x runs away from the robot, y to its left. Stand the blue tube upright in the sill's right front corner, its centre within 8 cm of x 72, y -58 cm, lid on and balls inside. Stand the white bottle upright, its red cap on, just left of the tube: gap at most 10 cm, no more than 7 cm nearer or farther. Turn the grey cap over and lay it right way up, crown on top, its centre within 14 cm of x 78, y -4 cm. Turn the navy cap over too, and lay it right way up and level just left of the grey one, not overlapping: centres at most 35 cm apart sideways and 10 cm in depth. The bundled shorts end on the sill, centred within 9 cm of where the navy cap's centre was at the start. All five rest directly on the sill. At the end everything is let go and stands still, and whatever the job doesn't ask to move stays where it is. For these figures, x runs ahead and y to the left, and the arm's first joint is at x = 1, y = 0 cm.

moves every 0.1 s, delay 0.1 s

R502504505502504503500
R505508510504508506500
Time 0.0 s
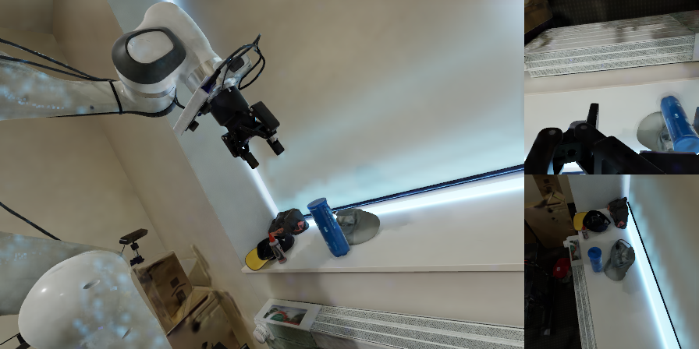C500 R507497362516598512436501577087e387437307

R511517522506518513500
R518525532508526518500
R529533543506533522500
R538538550505537525500
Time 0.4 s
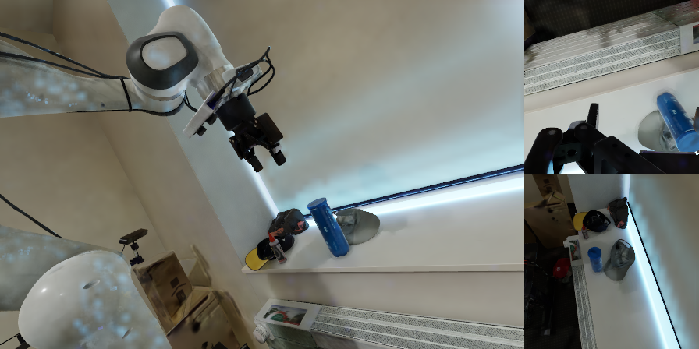C500 R508503369505598518453487588087e394433312

R543542555503538528500
R545544557502538529500
R545544558503538531500
R543543558503538532500
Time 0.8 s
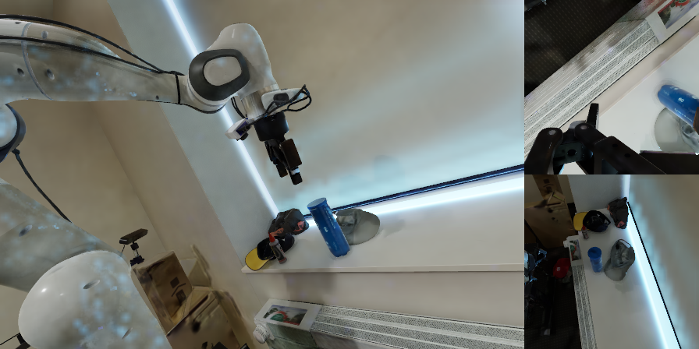C500 R517517384486596525495474596087e416427326

R540541556505537533500
R538539554506536534500
R537538554508534535500
R537537553509534535500
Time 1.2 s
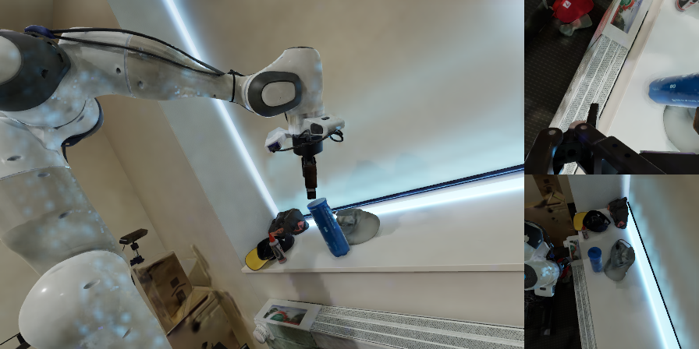C500 R526531400467585542540472587087e440430341

R537538553510532535500
R537540553510531535500
R532537550510527533500
R528534547510523530500
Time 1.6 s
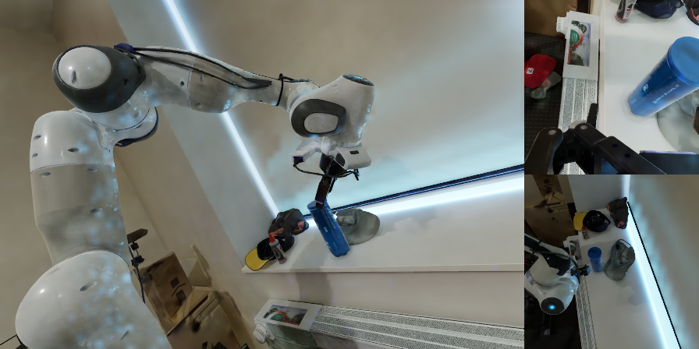C500 R535544415459566563574483565087e458440352

R521525539508516523500
R516515532506512518500
R512503521504507511500
R508494514502504507500
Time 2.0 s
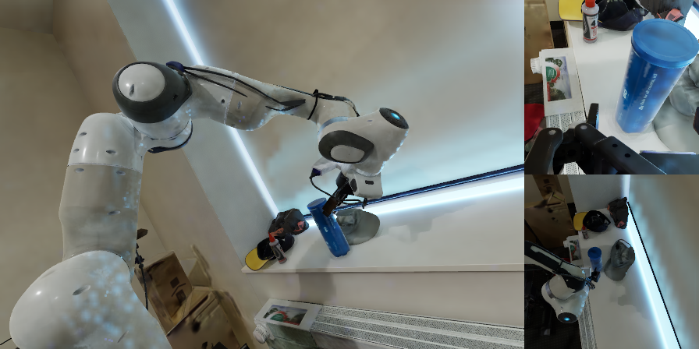C500 R539554424458553573585494553087e469449356

R506489508502502504500
R505488506502501503500
R504490505502501503500
R504491504502501503500
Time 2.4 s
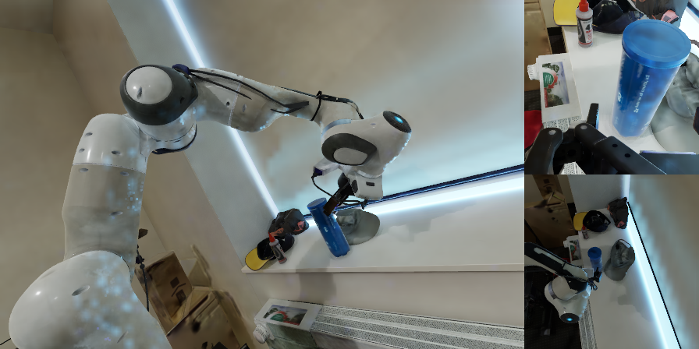C500 R540553425457552574585495552087e470450357

R503493504
R503497502
R501500502
R501502501
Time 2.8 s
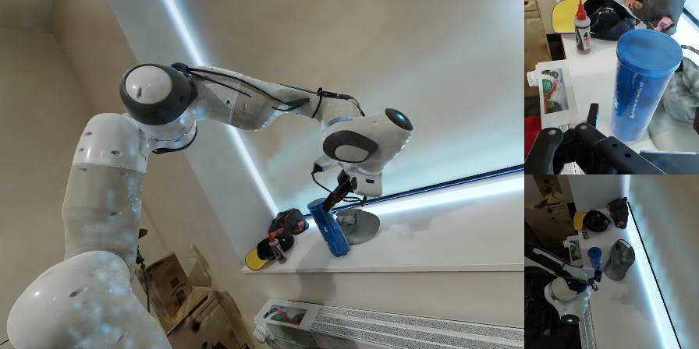C500 R540551426457550575586496551087e471450356

R500503501
R500502501
hold
hold
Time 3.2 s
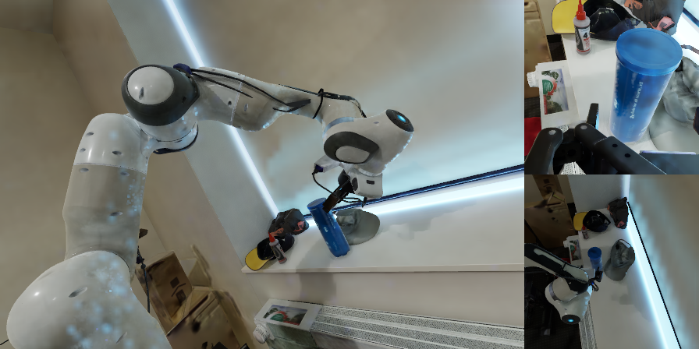C500 R540551426457550575586497552087e471451357

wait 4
R497504507500501501500
R494509515500502502500
R488519530501503503500
R483530542501503504500
R479536547500503503500
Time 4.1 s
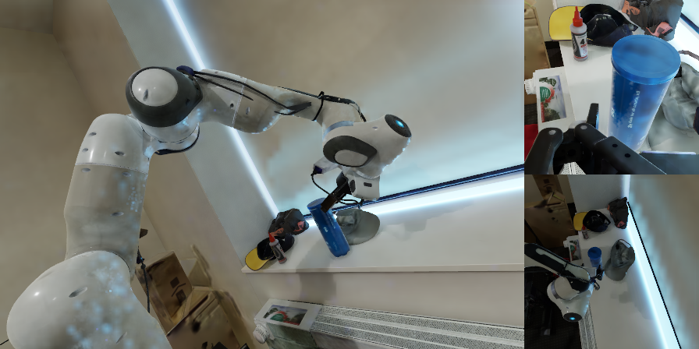C500 R539553433457546577587498550087e472452359

R476538546498502502500
R479531536497502500500
R484524527497502499500
R489515517498502498500
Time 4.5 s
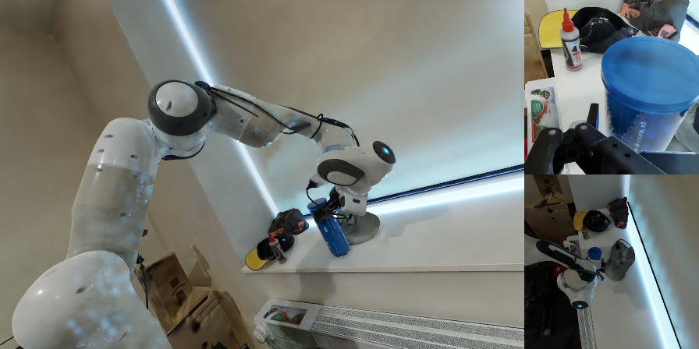C500 R532562446456545577587500550087e473456363

R493511510
R495508504
R497507501
R497507499498501498460
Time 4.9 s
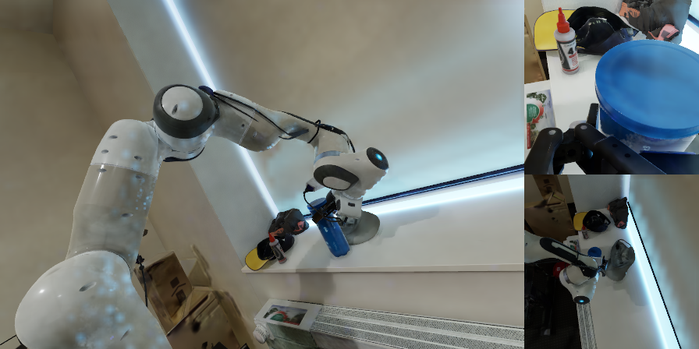C500 R531564449456545578587500549087e473457365

R497506499498501498460
R497506499498501498460
R497506499498501498460
R497507499498501498460
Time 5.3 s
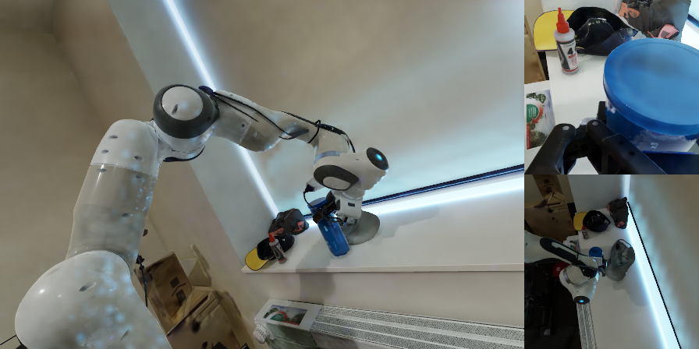C500 R531564449456545578587500549073e473457365

R497506498498501498460
R497507498
R497506497
R497506497
R497506497
R497506497
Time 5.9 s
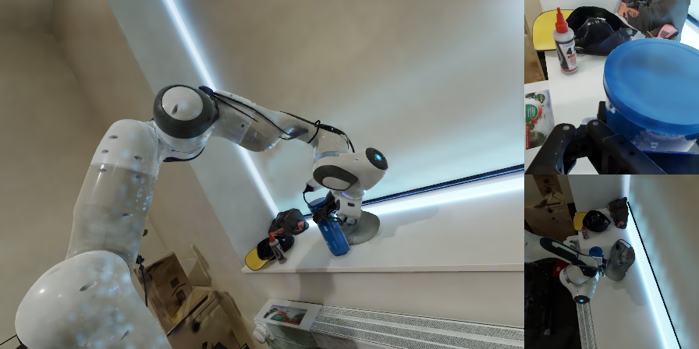C500 R531564450457545578587500549073e473457365

R497506497
R497506497
R497506497
R497496496
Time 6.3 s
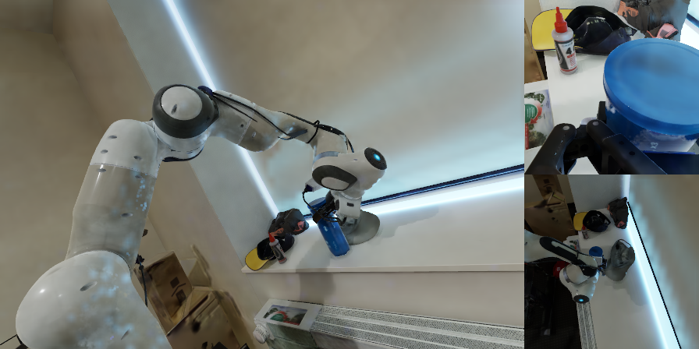C500 R531564450457546578588500548073e472456365

R497486496
R500474495
R502463492499501499490
R509462487499502500490
R513464481499504500490
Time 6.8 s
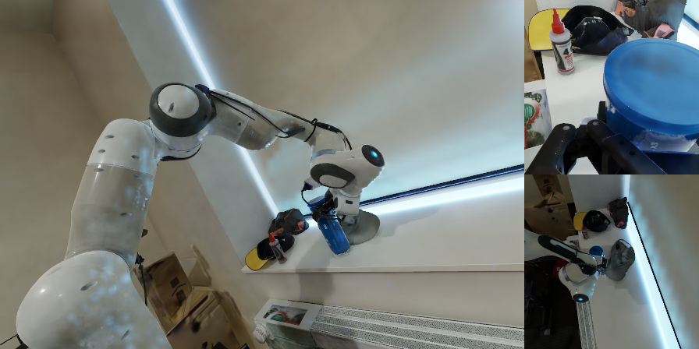C500 R533560450459547578588499547073e471455365

R509473482
R503480485
R498484490
R496486494
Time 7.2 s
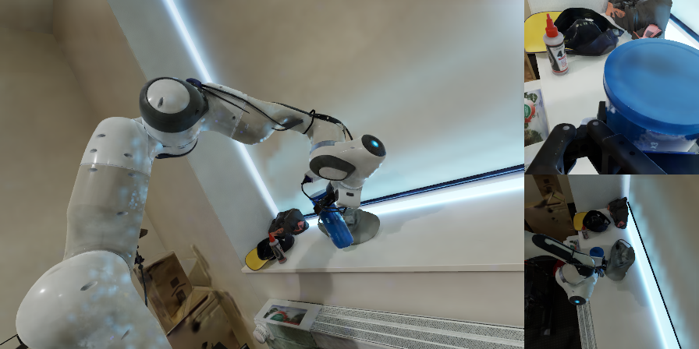C500 R536557447462548579590499544073e470452363

R496485495
R496485495
R497487495
R497491496
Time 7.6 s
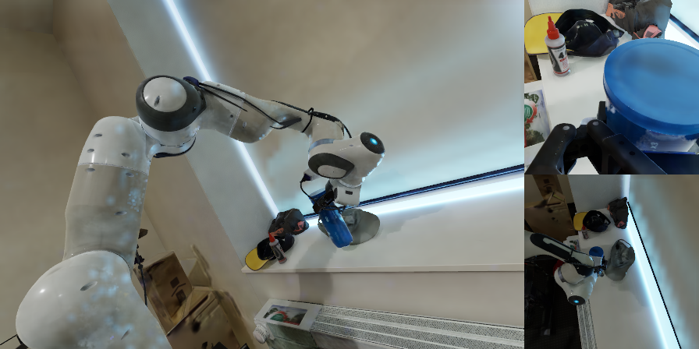C500 R536554446462548579590499544073e469451362

R497496498
R498501499
R499503501
R500503502
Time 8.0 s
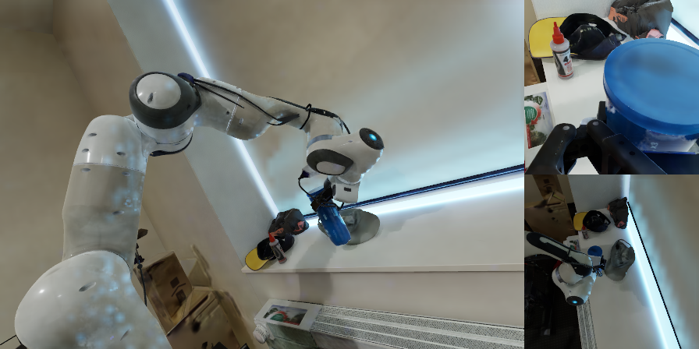C500 R535553445461547579590500544073e468450361

R501503502
R502502502
R503502501
R503502501
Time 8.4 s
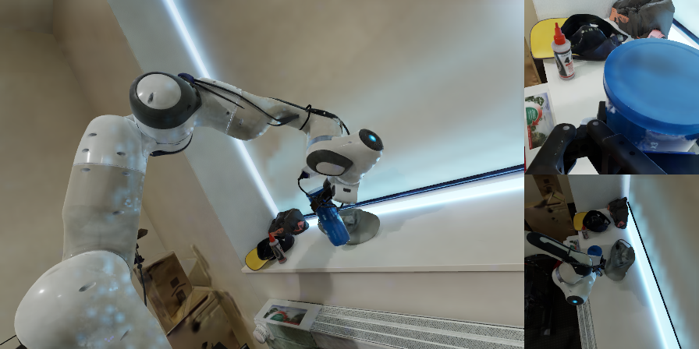C500 R534553445461547579590500544073e469450361

R503502501
R502502501
R502502501
R502502501
R510502495500501500490
R518501489500503500490
R535498475501507500490
R549496464501511500490
R562494453501514500490
R570492448501517501490
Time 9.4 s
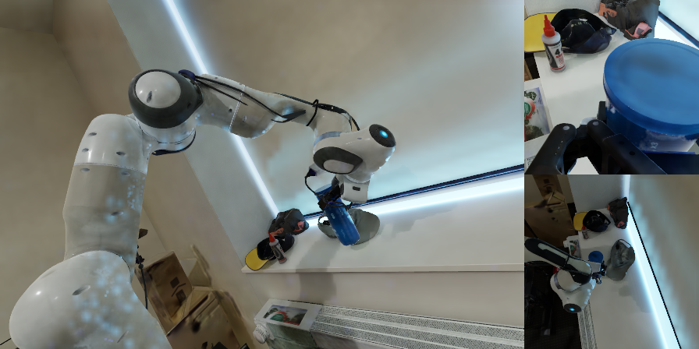C500 R545553435468548582593499537073e471451357

R573491448502518501490
R574491450502519501490
R574492451502520501490
R573494451502521501490
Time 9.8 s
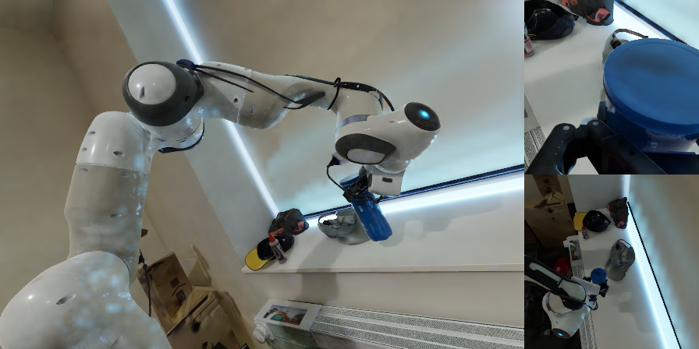C500 R566550417484548586598498519073e476453351

R574495450502522501490
R575497449502523501490
R576499447501525500490
R577500446501526500490
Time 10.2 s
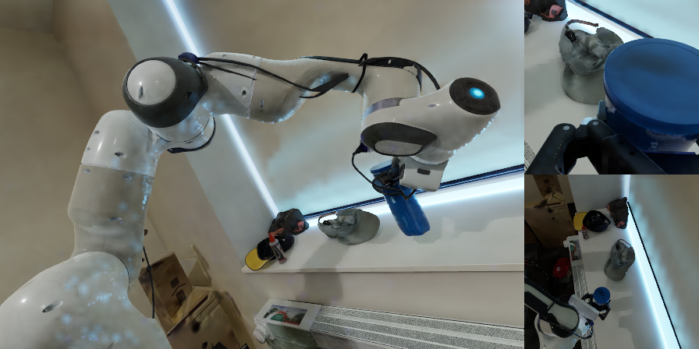C500 R586549400503547588600499498073e480457346

R576501446501526500490
R576501445501527500490
R577501444501527500490
R577501443501528500490
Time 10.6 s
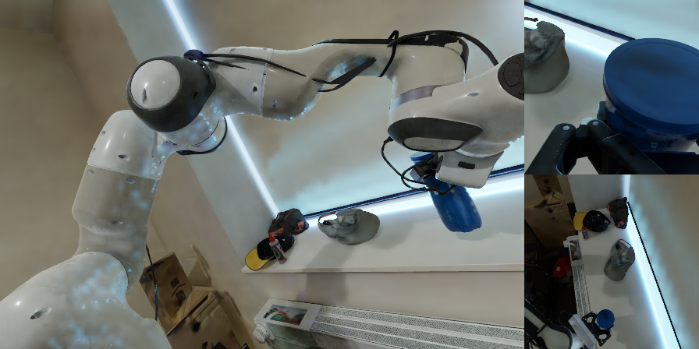C500 R606550381525546585596499472073e485462341

R577502442501528500490
R577502442501528499490
R577502442500528499490
R577503441500529499490
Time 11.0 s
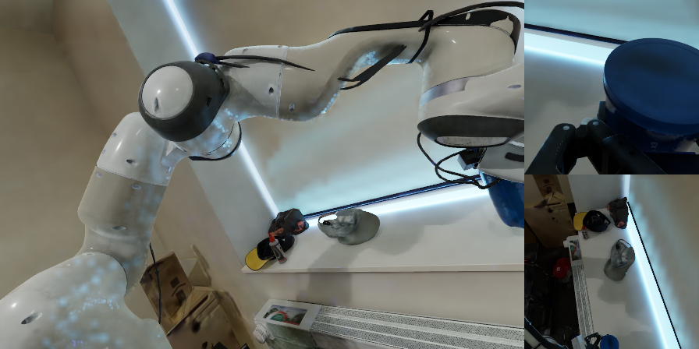C500 R626550363547546575585499447073e489470338

R571505447500527499490
R564507454501526498490
R548516469501519498490
R534523482501513498490
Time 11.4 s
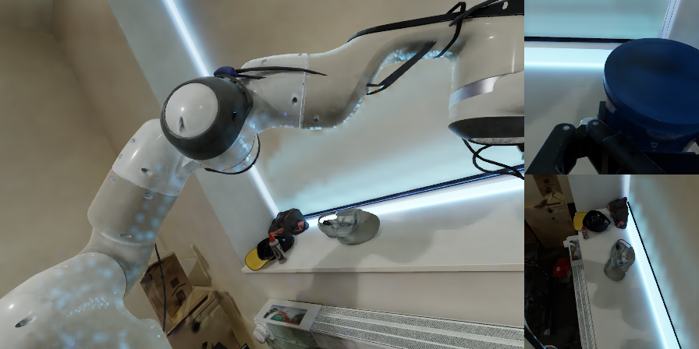C500 R642553347564546561569499428073e494479336

R522526492500508498490
R515525497500505498490
R512518499500504498490
R511511499500503498490
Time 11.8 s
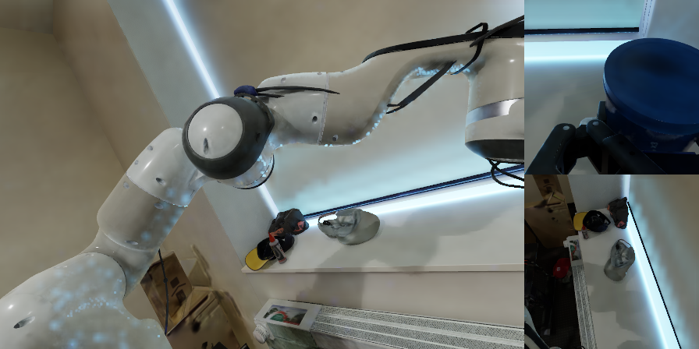C500 R645562346566547558566500425073e496487335

R511503499500503497490
R510499498500503497490
R508499499500503497490
R508499499500503498490
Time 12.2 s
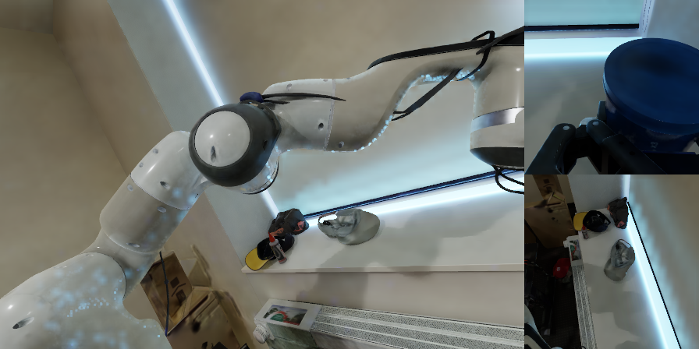C500 R646563345567546558566500425073e497489335

R507499499500503498490
R506499500500502498490
R505499500
R503499501
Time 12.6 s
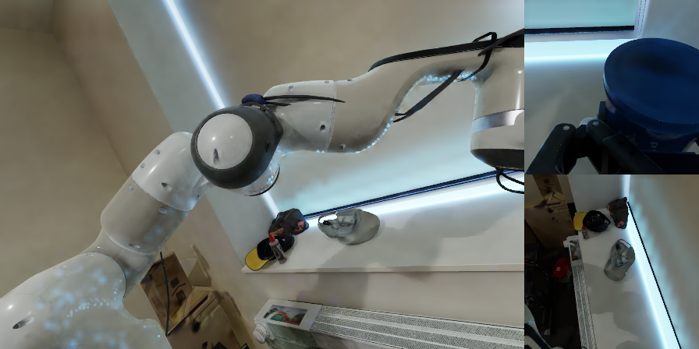C500 R647563345568545557564500423073e497490335

hold
hold
hold
hold
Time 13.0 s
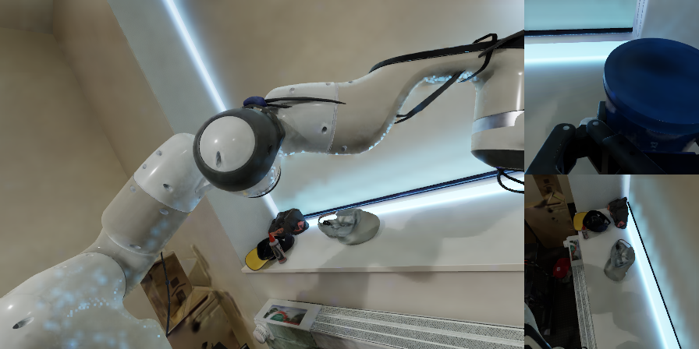C500 R648563345569545557564499423073e497491335

hold
hold
R499500500499500500514
R499500500499501500514
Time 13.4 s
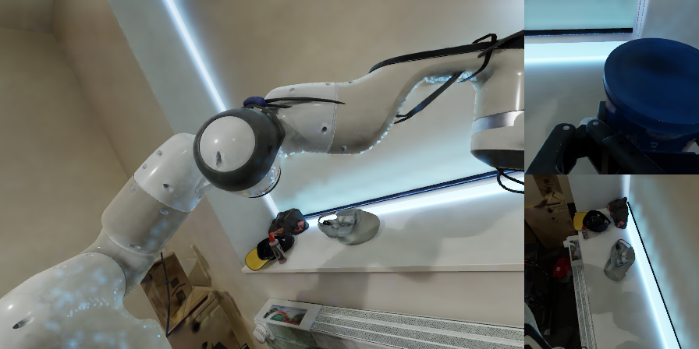C500 R648563345569545557564498423074e497491335

R499500499500501500514
R498500500500500500512
R497501499
R497501499
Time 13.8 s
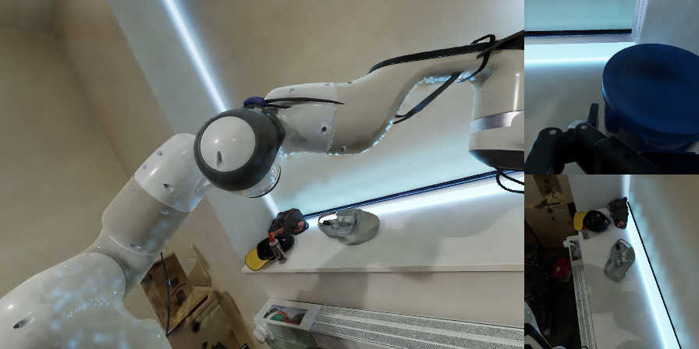C500 R648563345569545557564498423087e497491335

R497501499
R497501500
R497501500
R497501500
R497501500
R497501500
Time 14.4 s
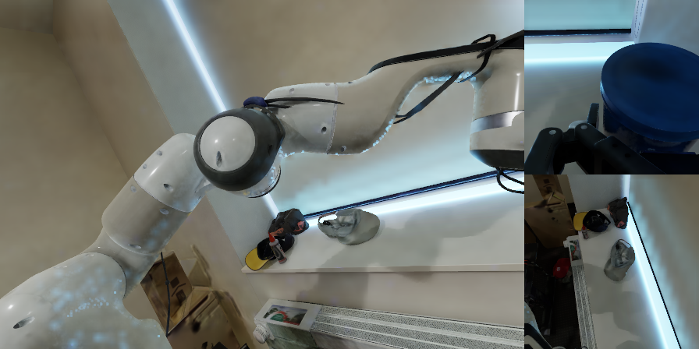C500 R648563345569545556564498423087e497491335

R498500500
R491495495
R485489489
R473481480
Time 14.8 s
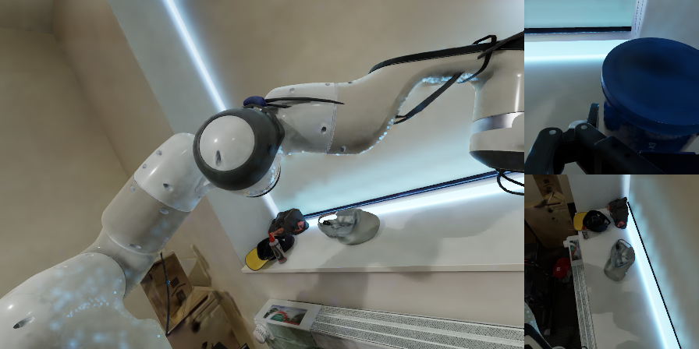C500 R647563344569545556564497423087e497488335

R463473472
R457472474502498501500
R454474479502497501500
R445484502502489502490
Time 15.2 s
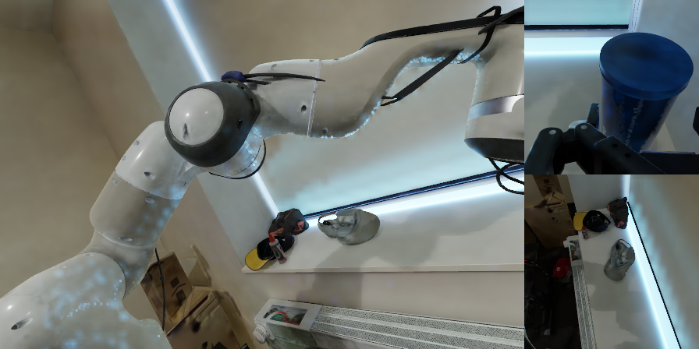C500 R638557336569545557565497424087e493477333

R437495522501482503490
R429506542500474504481
R425512553500469504490
R425514560499468504491
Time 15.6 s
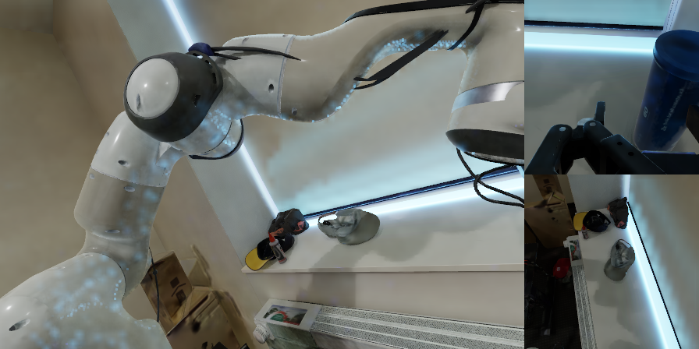C500 R620557345554546571580500440068e488466332

R427514564499468503500
R429513566499469503500
R431512567499470502500
R432511567499471501500
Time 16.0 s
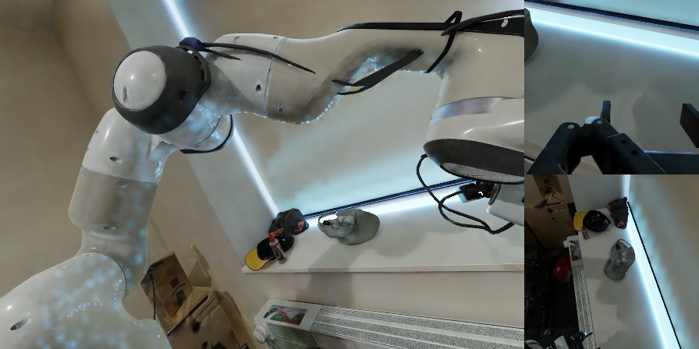C500 R598561365527546585595503469067e485462334

R433510566499472501500
R434509566499473501500
R435508565500473501500
R436508565500474500500
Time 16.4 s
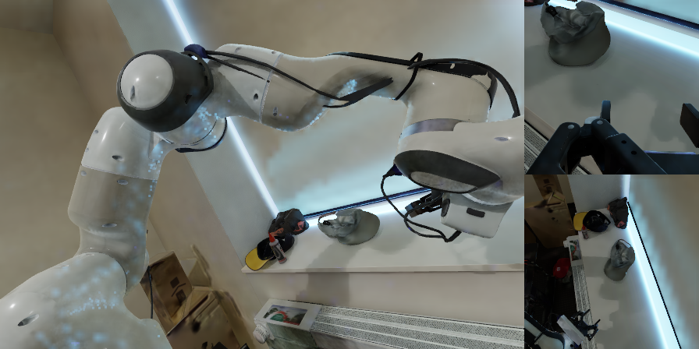C500 R578565386501545589600504497067e484460339

R437508564500474500500
R437508564500475500500
R437507563500475500500
R437507562500476500500
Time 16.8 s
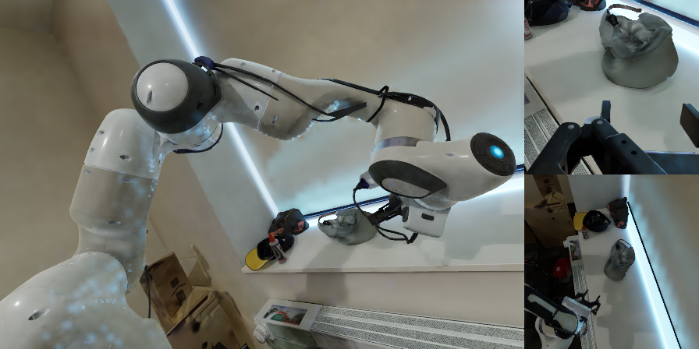C500 R559567408478542588597504522067e483460346

R438507561500476500500
R438507560499477500500
R438507559499477499500
R437507559499478499500
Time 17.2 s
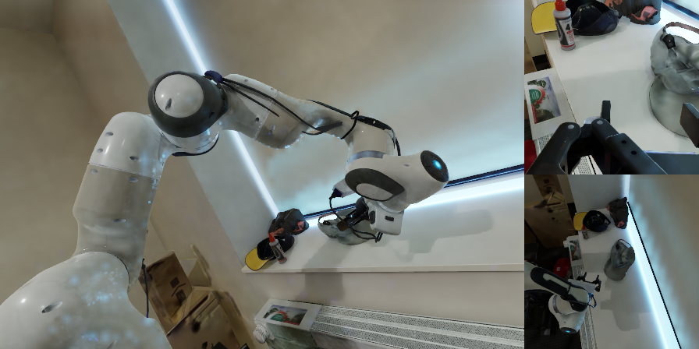C500 R538569428458540581589504545067e481460353

R437507558500479499500
R436507557500480498500
R437508555500481497500
R437510554499483497500
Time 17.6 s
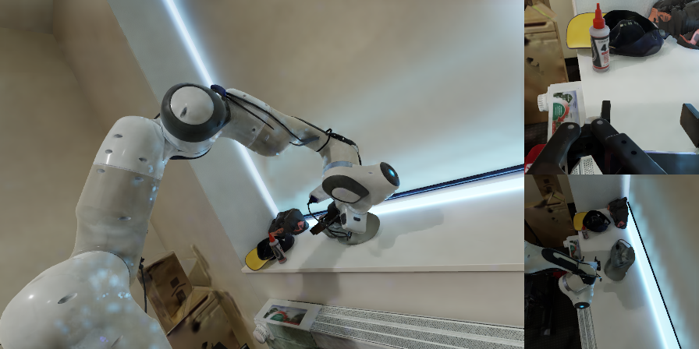C500 R516569447441538572578503562067e477460362

R438511555499484496500
R443512551499486496500
R449513547499488496500
R464513536499491496500
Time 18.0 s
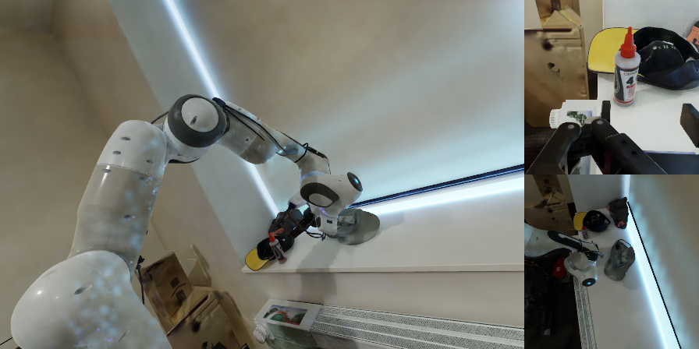C500 R495570464431538562568501574067e473460369

R477513526499494497500
R493512515499497497500
R504511507
R510510503
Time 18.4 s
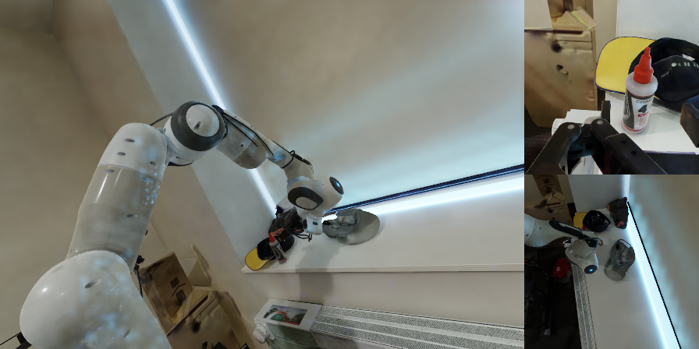C500 R486571470429539558564501577067e471460373

R511510503
R511509503
R510508503
R508505504
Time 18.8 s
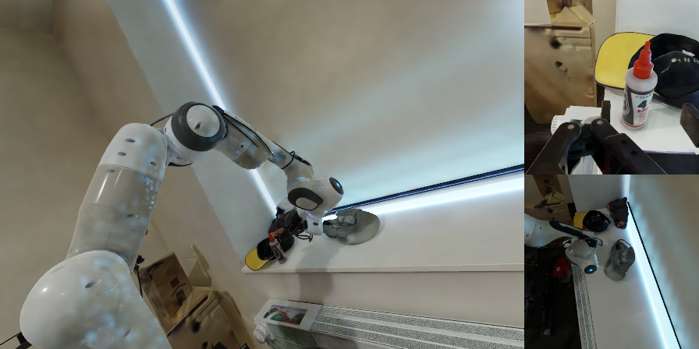C500 R488573469430541558564500577067e471461373

R506502505
R504500504
R501500503
hold
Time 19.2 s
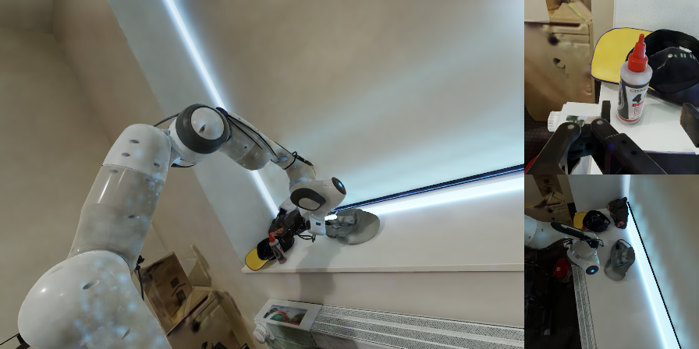C500 R490574471430541558564499577067e472462373

hold
R499498499
R499498499
R499499499
R499499499
R499499499
R499499499
hold
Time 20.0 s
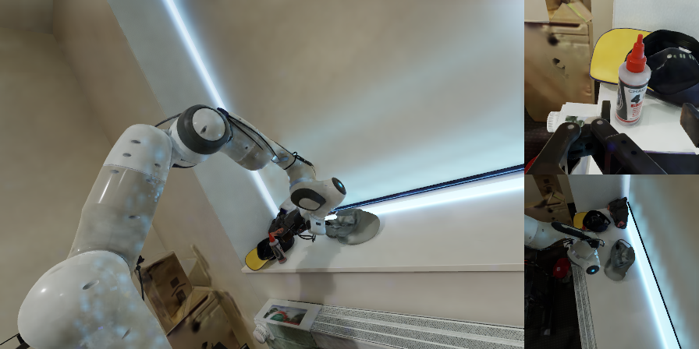C500 R489574471430540558564500577067e473463374

hold
R493501504
R488504508500499500500
R475510518
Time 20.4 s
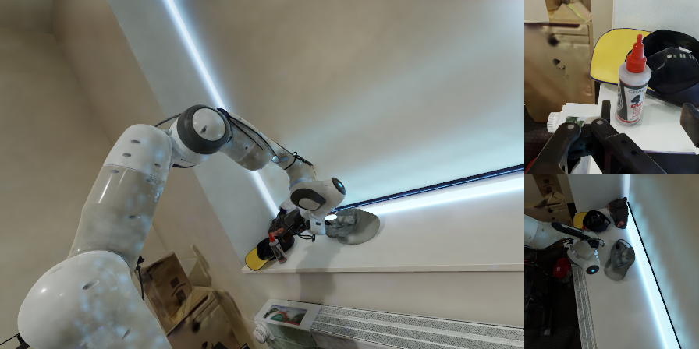C500 R489573471429540558564500577067e472463374

R465517526500498500500
R461523530
R462525531
R470521527
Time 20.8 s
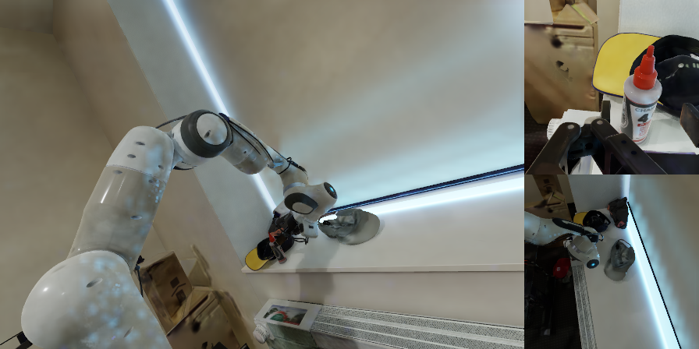C500 R478577478427541555561500580067e471464377

R479517522
R487512517502503500500
R493509514502503500500
R497506511502503500500
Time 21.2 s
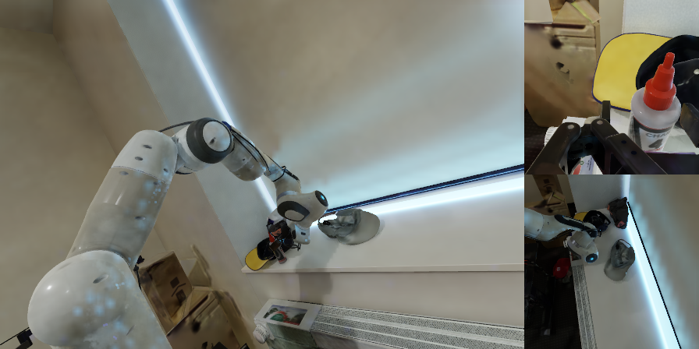C500 R472581482427541555560502580067e470466381

R499505509502503500500
R500504508502503500460
R500504507502502499460
R500504507502502499460
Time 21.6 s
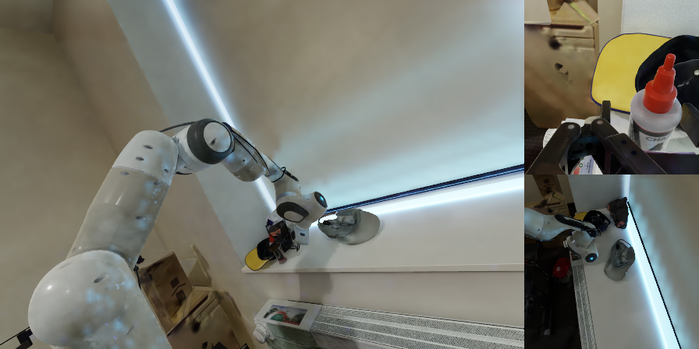C500 R472581483427541555561502579053e470467381

R500504507502502499460
R500504506502502499460
R500504504502501499460
R500494501502500499460
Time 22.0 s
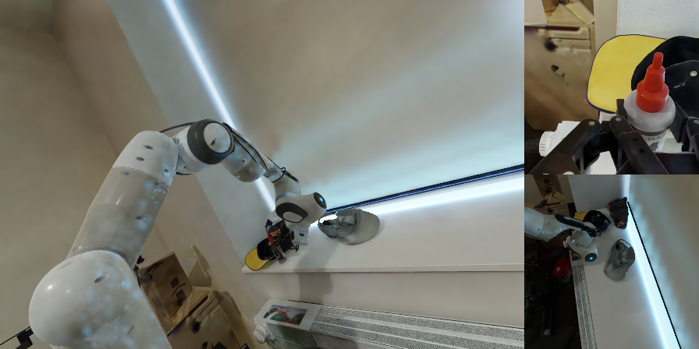C500 R472581485428540557563501578042e469467381

R501484500
R504472497
R507461496
R514460491500502500490
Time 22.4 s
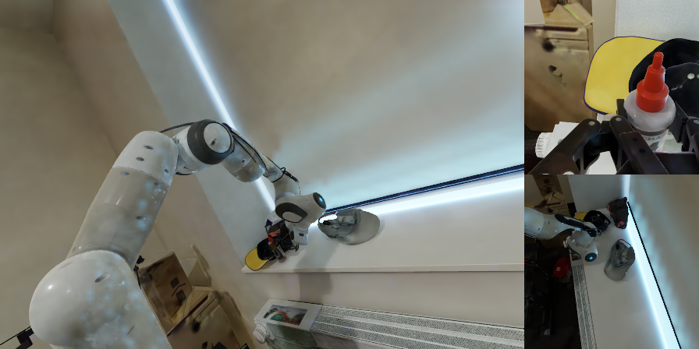C500 R472580485429540558563499578042e469466381

R520463485
R515471483498503502490
R508478483498502503490
R500482485498501504490
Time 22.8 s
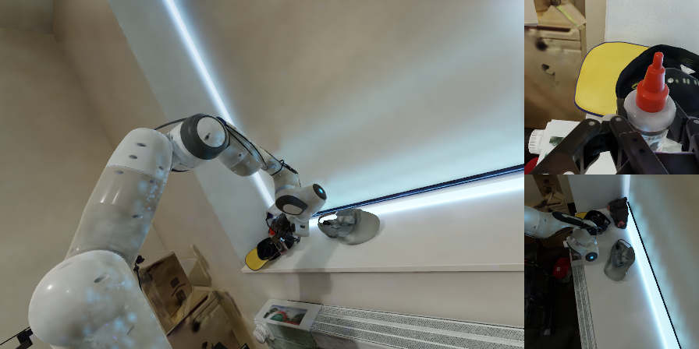C500 R478575485431542560564496576042e468463379

R495483487498500504490
R494483489498500504490
R495483489498500503490
R497484490
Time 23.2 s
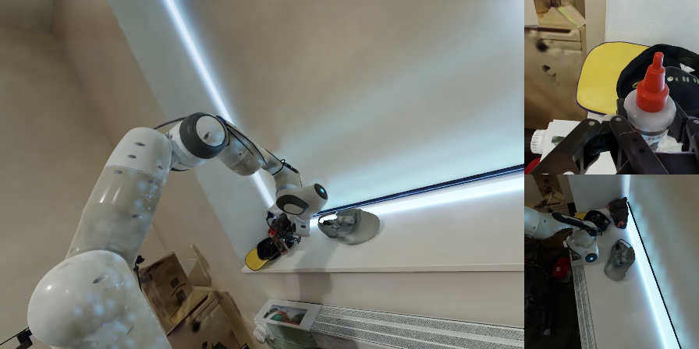C500 R478574484431541559564498577042e468462378

R499487491
R499492494
R499498497
R499503499
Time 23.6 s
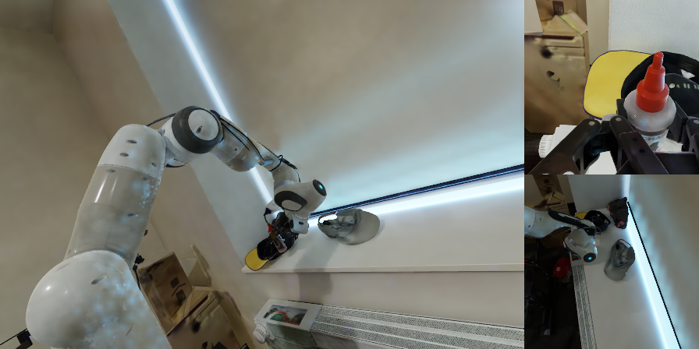C500 R477569482431540560565500576042e467459377

R500505501
R501505502
R501504502
R501504503
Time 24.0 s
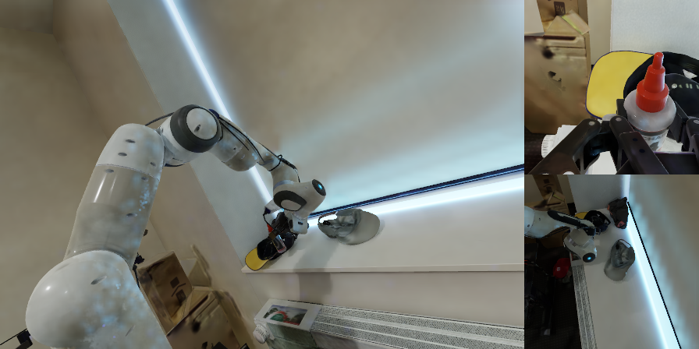C500 R477570481430540559565500576042e467459376

R501504503
R501504503
R501504503
R502504503
R502503503
R502503503
R502502503
R501501503
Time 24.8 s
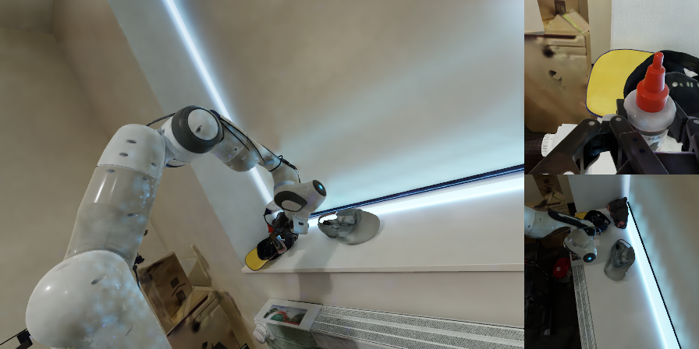C500 R477570481430541559565500576042e467459377

hold
hold
hold
hold
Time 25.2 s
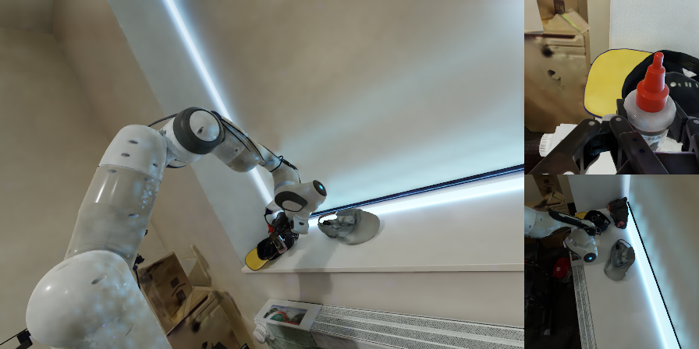C500 R477571482430541559564500576042e468460377

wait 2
R509499494500501500490
R517498489500503500490
R536497478500506501490
R552495469500509501490
R567492460501511502490
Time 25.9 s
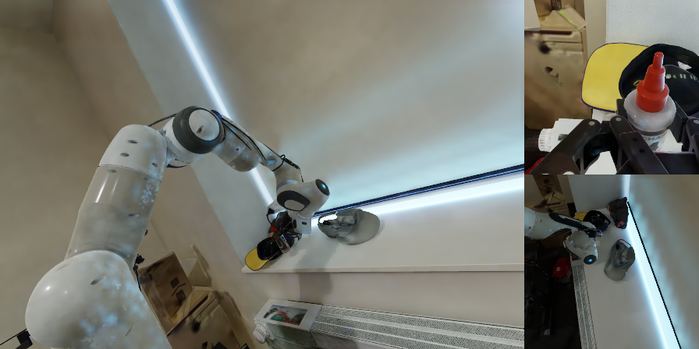C500 R485572478433542561568500574042e469460375

R574488454501513502490
R576487451502514502490
R574487451502515502490
R571488450502517503490
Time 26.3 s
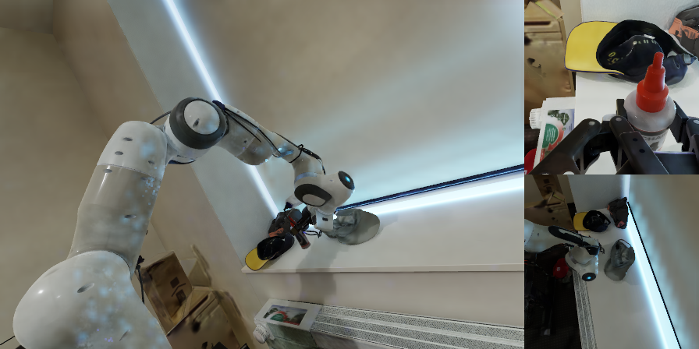C500 R508571464443542570577500563042e474460368

R569488451502518503490
R568488451502520503490
R569487451503522503490
R569487450503523503490
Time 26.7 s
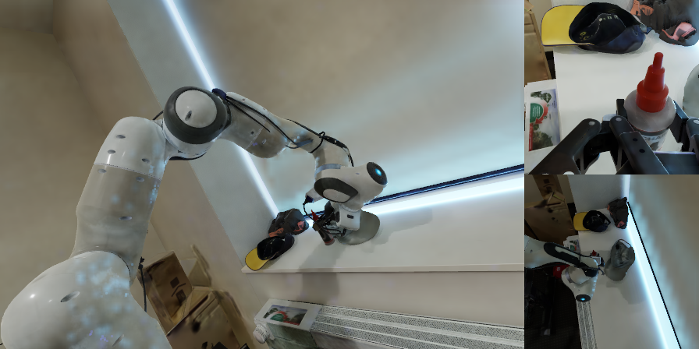C500 R530571448456543579588500548042e478460360

R569488449503524503490
R569489448503525503490
R570490448503526502490
R571492447502527502490
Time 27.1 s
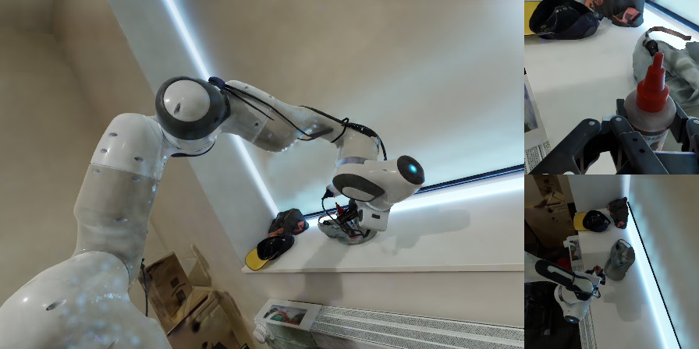C500 R551569431475541588596501527042e481460353

R572494446502527502490
R572495446502527502490
R573496445502527501490
R573498444502527501490
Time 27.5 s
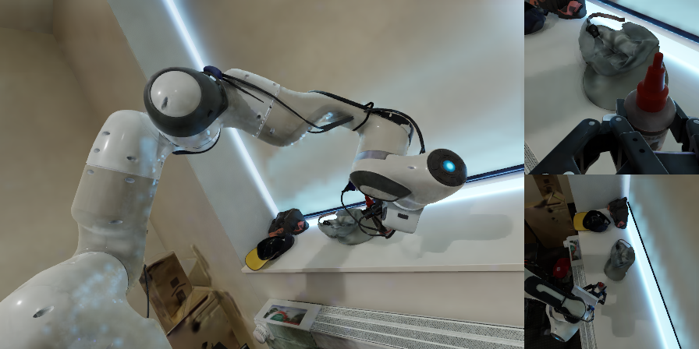C500 R571568414498541591600501502042e483461347

R574499443503527501490
R574500443503528501490
R575501442503528501490
R575501441503528501490
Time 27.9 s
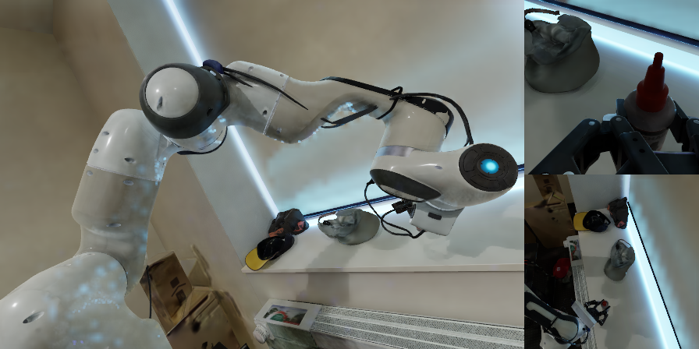C500 R591568397522541589597501476042e486464342

R576501440503528501490
R575501439503529501490
R575502438503530501490
R567506443503528501490
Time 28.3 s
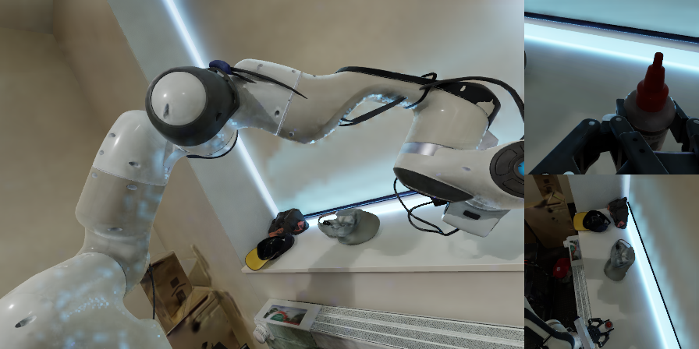C500 R612568379545541579587501450042e489469339

R560509448503527501490
R544517463503520501490
R530524475503514501490
R519527485502509500490
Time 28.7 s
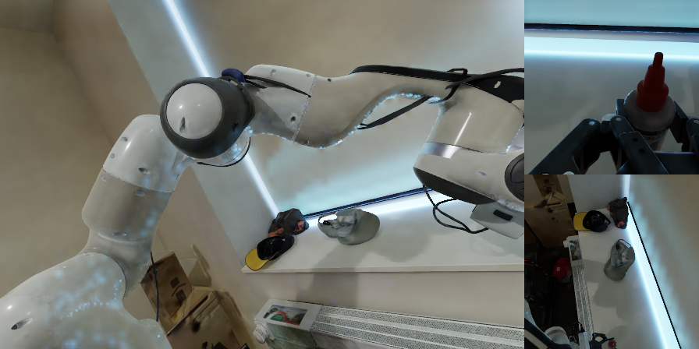C500 R625572368560540569575502434042e492475337

R513528489502506500490
R510522491502505499490
R509516491501504499490
R509508491501504498490
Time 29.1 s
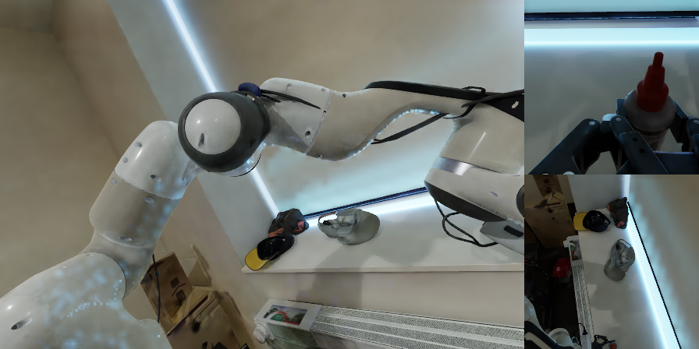C500 R626580367560541568574504432042e495481337

R509501491501504498490
R508498491501504497490
R507499491501504498490
R506499491501503498490
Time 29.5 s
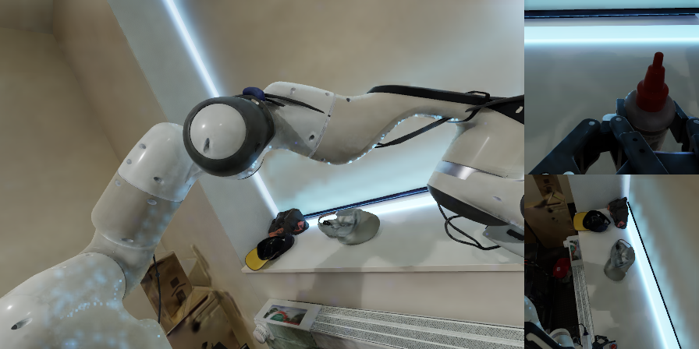C500 R626581367561541568573504432042e495482337

R506500491501503498490
R505500492501503498490
R504500495
R502500498
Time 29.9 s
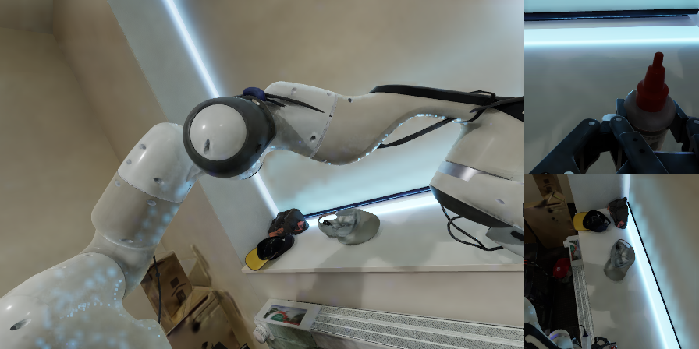C500 R628581365563539567571504430042e495483337

hold
hold
hold
hold
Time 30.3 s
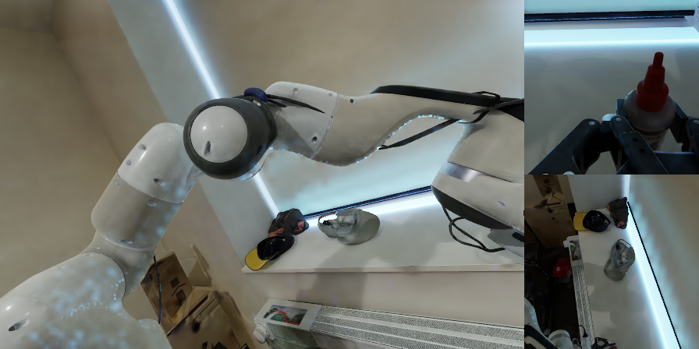C500 R628581365564539567571504430042e495483336

hold
hold
R499500500499500500523
R499500500499500500523
R499500500500500500523
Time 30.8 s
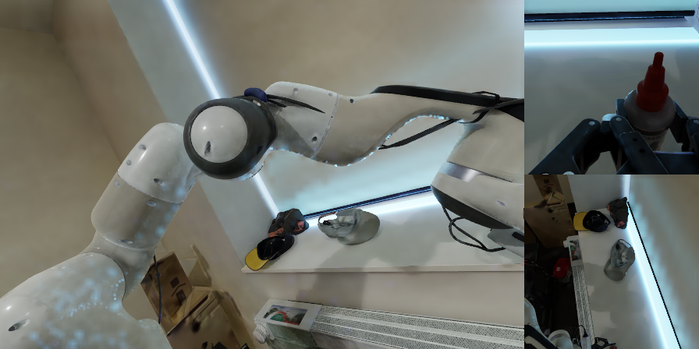C500 R628581365564539567571503430046e495483336

R499500501500500500519
R492497494500499500507
R486493488
R475486477
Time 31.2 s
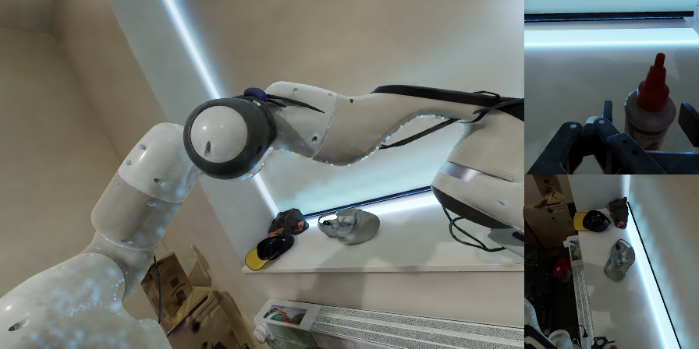C500 R628581364564539566571503430065e495482335

R465480467
R454475476503494502495
R447471488505489503495
R441474516508480506486
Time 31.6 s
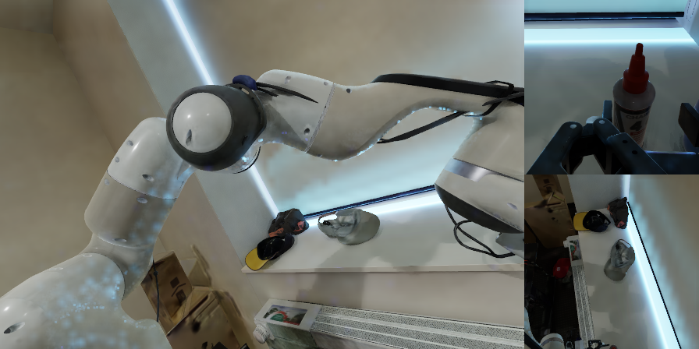C500 R623576357563537568573503431060e493477332

R437477538510473509491
R438486559510470512485
R441494571508470514493
R446503580506473514494
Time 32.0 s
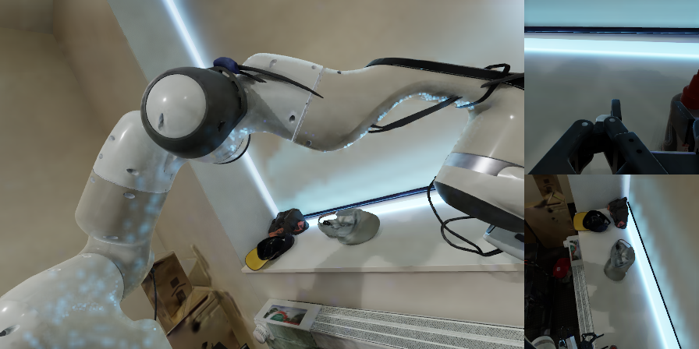C500 R608571370540533586588512454045e491473331

R451508585504475513500
R457515587503477514500
R461520586503478516500
R465526583504480521500
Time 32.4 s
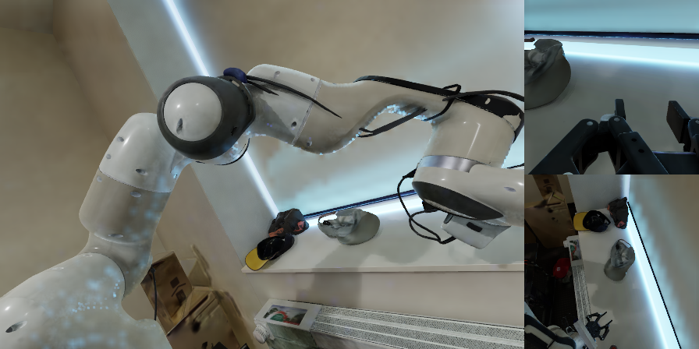C500 R596572397516531594595522476045e492476337

R468531580506481526500
R472535575507482533500
R475539570508483539500
R480538562506485537500
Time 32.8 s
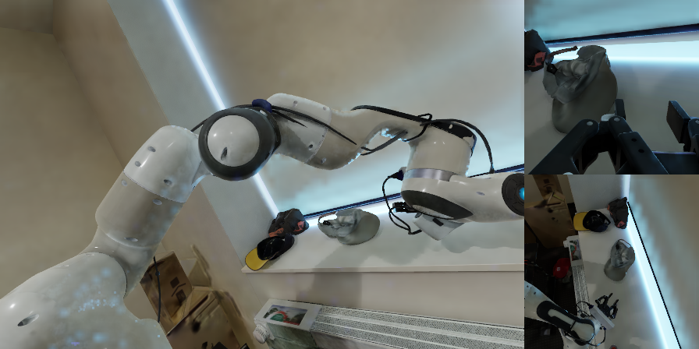C500 R587578423493524597587548494045e496490345

R483536555503487533500
R486529542501490522500
R488520533499492514500
R491511518498494508500
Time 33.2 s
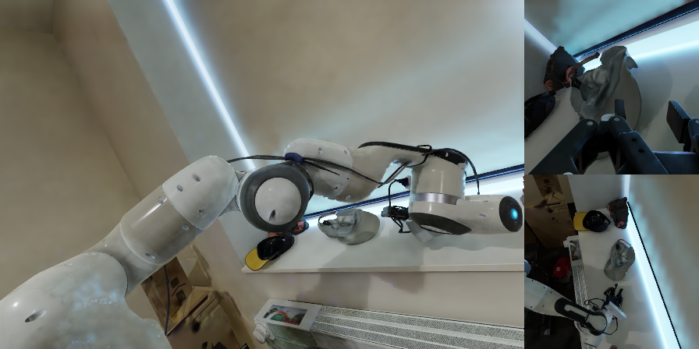C500 R583587439481515597573568504045e497510349

R493504507497495506500
R494501500497495505500
R493501497497496505500
R491503497497496505500
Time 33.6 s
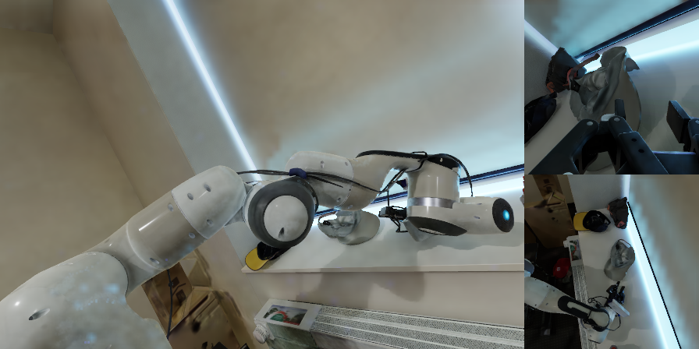C500 R584586441480515597573568504045e497515351

R490505496498496505500
R492504497498497504500
R496503497499498503500
R499502498
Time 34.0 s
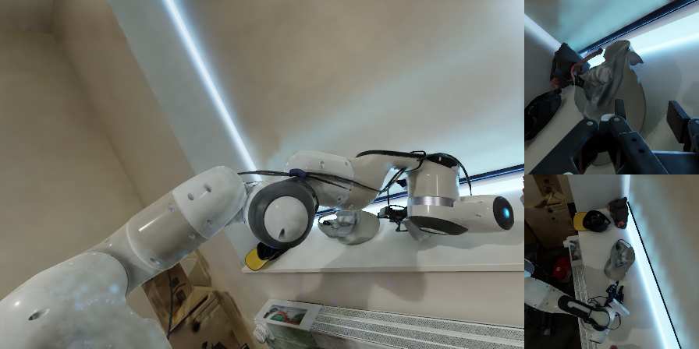C500 R581588441476517596570571505045e497516351

hold
hold
hold
hold
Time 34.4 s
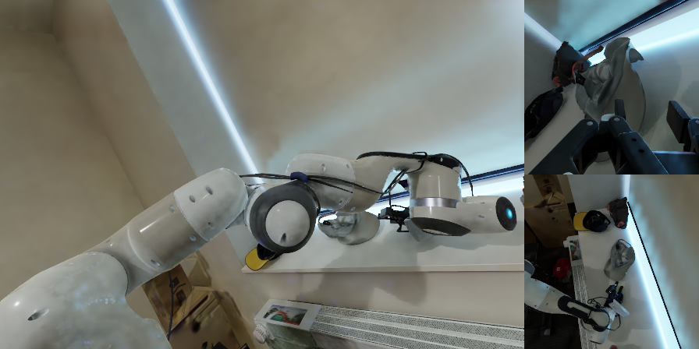C500 R581588440476516596569572505045e497517351

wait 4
R498501508
R497502515
R494505525
R493508534
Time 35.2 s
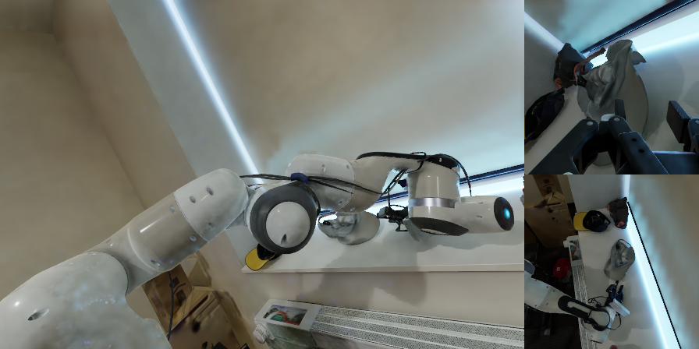C500 R580587443475515596569572507045e496518352

R494510535
R496510533
R498509526
R501507520
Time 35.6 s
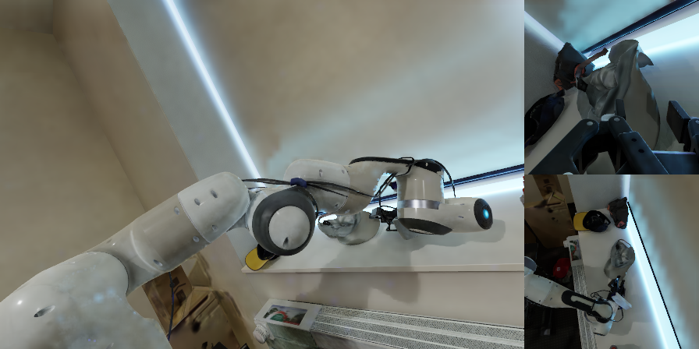C500 R577589452474515595569572507045e495520355

R503505512499502499486
R505504507499502499486
R505503505499502499486
R505503504
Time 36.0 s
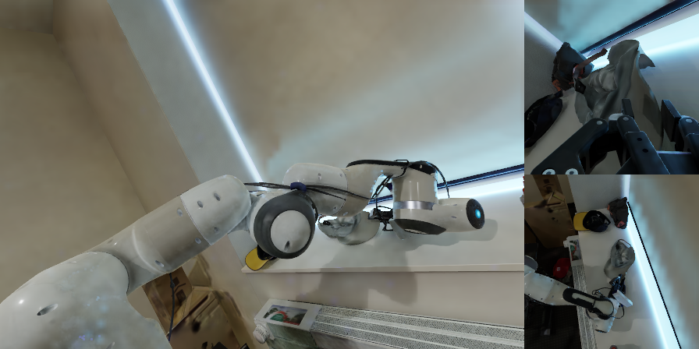C500 R577589454474515595569572507030e495522356

R504503504
R503504504
R503503505
R502502504
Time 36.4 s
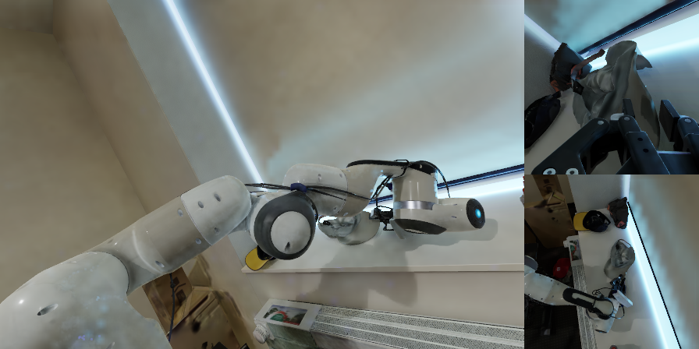C500 R578590454475516595569572506030e494522357

R501501503
hold
hold
R501499499501501500488
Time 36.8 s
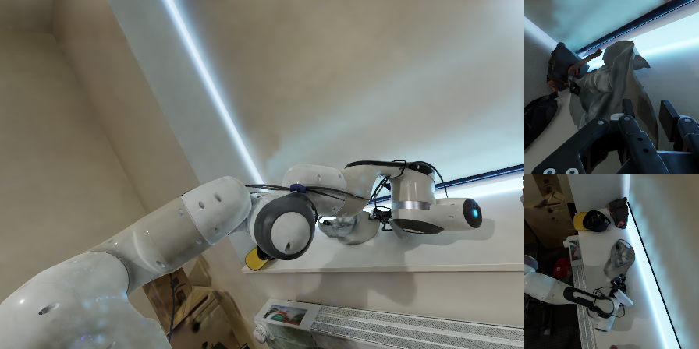C500 R578590455475517595570572505030e494522357

R501499499501501500488
R500500499500500500488
hold
hold
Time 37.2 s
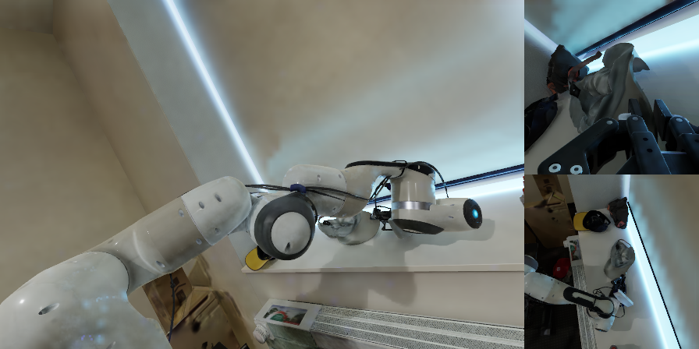C500 R578590455476516596570572505019e494522357

hold
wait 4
R499500500500500500489
R499499500500500500489
R499499500500500500490
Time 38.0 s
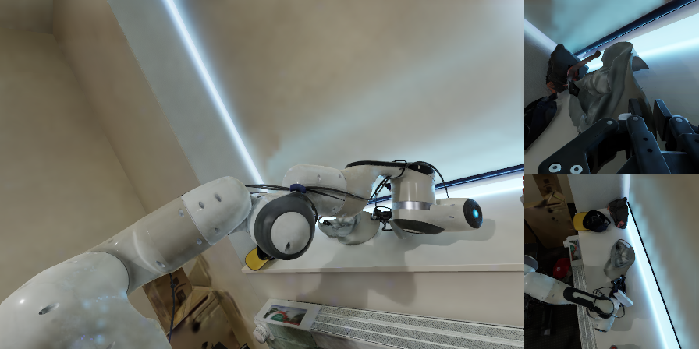C500 R578590455476516596570572505010e494522357

hold
R500502499
R500502499
R500502499
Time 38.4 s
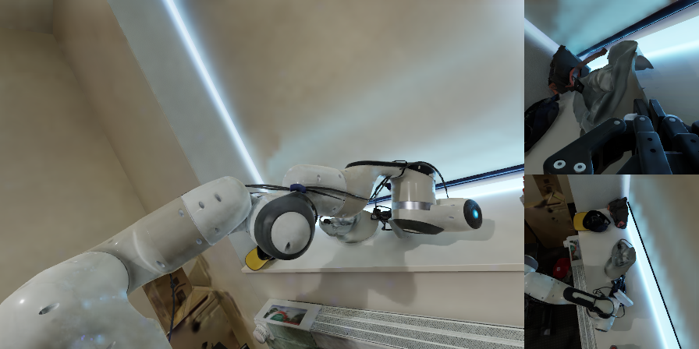C500 R578590455476516596569572506009e494522357

R500502499
R500502499
R500502499
R500502499
R500502499499500499491
R501502499499500499491
R501502499500500499491
R501502499
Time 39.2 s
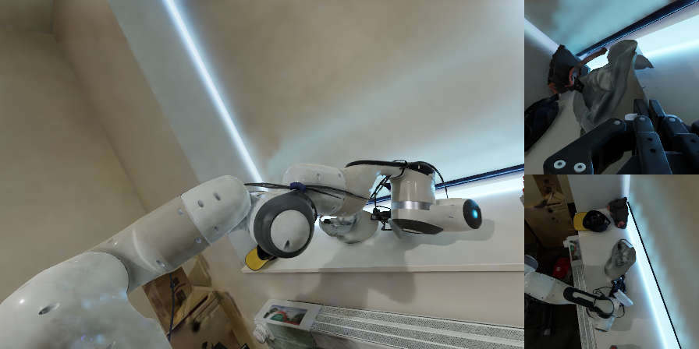C500 R578590455476516596569572506009e494522357

R500502499
R500502499
R500502499
R500502499
R500502499
R501502499
hold
R501492499
R501482499
R500470498
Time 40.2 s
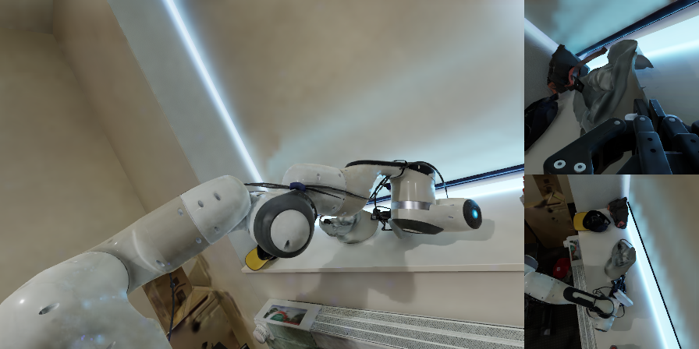C500 R578590455476516596570571505008e495519357

R498458497500500498491
R495456493502499495492
R492459490503499492493
R490470491503499494495
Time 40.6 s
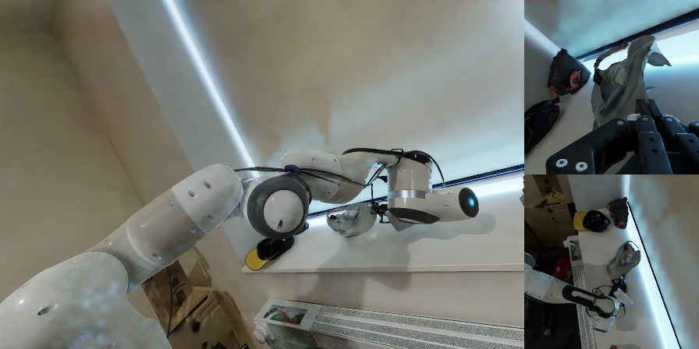C500 R580582453478519596574567504004e496511356

R488477495504499498495
R489481500504499500500
R491483503504499501496
R493482505504499501496
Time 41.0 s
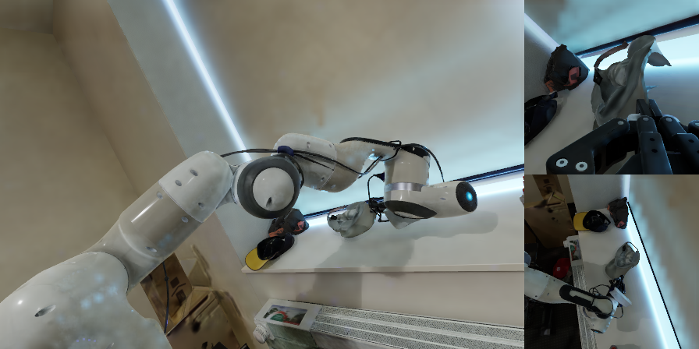C500 R578581451479520596576565503004e496503355

R495480506505499502496
R496481506505499502496
R497484504504499502496
R499490501503500502496
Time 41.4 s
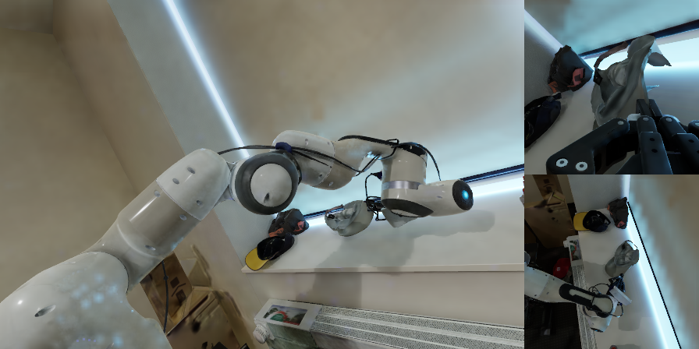C500 R577577452477519596576565506004e496501355

R501495499
R501498499
hold
hold
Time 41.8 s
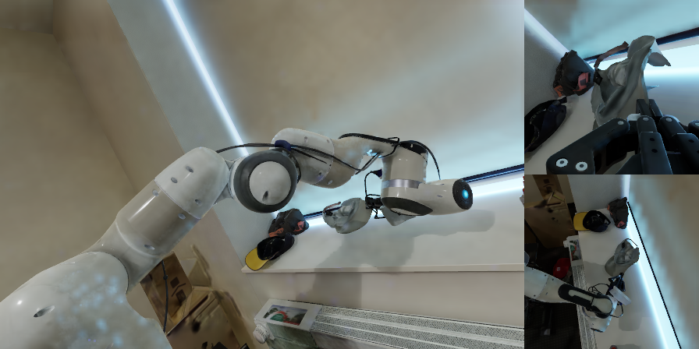C500 R577576452478516596575565506004e496500355

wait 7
R500495495503500496496
R498490489505500492496
R495477476512500482496
R490464464517501474496
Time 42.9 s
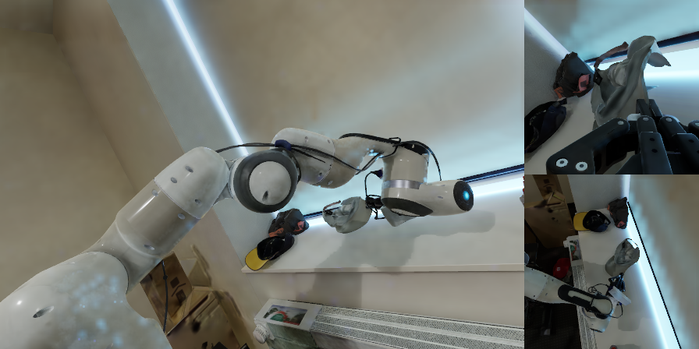C500 R577574451478514597579561509004e496498353

R485455452521502466496
R480450446523503462496
R476456446522504457496
R473463450521505455496
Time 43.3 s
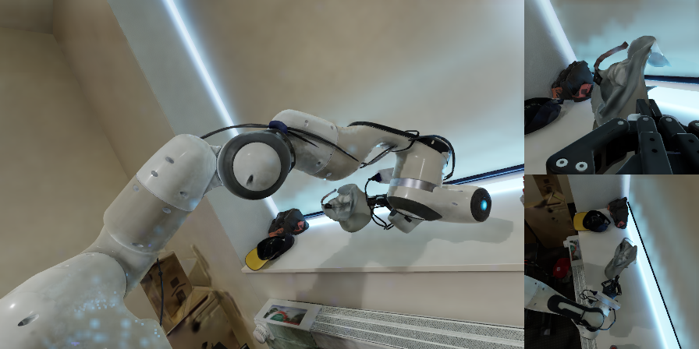C500 R575562437482499598595525517004e496489344

R472475457519506453496
R472483462518507452496
R473491466517508451496
R474496468516508450496
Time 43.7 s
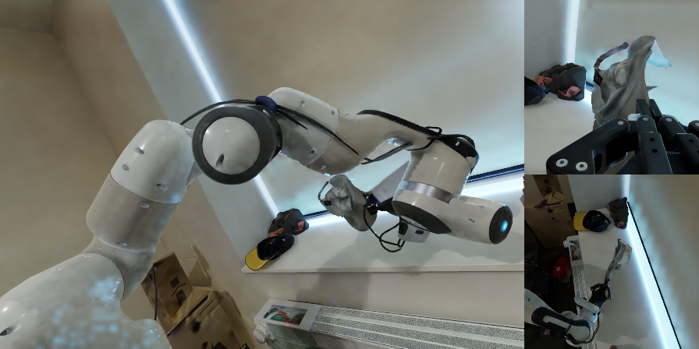C500 R568556424485488598596475512004e495482335

R475501470514510450496
R475505471513512451496
R474511472511514452496
R473515473510516452496
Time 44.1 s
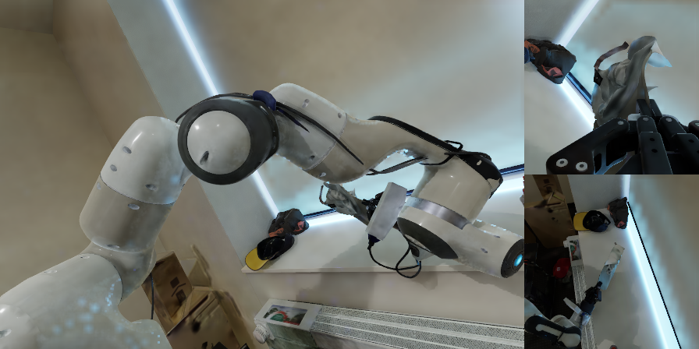C500 R562559416487481597572431496004e494481329

R472521476509519453496
R472525477507521454496
R471531480505523456496
R471536481503525457496
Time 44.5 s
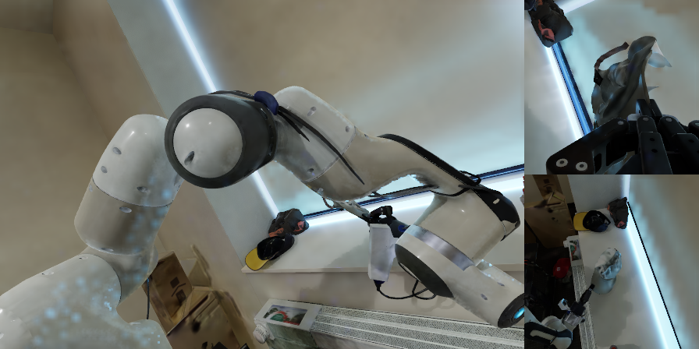C500 R554567409496478597530407480004e494481325

R472542482501526457496
R472548482499527458496
R475550483497526461496
R478550485496524465496
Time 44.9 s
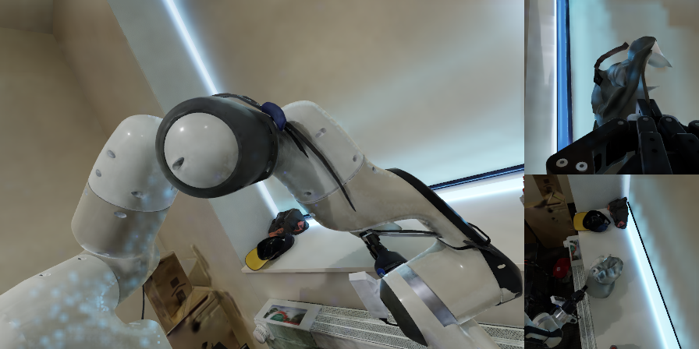C500 R545578404512476596483404478004e495485321

R485547489496518474496
R490543492497513482496
R496537495498507489496
R501533498499504493496
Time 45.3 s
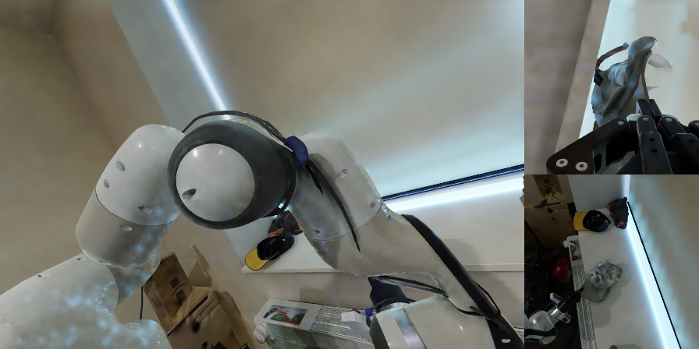C500 R540590401522476595462409486004e496492318

R504527499500502495496
R505524499500501496496
R504518500500500496496
R502514500500500496496
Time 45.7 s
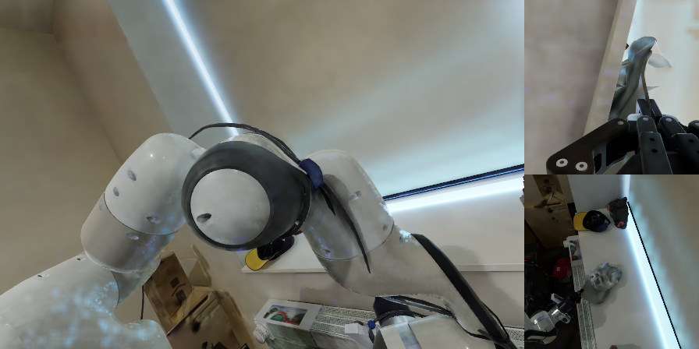C500 R541596401523476594460409486004e497497317

R501510500500500496496
R500508500500500496496
R499508500500500496496
R499507500500500496496
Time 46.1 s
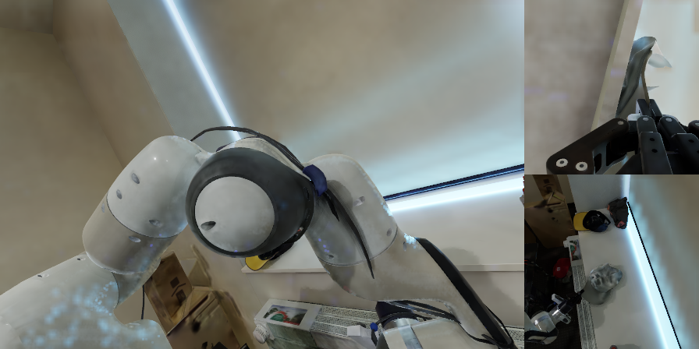C500 R541596400523476594460409487004e497499317

R499507500500499497496
R498505501
R498503501
R497501501
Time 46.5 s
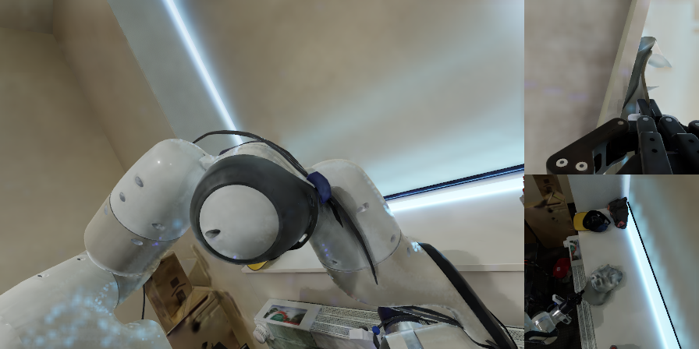C500 R542598400523475594458410487004e497500317

R497500501
R498499501
R499498500
R499498500
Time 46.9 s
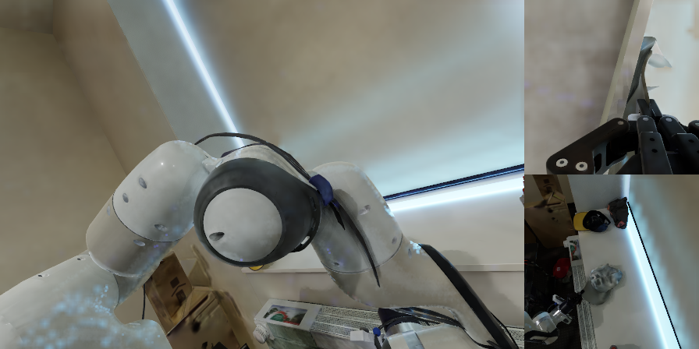C500 R541599401522475594457411486004e497501318

hold
hold
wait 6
R500498499500500501540
R500498499500500501540
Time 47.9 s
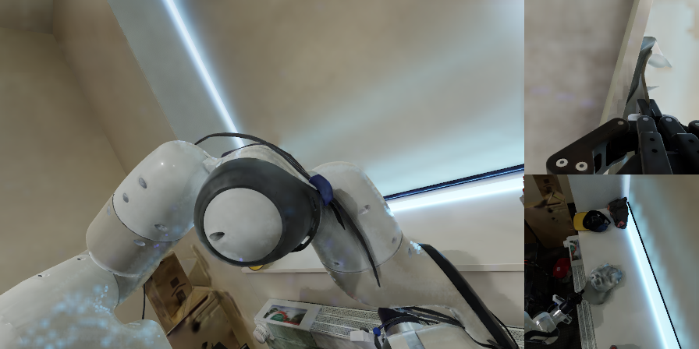C500 R541599401522475594457411486004e497501318

R500498499500500501540
R500499499499500501536
R500500499499500501524
R499500499499500501512
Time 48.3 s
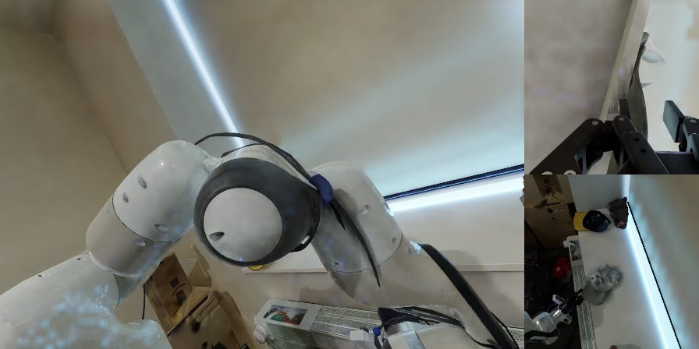C500 R541598401522475594457411486049e497501318

hold
hold
hold
hold
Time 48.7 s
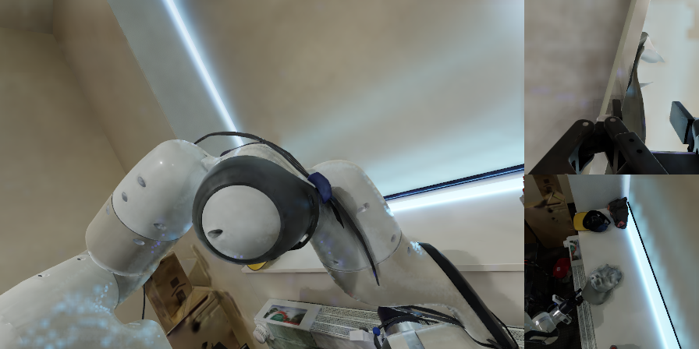C500 R540598400522475594457411486050e497501318

hold
R501502501
R501501501
hold
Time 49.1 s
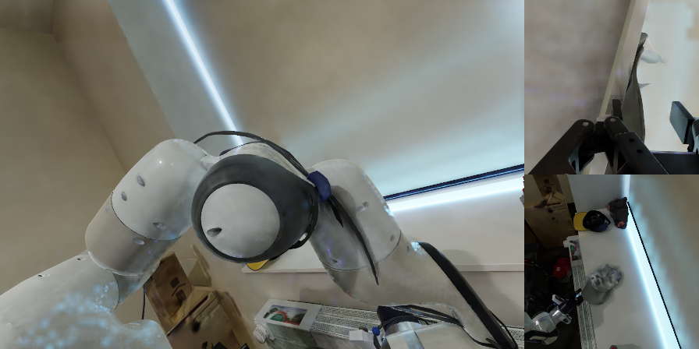C500 R540598400522475594458410486050e497500318

hold
R499500491
R497500482
R493500468
R491498457
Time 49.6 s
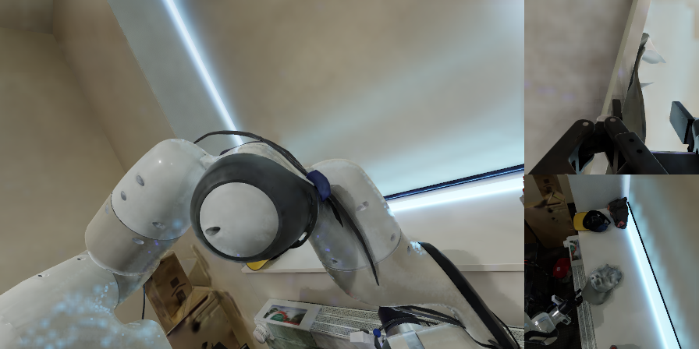C500 R540599398521477595458410488050e497500317

R481496465500495502500
R473495478498490504500
R457495503493479507489
R445495523489471509489
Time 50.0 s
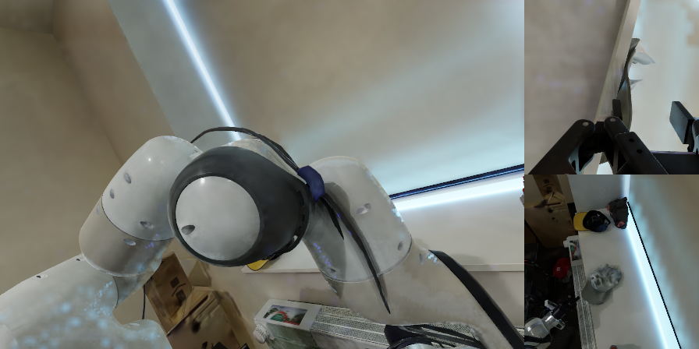C500 R533600388515480597462408487050e496496315

R434496540484465509484
R429497550480462508495
R426496558480465507500
R426494560481469505500
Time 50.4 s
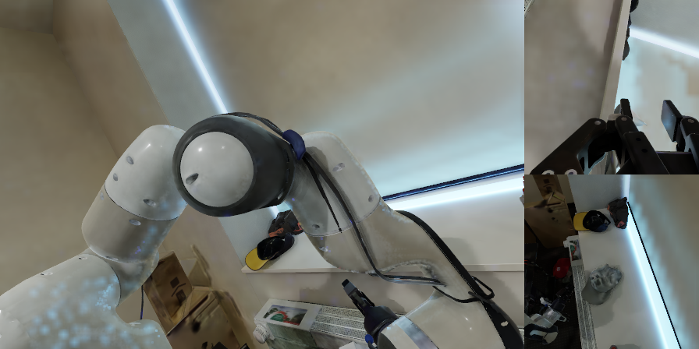C500 R514599401481496598476403491035e496487326

R428492561484475504500
R430490561486480503500
R434488562489486503500
R439487563491490503500
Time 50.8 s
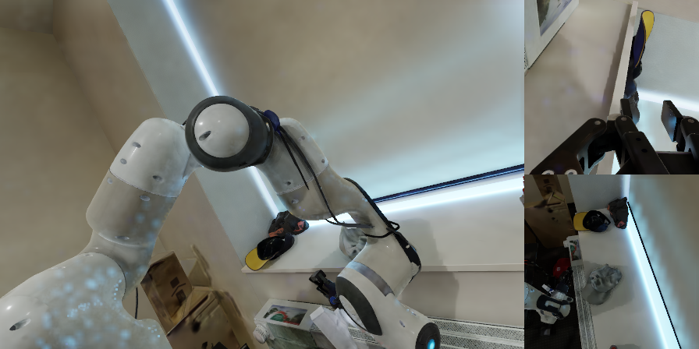C500 R493597421458509590481402501035e492476343

R444485566493494502500
R447485568494496502500
R448485570493496501500
R449485572493496500500
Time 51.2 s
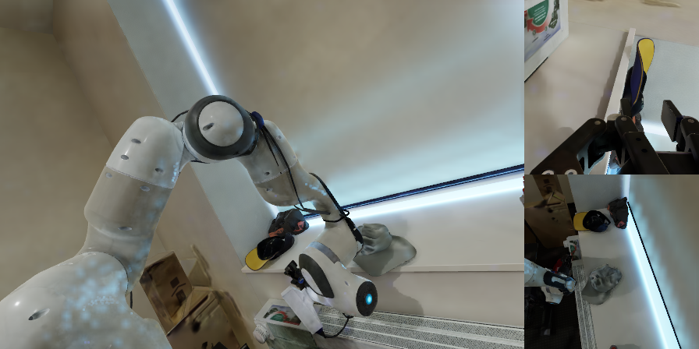C500 R475594441452515586483402507035e486469355

R451486574491493496500
R453487576489491493500
R459492572489491492500
R466496569491492492500
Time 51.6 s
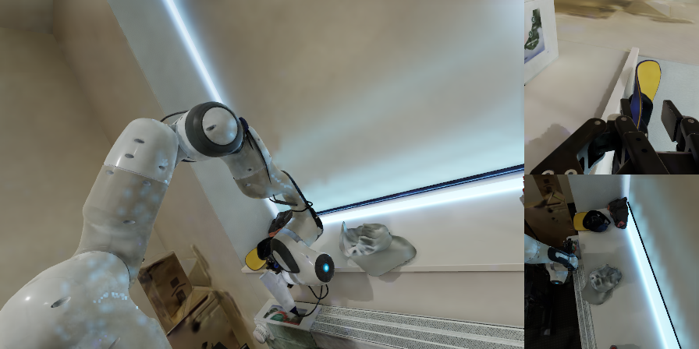C500 R459592460445527579477404517035e478464367

R477501557496495494500
R486505546
R497506530
R504506520502503502500
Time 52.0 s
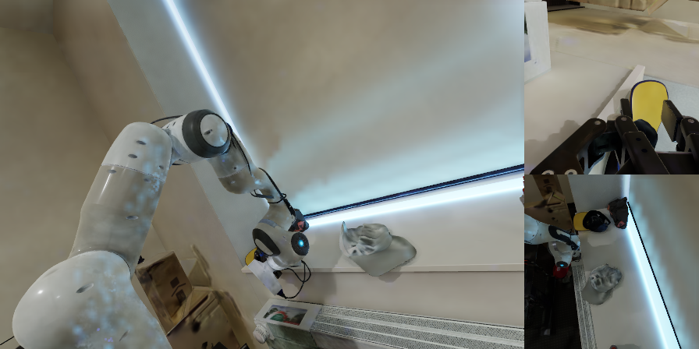C500 R450591472442536573468407520035e470461375

R508506516502504503500
R508505516503503503500
R507505516503503503500
R507505516503503503500
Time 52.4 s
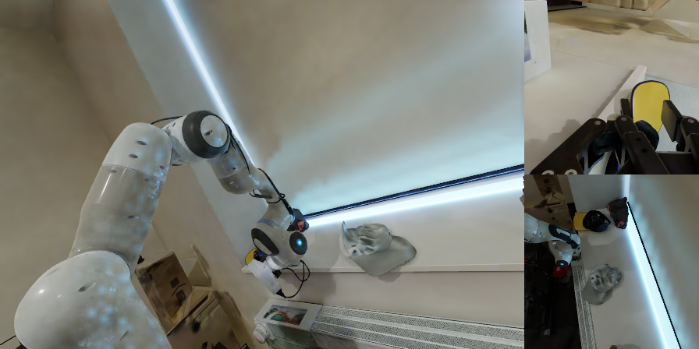C500 R451592473442536573469407521035e470462376

R505505514503502503500
R503504511502501502500
R500502507
R499499504
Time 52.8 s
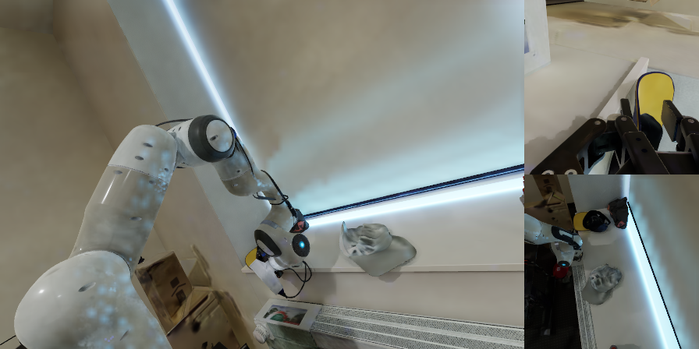C500 R452594476443534575471407520035e472465377

R498496501
R498495499
R498496498
R499496498
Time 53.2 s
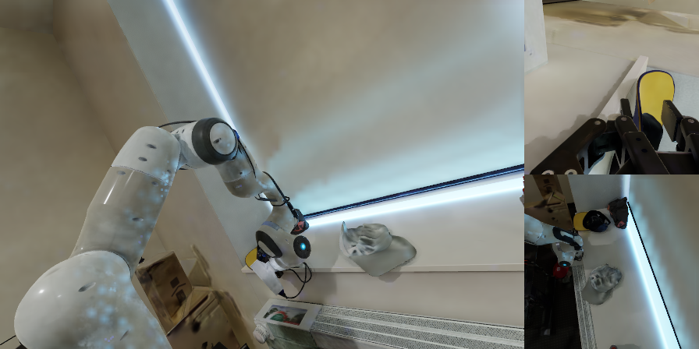C500 R452594477443533575472406520035e472466377

R500497497
R500497497
R500497497
R500497497
R500497497
R500498497
R499498497
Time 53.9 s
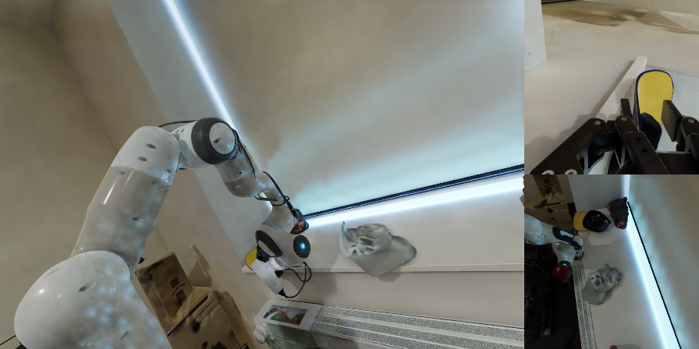C500 R452593477443533575471406519035e472465377

R499499496
R499500496
R499501497
hold
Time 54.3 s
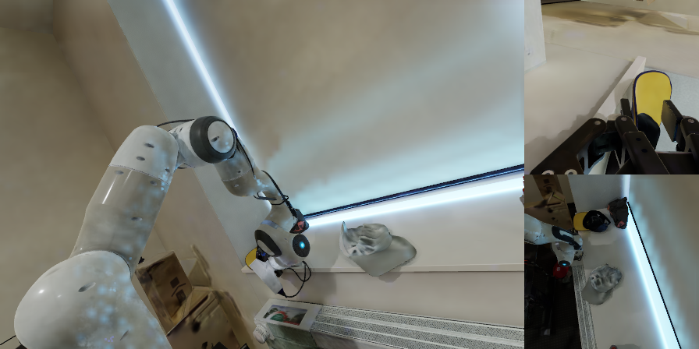C500 R452592476443533575471406520035e472465377

hold
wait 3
R495505509
R488510516
R482513525
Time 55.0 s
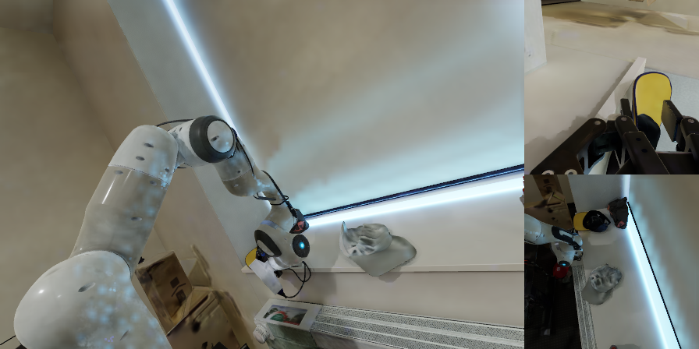C500 R451592476443533575472406520035e471465377

R477518531
R478520532
R483521530
R491520523501500500484
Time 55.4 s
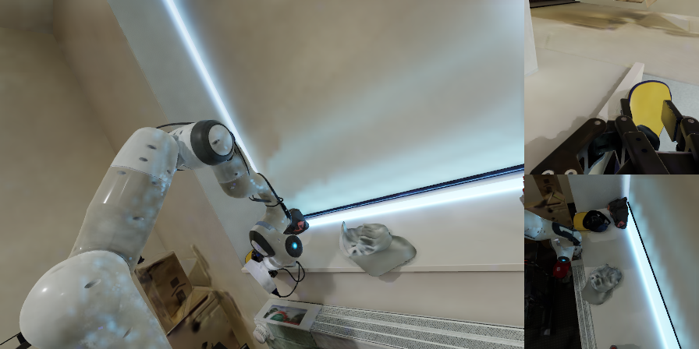C500 R445593482442534574471407521035e470466380

R497517517502501500484
R501515513502501500484
R502513511
R502512511
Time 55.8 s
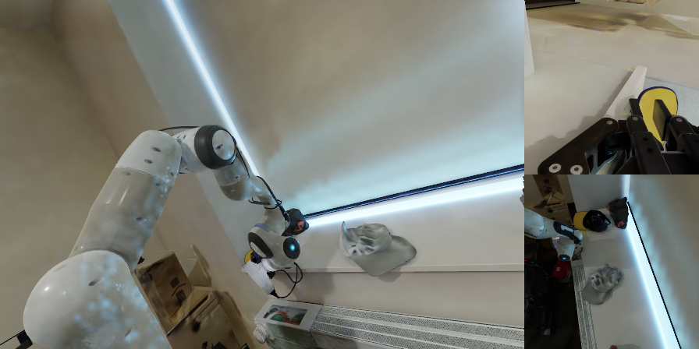C500 R444595483442534574471406520018e469468382

R502511511
R501511510
R499509507
R498506504
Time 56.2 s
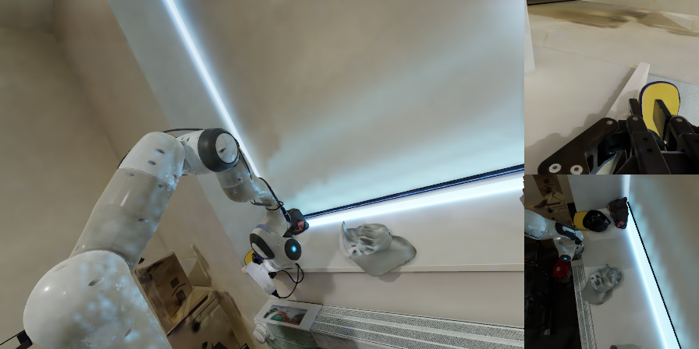C500 R444597486443533575471406519018e470470383

R499503502
hold
R500497499500500500488
R500496498499500500488
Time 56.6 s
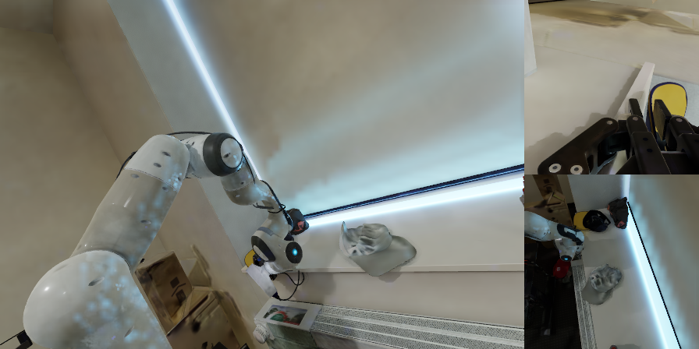C500 R444599487443533575471406519018e471472384

R500497498499500500488
R500497497
R501498496
R501498496
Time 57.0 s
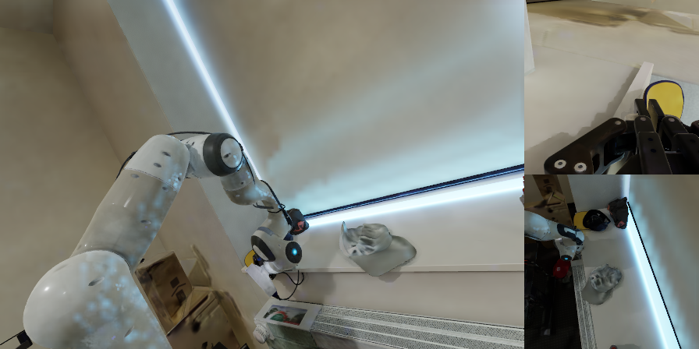C500 R444598487443532575471406519007e471472384

R501498496
R501498496
R500498496
R500499496
R500499496499500500492
R499499497499500500492
R499500497499500500492
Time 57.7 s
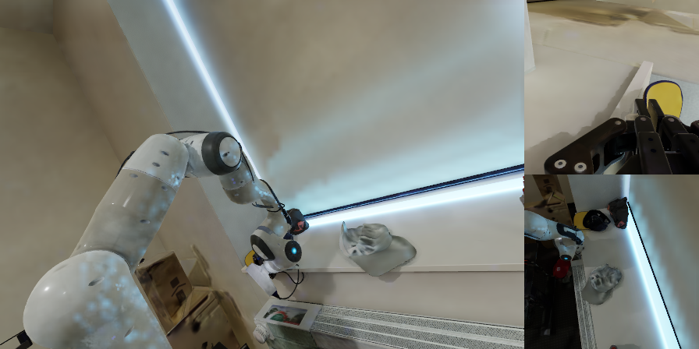C500 R444597487443533575471406519007e471471383

R499501498
R499502498
R500502499
R500503499
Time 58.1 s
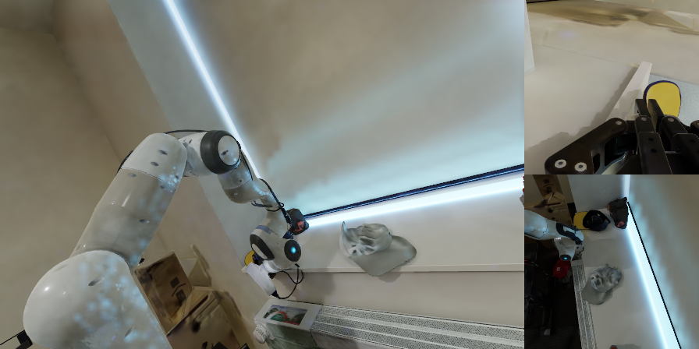C500 R444597486443533575471406519007e470470383

R500503499
R500503499
R500503499
R500502499
R500493499
R500483499
R501471499
R502459500500499497493
R505456500500498493493
R506456500499498489494
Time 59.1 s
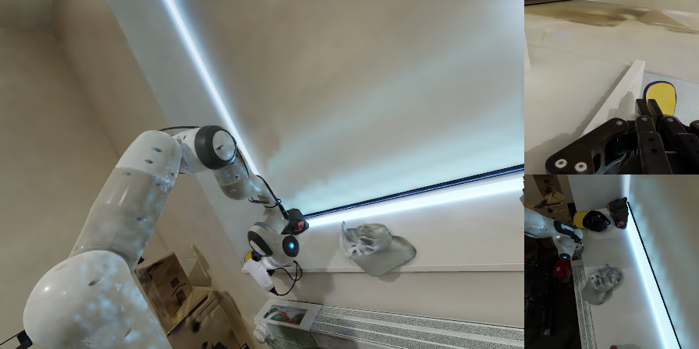C500 R446592485444536575470407522005e468465381

R502465501500497491494
R497473503502497494495
R493482504503497498495
R493488505503497499495
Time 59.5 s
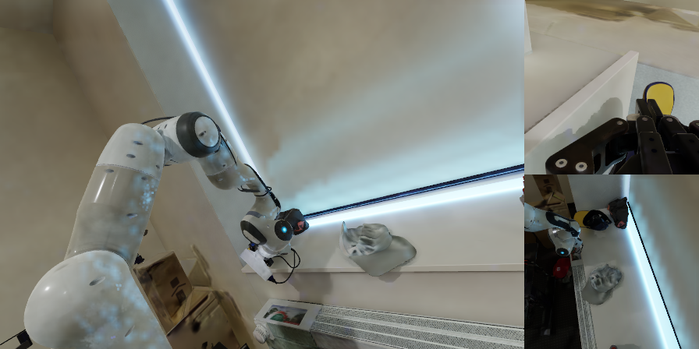C500 R448585484447542574463410524005e463458379

R494491506503497500495
R495490508504498500495
R495490508504498500495
R497491507504498500495
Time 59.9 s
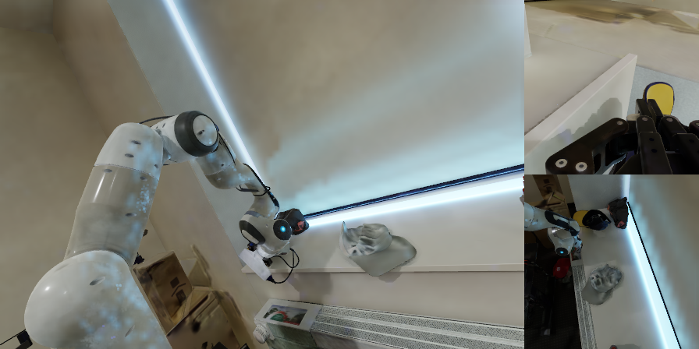C500 R446585484446542573464410524005e463457379

R500492506503498499495
R502495504503499499495
R503497502
hold
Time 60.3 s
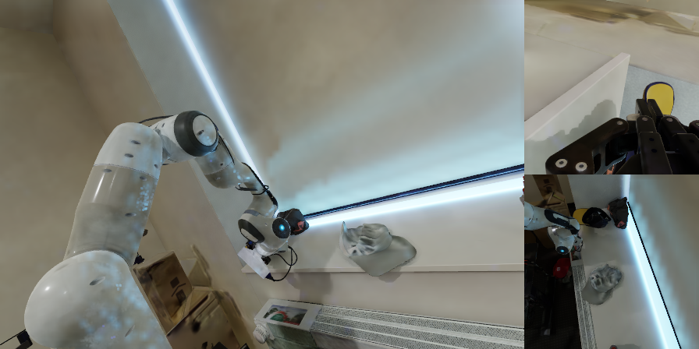C500 R446583486445540573463410522005e463457379

hold
R501501499
R500502499
R500502499
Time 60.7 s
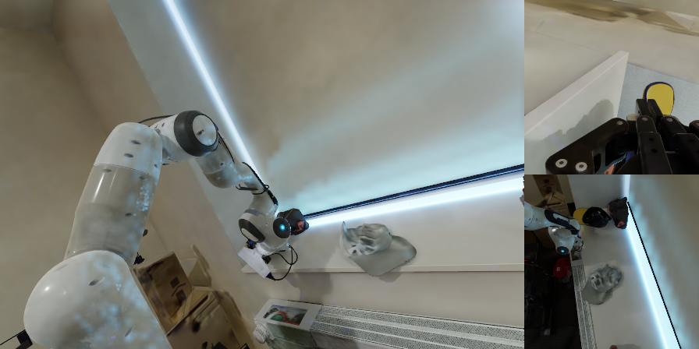C500 R446582486445540574462410521005e463457378

R499502499
R499502499
R499502499
R499502499
R499502499
R503496496496498497495
R507489494492496494495
R517474490484493487495
R526459488477492481495
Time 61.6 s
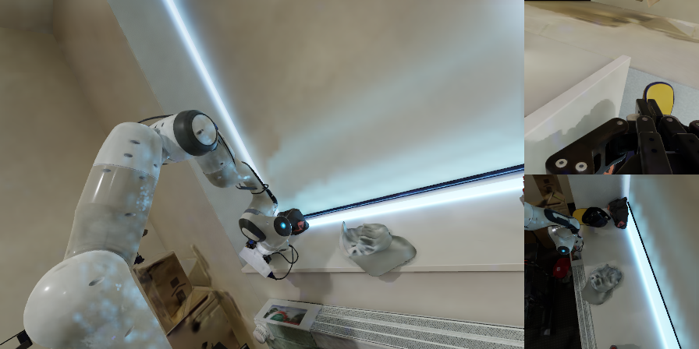C500 R447583483443545568458412522005e460454377

R534443487473491474495
R536433488473490470495
R535429487474491466495
R535430486477492465495
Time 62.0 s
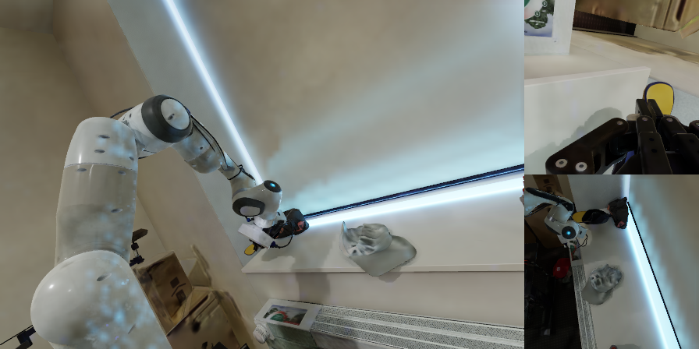C500 R458566477452579539428440535005e447442370

R537434485481494462495
R538436484485495460495
R537442482485499461495
R535446481484502463495
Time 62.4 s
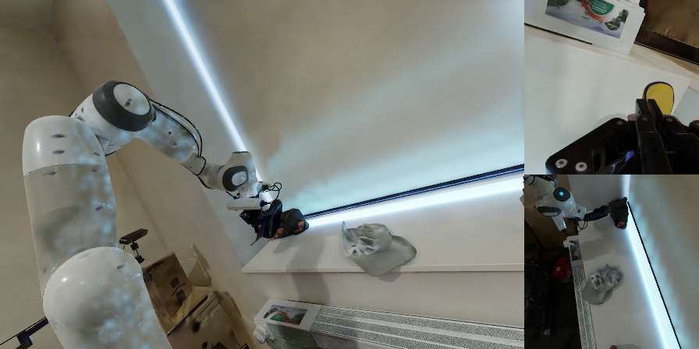C500 R470552472483597520409477535005e435434364

R529465479485507465495
R525481480487509466495
R520501482484508465495
R516516482481506463495
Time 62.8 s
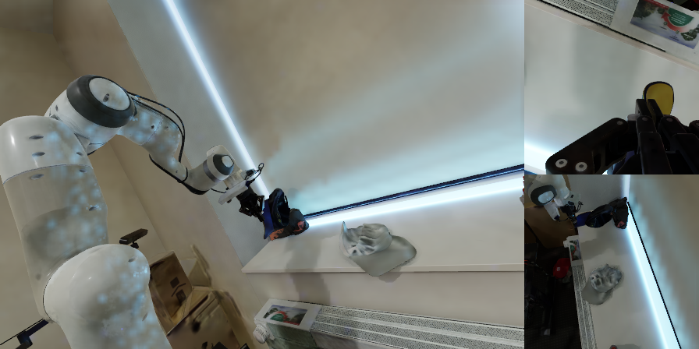C500 R480546463522598499410520539005e430432362

R513526484477503461495
R513533489474501460495
R513539494475499458495
R515541499476498455495
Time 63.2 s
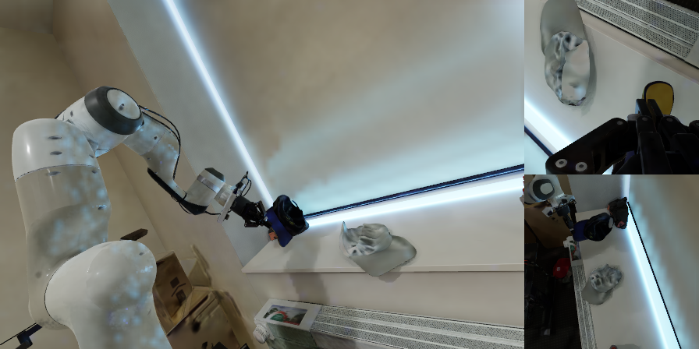C500 R485555450564571470432570521005e428439374

R515543502479496452495
R514545502481495451495
R513546501483493449495
R512546500484492449495
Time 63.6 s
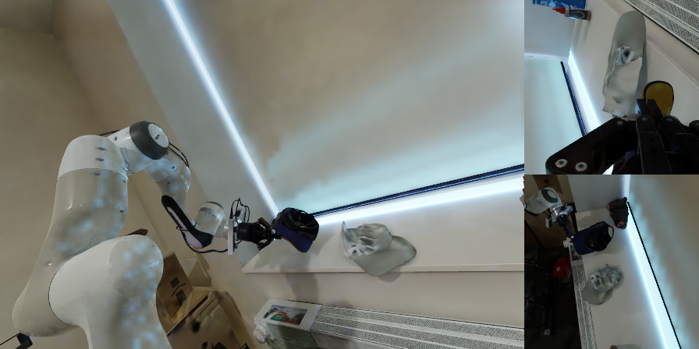C500 R490566445587531463466594499005e425454392

R511545501487492451495
R510543502489492453495
R506540507493493464495
R503537511497494474495
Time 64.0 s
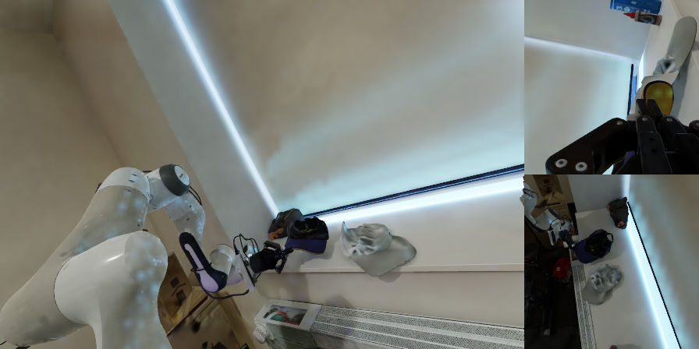C500 R494579439593483468511597480005e419480409

R500532514501496484495
R498524516504497491495
R497516516505497495495
R496511514505497496495
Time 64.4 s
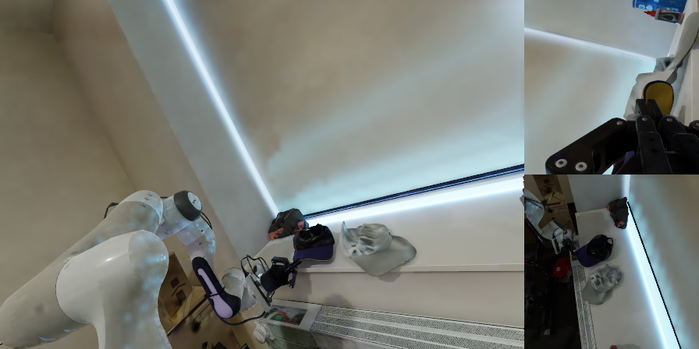C500 R495589440592473471521595477005e417498414

R496505512505498497495
R496503510504498497495
R496501508504498497495
R496500507504498497495
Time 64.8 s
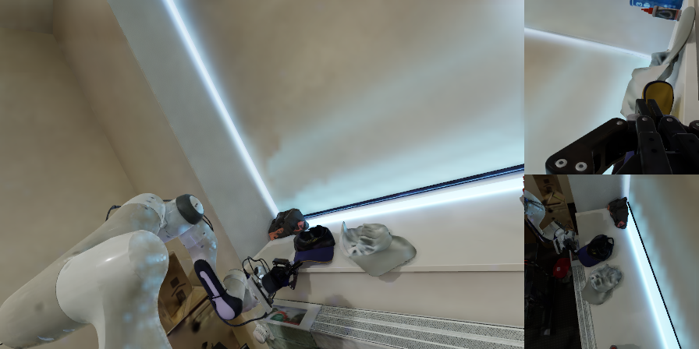C500 R495590441592473471521595478005e417501415

R496500506504498497495
R496500506504498497495
R496500506503498497495
R496501504502498497495
R496501501
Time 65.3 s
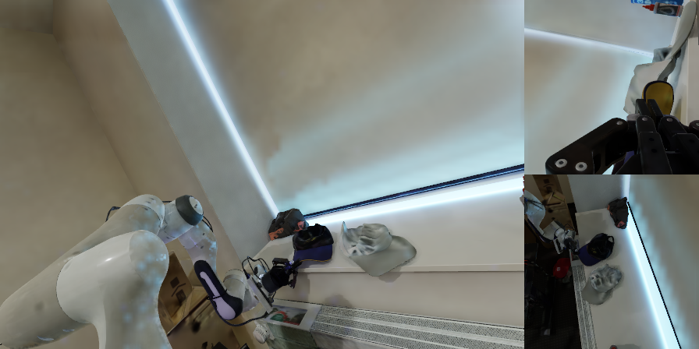C500 R494590443592471472524595481005e415502415

R498501498
R499501497
R501500497
R501499498
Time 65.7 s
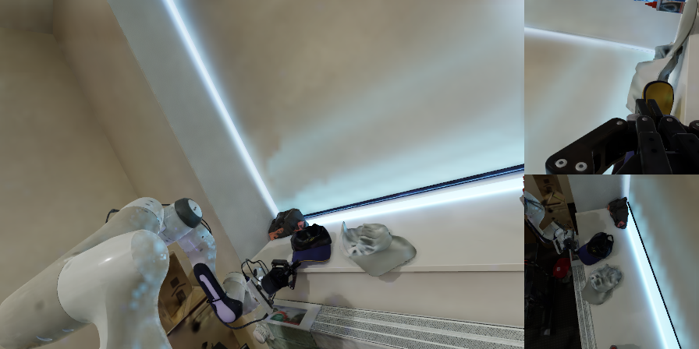C500 R493591443591470473526595482005e414503415

hold
hold
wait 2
R500499500500501501534
R500499500500501501534
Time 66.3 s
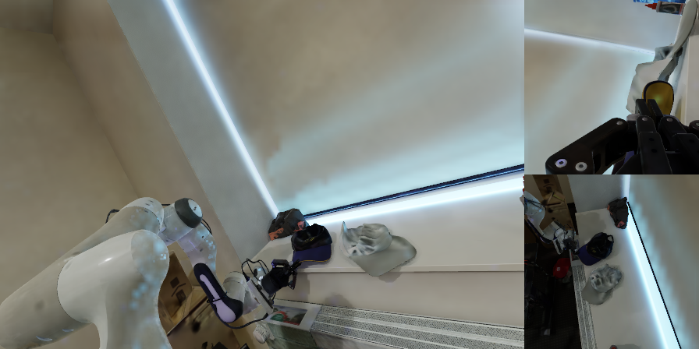C500 R493591443591470472526595482005e414503415

R500499500500501501534
R501500500500501501524
R501500499500500501512
hold
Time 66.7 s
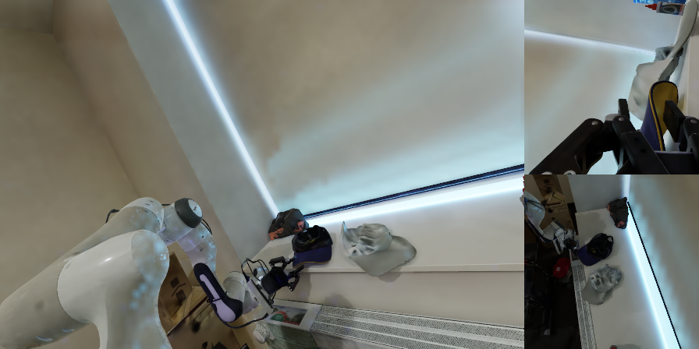C500 R493590443591470472526595482039e414503415

hold
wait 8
R491500497
R482500494
R472500492500500501500
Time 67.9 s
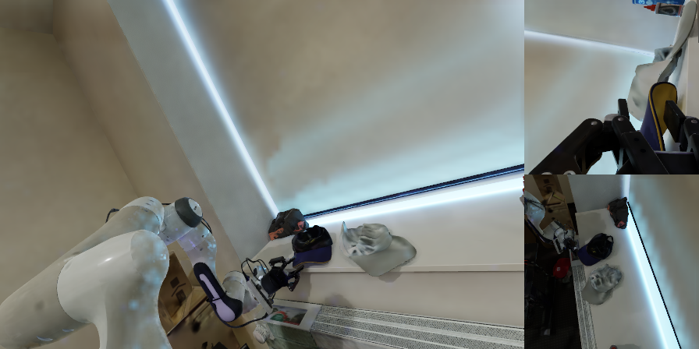C500 R492591442591471471524595482039e414502415

R464497490500500501500
R463491503500502508500
R464485516500503515500
R469479531500504523507
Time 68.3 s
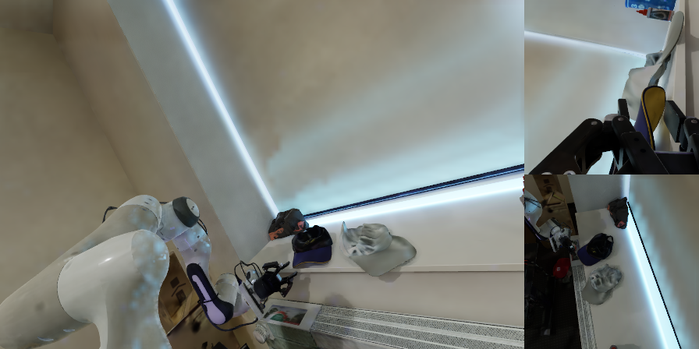C500 R483592442593478470517597482039e413497414

R475476541499505530507
R482475553499501537509
R488476561499497542500
R497480568499488542500
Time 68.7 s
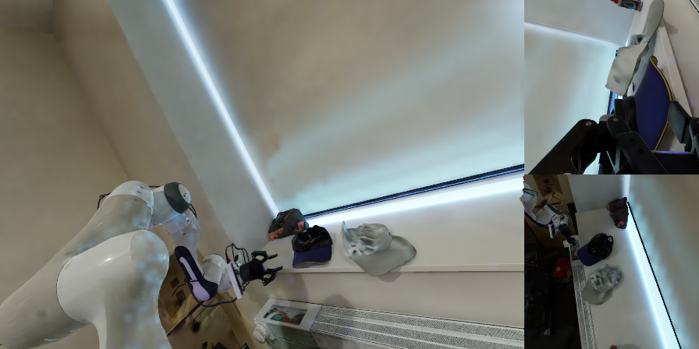C500 R475585459595510470484597482048e415481410

R503483571499482540500
R509487572498474536500
R513491574497469532500
R514494575497466528500
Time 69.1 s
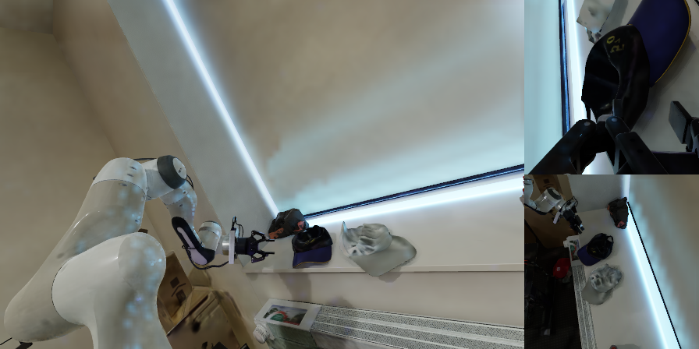C500 R476579483587549490450583476048e425465402

R514495577497465525500
R511495582498465522500
R509494587499466519500
R506493594502468515500
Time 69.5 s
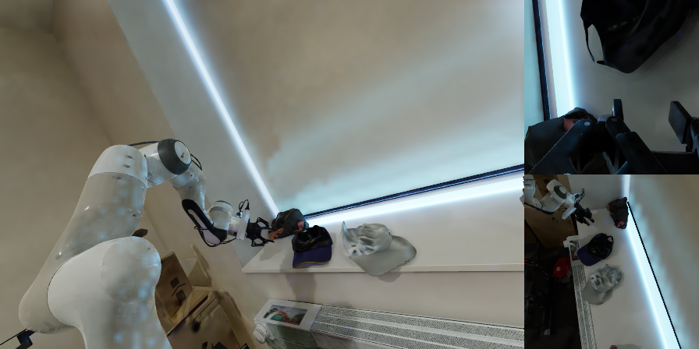C500 R479575505568571518441568456048e435460397

R503495598504471513500
R500505594505476511500
R499513590505480510500
R501520574504486508500
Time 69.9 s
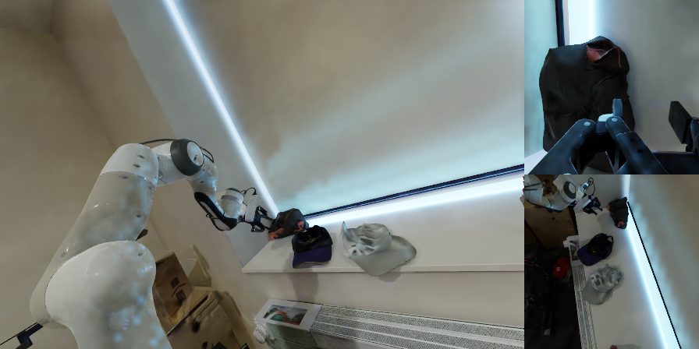C500 R477568528551577539447564444048e443466399

R504523560503490506500
R506522541501494504500
R507520527500497502500
R507517518
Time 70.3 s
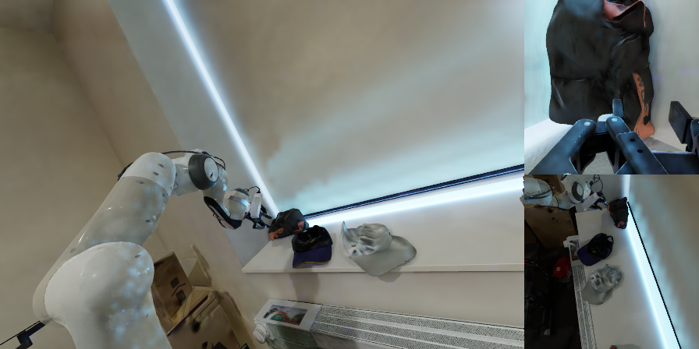C500 R477570540543578545449563441048e446475403

R507515513
R506514510
R506515509
R506514509
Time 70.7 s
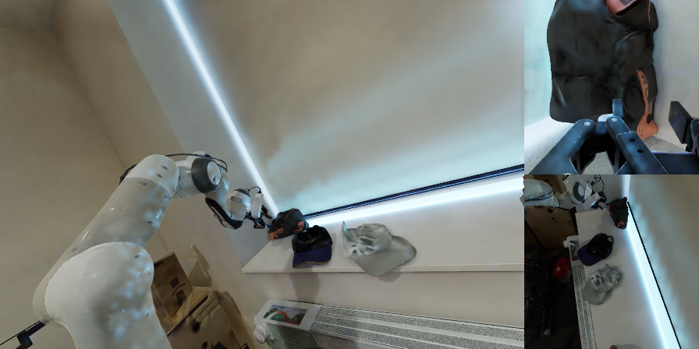C500 R477571541542578545449562440048e447479404

R506510508
R506504507
R505498506
R503494504
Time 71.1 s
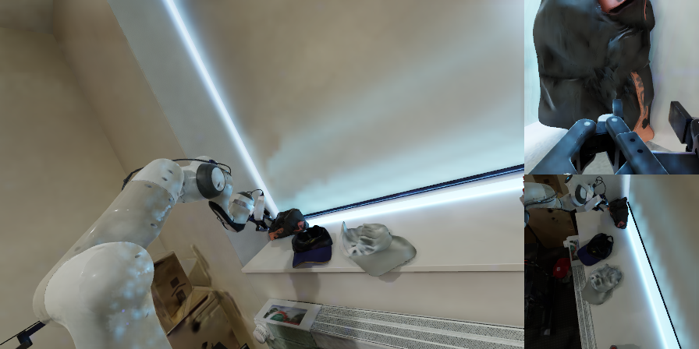C500 R478576543542579545449561440048e447482405

R501493501
R499495499
R498498498
R498499497
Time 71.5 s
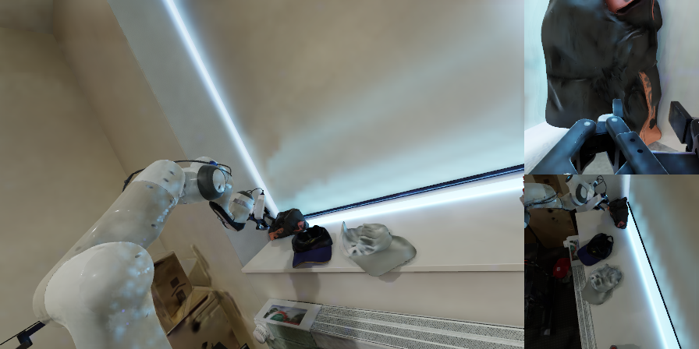C500 R479574544542578545449562441048e447483405

R499499497
R500499497
R501499497
R501499497
R501499497
R501499497
R501499497
R500498497
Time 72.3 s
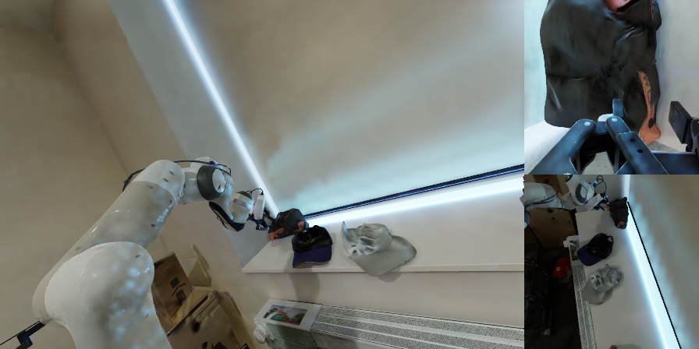C500 R479574544543578545449562440048e447483405

R499498497
R499499497
R499499498
hold
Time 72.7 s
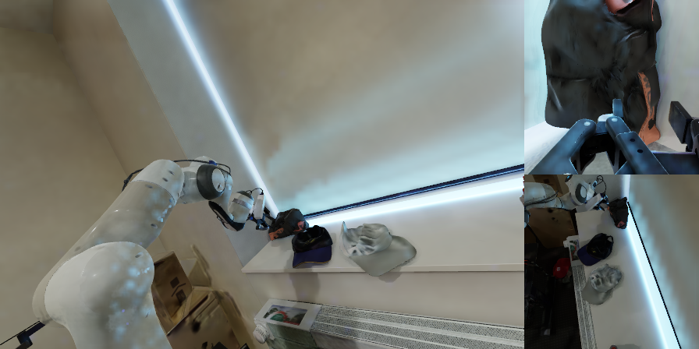C500 R479574543543578545449562440048e447483405

hold
hold
hold
hold
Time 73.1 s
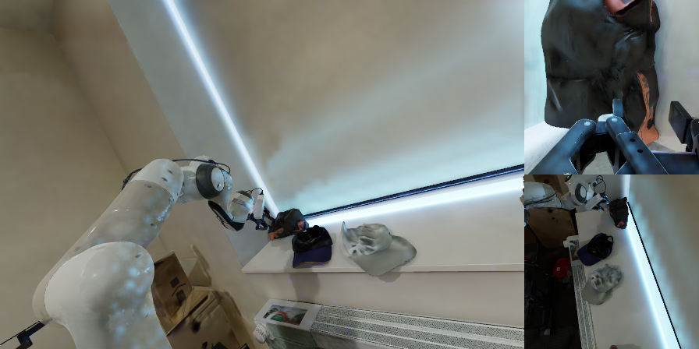C500 R479574543543579545449562440048e447483405

R503503507
R506506513501499501500
R512514524501498501500
R518522535502497501500
R517532535502497501500
R515541531502498501500
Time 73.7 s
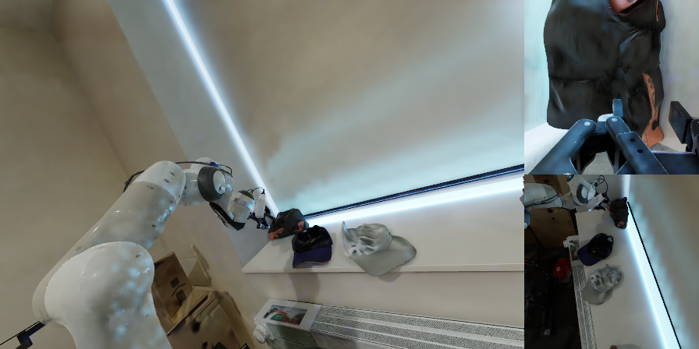C500 R481575547541579545449561440048e447488407

R510542523
R507536517
R506526514
R506519512
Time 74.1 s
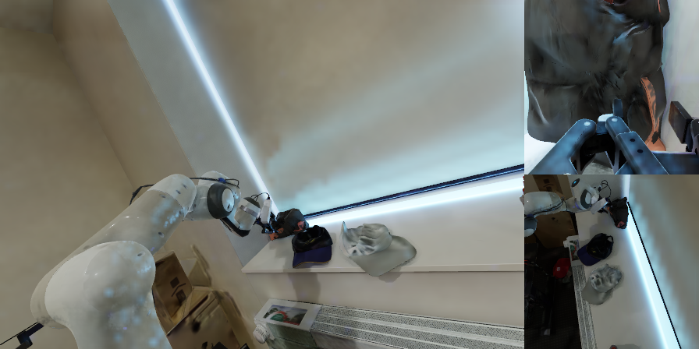C500 R482586550540579546449561439048e446499409

R506512510
R506510508
R505510507501499500485
R505510507500499500485
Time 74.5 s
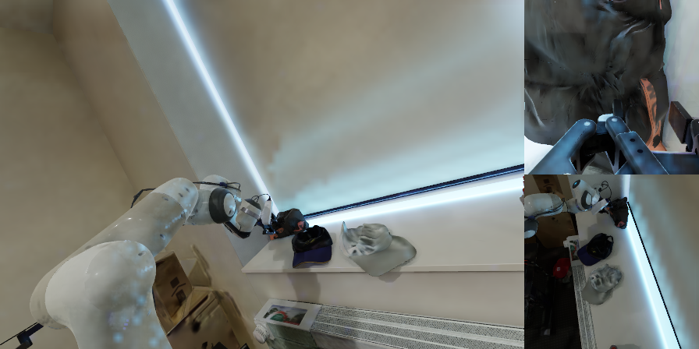C500 R482586551541579546449562440048e446502410

R506510507500499500469
R505513506500499500482
R504513505500499501466
R504516502500500501479
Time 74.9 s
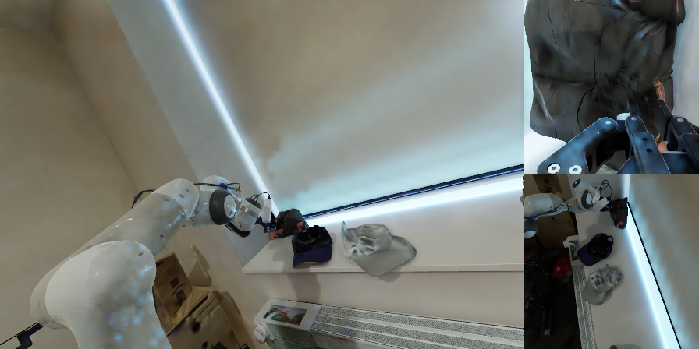C500 R483585553541578547451563439017e445503410

R505514501500501501483
R505514500500501501486
R505513500500501501486
R505513499500501501486
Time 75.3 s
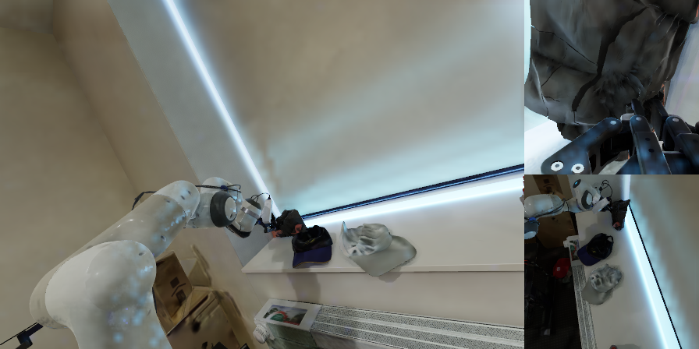C500 R483585553541578548451563439014e445504410

R502512495
R499511490
R493510480500500502490
R487509470
R484508464
R484508459498500502490
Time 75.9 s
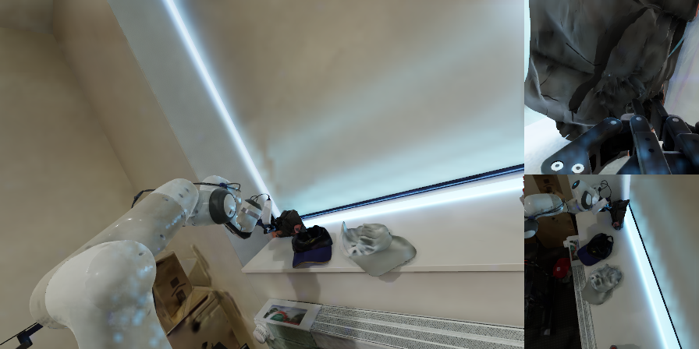C500 R480586552540577550452564440013e446500409

R490506464497501502490
R496505471498501501490
R500505477
R503505482
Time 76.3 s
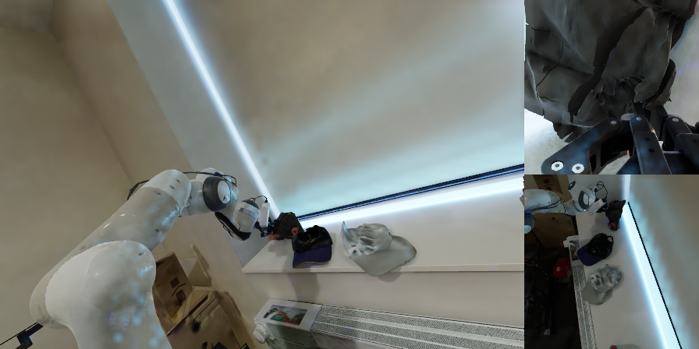C500 R477586546539578549453562438013e446492408

R504504485
R505504486
R505504487
R504504489
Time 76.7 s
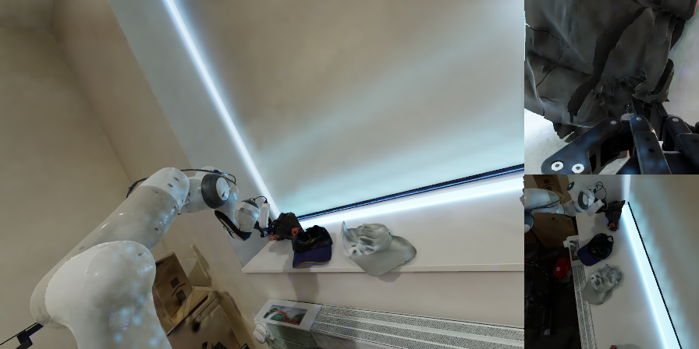C500 R477586545539578549452563439013e447490408

R503504492
R501504495
R500504498
R499504500
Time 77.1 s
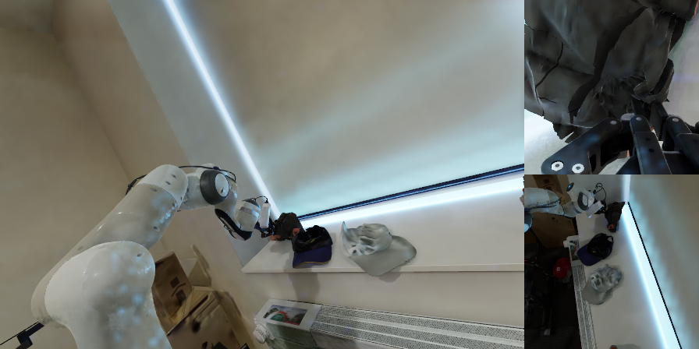C500 R478586542539578548451562439013e447488407

R499504501
R499504501
R499504501
R499504501
R499504501
R499504501
R499504501
R499504501
R495504496
R490504491
R480504479499499500490
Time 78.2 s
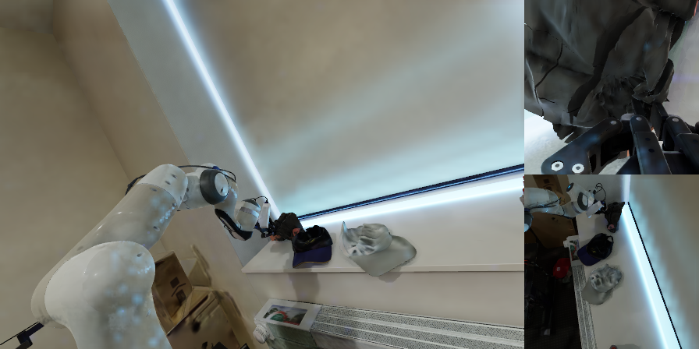C500 R478586542539578549451563439013e447486406

R470505469499498501490
R459505459498497501490
R453505452498497500490
R449505447497496500490
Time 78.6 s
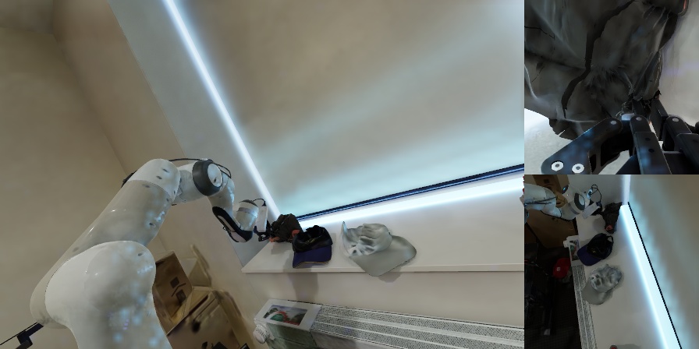C500 R470587533537578550452563439013e445478404

R450503447497496499490
R453498450498496498490
R455489458501496498490
R458483468502496498490
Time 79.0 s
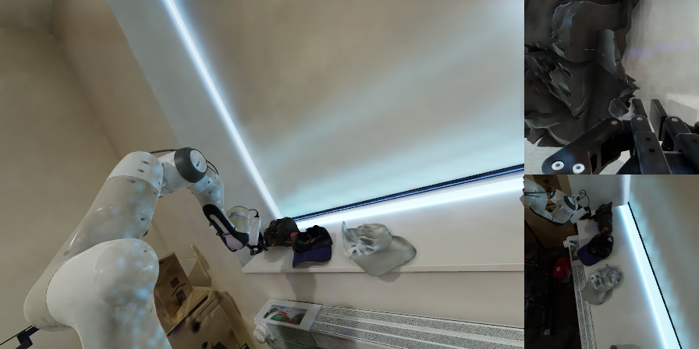C500 R456594514536580548453560435012e439467401

R461481475503495498490
R468481486503495498490
R475482495503496498490
R483482505503497498490
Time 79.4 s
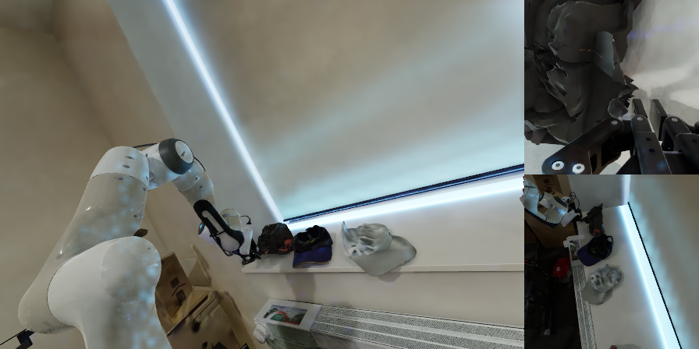C500 R448593503535581548454559434012e434460398

R488482513503497498490
R492482518504497498490
R493482521504497498490
R492483522504497498490
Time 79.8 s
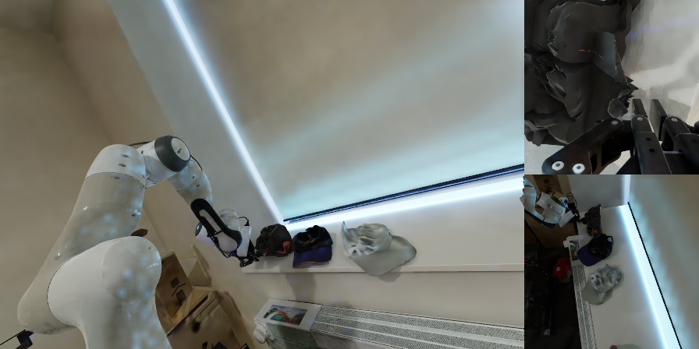C500 R447593501535581547453559434012e433458396

R492483522504497498490
R493484521504497498490
R495488518503497498490
R497494513
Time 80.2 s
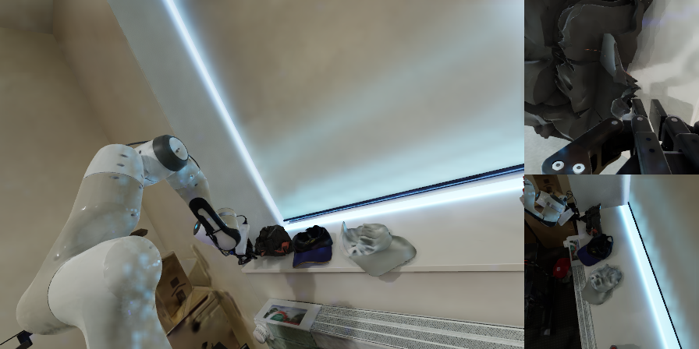C500 R445589504535579550455561435012e432458396

R500499508
R501503504
R502504501
R502505500
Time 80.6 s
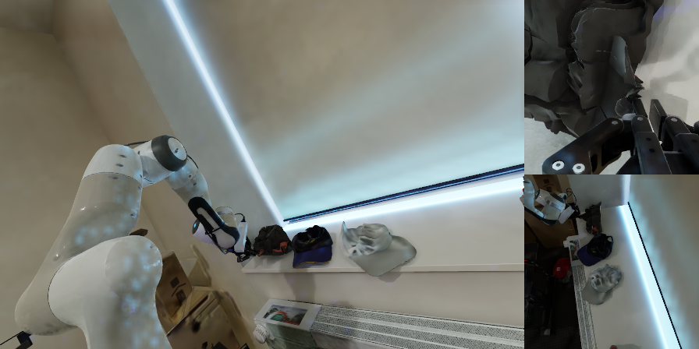C500 R445588506535578552456562435011e432457396

R501505500
R501505501
R500505501
R500505501
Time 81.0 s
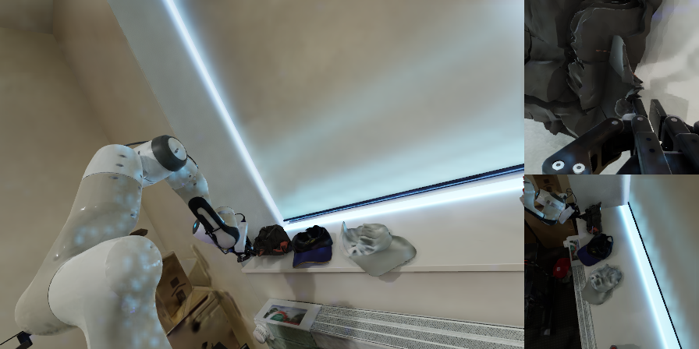C500 R445588506535578551456562435011e432458397

R500503501
R500502501
hold
hold
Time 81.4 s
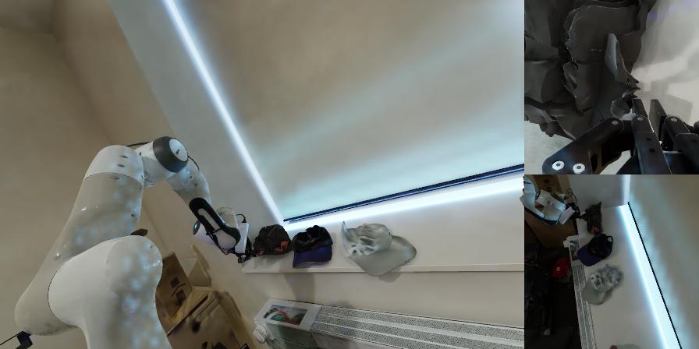C500 R445589506535578551457562435011e432458397

hold
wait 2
R500500499500501500518
R500500499500501500518
R500500499500501500518
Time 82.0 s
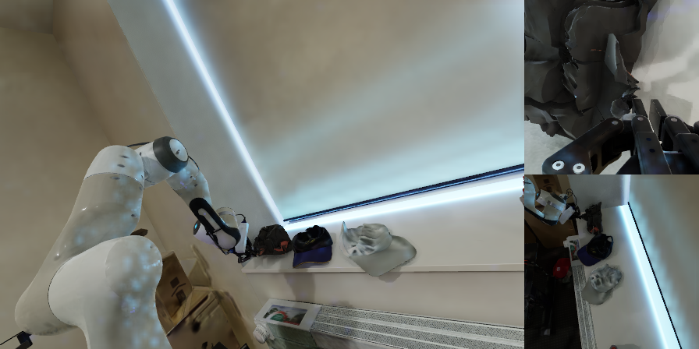C500 R445589506535578551457562434018e432458397

R500499499500501500511
R497491494
R493483488
R486463476500501500512
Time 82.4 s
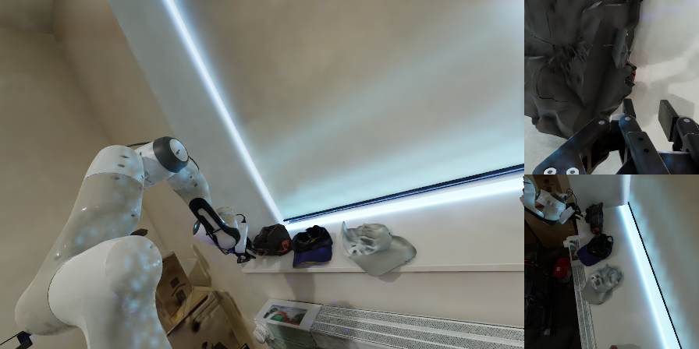C500 R444589507535578552457562435029e431457396

R480443464500501500512
R478427454499501500522
R478417446499501499512
R484427448499501498511
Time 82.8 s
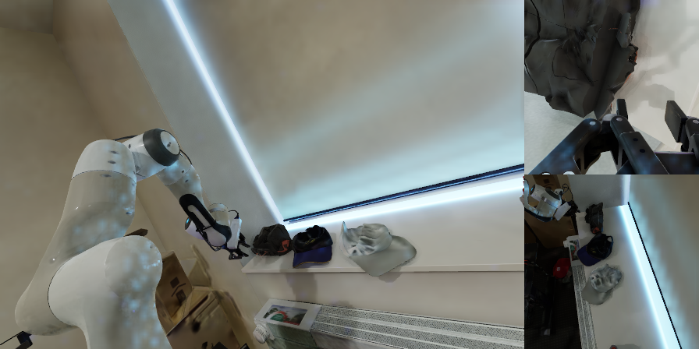C500 R437575503533579552456561434050e429449388

R490442453
R496465462
R500483471
R502493479
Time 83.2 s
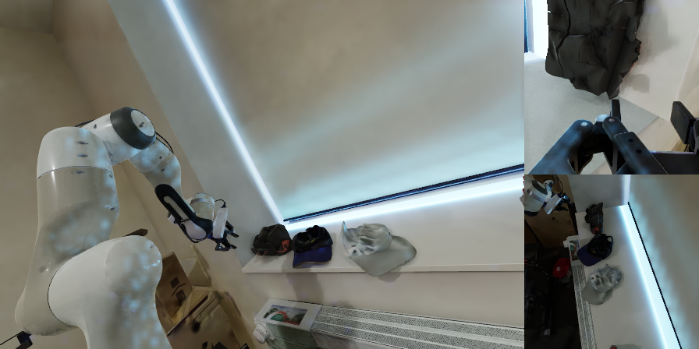C500 R434561495534578552457562434052e426439377

R502497484
R502496487
R501495488
R501494489
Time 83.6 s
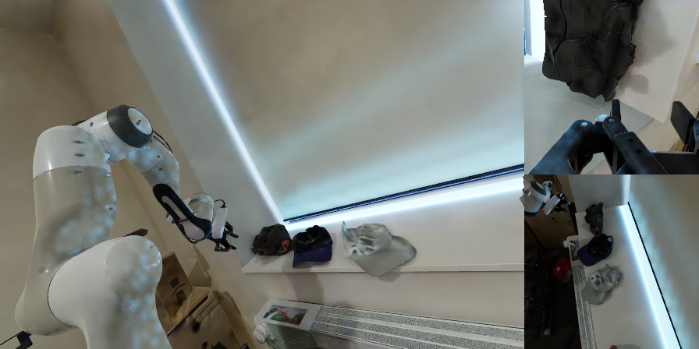C500 R434562493534579551457561434052e425438375

R501493491
R501493494
R501495497
hold
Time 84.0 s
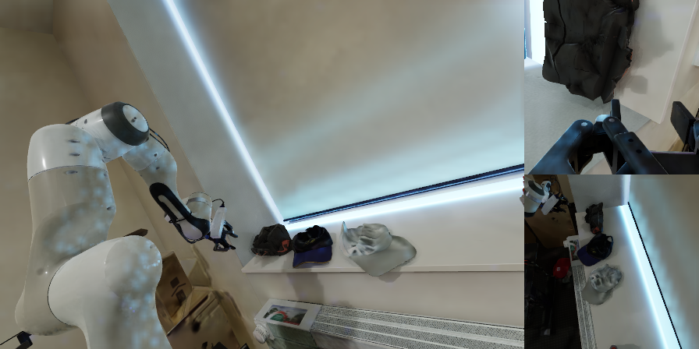C500 R434560491535579551457562434052e425437373

hold
R500503502
R500503503
R500503503
R500503503
R500503503
R500503503
R500503503
R500503503
R500503503
R500503503
R499502503
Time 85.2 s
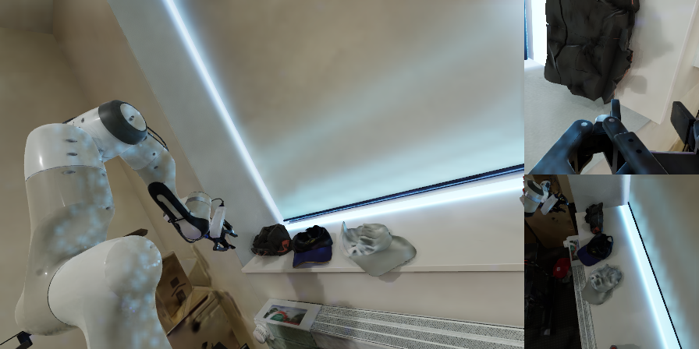C500 R435560490535579551456562434052e424436373

R499501503
R499500504
R499499503
R499499502
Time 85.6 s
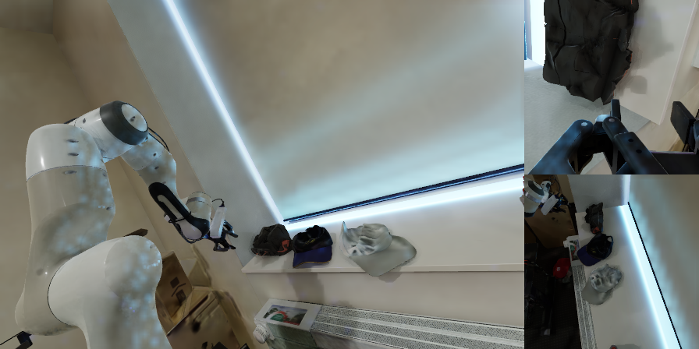C500 R435560491535579551456562434052e425437373

hold
hold
hold
hold
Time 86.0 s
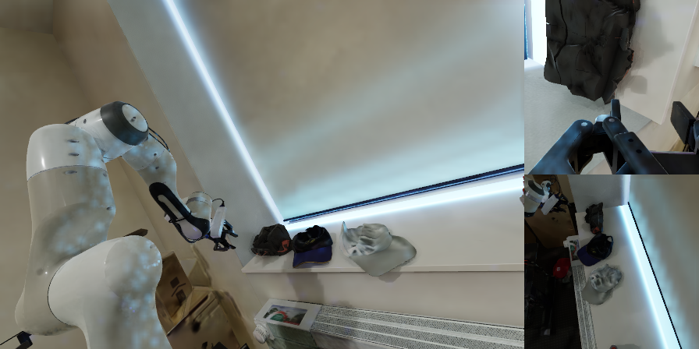C500 R435560491535579551456562435052e425437373

done
